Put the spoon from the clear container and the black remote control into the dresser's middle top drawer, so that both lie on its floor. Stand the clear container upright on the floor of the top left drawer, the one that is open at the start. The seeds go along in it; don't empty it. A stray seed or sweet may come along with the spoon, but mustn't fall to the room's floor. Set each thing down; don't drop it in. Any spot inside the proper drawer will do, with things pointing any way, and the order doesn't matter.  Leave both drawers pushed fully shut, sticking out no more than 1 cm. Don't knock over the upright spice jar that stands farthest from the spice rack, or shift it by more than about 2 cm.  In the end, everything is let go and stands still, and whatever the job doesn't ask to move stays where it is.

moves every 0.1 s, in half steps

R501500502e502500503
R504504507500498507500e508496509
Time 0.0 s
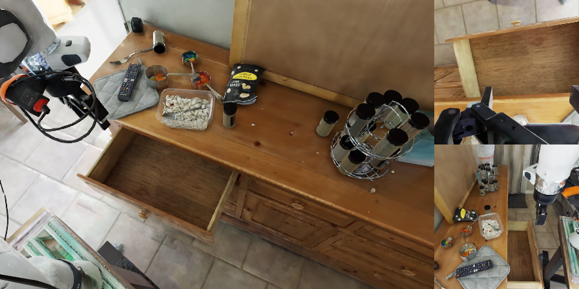C560 R427647347518597486418523553087e385555243

R511508514502498515500e519492519
R522512527504496526500e532488532
R533516541509494537500e546482546
R546520554512494545500e560480561
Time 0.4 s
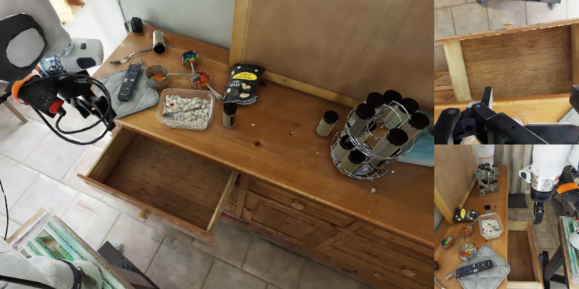C560 R429649348507599488415513552087e388554245

R564524563517494549500e574478576
R587530570521496551500e586480587
R612536571525498550500e596486595
R637544567530502547500e602492601
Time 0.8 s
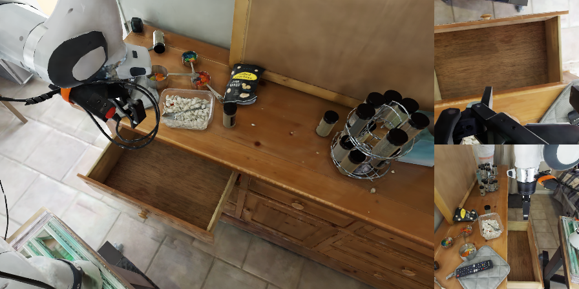C560 R441653355483599498415486551087e399552254

R664554557535504540500e608500602
R691564542537508531500e612508602
R713574521538512523500e614518600
R733582496536514512500e615526598
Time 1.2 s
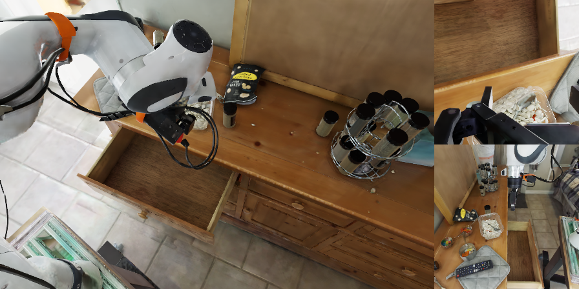C560 R468663357467593517422463550087e413552266

R748590468534516502500e612534594
R757596438530518491500e609542589
R687568454520512490500e581534567
R686568434513512482500e576538563
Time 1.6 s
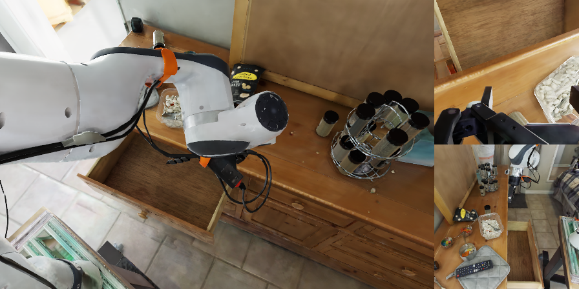C560 R500676346471590533426457552087e427557276

R693566412511512476500e575542559
R714570375508514469500e580550558
R721570337502512463500e582554557
R662550378499508472500e561544544
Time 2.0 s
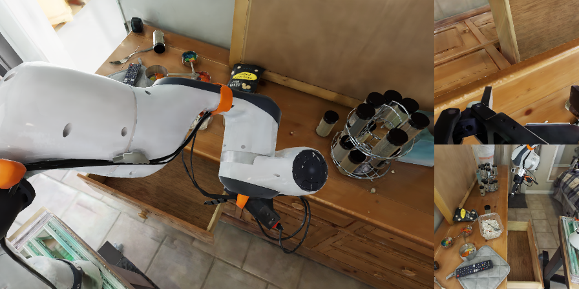C560 R528686326485591538425465556087e437562283

R649542376495506470500e557544542
R643532378491504468500e554544539
R644526361487502465500e553546538
R634520353486502466500e550546534
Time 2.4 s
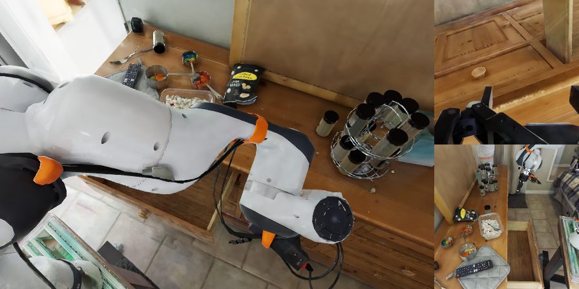C560 R546690306500594535423478560087e443567287

R616512366486502471500e545544530
R594508395487500475500e538538526
R570504434488498481500e527530521
R549502469492498488500e518520517
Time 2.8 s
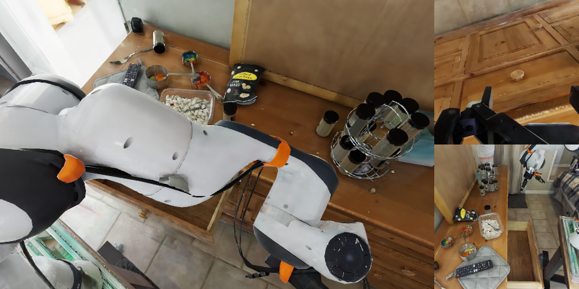C560 R557692290509595529422488562087e448571289

R534500490496498490500
R527498497497498492500
R524496497498498494500
R522496498498500494500
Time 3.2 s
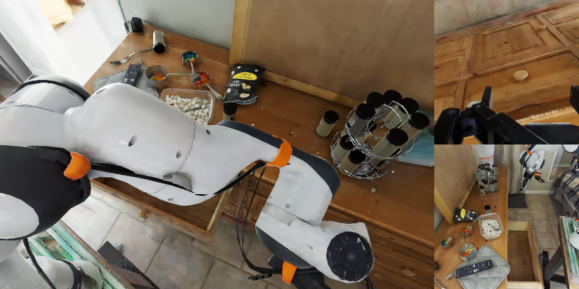C560 R558692289510595528422490562087e449572290

R521496499500500493500
R517498496
R510500496
R505500497
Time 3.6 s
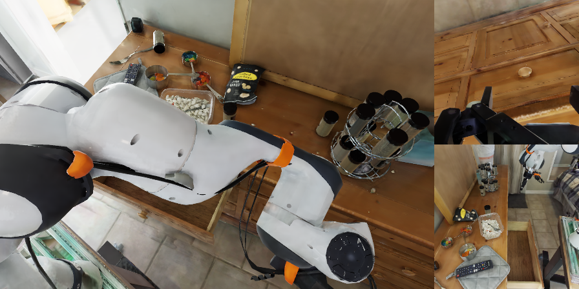C560 R560692289512595528422492561087e449572290

hold
hold
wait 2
R504526514507496496500
R508552528512492490500
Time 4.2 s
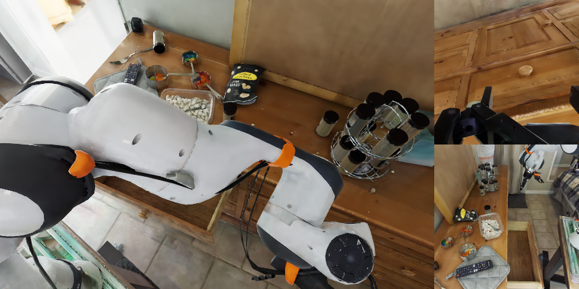C560 R561693290514594530421492561087e450573291

R510568534514490489500
R508584538516488488494
R510588541516488488494
R515586545518488484500
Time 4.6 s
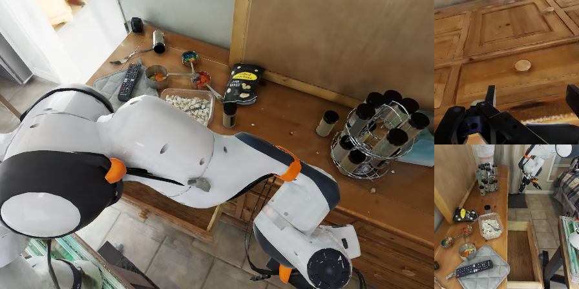C560 R562704296518590539417493556080e455578291

R520584546520486483500
R522582550521486482500
R524578549521484482500
R525578550520486483494
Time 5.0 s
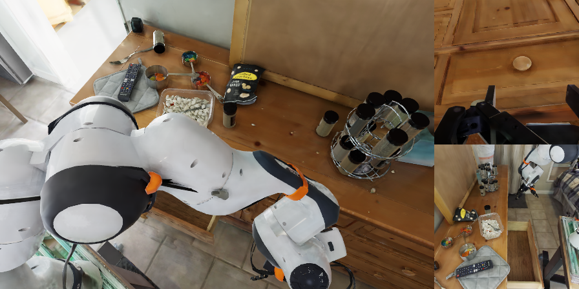C560 R564718302524584549413495550080e462585291

R526578555518486484494
R524576560519486485495
R526574567517488489500
R530574569516490492500
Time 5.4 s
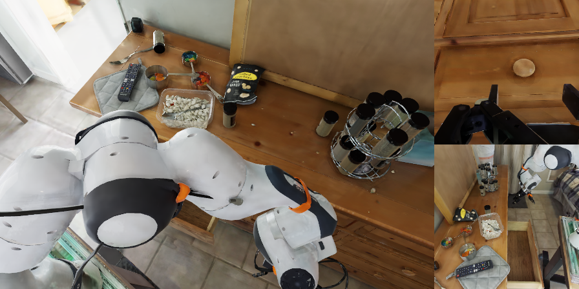C560 R566730308527579555411499546074e468595292

R530570569515490493500
R534568571515490493495
R531562568513490494495
R530554562513492494500
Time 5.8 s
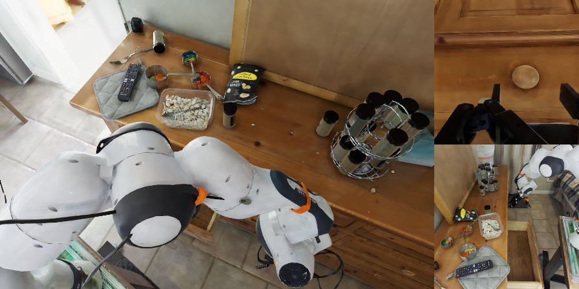C560 R569741316528576559410500543069e473605293

R527544554511494495500
R522526543511494495500
R521518536510496496500
R520512535508496497500
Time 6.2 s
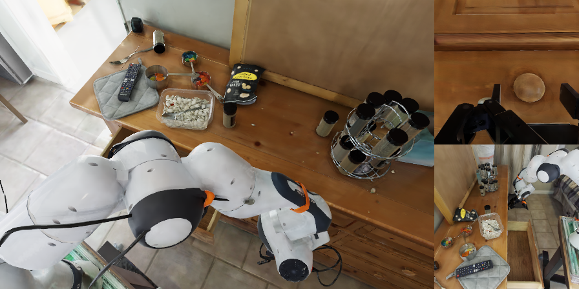C560 R572747321528574561409501542069e475613294

R517508534508496497500
R513506532507496500500
R512506530507498500500
R511506529506498501500
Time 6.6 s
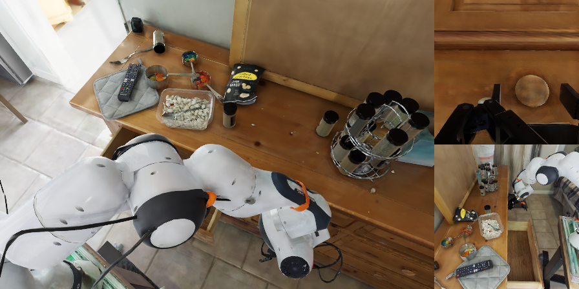C560 R573750323528574562409501540069e476616295

R511506529506500501500
R510506527
R508502523
R506498517
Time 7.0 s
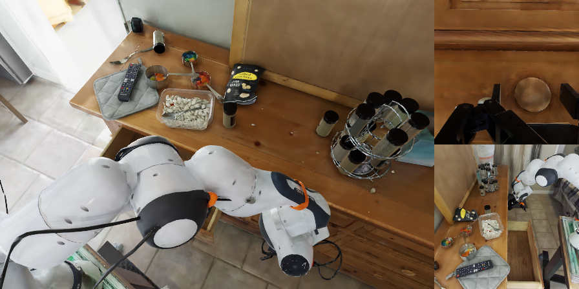C560 R574751325528573562408501540069e476618295

R507494515
R506492513
R506490513
R506492513
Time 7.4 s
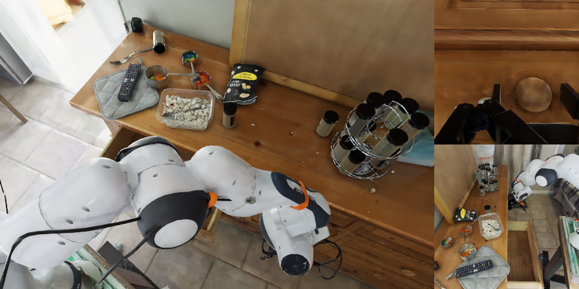C560 R574751326528573562408501540069e476619295

R505492511
R503494508
R499498503
hold
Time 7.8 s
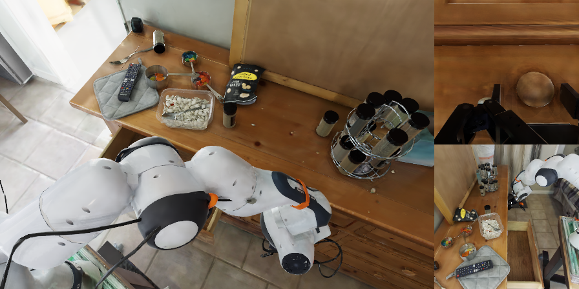C560 R575751327528572563409500541069e476619295

R497500499
hold
hold
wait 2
R497506507500498500492
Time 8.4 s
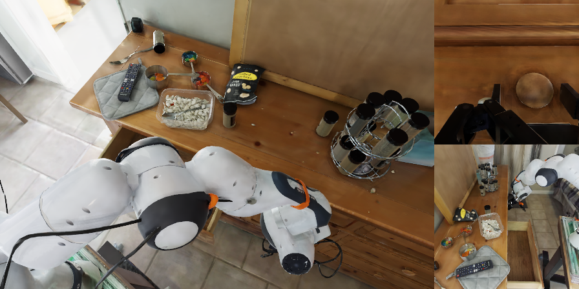C560 R575751327528572563409500541069e476619294

R497510514500500500492
R499510513500500500488
R501510509500500500495
R504508502
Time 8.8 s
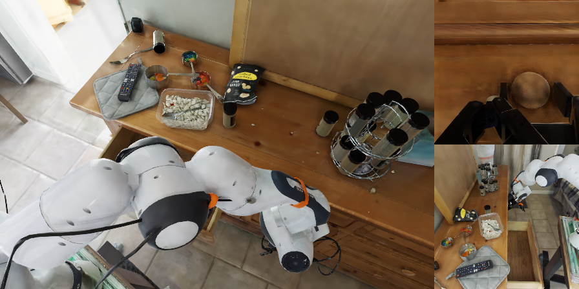C560 R574751329527572564408499540056e476619295

R504508500
R503506498
R503506498
R503506498
R503504498
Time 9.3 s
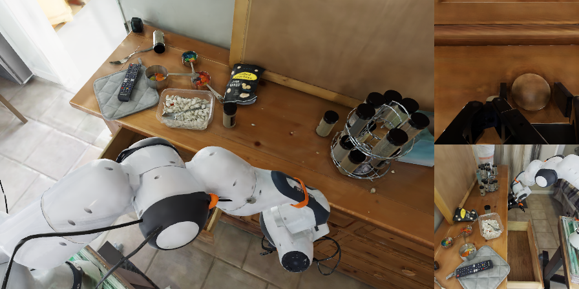C560 R574752329527572564408499540056e476620295

R503502498
hold
R502500499499502498460
R502500499499502498460
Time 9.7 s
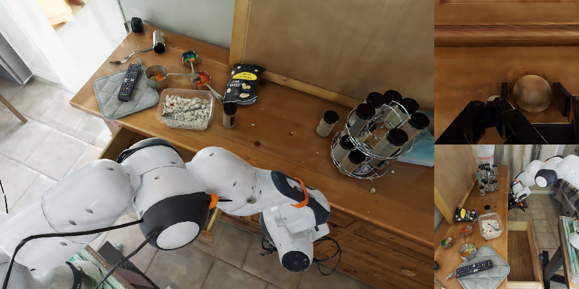C560 R574752329527572564408499540049e476620295

R500500500500500500460
R500498500499502498460
R502496499499502498460
R502496499499502498460
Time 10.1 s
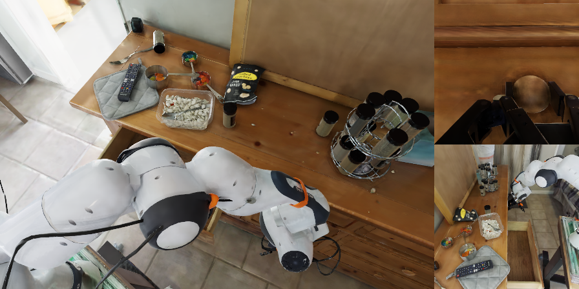C560 R574752329527572564408499540044e476620295

R502496499499502498460
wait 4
R496498486
R491498475
R478498447
R466498420
R459498405
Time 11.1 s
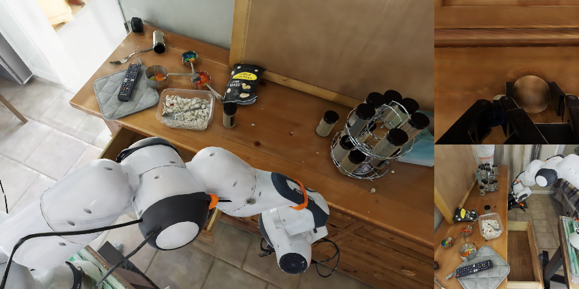C560 R573752326528572563409500541044e476619294

R451498386
R446498378
R445498376
R445496374
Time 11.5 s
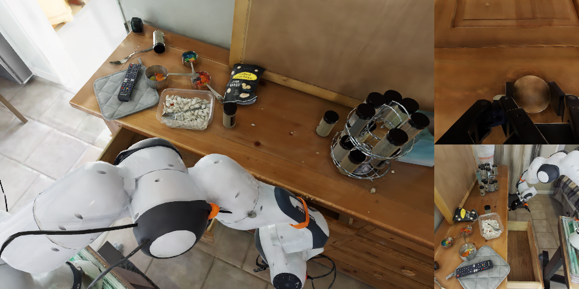C560 R568752314528572563409500541044e477614291

R445496374
R447496380
R447496380
R447496380
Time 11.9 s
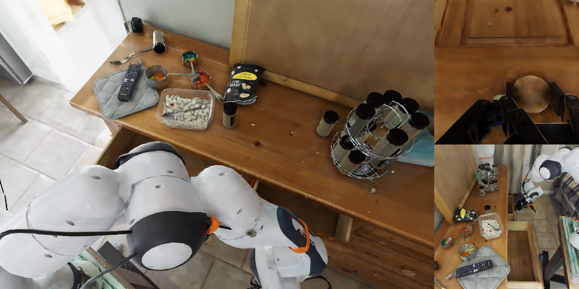C560 R562752301528572563409500541044e478610286

R449496383
R448496386
R453496393
R456496402
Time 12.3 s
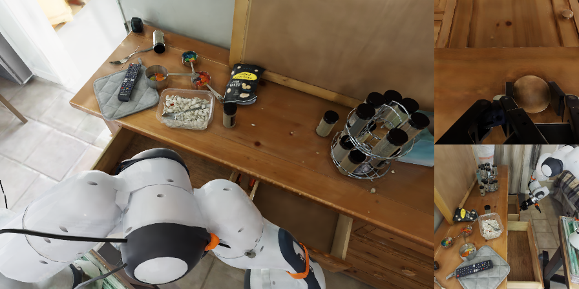C560 R556752288529572563409500541044e478608282

R461496413
R469496432e504496483
R474496441e502498489
R477496448
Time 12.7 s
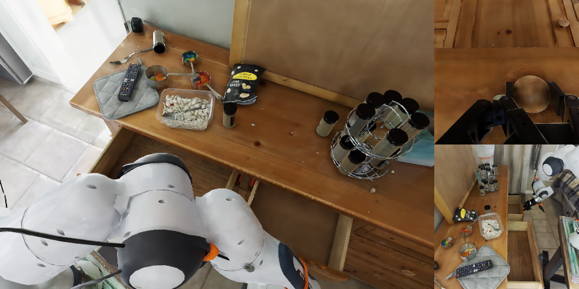C560 R553752281529572563409500541044e479607279

R478496455
R480496458
R481496460
R481496460
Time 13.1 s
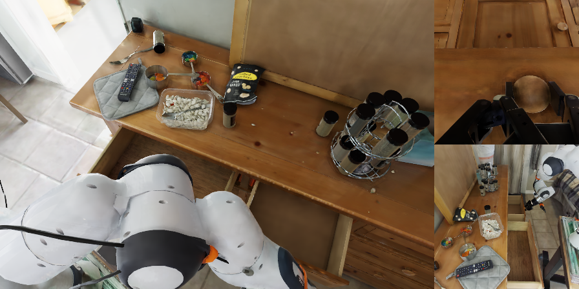C560 R551752278529573562409500542044e479607279

R481496460
R484496463e502506496
R485496469e503506498
R488496474
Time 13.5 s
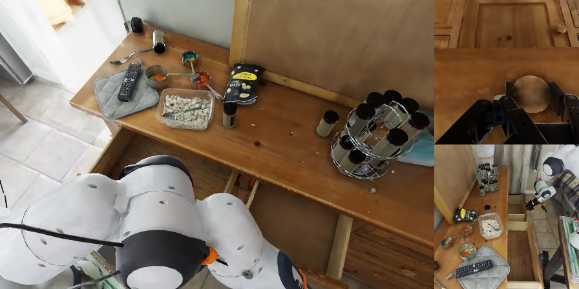C560 R550752275529573562409500542044e479607279

R490496480
R492496484
R493496485
R494496487
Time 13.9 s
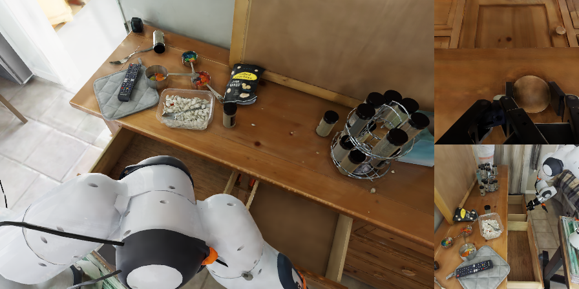C560 R550752273529573562409500542044e479607279

R496496493
R499496498
R501496502
R500496504
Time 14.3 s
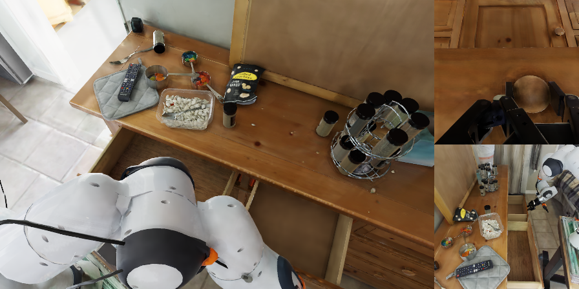C560 R549752272528573563409500541044e479608279

R502496506
R502496506
R502496506
R502496506
R502498506
R502498506
R502498506
R502498506502498499518
R502498506502498499518
R502498506502498499518
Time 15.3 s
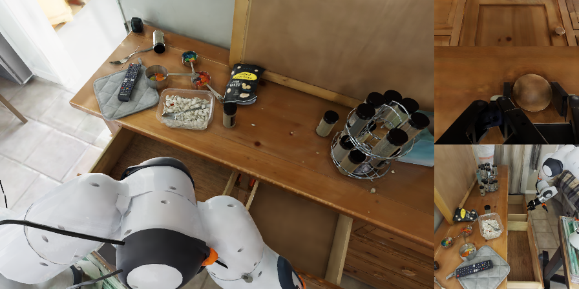C560 R550752272529572563409501540053e479608279

R498500504501500502513
R492504503
R489506502
R489506502
R489506502
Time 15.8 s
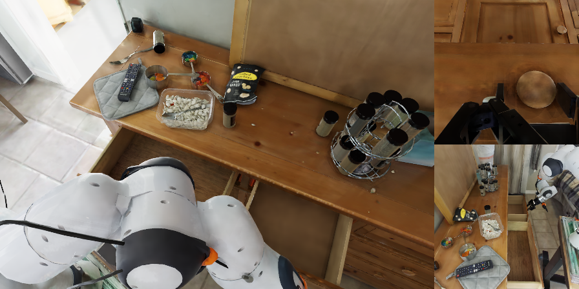C560 R550751272529572563408501540062e479608279

R489506502
R492504503
R494502502
hold
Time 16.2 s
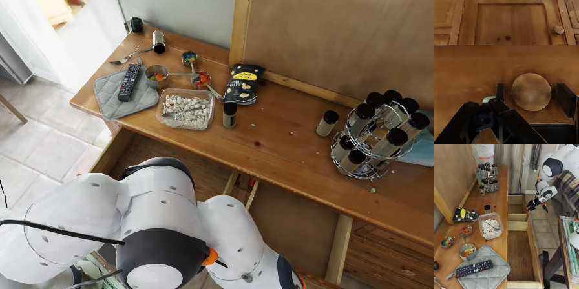C560 R549752273528572563409500541062e479608279

R492480484
R487460468
R477434460
R471408462500504500500
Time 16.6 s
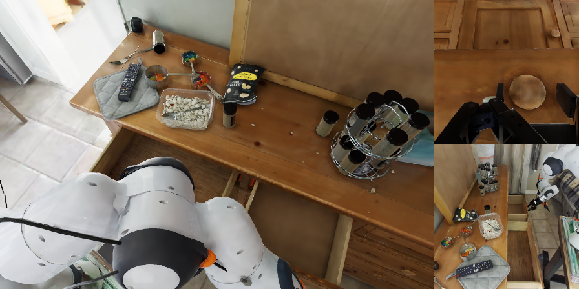C560 R547750269527573563408499540062e478605278

R464388480498508504500
R457378499495512508500
R453380523492512510500
R450388534490512511500e414382536
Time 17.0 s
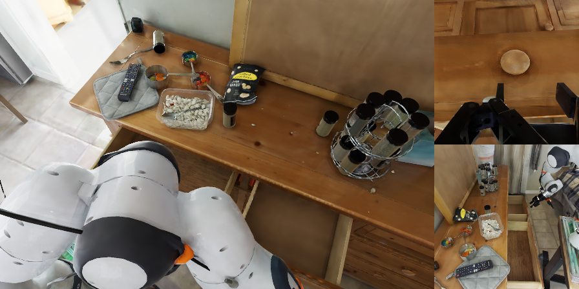C560 R543735268526575561410496544062e472592279

R442390554489514512496
R434388564487516513500
R427390580484518515493
R424392589485520517500
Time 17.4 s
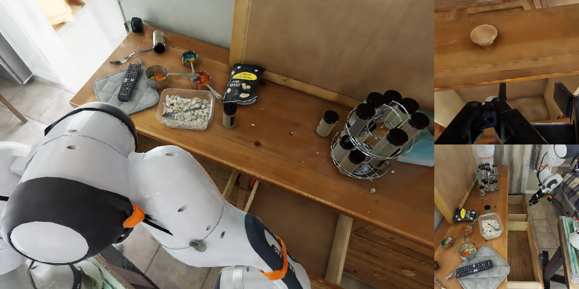C560 R535722278523581554414491550055e458578285

R430402587485518514494
R437414580489516512500
R446426568491516508500
R451432560491514508500
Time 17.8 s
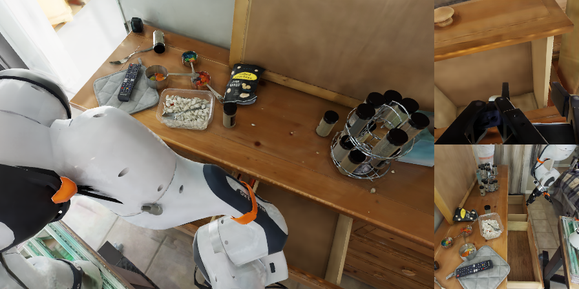C560 R526712292519586547418488556051e443566285

R452436559491514508500
R455438560493514507500
R457438563493514507495
R457438566493514507495
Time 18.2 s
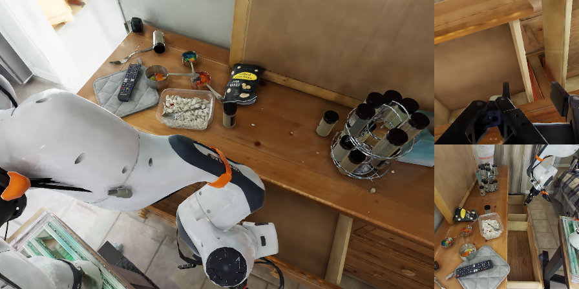C560 R519705302516589542422485561048e433560282

R458438565493514507500
R459438566492514505500
R459438566493514504500
R460440568493514504500
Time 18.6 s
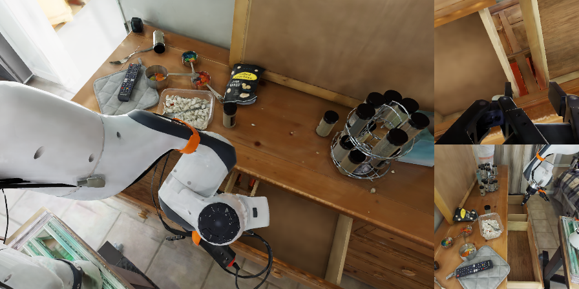C560 R513699313512592536426484566046e426556277

R459440569494514506494
R460440571496514505494
R461440570496514505500
R463440571498514504500
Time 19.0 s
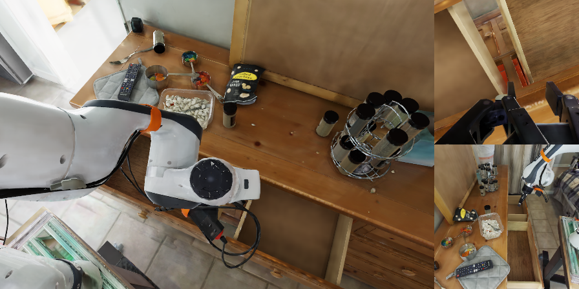C560 R506692324509595531430484570040e422554270

R464440573498514504500
R465442575499514506500
R463446576497514507495
R461448577496514509495
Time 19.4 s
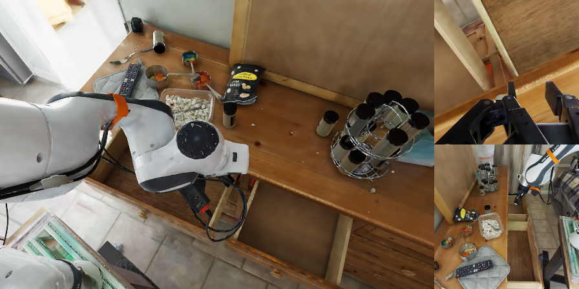C560 R499686335508596527435484574037e419553266

R467450575495512510500
R474452578494514513500
R478456581494514513500
R482460580491514513500
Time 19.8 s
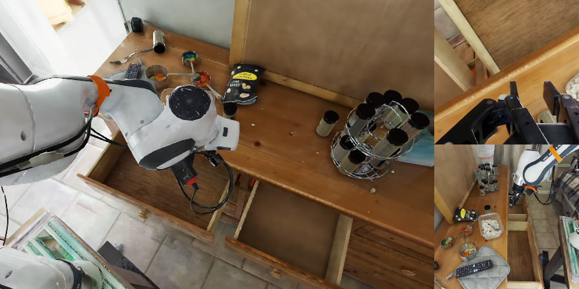C560 R492680347503597524441482578035e417553266

R484466586489514512495
R484476591487514513495
R485482595485514514500
R487490598485514514500
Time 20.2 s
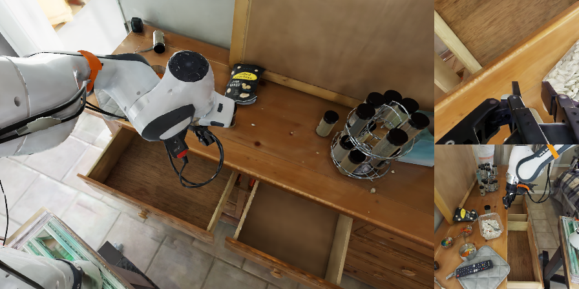C560 R487675358497598520447482583030e417553271

R488494605485516514500
R490498606486516516500
R487500610487516518494
R490502606489514516494
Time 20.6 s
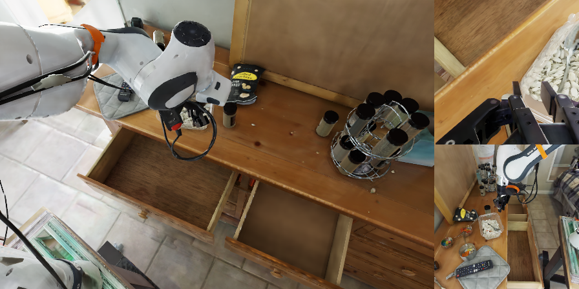C560 R483674371491599514454484587026e419556281

R491504598490514514500
R496504586491512513500
R500502564494508509500
R501500557495508508500
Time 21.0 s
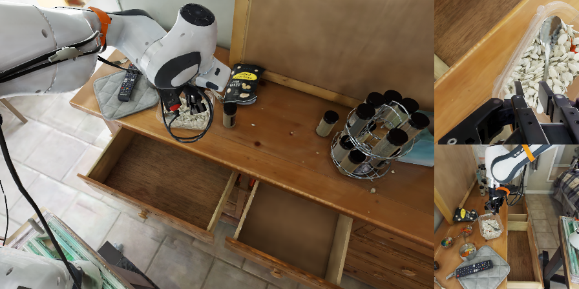C560 R481675380487599509459486590024e420559290

R499498550497506507500
R495496548498506508500
R496496545498506508500
R496498543498506508500
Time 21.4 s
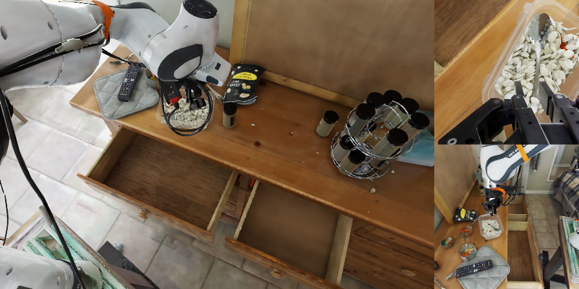C560 R480675384485599508461487591024e421561294

R496498543499506506500
R495498541499504506500
R495498541499504506500
R497498535499504506500
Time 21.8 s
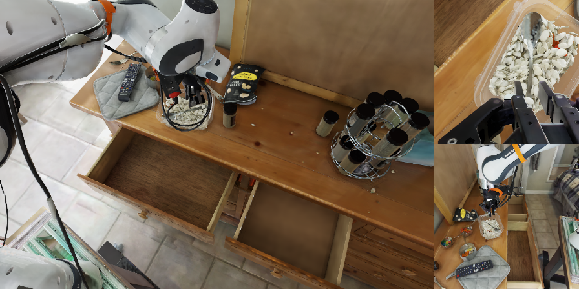C560 R480675387484598507463487592024e421562297

R499498529500504504500
R499498524
R500496522
R498496520
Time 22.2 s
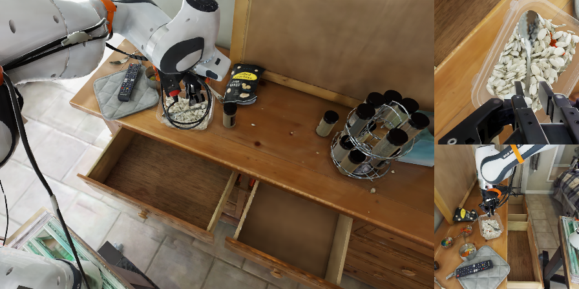C560 R480675388484598507464487592024e421563298

R498496520
R501496516
R500500512
R502500506
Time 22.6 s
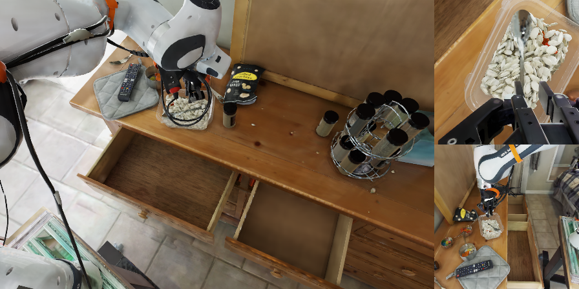C560 R480675390482598508465486592024e421564299

hold
hold
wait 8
R494528499
R490558499
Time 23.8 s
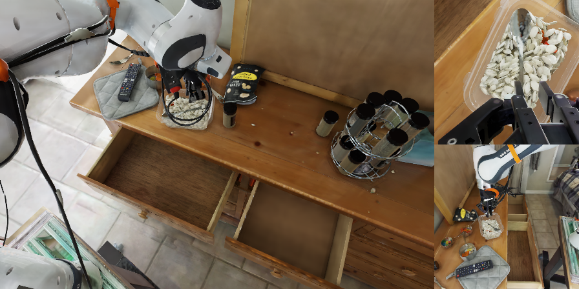C560 R479676390482598507465487593024e422564300

R490578499
R492592503
R493596507
R495586510
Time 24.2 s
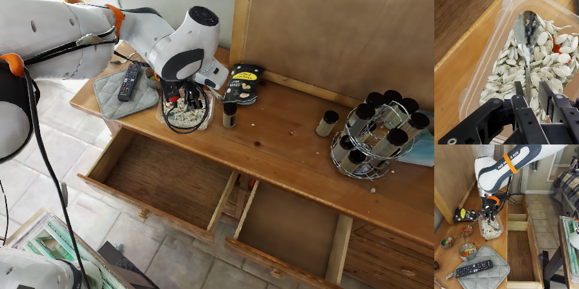C560 R477687390480598506466488593024e422567304

R495574510505498497500
R499550510505498497500
R504530507505498497500
R506514506507496496500
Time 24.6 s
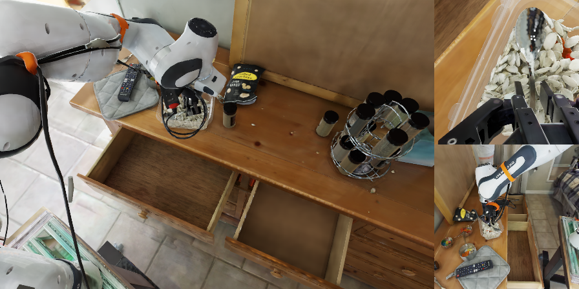C560 R476693390480598505467488594024e422569307

R506508506507496496500
R506508506507496496500
R506508506507498496500
R504510502505498497500
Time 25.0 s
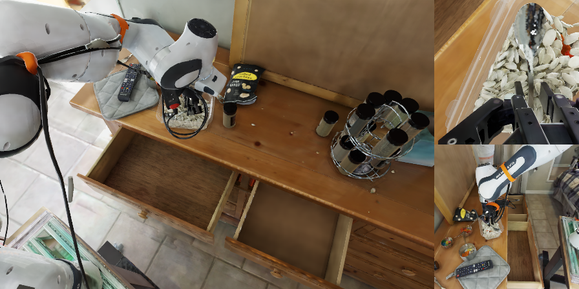C560 R477694391481598507466487593024e422569307

R502508499
R501506497
R500506496500500500495
R500506496500500500495
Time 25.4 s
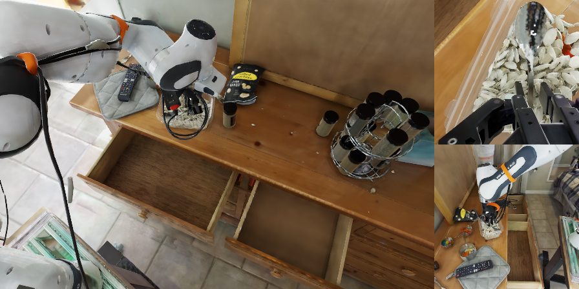C560 R477694392482598508465486593021e422569307

R500506496
R500506493
R500506493
R500506493
R500506493
R500506493
R500506493
R498506494
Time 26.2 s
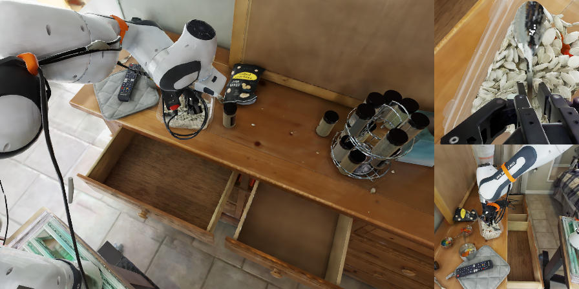C560 R477694392482598509465485593019e422569307

R500506493498500501481
R500506493498500501481
R499506491497500499483
R497504492498500501493
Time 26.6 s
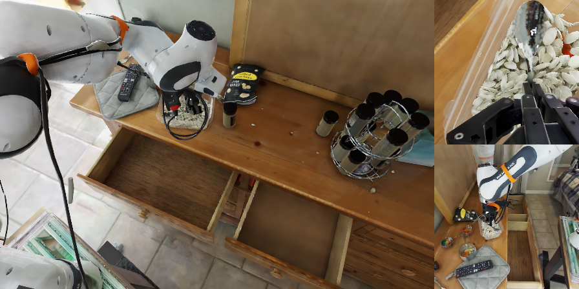C560 R477694392482598509465485593006e422569307

R498504494497500499493
R498504494497500502493
R498504494
R498504494
R498504494
R498504494
R498492494
R498482494
R498460494
R498438494
R498400494
R500364500
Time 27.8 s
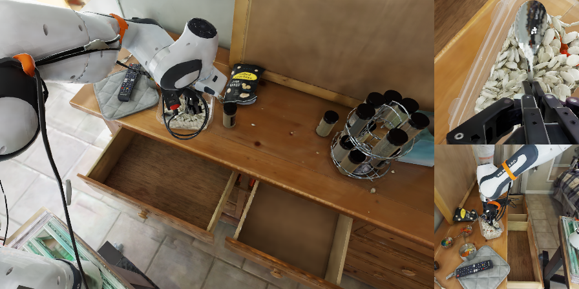C560 R477691390481598507465486593006e422568305

R499376506
R496402509
R496436509
R498460508
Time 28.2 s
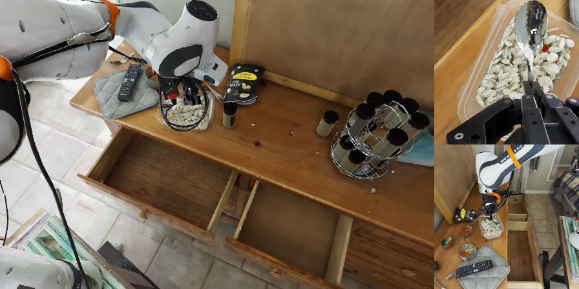C560 R477680390480598509465485592006e421564300

R500470507
R501470509
R501470509
R503474508
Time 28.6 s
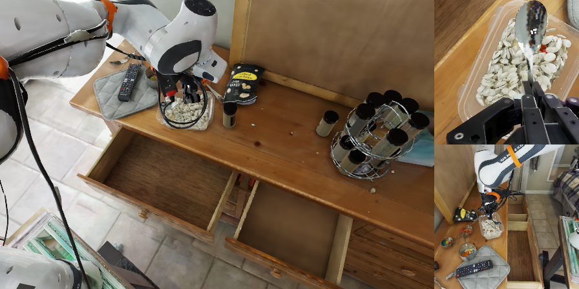C560 R476678391481598507465486593006e421564300

R503482505
R503492501
hold
R500504500
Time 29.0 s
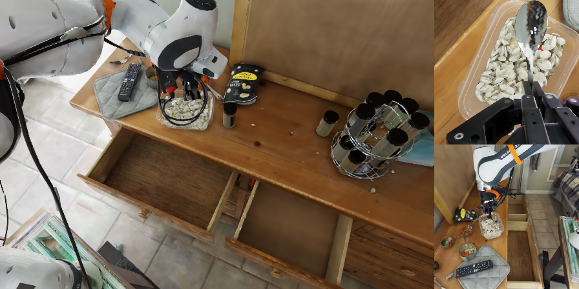C560 R477676391481598508466486593006e420564299

R500504500
R500504500
R500504500
R500504500
R500504500
R500504500
R500504500
R500504500
R513496475502502499493
R528486451
R537480436502504499493
R547470425
R548464419506504501493
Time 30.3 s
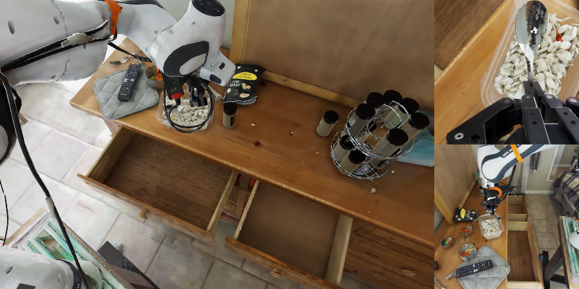C560 R483675383483598507468488594006e421563297

R547462418506502501493
R552466417504502502493
R554472421504502502493
R554476425
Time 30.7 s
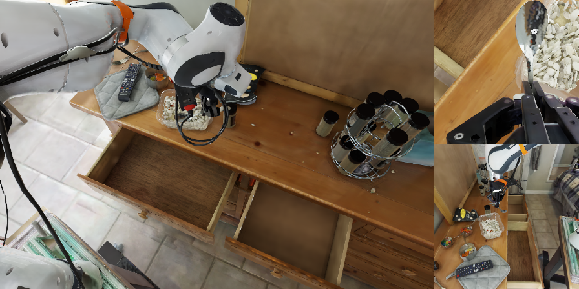C560 R493672372483598508471488595006e423560292

R560484431506502501493
R566488436
R568490440506502501493
R573494447504502502493
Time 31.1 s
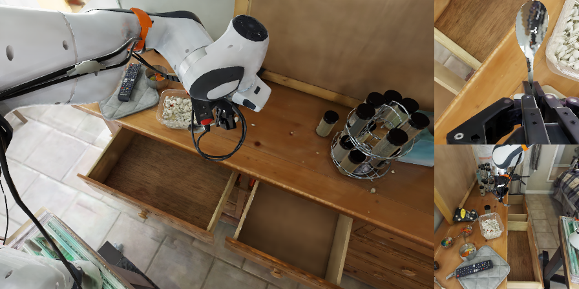C560 R503671362484598509473487596006e425560289

R579496452505502504493
R582498462505502504493
R588504467506504501493
R595508470506504501493
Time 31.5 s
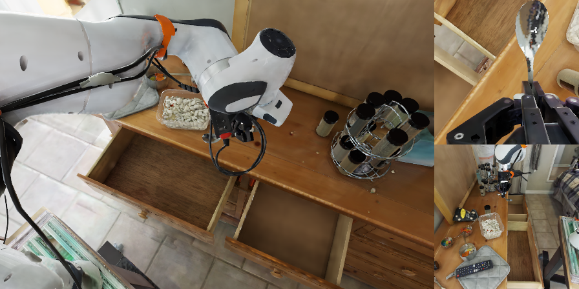C560 R514670353484598510476486596006e429561289

R593510471
R594512469504502502493
R593514464
R590514462504502502493
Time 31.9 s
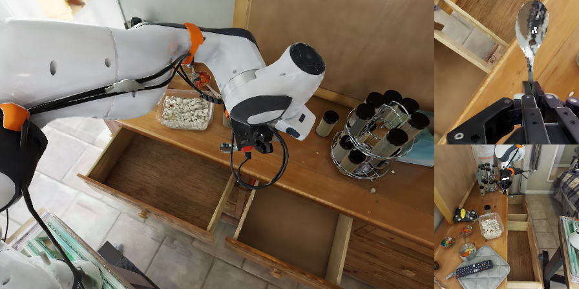C560 R526672346483598510479486597006e434565292

R585518455506504501493
R578520448506504501493
R573520444506504501493
R564524437506502501493
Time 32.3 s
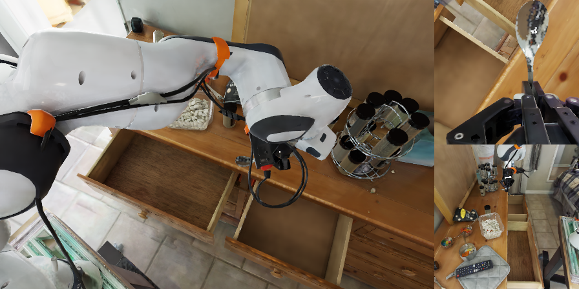C560 R536675336484598511482486597006e440568293

R558526435506502501493
R551526432506502501493
R543532430506504501493
R537534429507504500493
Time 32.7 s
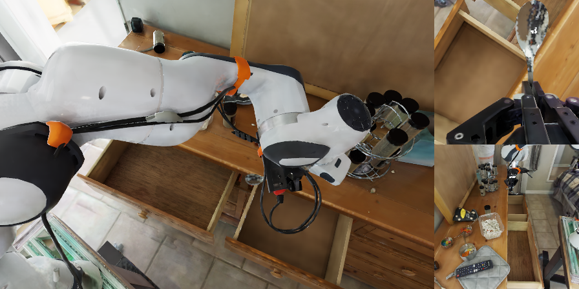C560 R542679324483598512484486598006e444570293

R533538429507504500493
R528548432506504498493
R527558435506504498493
R526572443507504496493
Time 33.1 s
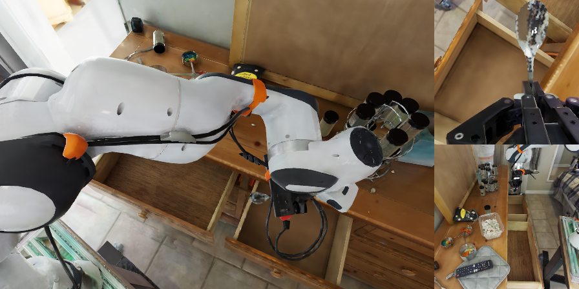C560 R544686313481597513487485598006e447572292

R528582451506502494493
R526592462506500494493
R525598472506500494493
R522604486505500492493
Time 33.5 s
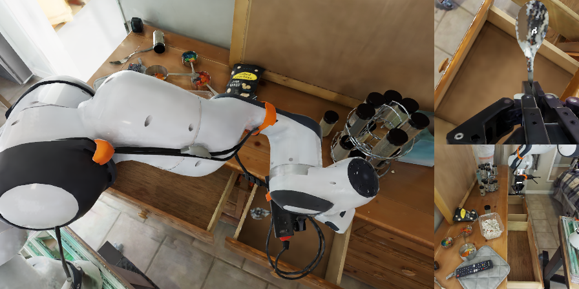C560 R545698306481597513488484598006e452577293

R520606494505500492493
R519606500505500492493
R520604502505500492493
R520604502505500492493
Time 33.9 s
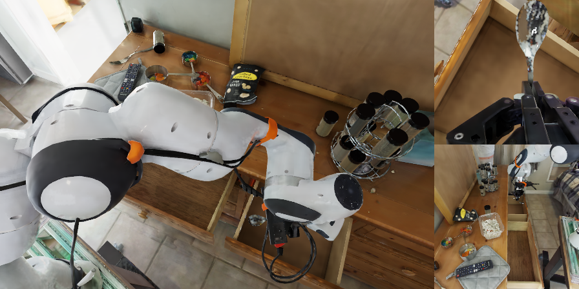C560 R545713306481597513488484598006e457583297

R522602500505500492493
R524602501505500492493
R527604502505500492493
R530602502505500492493
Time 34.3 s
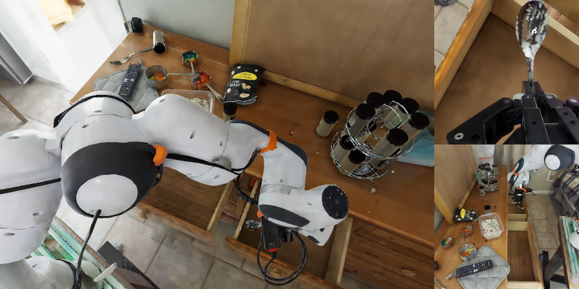C560 R544727306481597513488484598006e461591299

R532604501505500492493
R532606501505500492493
R533606503505500492493
R531604504505500492493
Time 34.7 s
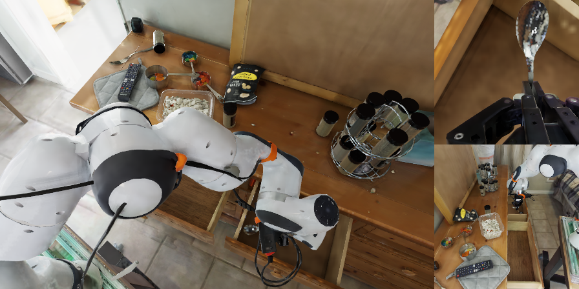C560 R544741306480597513488484598006e466600301

R531596504505500492493
R530584502505500492493
R532572501505500492493
R532556501505500492493
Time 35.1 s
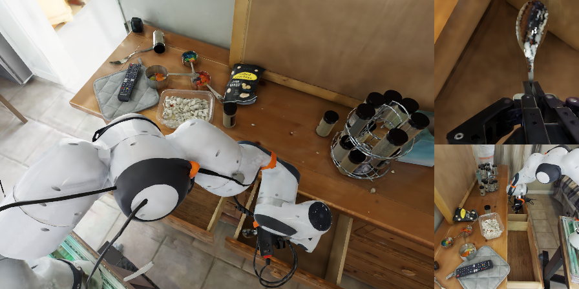C560 R544753305480597513488484598006e469608302

R531546504505500492493
R531538504504502491493
R528534503505502490493e518526484
R525532503506502491493e518522484
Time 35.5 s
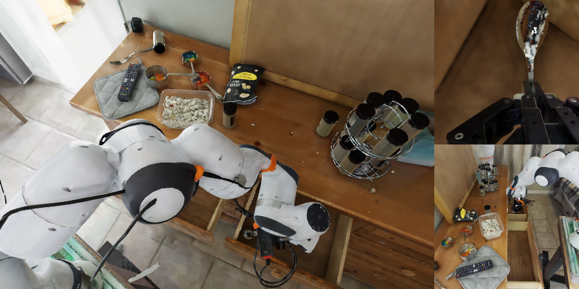C560 R545757306480597513488484598006e470613302

R524530501505502492493
R525528498505502492493
R525528498505500492493
R523522499505500492493
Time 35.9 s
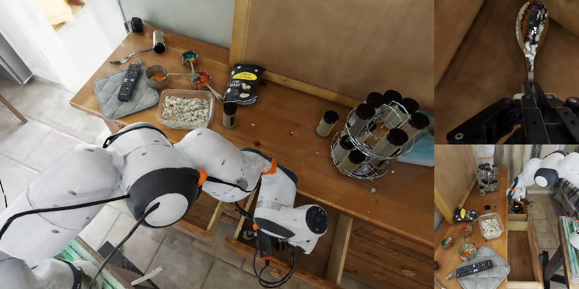C560 R545760306480597514488484598006e471614301

R523518499505500492493
R523512499505500492493
R524510501505502492493
R522508500505502492493
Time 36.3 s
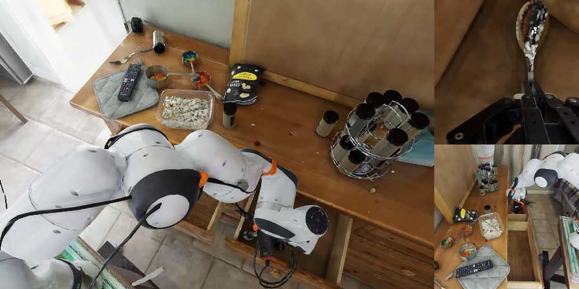C560 R545761306481597514488484598006e472615301

R522508500503502493493
R517508501503500493493
R512506500
R506504501
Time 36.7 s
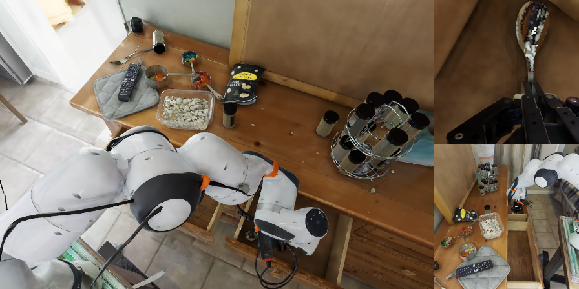C560 R548762306483597515487483598006e472616300

hold
hold
hold
hold
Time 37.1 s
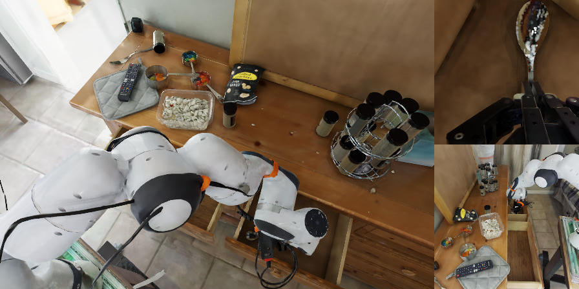C560 R548762306484597515487483598006e473616300

hold
R499500498500500500517
R499500498500500500517
R499500498500500500517
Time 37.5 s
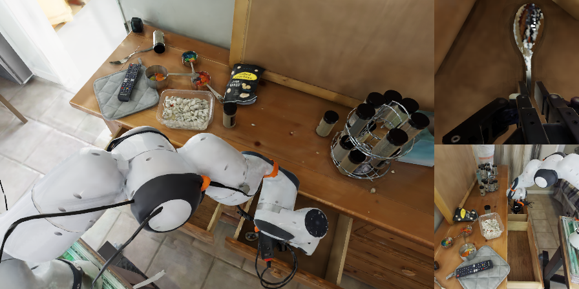C560 R548762306484597515487483598019e473616300

R499500498500500500509
R499500498
R499500498
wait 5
R499468498
R497438499
R497396499
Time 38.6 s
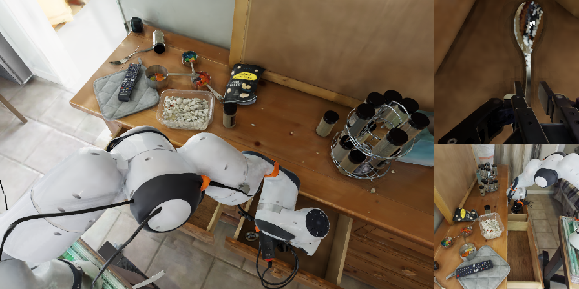C560 R549760306485598515487483598024e472614300

R491360501
R481336503
R469326503498500508500
R461324501498500508500
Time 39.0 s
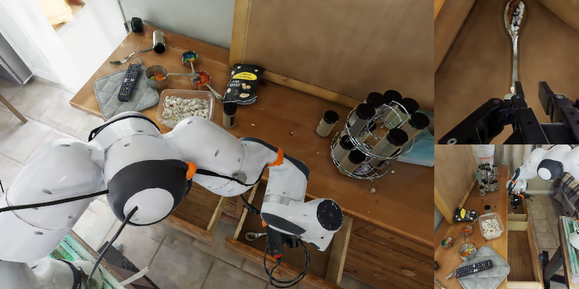C560 R553740306488598516486482597024e468602300

R455328500498498508500
R446334501497490507500
R442338502495480503500
R437340505494474502500
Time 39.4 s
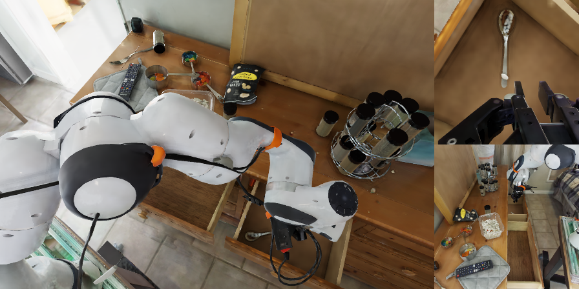C560 R552718307489598514479484596024e459587298

R435340506496470500500
R431346511497468499505
R428352510497468499505
R423372516497468499505
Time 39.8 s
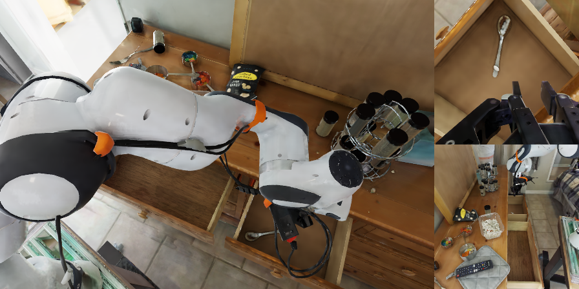C560 R548696310491599510463487592029e449575295

R417390519497470499500
R411410528497470499500
R407424533497470499500e418436457
R404438540497470499500e423444457
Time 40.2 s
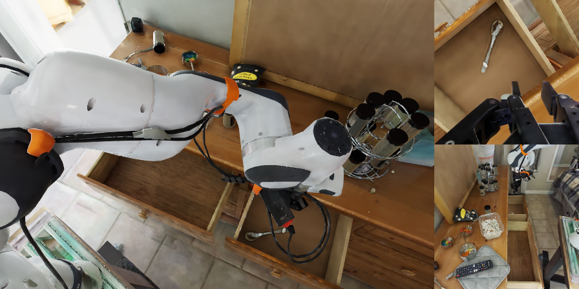C560 R540683316493599508450490586030e439566290

R404448542496472498500
R403462545495472496505
R405470549497476495505
R408476549498478494500
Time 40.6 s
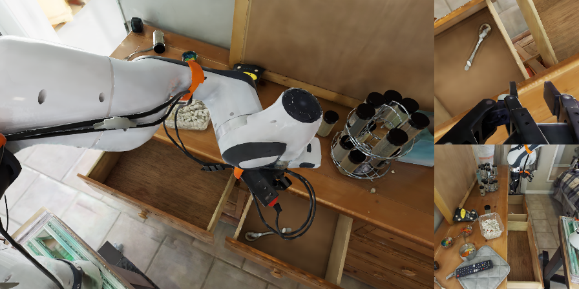C560 R529678325494600505437492577036e430560286

R409482551498480494500
R411486550498480494500
R412488551498482494500
R413488553498482494500
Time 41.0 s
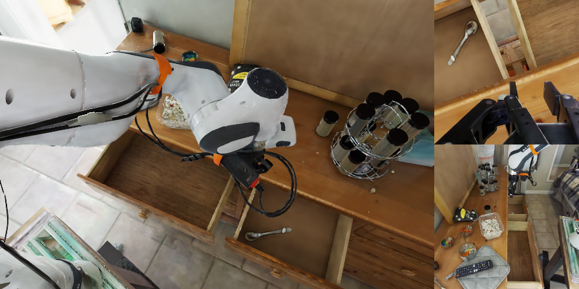C560 R518677334497600504428495569036e425557282

R412488556497482492500
R416488554497482492500
R417488555499482491505
R417488555500482493505
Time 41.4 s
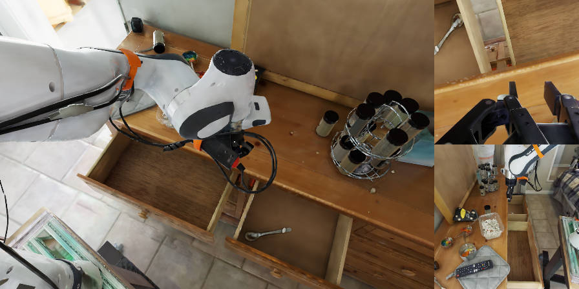C560 R507677344500600503420498560038e421556279

R419488552500482493500
R419488552498482494500
R420488553497480492500
R422488552497482492500
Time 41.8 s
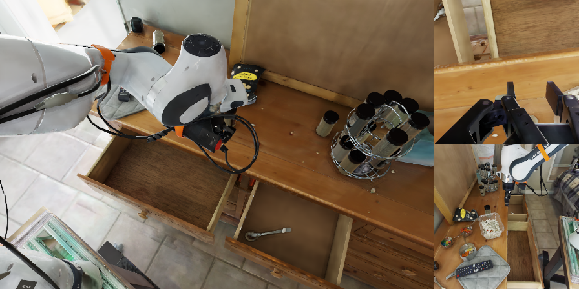C560 R496676354503600503414501551041e419555278

R423490554499482491500
R423490554499482491500
R426490552499482491500
R426490552497482492505
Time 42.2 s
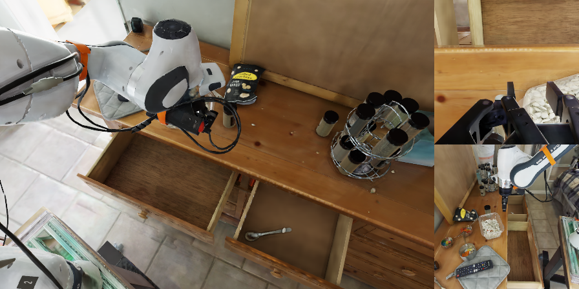C560 R485675364506600503409504541041e417554278

R426490552496480490505
R428490551496482490500
R430488554498482489500
R432488557498482489500
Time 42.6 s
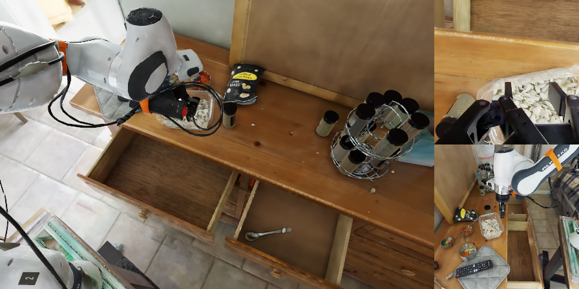C560 R473675373508600503405507530046e414554279

R437486557498482489500
R439488560496482490500
R447490558496484490500
R455494552495486489500
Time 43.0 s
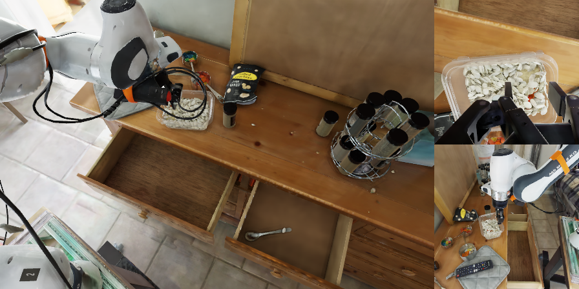C560 R462673382510599505402509519046e412555281

R466496543495488489500
R482500528495494492500
R489498524495496492500
R492498521495498492500
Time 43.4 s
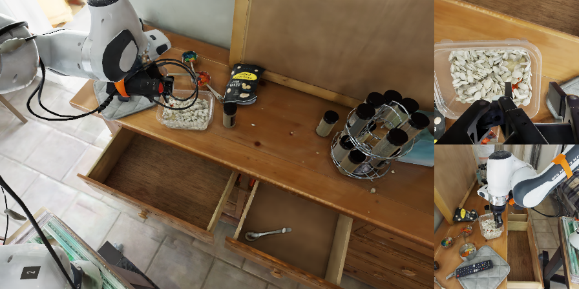C560 R457673387512599505402511513046e411555283

R492498521495498492500
R491498520495498492500
R492498517496498493500
R493498514496498493500
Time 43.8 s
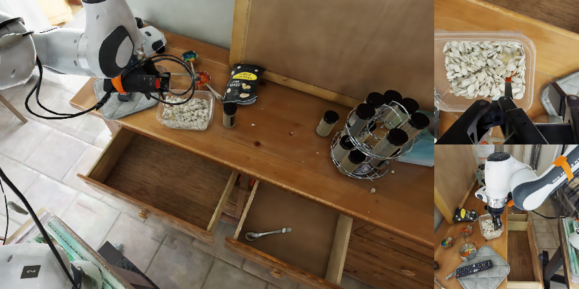C560 R455673389513599506401512510046e410555285

R493498514496500493500
R494498516496498493500
R498498511496500493500
R503498508494502494500
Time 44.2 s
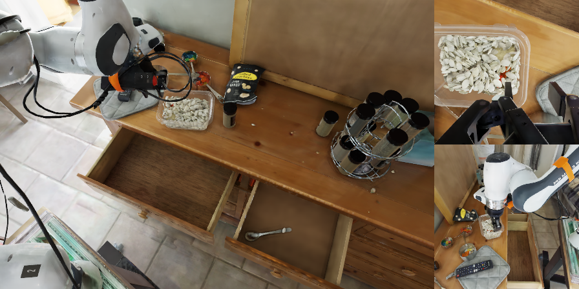C560 R453673391513599506401513508046e410556285

R507500503494502494500
R508498502494504494500
R507498500494504494500
R507498500494504494500
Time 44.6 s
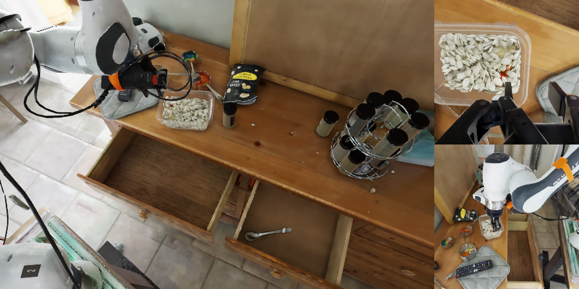C560 R453673392514599506401514508046e410556286

R504498500495502496500
R503500498
hold
R502500496
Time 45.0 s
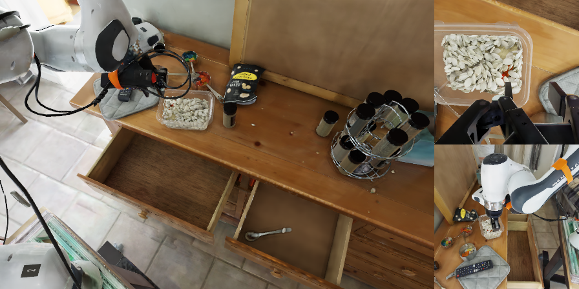C560 R453673392516599504402515509046e409556287

R502498496
hold
hold
hold
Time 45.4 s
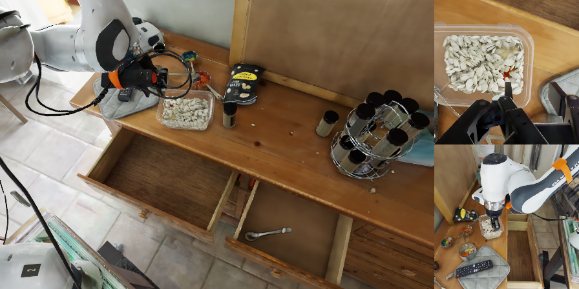C560 R454673392516599504402516509046e409556287

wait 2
R503528501
R507558503
R509578506
R511590510503498501494
R512594511504498502494
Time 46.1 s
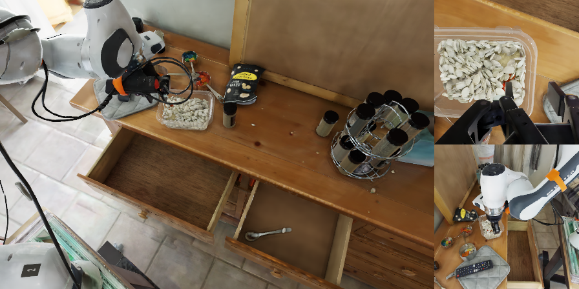C560 R455681391517599501402517509042e409558292

R512580511
R514566510507498503500
R511542510507498503494
R508524509507498503494
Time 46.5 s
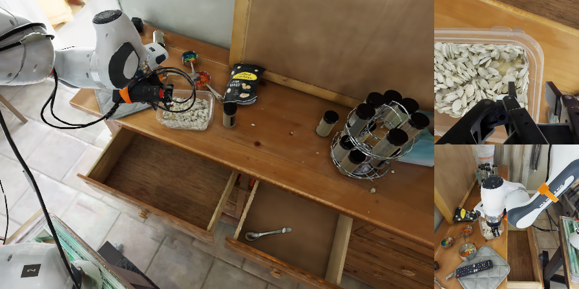C560 R456690392518598500402518509035e408561298

R503512508507498503500
R504506510508498505500
R504504510508498505500
R503506508508498505500
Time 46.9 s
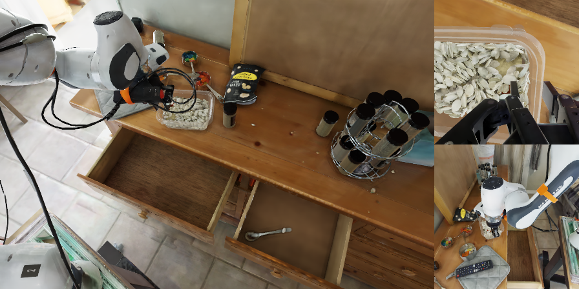C560 R456690392517599501402517509033e408562299

R502506506507498503500
R498508501
R494506499
R494504499
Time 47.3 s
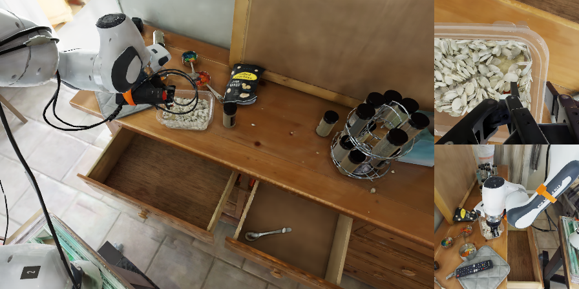C560 R457691393516599504402516509033e409562299

R496502498500500500495
R499500498500500500495
hold
hold
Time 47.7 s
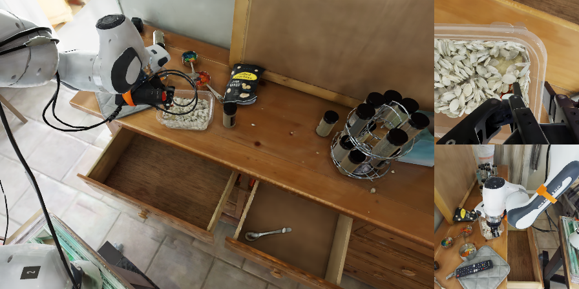C560 R456691393516599504402516508028e409562299

hold
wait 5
R500498500500500500472
R500498500500500500472
R500498500500500500474
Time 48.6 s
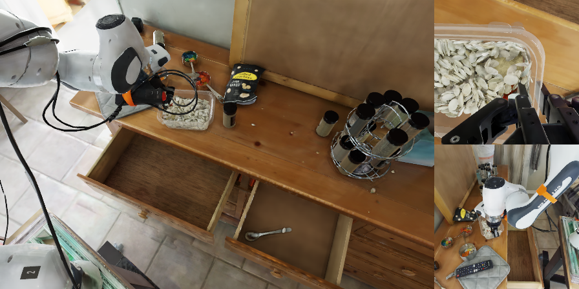C560 R456691393516599504402516508013e409562299

R500498500500500500483
R499500498500500500490
R499500498500500500490
R499500498500500500490
R499500498
R499500498
R499500498
R499500498
R499480498
R499460498
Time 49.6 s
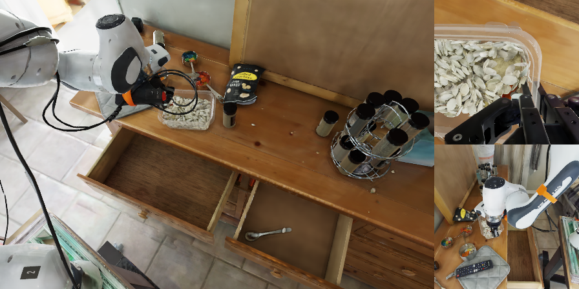C560 R456691393516599504402516509010e409561298

R499440498
R501422497
R501434494
R503450493
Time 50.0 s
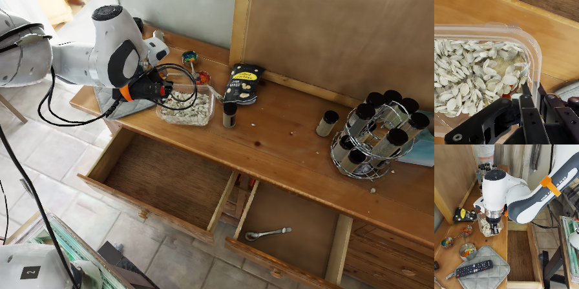C560 R456684393515599506401514509010e409559294

R503468493
R504482495493500497490
R502488496493500497490
R502488496493500497490
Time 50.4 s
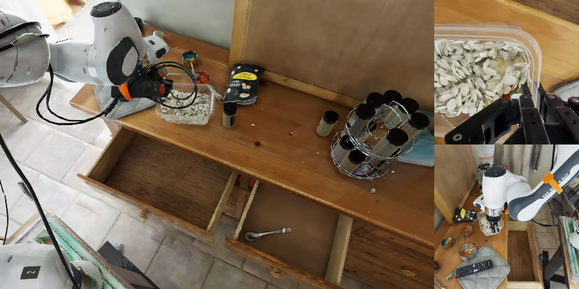C560 R456683392515599505401515509010e410559293

R503486501
R502486503
R500490504
R499496503
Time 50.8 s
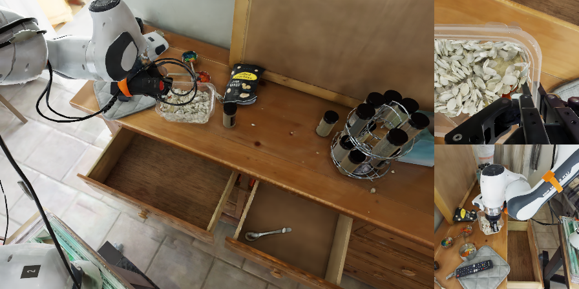C560 R456681393516599504402516508010e409559293

hold
hold
hold
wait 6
R495502470500506500490
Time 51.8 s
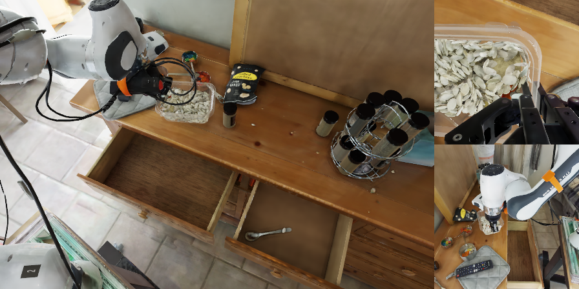C560 R456681393516599503402516509010e409558292

R488502441500512500490
R484502423500514500490
R474496407504518502490
R470490401505518504490
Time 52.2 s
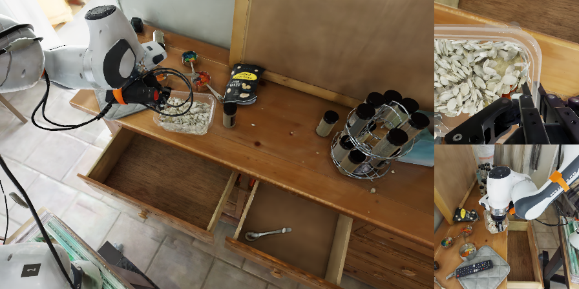C560 R456682383518598500403518516010e410557287

R466488398507520503490
R465488397507520503490
R464490395507520503490
R463492398508520505490
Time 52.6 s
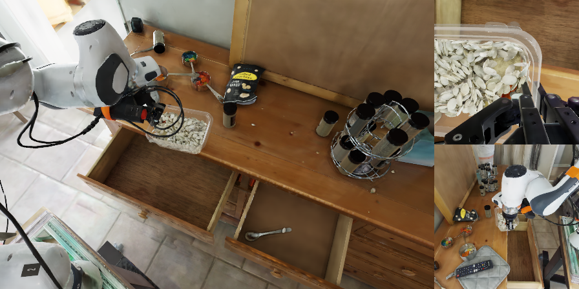C560 R453682369518598498405518527010e411553275

R465496397508520505490
R468500397507522503490
R473518406507520503490
R476536414507516503490
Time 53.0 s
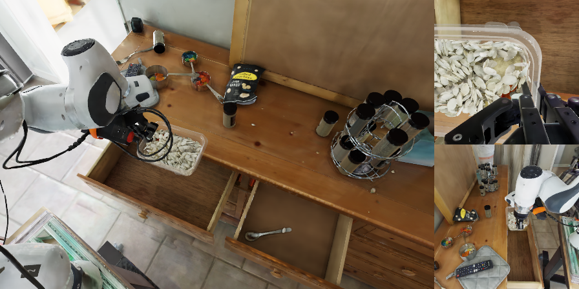C560 R449684355517598496409518537010e413552264

R480558439507510503490
R485576462507506503490
R490588485506502501490
R499600498
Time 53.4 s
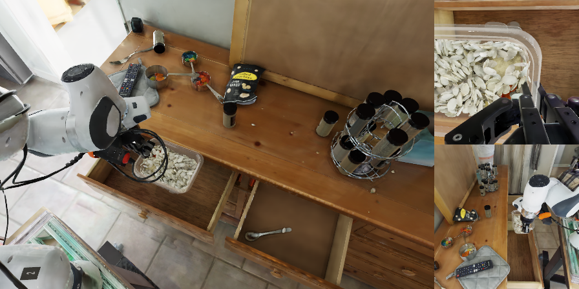C560 R446694348516599497410516540010e413552265

R504604507
R509610506
R512614507
R512612507
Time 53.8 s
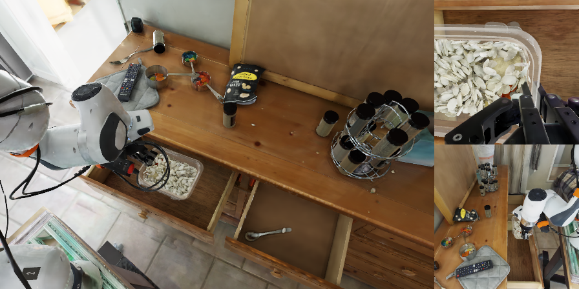C560 R446708347516599497410516540010e412555280

R512612507
R511612510
R511610514
R508614516
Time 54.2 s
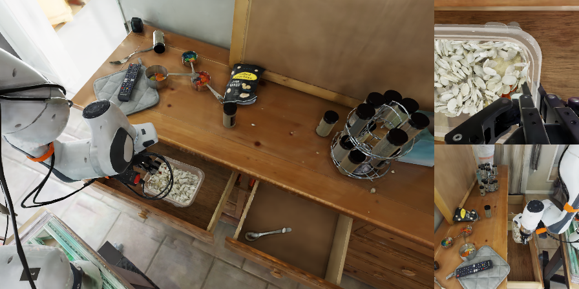C560 R446722346517599497410517539010e411561297

R508616516
R508616516
R507614515
R507604515
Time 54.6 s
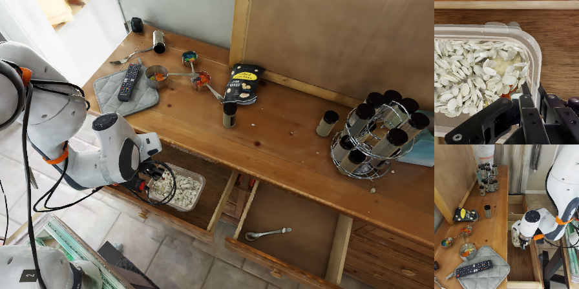C560 R446736347517598496410517539010e411571312

R506592513506504501490
R506578513506504501490
R503566512507504503490
R503548512507504503490
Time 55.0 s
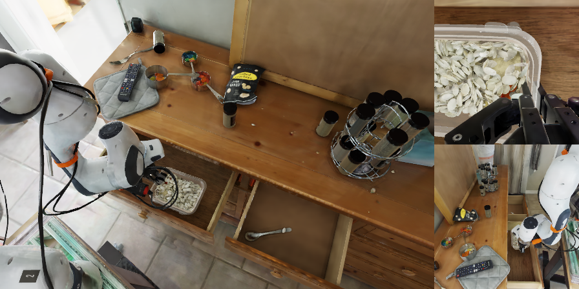C560 R447746347518598496410518539010e410580321

R502540511507504503490
R501534509507504503490
R501532509505504504490
R500532507505504504490
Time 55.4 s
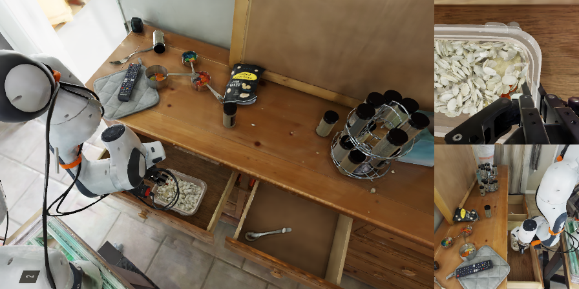C560 R447749348518598496410518539010e411584324

R500532507505504504490
R500532507507504503490
R499528506507504503490
R499522506507504503490
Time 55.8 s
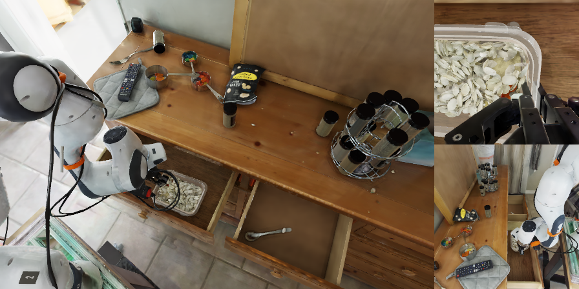C560 R447752348517598496410518539010e411587326

R499518506507504503490
R499512506507504503490
R497510507507504503490
R498510504
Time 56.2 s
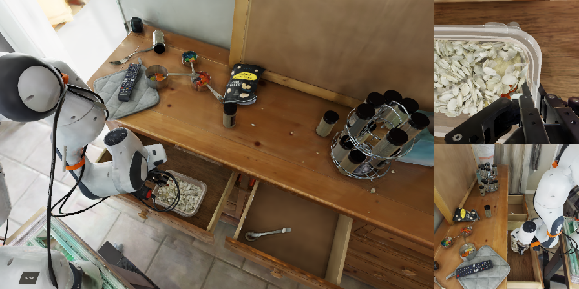C560 R447753348517599498410516541010e412588327

R500508500
R503504501
hold
hold
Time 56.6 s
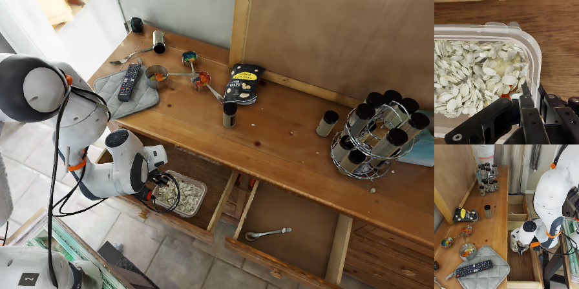C560 R447754348516599499410515542010e413589327

hold
hold
hold
hold
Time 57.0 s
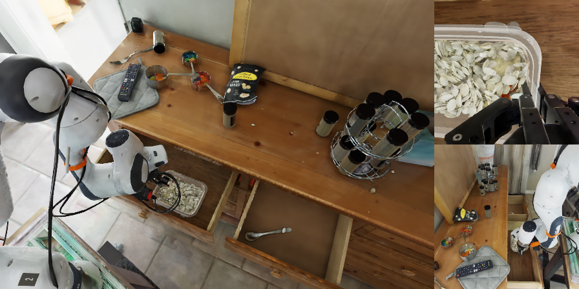C560 R447754348516599499410515541010e413589327

R497500499497500499526
R497500499497500499526
R497500499497500499525
R499500498497500499517
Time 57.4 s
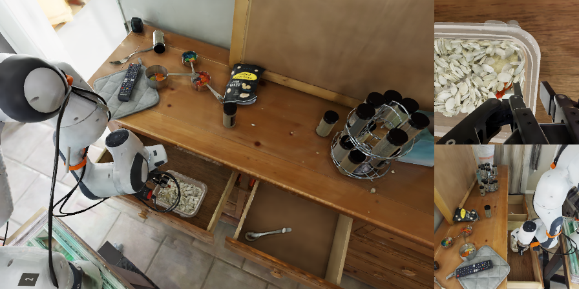C560 R447754349516599499410515541031e413589327

R500500496497500499508
R500500496
R500500496
R500500496
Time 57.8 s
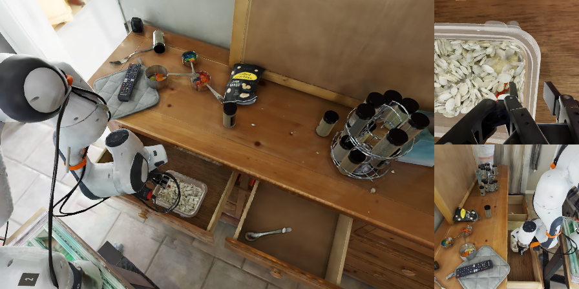C560 R447754349516599498410515541036e413589327

hold
hold
hold
hold
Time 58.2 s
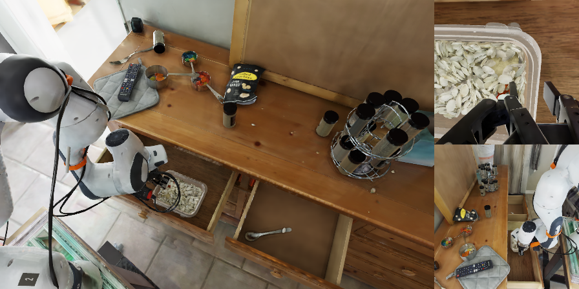C560 R447754348516599498410516541036e413589327

R499468503
R499438503
R495396508
R491360508
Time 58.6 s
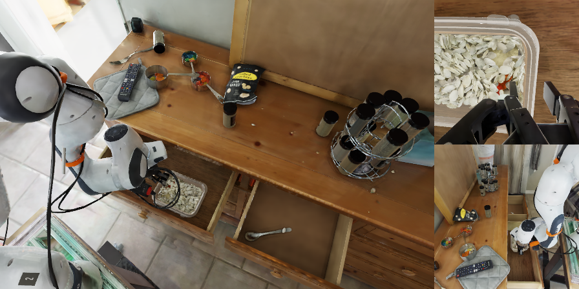C560 R447749351517599497410517540036e412584323

R478338510503496501505
R466330510503494501505
R454332510504492502507
R450338511504492502500
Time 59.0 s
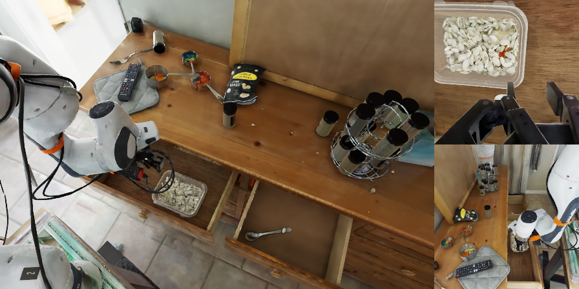C560 R444728356518598498409517538042e409567307

R451350512504492502506
R457360511504492500500
R464376514504492500506
R469392518504494500500
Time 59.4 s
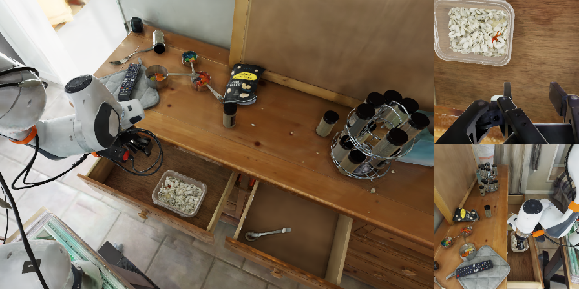C560 R438709361518598500407517534048e408557289

R469396537504494500506
R470394557504494500505
R471398585501492502508
R471406604500490507505
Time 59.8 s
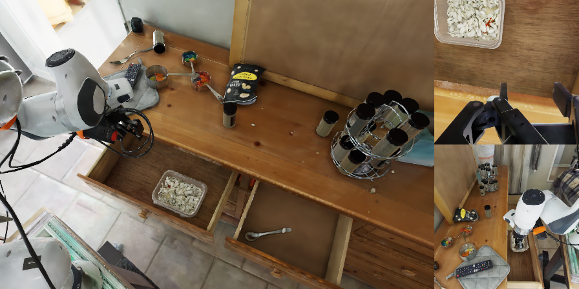C560 R432694369517599502406516531057e408554280

R476426608496490509508
R484448605494490509500
R493466597494492506500
R500484600493492504500
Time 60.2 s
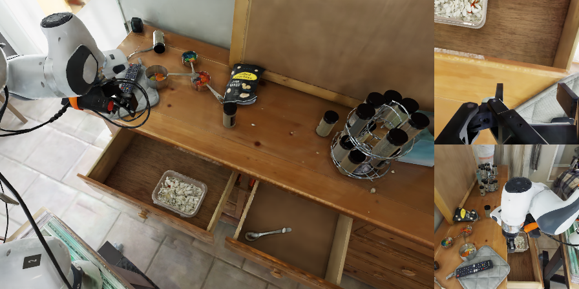C560 R427684383510599501404510526063e406555283

R502492603493494504500
R503496605493494504500
R506498610493494504507
R508498613493494504507
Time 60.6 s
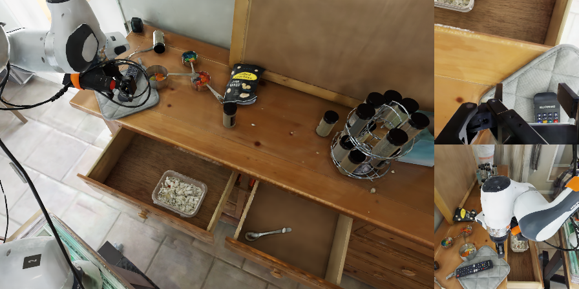C560 R424681396506600499403506522067e403559293

R512498611493494504506
R514498612493494504500
R514498612493496504500
R517500608495496503500
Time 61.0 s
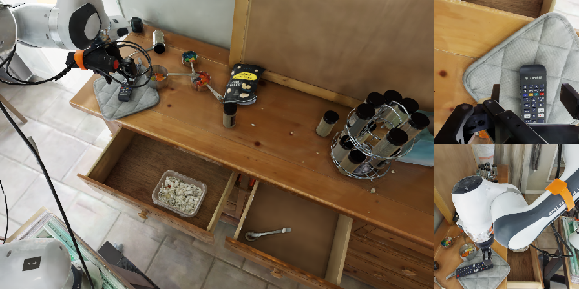C560 R422679410502600496402503518070e401565304

R520502587
R522504576496498500507
R522504564497498502507
R523502561497500502505
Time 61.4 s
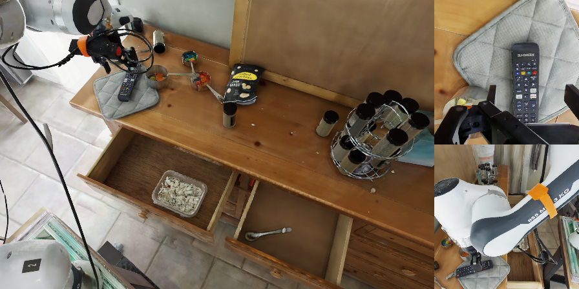C560 R420679419500600494401501516078e401570311

R524502556e501544547
R524502549500500500500e501540542
R525504543
R528504537
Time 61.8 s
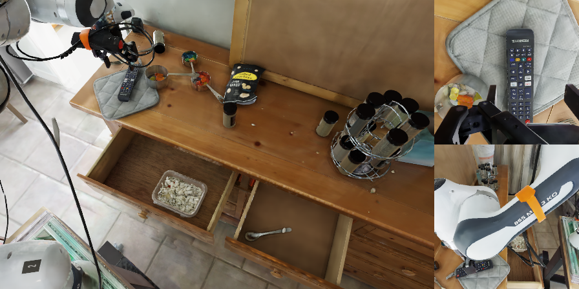C560 R420678424498600494401499515078e401574316

R529502534498500497500
R528502532
R529502531
R532504527
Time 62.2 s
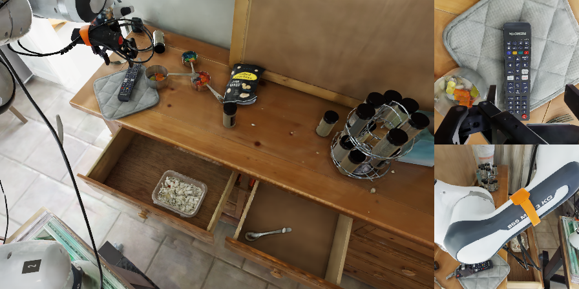C560 R419678427498600493401499514078e400576318

R532504520
R534506516
R534504512
R534504512
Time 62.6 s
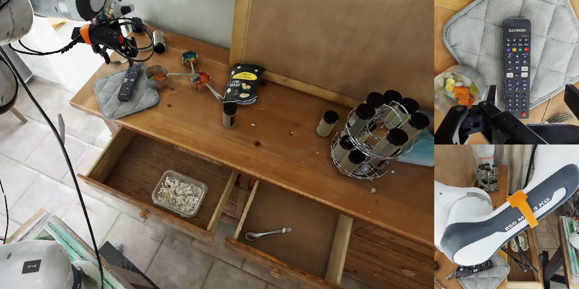C560 R419678428498600493401499514078e400578319

R533504510
R530504509
R520504506
R509502504
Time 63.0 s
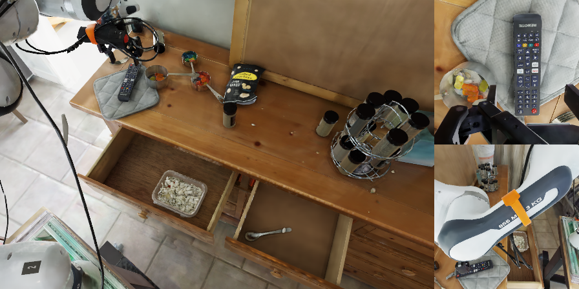C560 R423679429499600493401500515078e401579320

hold
hold
R496498498
R496498498
R496498498
R496500498
R498500497
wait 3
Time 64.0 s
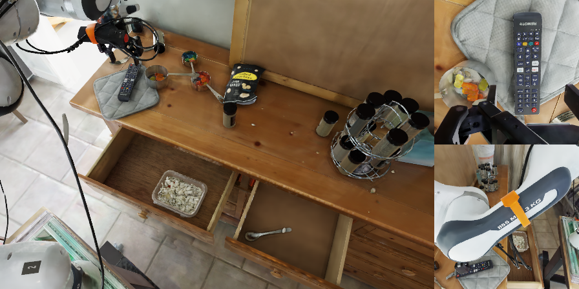C560 R423679430499600493401500515078e401579320

hold
R496528498500498500484
R491558496500494500485
R487574499500492500487
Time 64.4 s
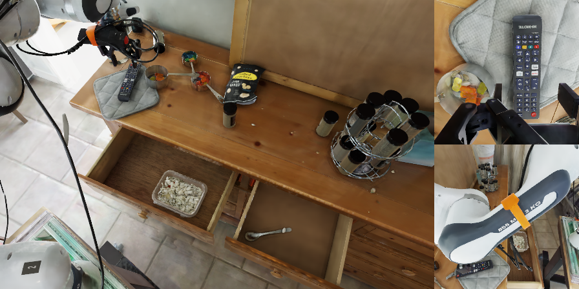C560 R422681429499600491401500514064e401580321

R490590504503494501500
R494596506
R500590507506498501500
R500582507506500501500
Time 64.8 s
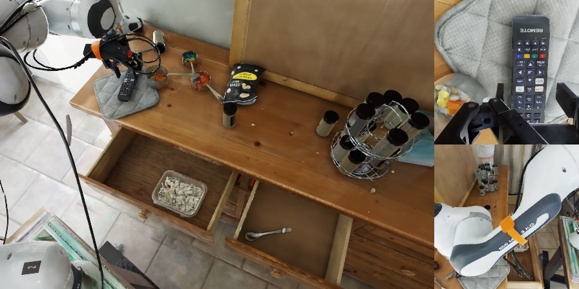C560 R421694427500599490401501512062e400583324

R501556509507500503500
R499532510507500503500
R499514513508500502500
R499504513509500504500
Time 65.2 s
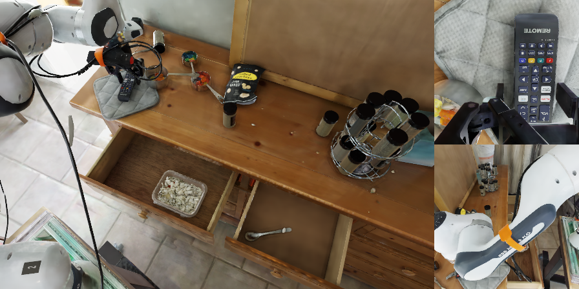C560 R421699427501599490401502512062e400586326

R498502511508500505500
R496504509507500503500
R499504506
hold
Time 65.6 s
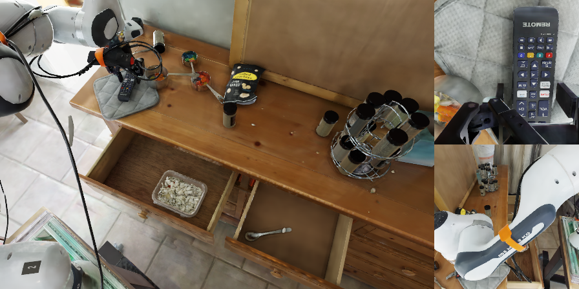C560 R421700429500600492401501512062e400586326

hold
R499498498501500502460
R499496498501500502460
R499496498501500502460
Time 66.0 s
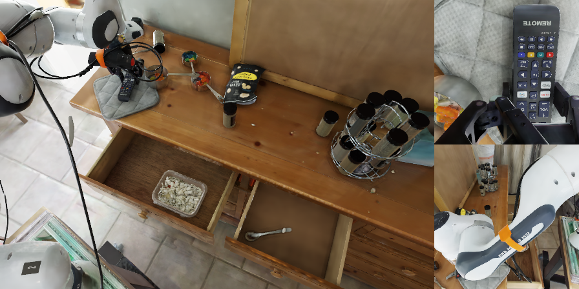C560 R421700429500600493401500512048e400586326

R501496497500500500460
R500496496500500500460
R501496497500500500460
R499496498500500500460
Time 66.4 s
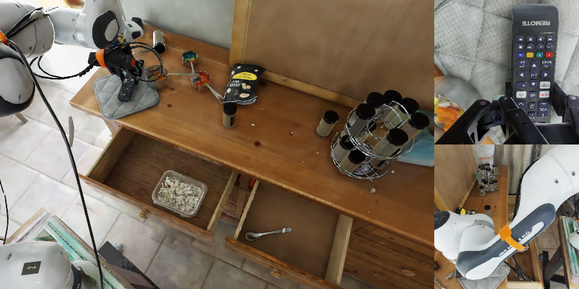C560 R421700429499600493401500512045e400585325

hold
hold
hold
hold
R502474499
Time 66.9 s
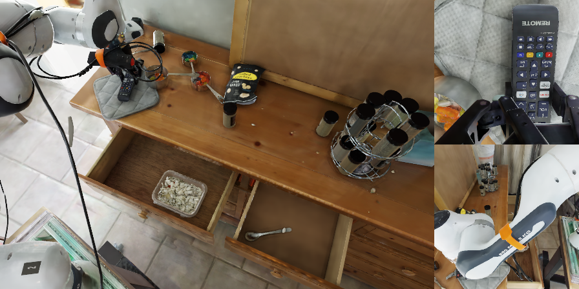C560 R421700429499600493401500512045e400585325

R502448499
R502410499
R501384494
R505406490
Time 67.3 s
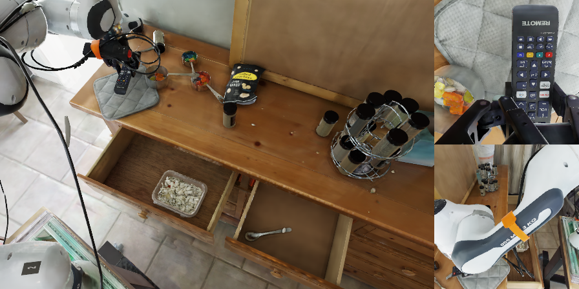C560 R420689430498600496401498512045e401581322

R508438490493500497490
R508474490492500495490
R509500492491500494490
R510508494491500494490
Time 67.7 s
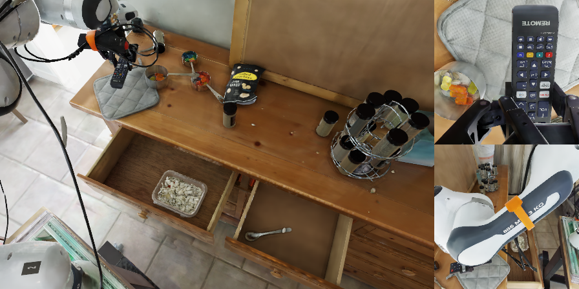C560 R420683429497600496401497511045e401578319

R510508494492500495490
R509506499494502494490
R508504505
R504500510
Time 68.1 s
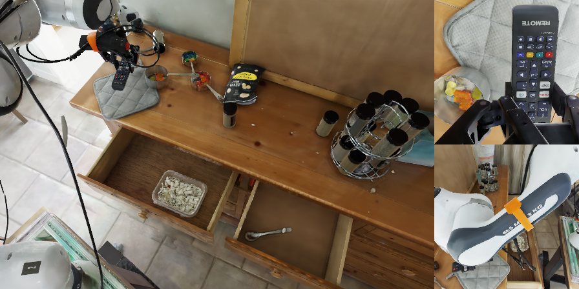C560 R421684428498600493401499511045e401579320

R499500510
R497498507
R498500504
hold
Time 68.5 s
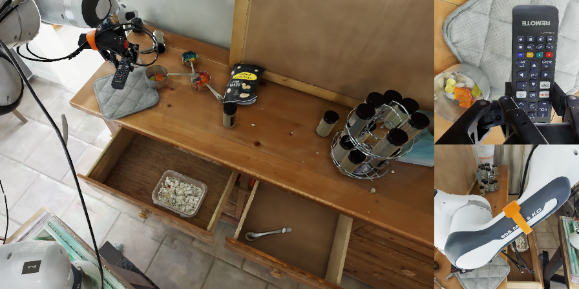C560 R421684429500600493401501512045e400580321

hold
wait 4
R521494477501504502490
R541490457501510502490
R552488443502512503490
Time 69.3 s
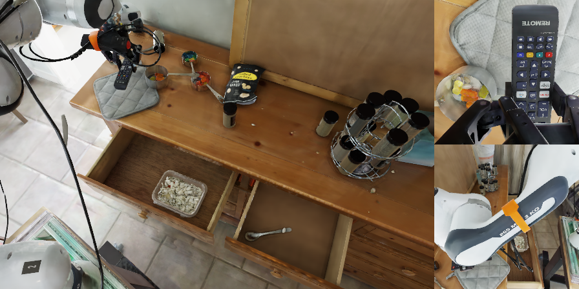C560 R425684427500600492401502514045e401579320

R559484429503516505490
R558478423506518506490
R557476421507518507490
R555478420509518506490
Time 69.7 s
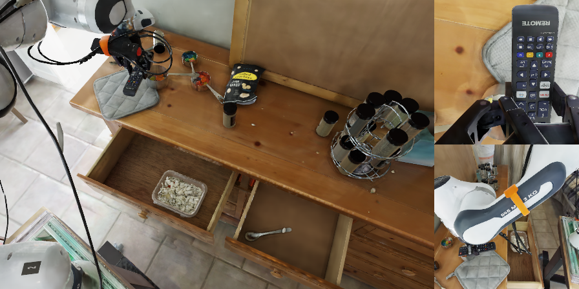C560 R436682418500600490403502523045e404574316

R554480418509518506490
R551482420510518505490
R553482419510518505490
R553482419510518505490
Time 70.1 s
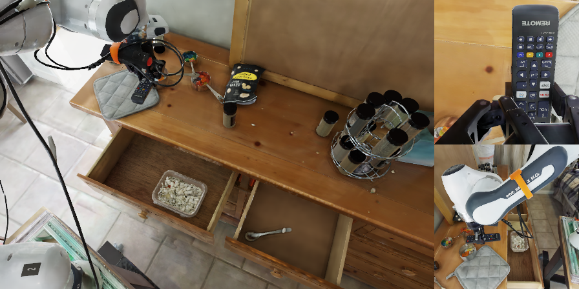C560 R446679408498600491405501531045e407569309

R552482422509518504490
R554482421509518504490
R555482422509518504490
R554484425509518504490
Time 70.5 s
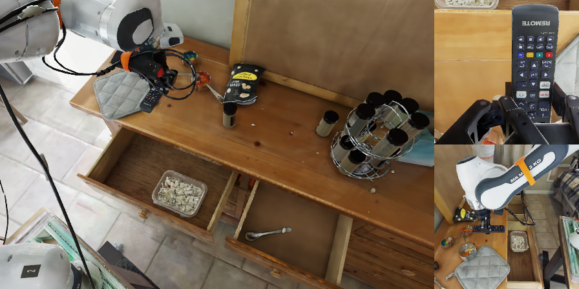C560 R456677397496600492409499540045e410564303

R557484426511518502490
R558486427510518501490
R559486429510516501490
R559488432510516501490
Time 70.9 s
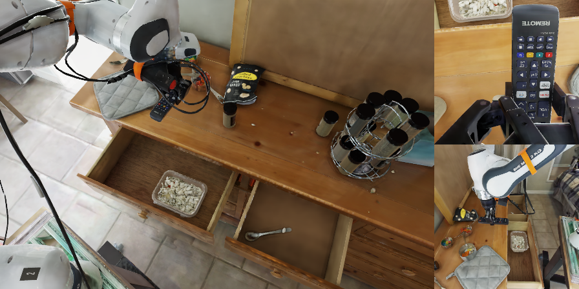C560 R467675387494600493413498549045e413561298

R562490434510516501490
R562492437510516501490
R564492437510516501490
R567494441510516501490
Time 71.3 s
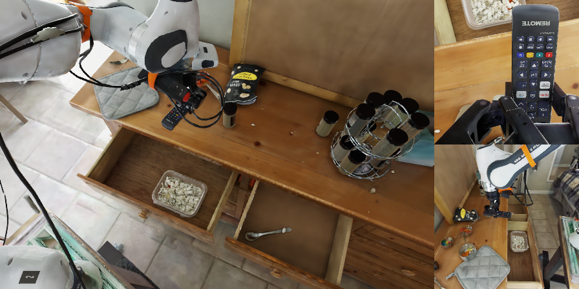C560 R478674378493600495418498558045e415560294

R566494444510514501490
R567496445510514501490
R569498449511514502490
R569500451511514502490
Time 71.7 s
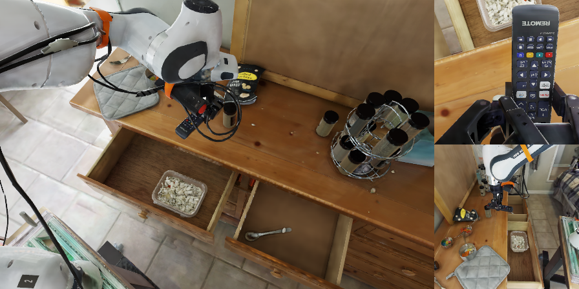C560 R490673370493600496424498565045e418560292

R571502455511514502490
R573502458511514502490
R573504463511514502490
R581508467511514502490
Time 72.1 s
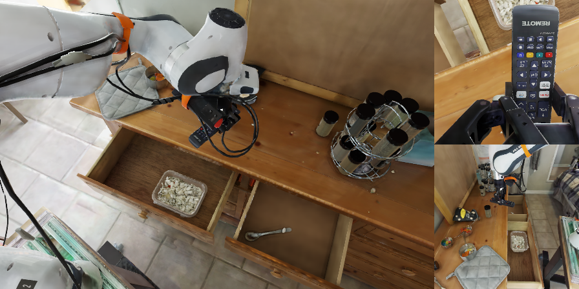C560 R501672361492600499431495572045e421560291

R586510471508514502490
R590512474508514502490
R590514474506514501490
R592516472506514501490
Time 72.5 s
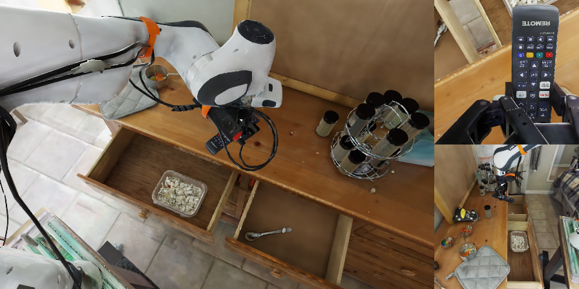C560 R514673355492600502438494578045e425562293

R589516472505514504490
R589516469505514504490
R590514466505514504490
R588514467505514504490
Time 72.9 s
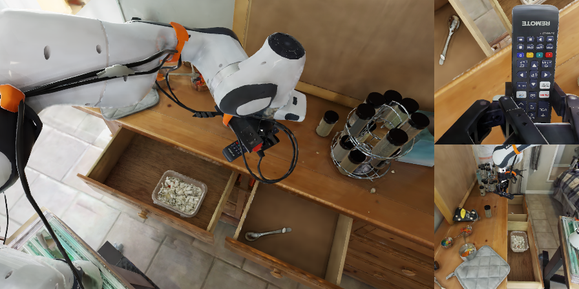C560 R527674349492600503445493583045e431565296

R588516463505516504490
R587516461505516504490
R586518460505516504490
R584518453505516504490
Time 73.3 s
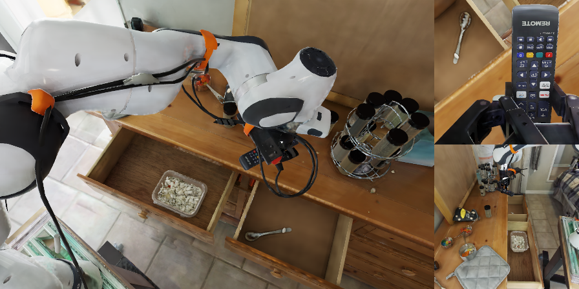C560 R538676342491600505454492588045e437570299

R582518450507516503490
R581518448507516503490
R578520443507516503490e551540510
R576520440507514503490
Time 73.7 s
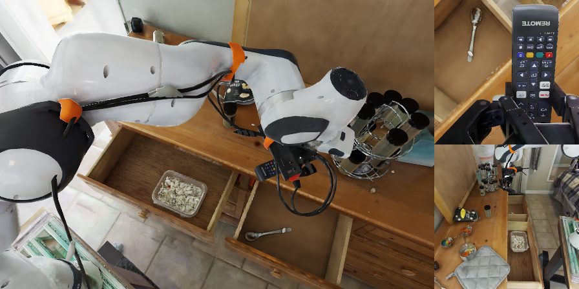C560 R549677332491599506463491592045e444574299

R573520439506514501490
R567522434506514501490
R562524430507514503490
R556524428507514503490
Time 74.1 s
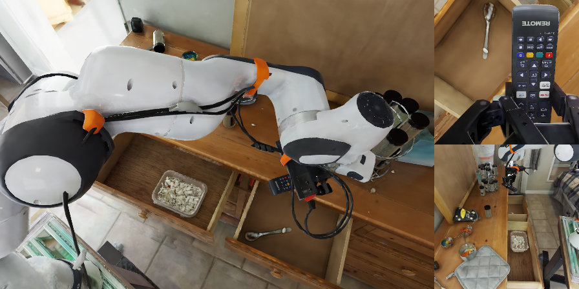C560 R558680321491599507471490595045e450578299

R553524423507514503490
R552524422507514503490
R549524421507514500490
R547532425507516500490
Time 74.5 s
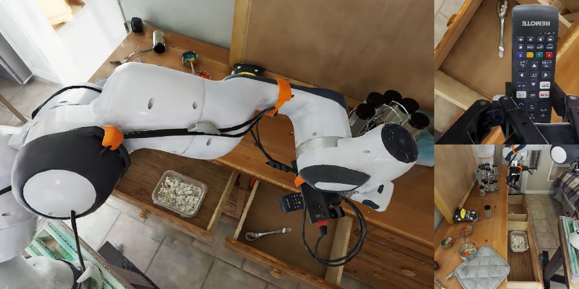C560 R564683309491599509480490597045e455582296

R545538426507518500490
R542554433507516500490
R542564435507516500490
R538580447507510500490
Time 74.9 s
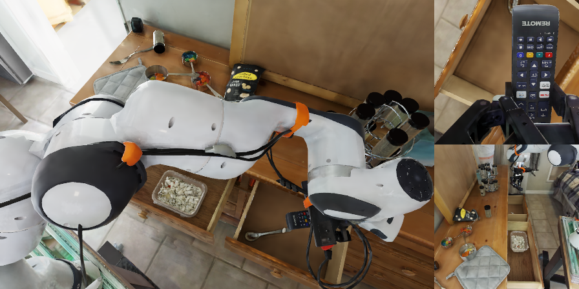C560 R568689298490599510489488599045e460586294

R535590459506506498490
R532600475505502497490
R529606486506500494490
R529604493505498492490
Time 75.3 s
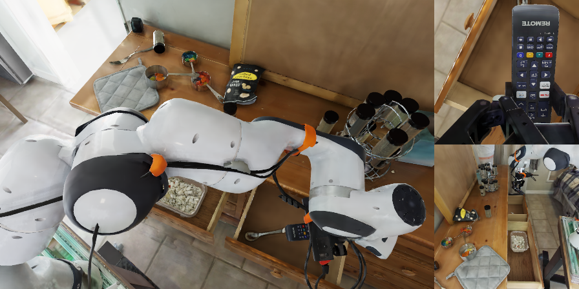C560 R570703294488599511491488599045e466592294

R526606496505498492490
R524604497505500492490
R524602497507500493490
R524604497507500493490
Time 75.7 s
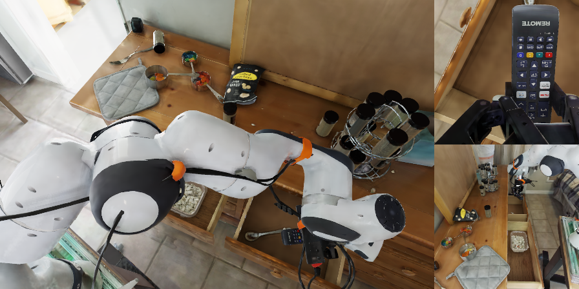C560 R570717294488599510491488599045e469600295

R525604494507500493490
R525602494505500492490
R525604494505500492490
R526604496506500491490
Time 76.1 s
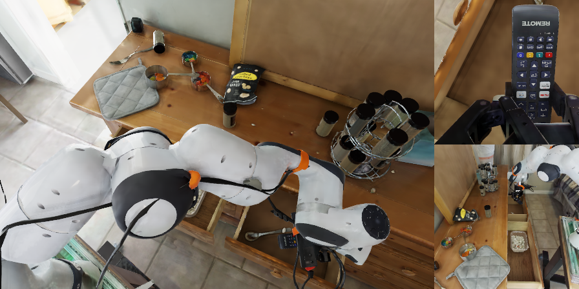C560 R570732294488599510490489599045e473608296

R524604497506502491490
R525606494506502491490
R525602494506502491490
R525594494506500491490
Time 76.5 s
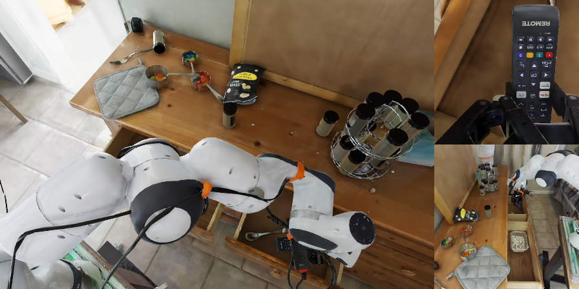C560 R570746294488599510490488599045e476618295

R526576496506500491490
R526562496506502491490
R526552496506502491490
R526544496506502491490
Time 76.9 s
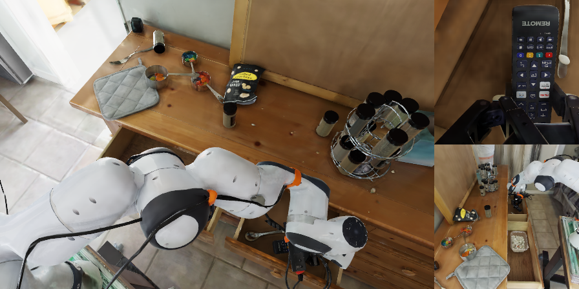C560 R570755294488599510489489599045e477625294

R525540494507502493490
R523534495507504493490
R523532495507504493490
R520530494506504491490
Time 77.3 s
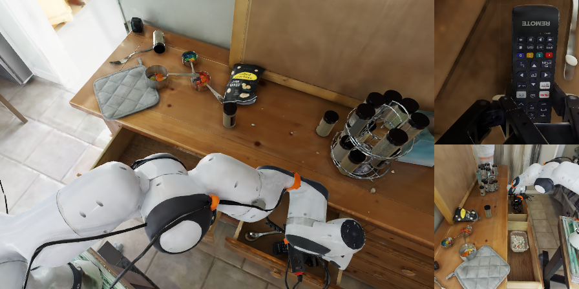C560 R570759294488599510489488599045e478629293

R520528494505504492490
R520528494505504492490
R520522494506504491490
R520516494506506491490
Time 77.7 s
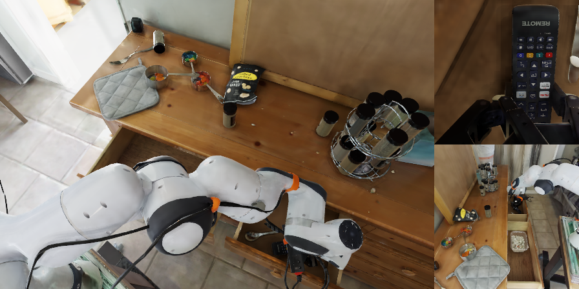C560 R570762294488599510488489599045e478631293

R520512494507506493490
R520508494507506493490
R517508494506506494490
R517508494506506494490
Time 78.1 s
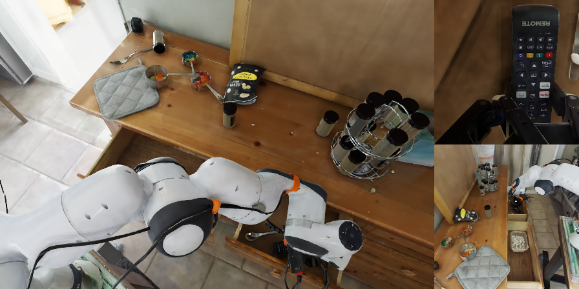C560 R571762294489599511489488599045e479631292

R515508493506504494490
R510506496
R504504500
R501500502
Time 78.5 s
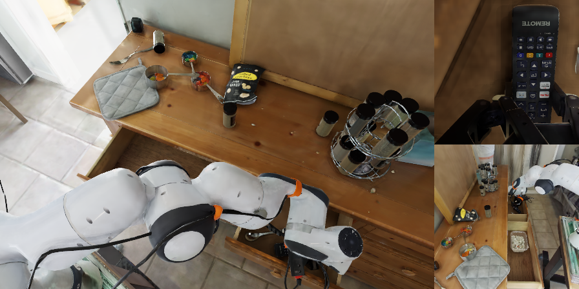C560 R573763293491599514491486599045e479632291

hold
hold
hold
hold
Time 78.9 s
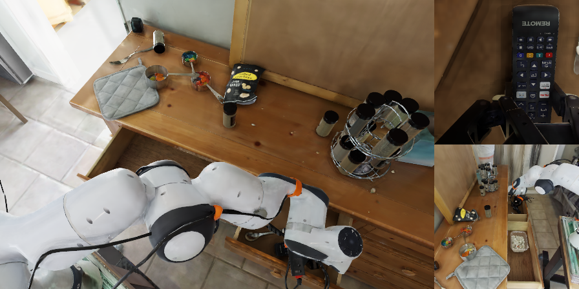C560 R573763293491599514490485598045e479632291

hold
R497498499498500501515
R497498499498500501515
R497498499498500501515
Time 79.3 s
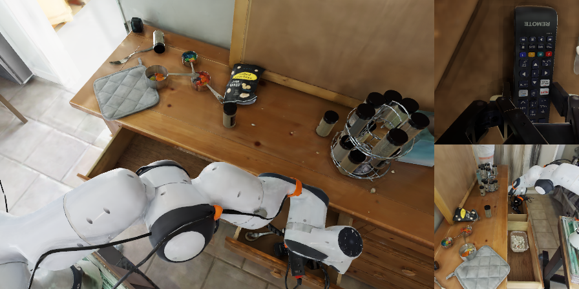C560 R573763293491599514490485598054e479632291

R497498499498500501510
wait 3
R498500497
R498500497
R498500497
R496500498
R496500498
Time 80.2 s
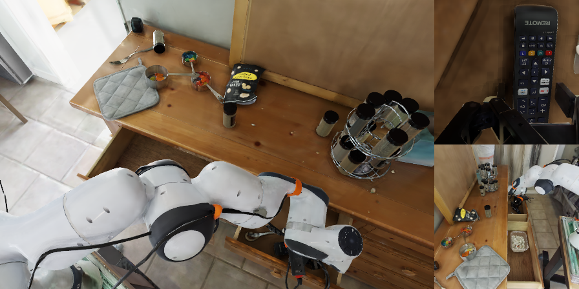C560 R573763293492599513490486598060e479632291

R494478499
R494456499
R494420499
R489386502
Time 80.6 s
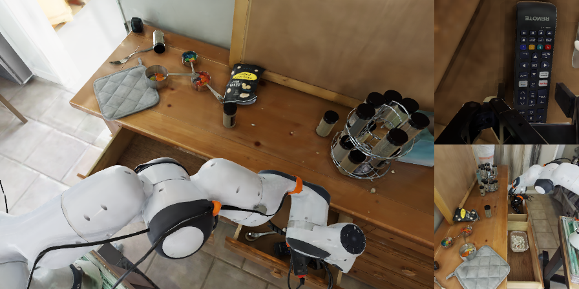C560 R575758293493599512489487599060e478629292

R485358502
R479342504
R471342502503502505500
R464346499503502505500
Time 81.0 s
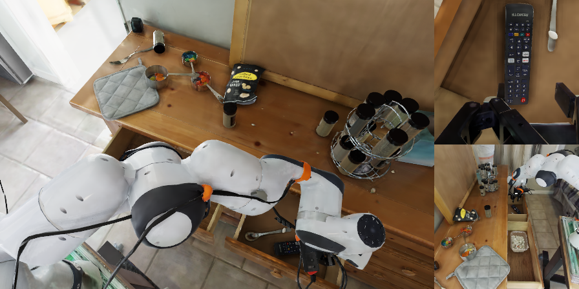C560 R577738293494599512490487599060e476616294

R448370488503500505500
R433392481504500507500
R414426469508500505486
R400450462511498502486
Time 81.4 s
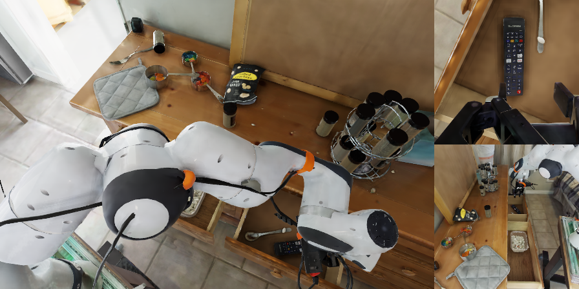C560 R572722290493599513491486599053e471602294

R390472454514496500475
R391484451514496496484
R394488456515496493487
R396490460516496492481
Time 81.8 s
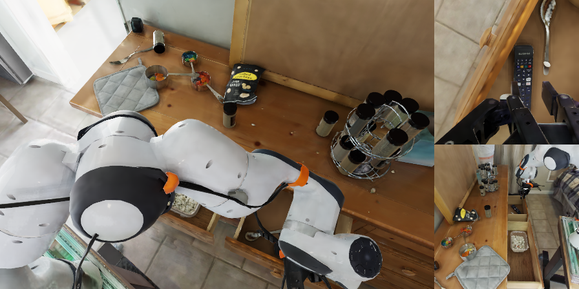C560 R559722281492598518491482598031e466591292

R398488463515496490487
R402486465515496490489
R403488467515496490489
R405488466515496490491
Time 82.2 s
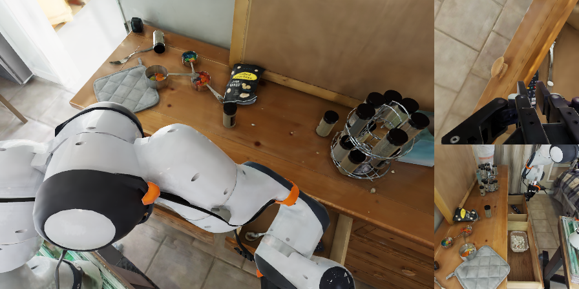C560 R545722274494597523490477597013e462583288

R410500467517498489483
R414512469519498488490
R429534481517498486492
R444552493517496486500e511498472
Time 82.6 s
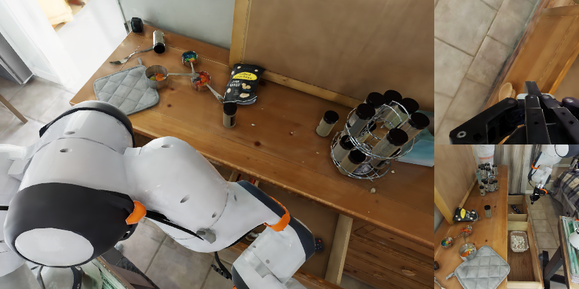C560 R533726269497595530490469595000e460580284

R462570508514496489500
R476582515511496488500
R489592516508496490500
R497594521506496491500
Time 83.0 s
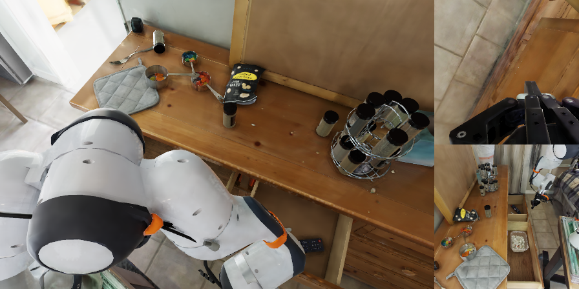C560 R527736271500593537489463592000e464583283

R507592526506496491500
R523566533505496492500
R533542536502496492500
R536522534500496493500
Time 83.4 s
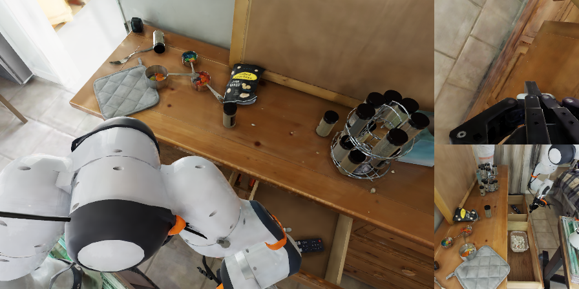C560 R527745276500592540487460591000e468589285

R538510533502496492500
R533506529500498493500
R529508527500500493500
R527510528500500493500
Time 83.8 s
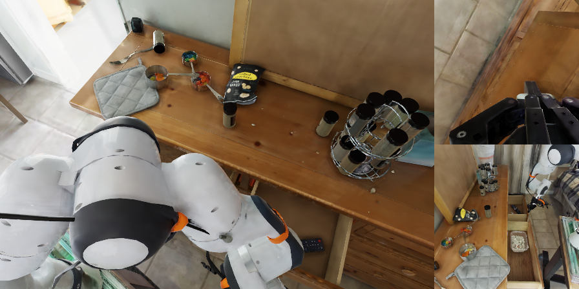C560 R530745280501591541486459590000e468590285

R528512532500498493500
R535514551504496491500
R543514567505494490500
R550518586507494486500
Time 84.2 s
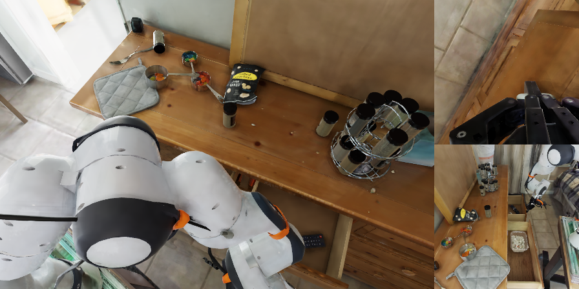C560 R532745284502590543484458589000e469591286

R556520599509492485500
R551520591509492485500
R552522593509492485500
R553524594509490485500
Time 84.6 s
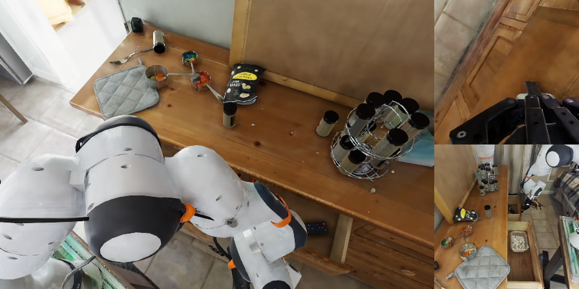C560 R537746296506588548479454586000e470594288

R549520585507492486500
R552520593509492485500
R555518598509492485500
R551518588509492485500
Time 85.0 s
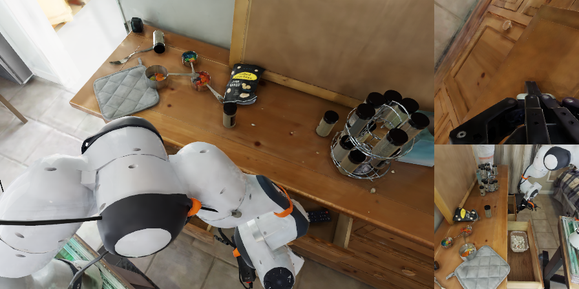C560 R542748307508585552474451583000e471597290

R553518594509492485500
R555518598511492484500
R550518589510492486500
R551518591510492486500
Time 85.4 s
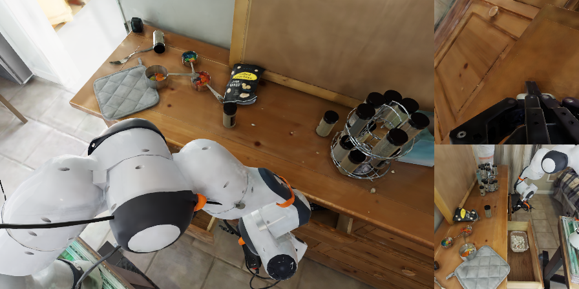C560 R547749318510582557469448580000e472602292

R549516588510492486500
R547514581510494486500
R542512573509494487500
R538512563507496488500
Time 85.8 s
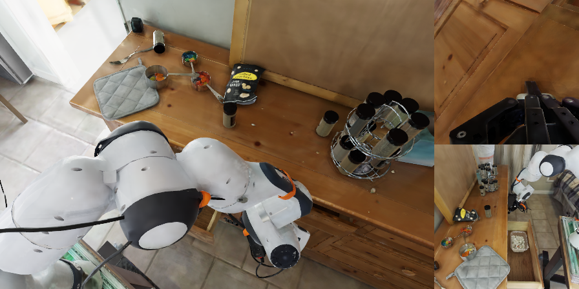C560 R551750327511579560465447577000e473606293

R534510554507496488500
R531508549505496490500
R528508544506496491500
R527506542506498491500
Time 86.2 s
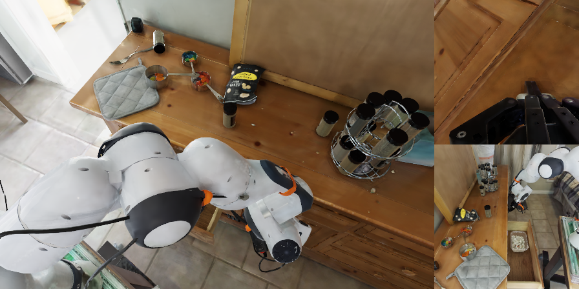C560 R554751331512578561463446576000e474608294

R526506540506498491500
R526504540506498491500
R525504539505498492500
R522504534505498492500
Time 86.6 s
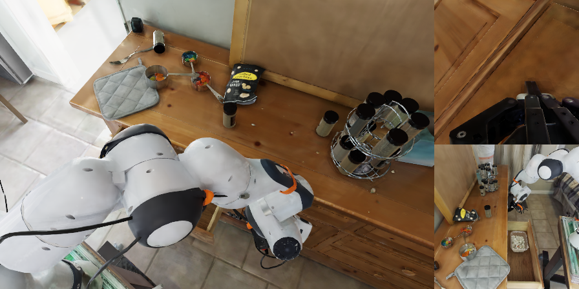C560 R555752334512577562462446575000e474610294

R518502529503498493500
R518502524503500493500
R516502521503500493500
R516502521503500493500
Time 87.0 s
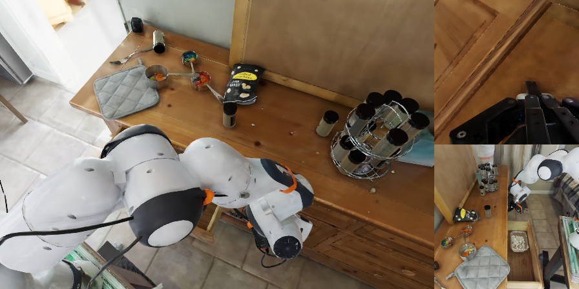C560 R555752335512577563461446574000e474611295

R516502521503500493500
R514502517
R510502512
R507500507
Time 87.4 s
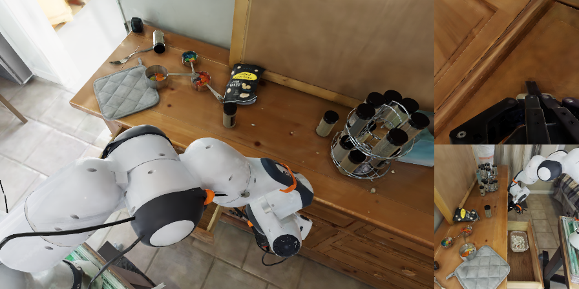C560 R556752336514576563460446574000e474612295

R507498507
R507496507
R507496507
R507496507
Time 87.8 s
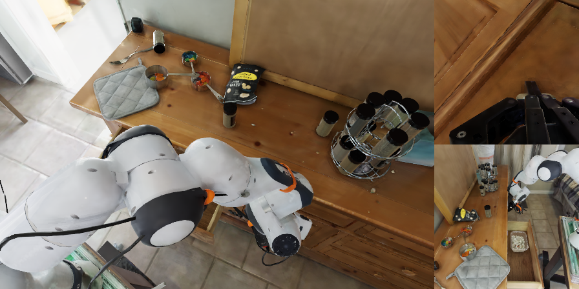C560 R556753336514577563460446574000e474612295

R507494507
R507494507
R505494508
R505494508
R505494508
R489492483498498504500
R471488459495498508500
R461486447492496510500
R443482422488496515500
R427478404486496519500
R415472393485496521500
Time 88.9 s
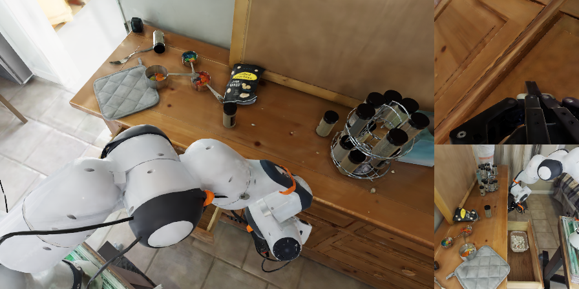C560 R554753330511580559460449576000e474610294

R408466390486496523500
R402464392487496525500
R399462394487496525500
R396462396487496525500
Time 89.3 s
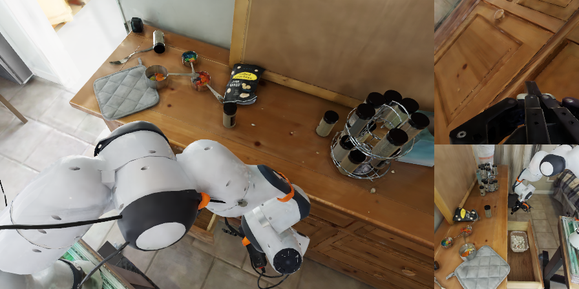C560 R547752317505585553461453579000e473604292

R394460397486498526500
R393460400486498526500
R390460402487498527500
R387460404487498527500
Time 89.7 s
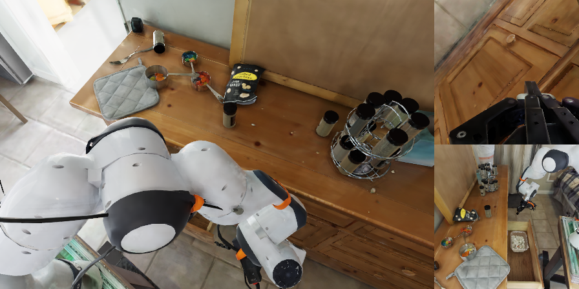C560 R538751305498588547463456582000e471599291

R386462407487498527500
R379462411486498526500
R375462416485498529500
R372460423485498529500
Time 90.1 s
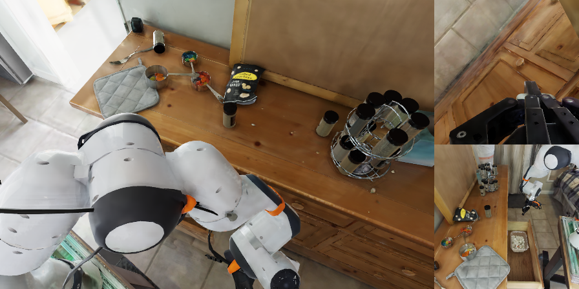C560 R528749293490591540464459584000e469594290

R367460433487500525500
R362462441490502521500
R356464452493502519500
R351464460494502516500
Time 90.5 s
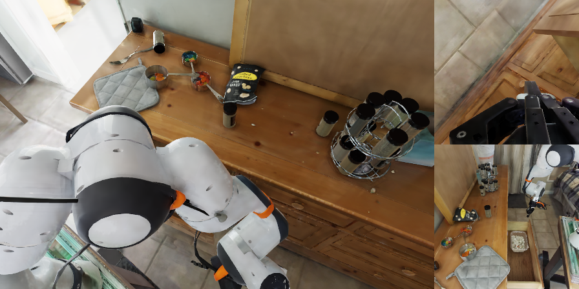C560 R515748288483592536467460585000e466590291

R351466472494500513500
R352466480495500510500
R356468490495500508500
R359470498496502505500
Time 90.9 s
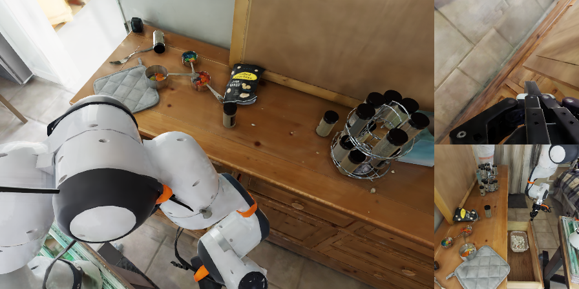C560 R500747287479592534467461586000e462585292

R359472502496502505500
R363472512497502507500
R368472520497502507500
R391470537
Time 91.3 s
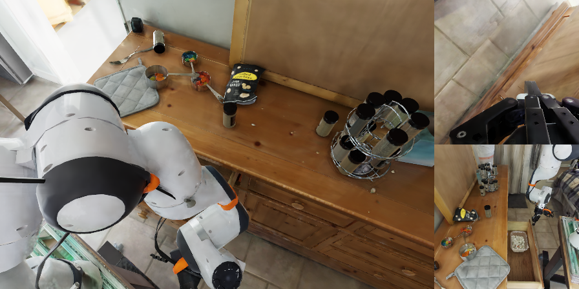C560 R486747292478592533468461586000e457582294

R410472548
R431472544e450464515
R448474533e457470511
R462474529502504503500
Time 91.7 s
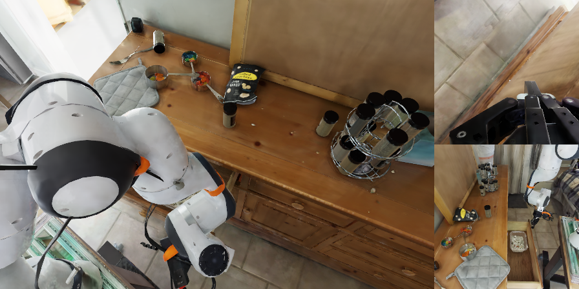C560 R480747299478592532466462586000e453580297

R473474529504506502500
R481476529504506502500
R484476531505506504500
R489478538507506503500
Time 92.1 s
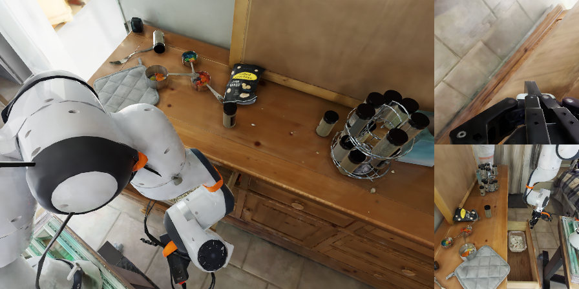C560 R480747302479592533466462586000e452580298

R493480545508508502500
R498482556510508501500
R503486564513508501500
R506488569514506500500
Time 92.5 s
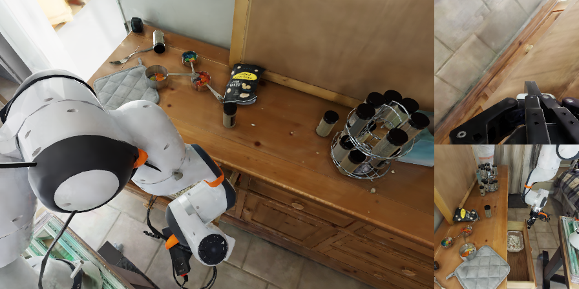C560 R482746308481591536467459585000e452580299

R507492571516506499500
R508498568516504499500
R507502567517504501500
R508506564517504501500
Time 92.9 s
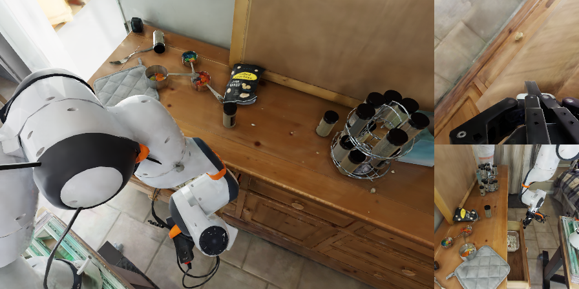C560 R486746318485590542467456583000e452581300

R510508567517504501500
R510510567517502501500
R509512566518502503500
R509514566518502503500
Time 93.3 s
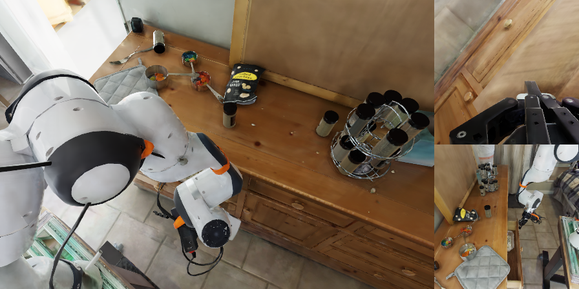C560 R490746328488587548467451581000e453583301

R510516565518502503500
R514514562519502500500
R516510563519502500500
R519508564521502499500
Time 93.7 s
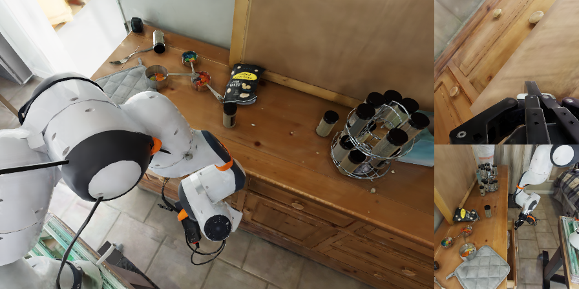C560 R493749336490584553466447578000e454587304

R522504564521504499500
R523504566521504499500
R523504566521504499500
R525504565521502499500
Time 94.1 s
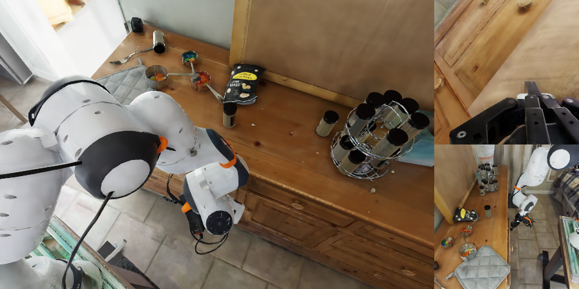C560 R497750346493581559466443575000e456590306

R524504563519502500500
R517502546514502500500
R516502540514502500500
R514500536514502500500
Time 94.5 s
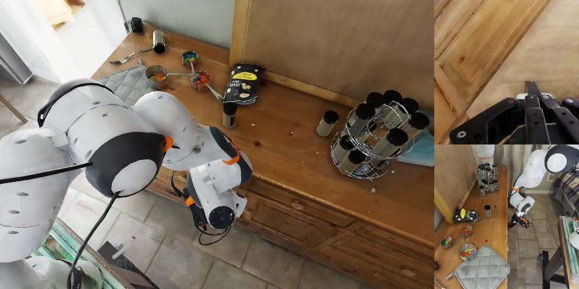C560 R500751353495578563466440572000e457594307

R512500533514502500500
R510498527513500501500
R508498523513500501500
R508496521510500501500
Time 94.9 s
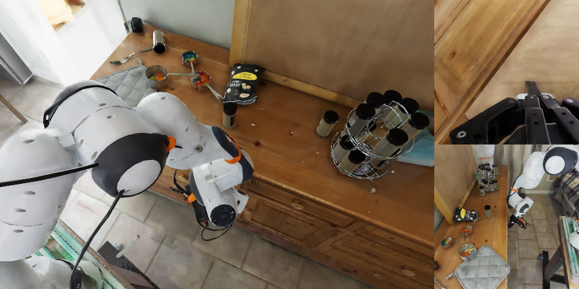C560 R502752357496576565465438570000e458596308

R507496519510500501500
R507496519510500501500
R507496519510502501500
R504496514510502501500
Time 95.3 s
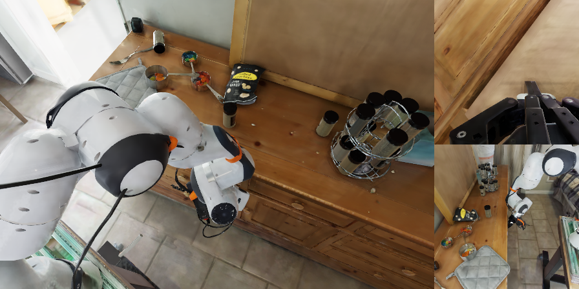C560 R503752360497575566465437569000e458597309

R503496508508500502500
R503494508508500502500
R503492508508500502500
R503490508508500502500
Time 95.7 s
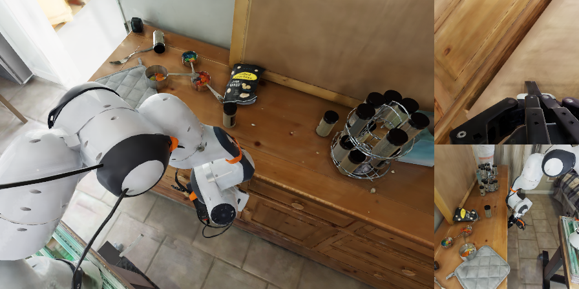C560 R503753360497575566465437569000e458598309

R503490508508500502500
R503490508508500502500
R503488508507500503500
R503488508507500503500
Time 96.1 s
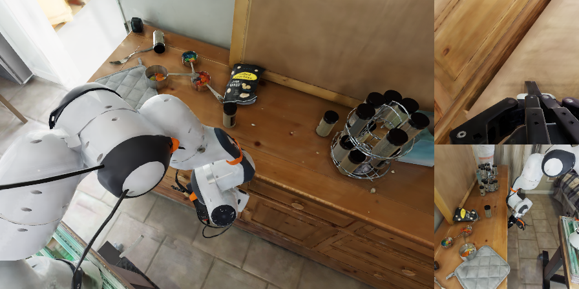C560 R503753360497574567465436569000e459598308

R503488508506500501500
R503488508506500501500
R503488508506500501500
R503488508506500501500
R503488508506500501500
R497476481506500501535
R490464454506500501535
R485456436506500501533
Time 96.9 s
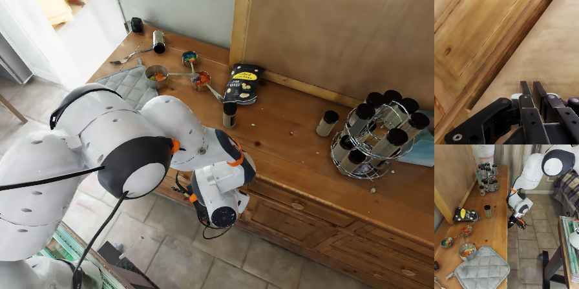C560 R503753358497574568465436568015e459597308

R478446421506500501540
R470442412504500502540
R463444412502498503533
R459454429500498504525
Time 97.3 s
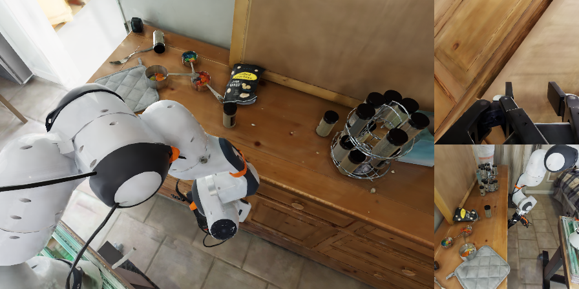C560 R504748351499572569465435568048e460593304

R457458437500496504540
R456462443499496506534
R457464444500496507525
R460466445500496507517
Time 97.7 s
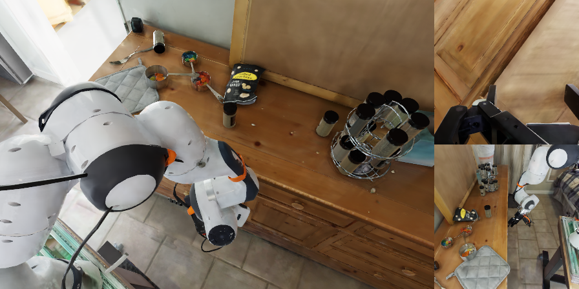C560 R503746347499572569465435568082e459591302

R463466445502496506509
R464468447
R462468448
R463470450
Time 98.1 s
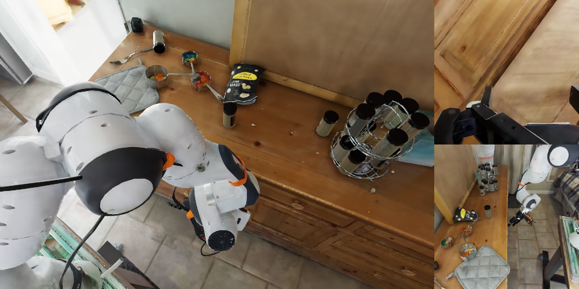C560 R502745344498572569465435567087e459589300

R462472455
R464474462
R464474466
R465476468
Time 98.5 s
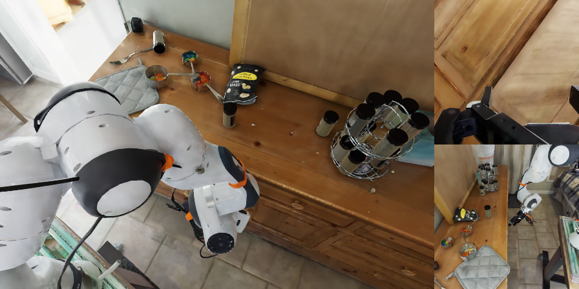C560 R502744343498572569465435567087e459588299

R468478468
R469480470
R475486476
R479494485
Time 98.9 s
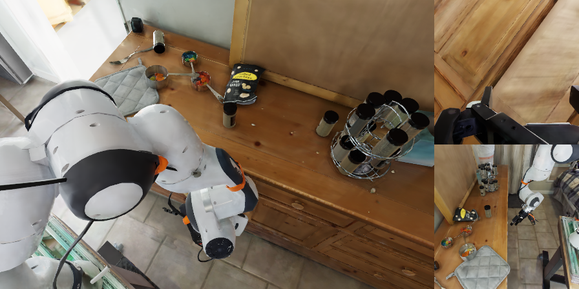C560 R499741339496572570465434566087e458585298

R488500493
R494504499
R501506502
R504506502
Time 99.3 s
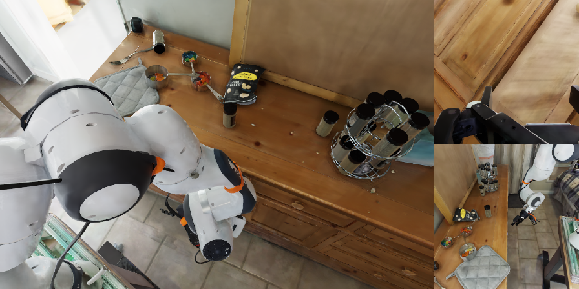C560 R497740338496572570466434566087e457584297

R504506502
R504506502
R504506502
R504506502
R504506502
R504506502
R504506502
R503506501
R501508502
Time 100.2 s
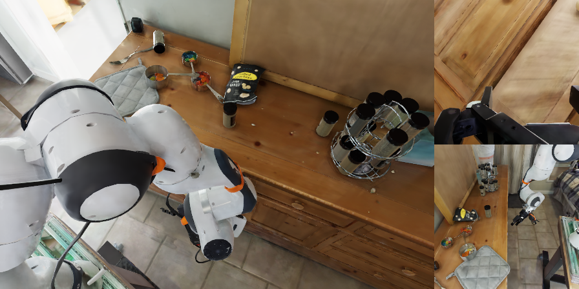C560 R498740339496572570466433566087e457584297

R500508500
R500506500
hold
hold
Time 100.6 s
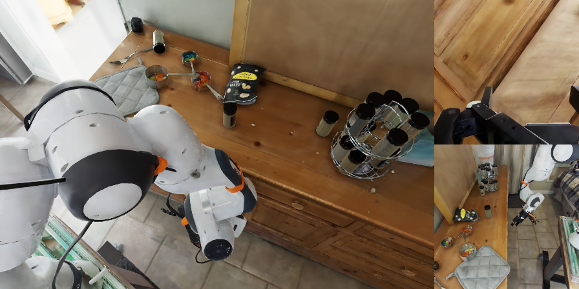C560 R498741339495572569466434567087e458585298

hold
hold
hold
hold
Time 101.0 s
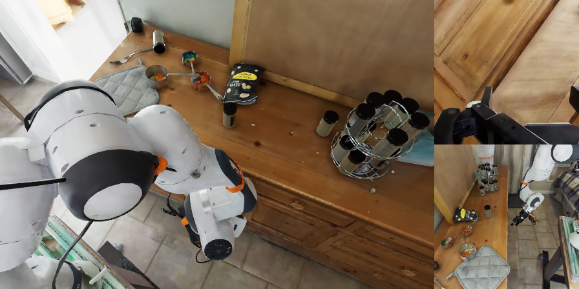C560 R498741339495572569466434566087e458585298

hold
hold
hold
hold
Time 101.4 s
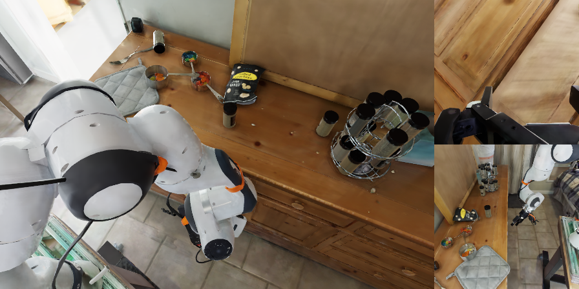C560 R498741339495572569466434566087e458585298

hold
hold
hold
hold
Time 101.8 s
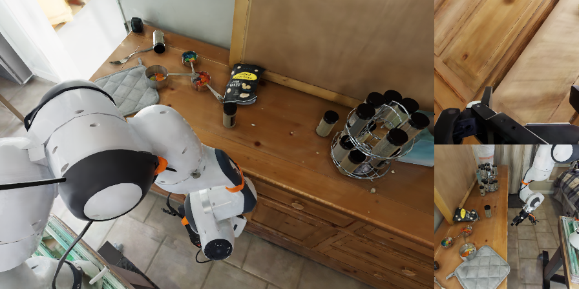C560 R498741339495572569466434566087e458585298

done
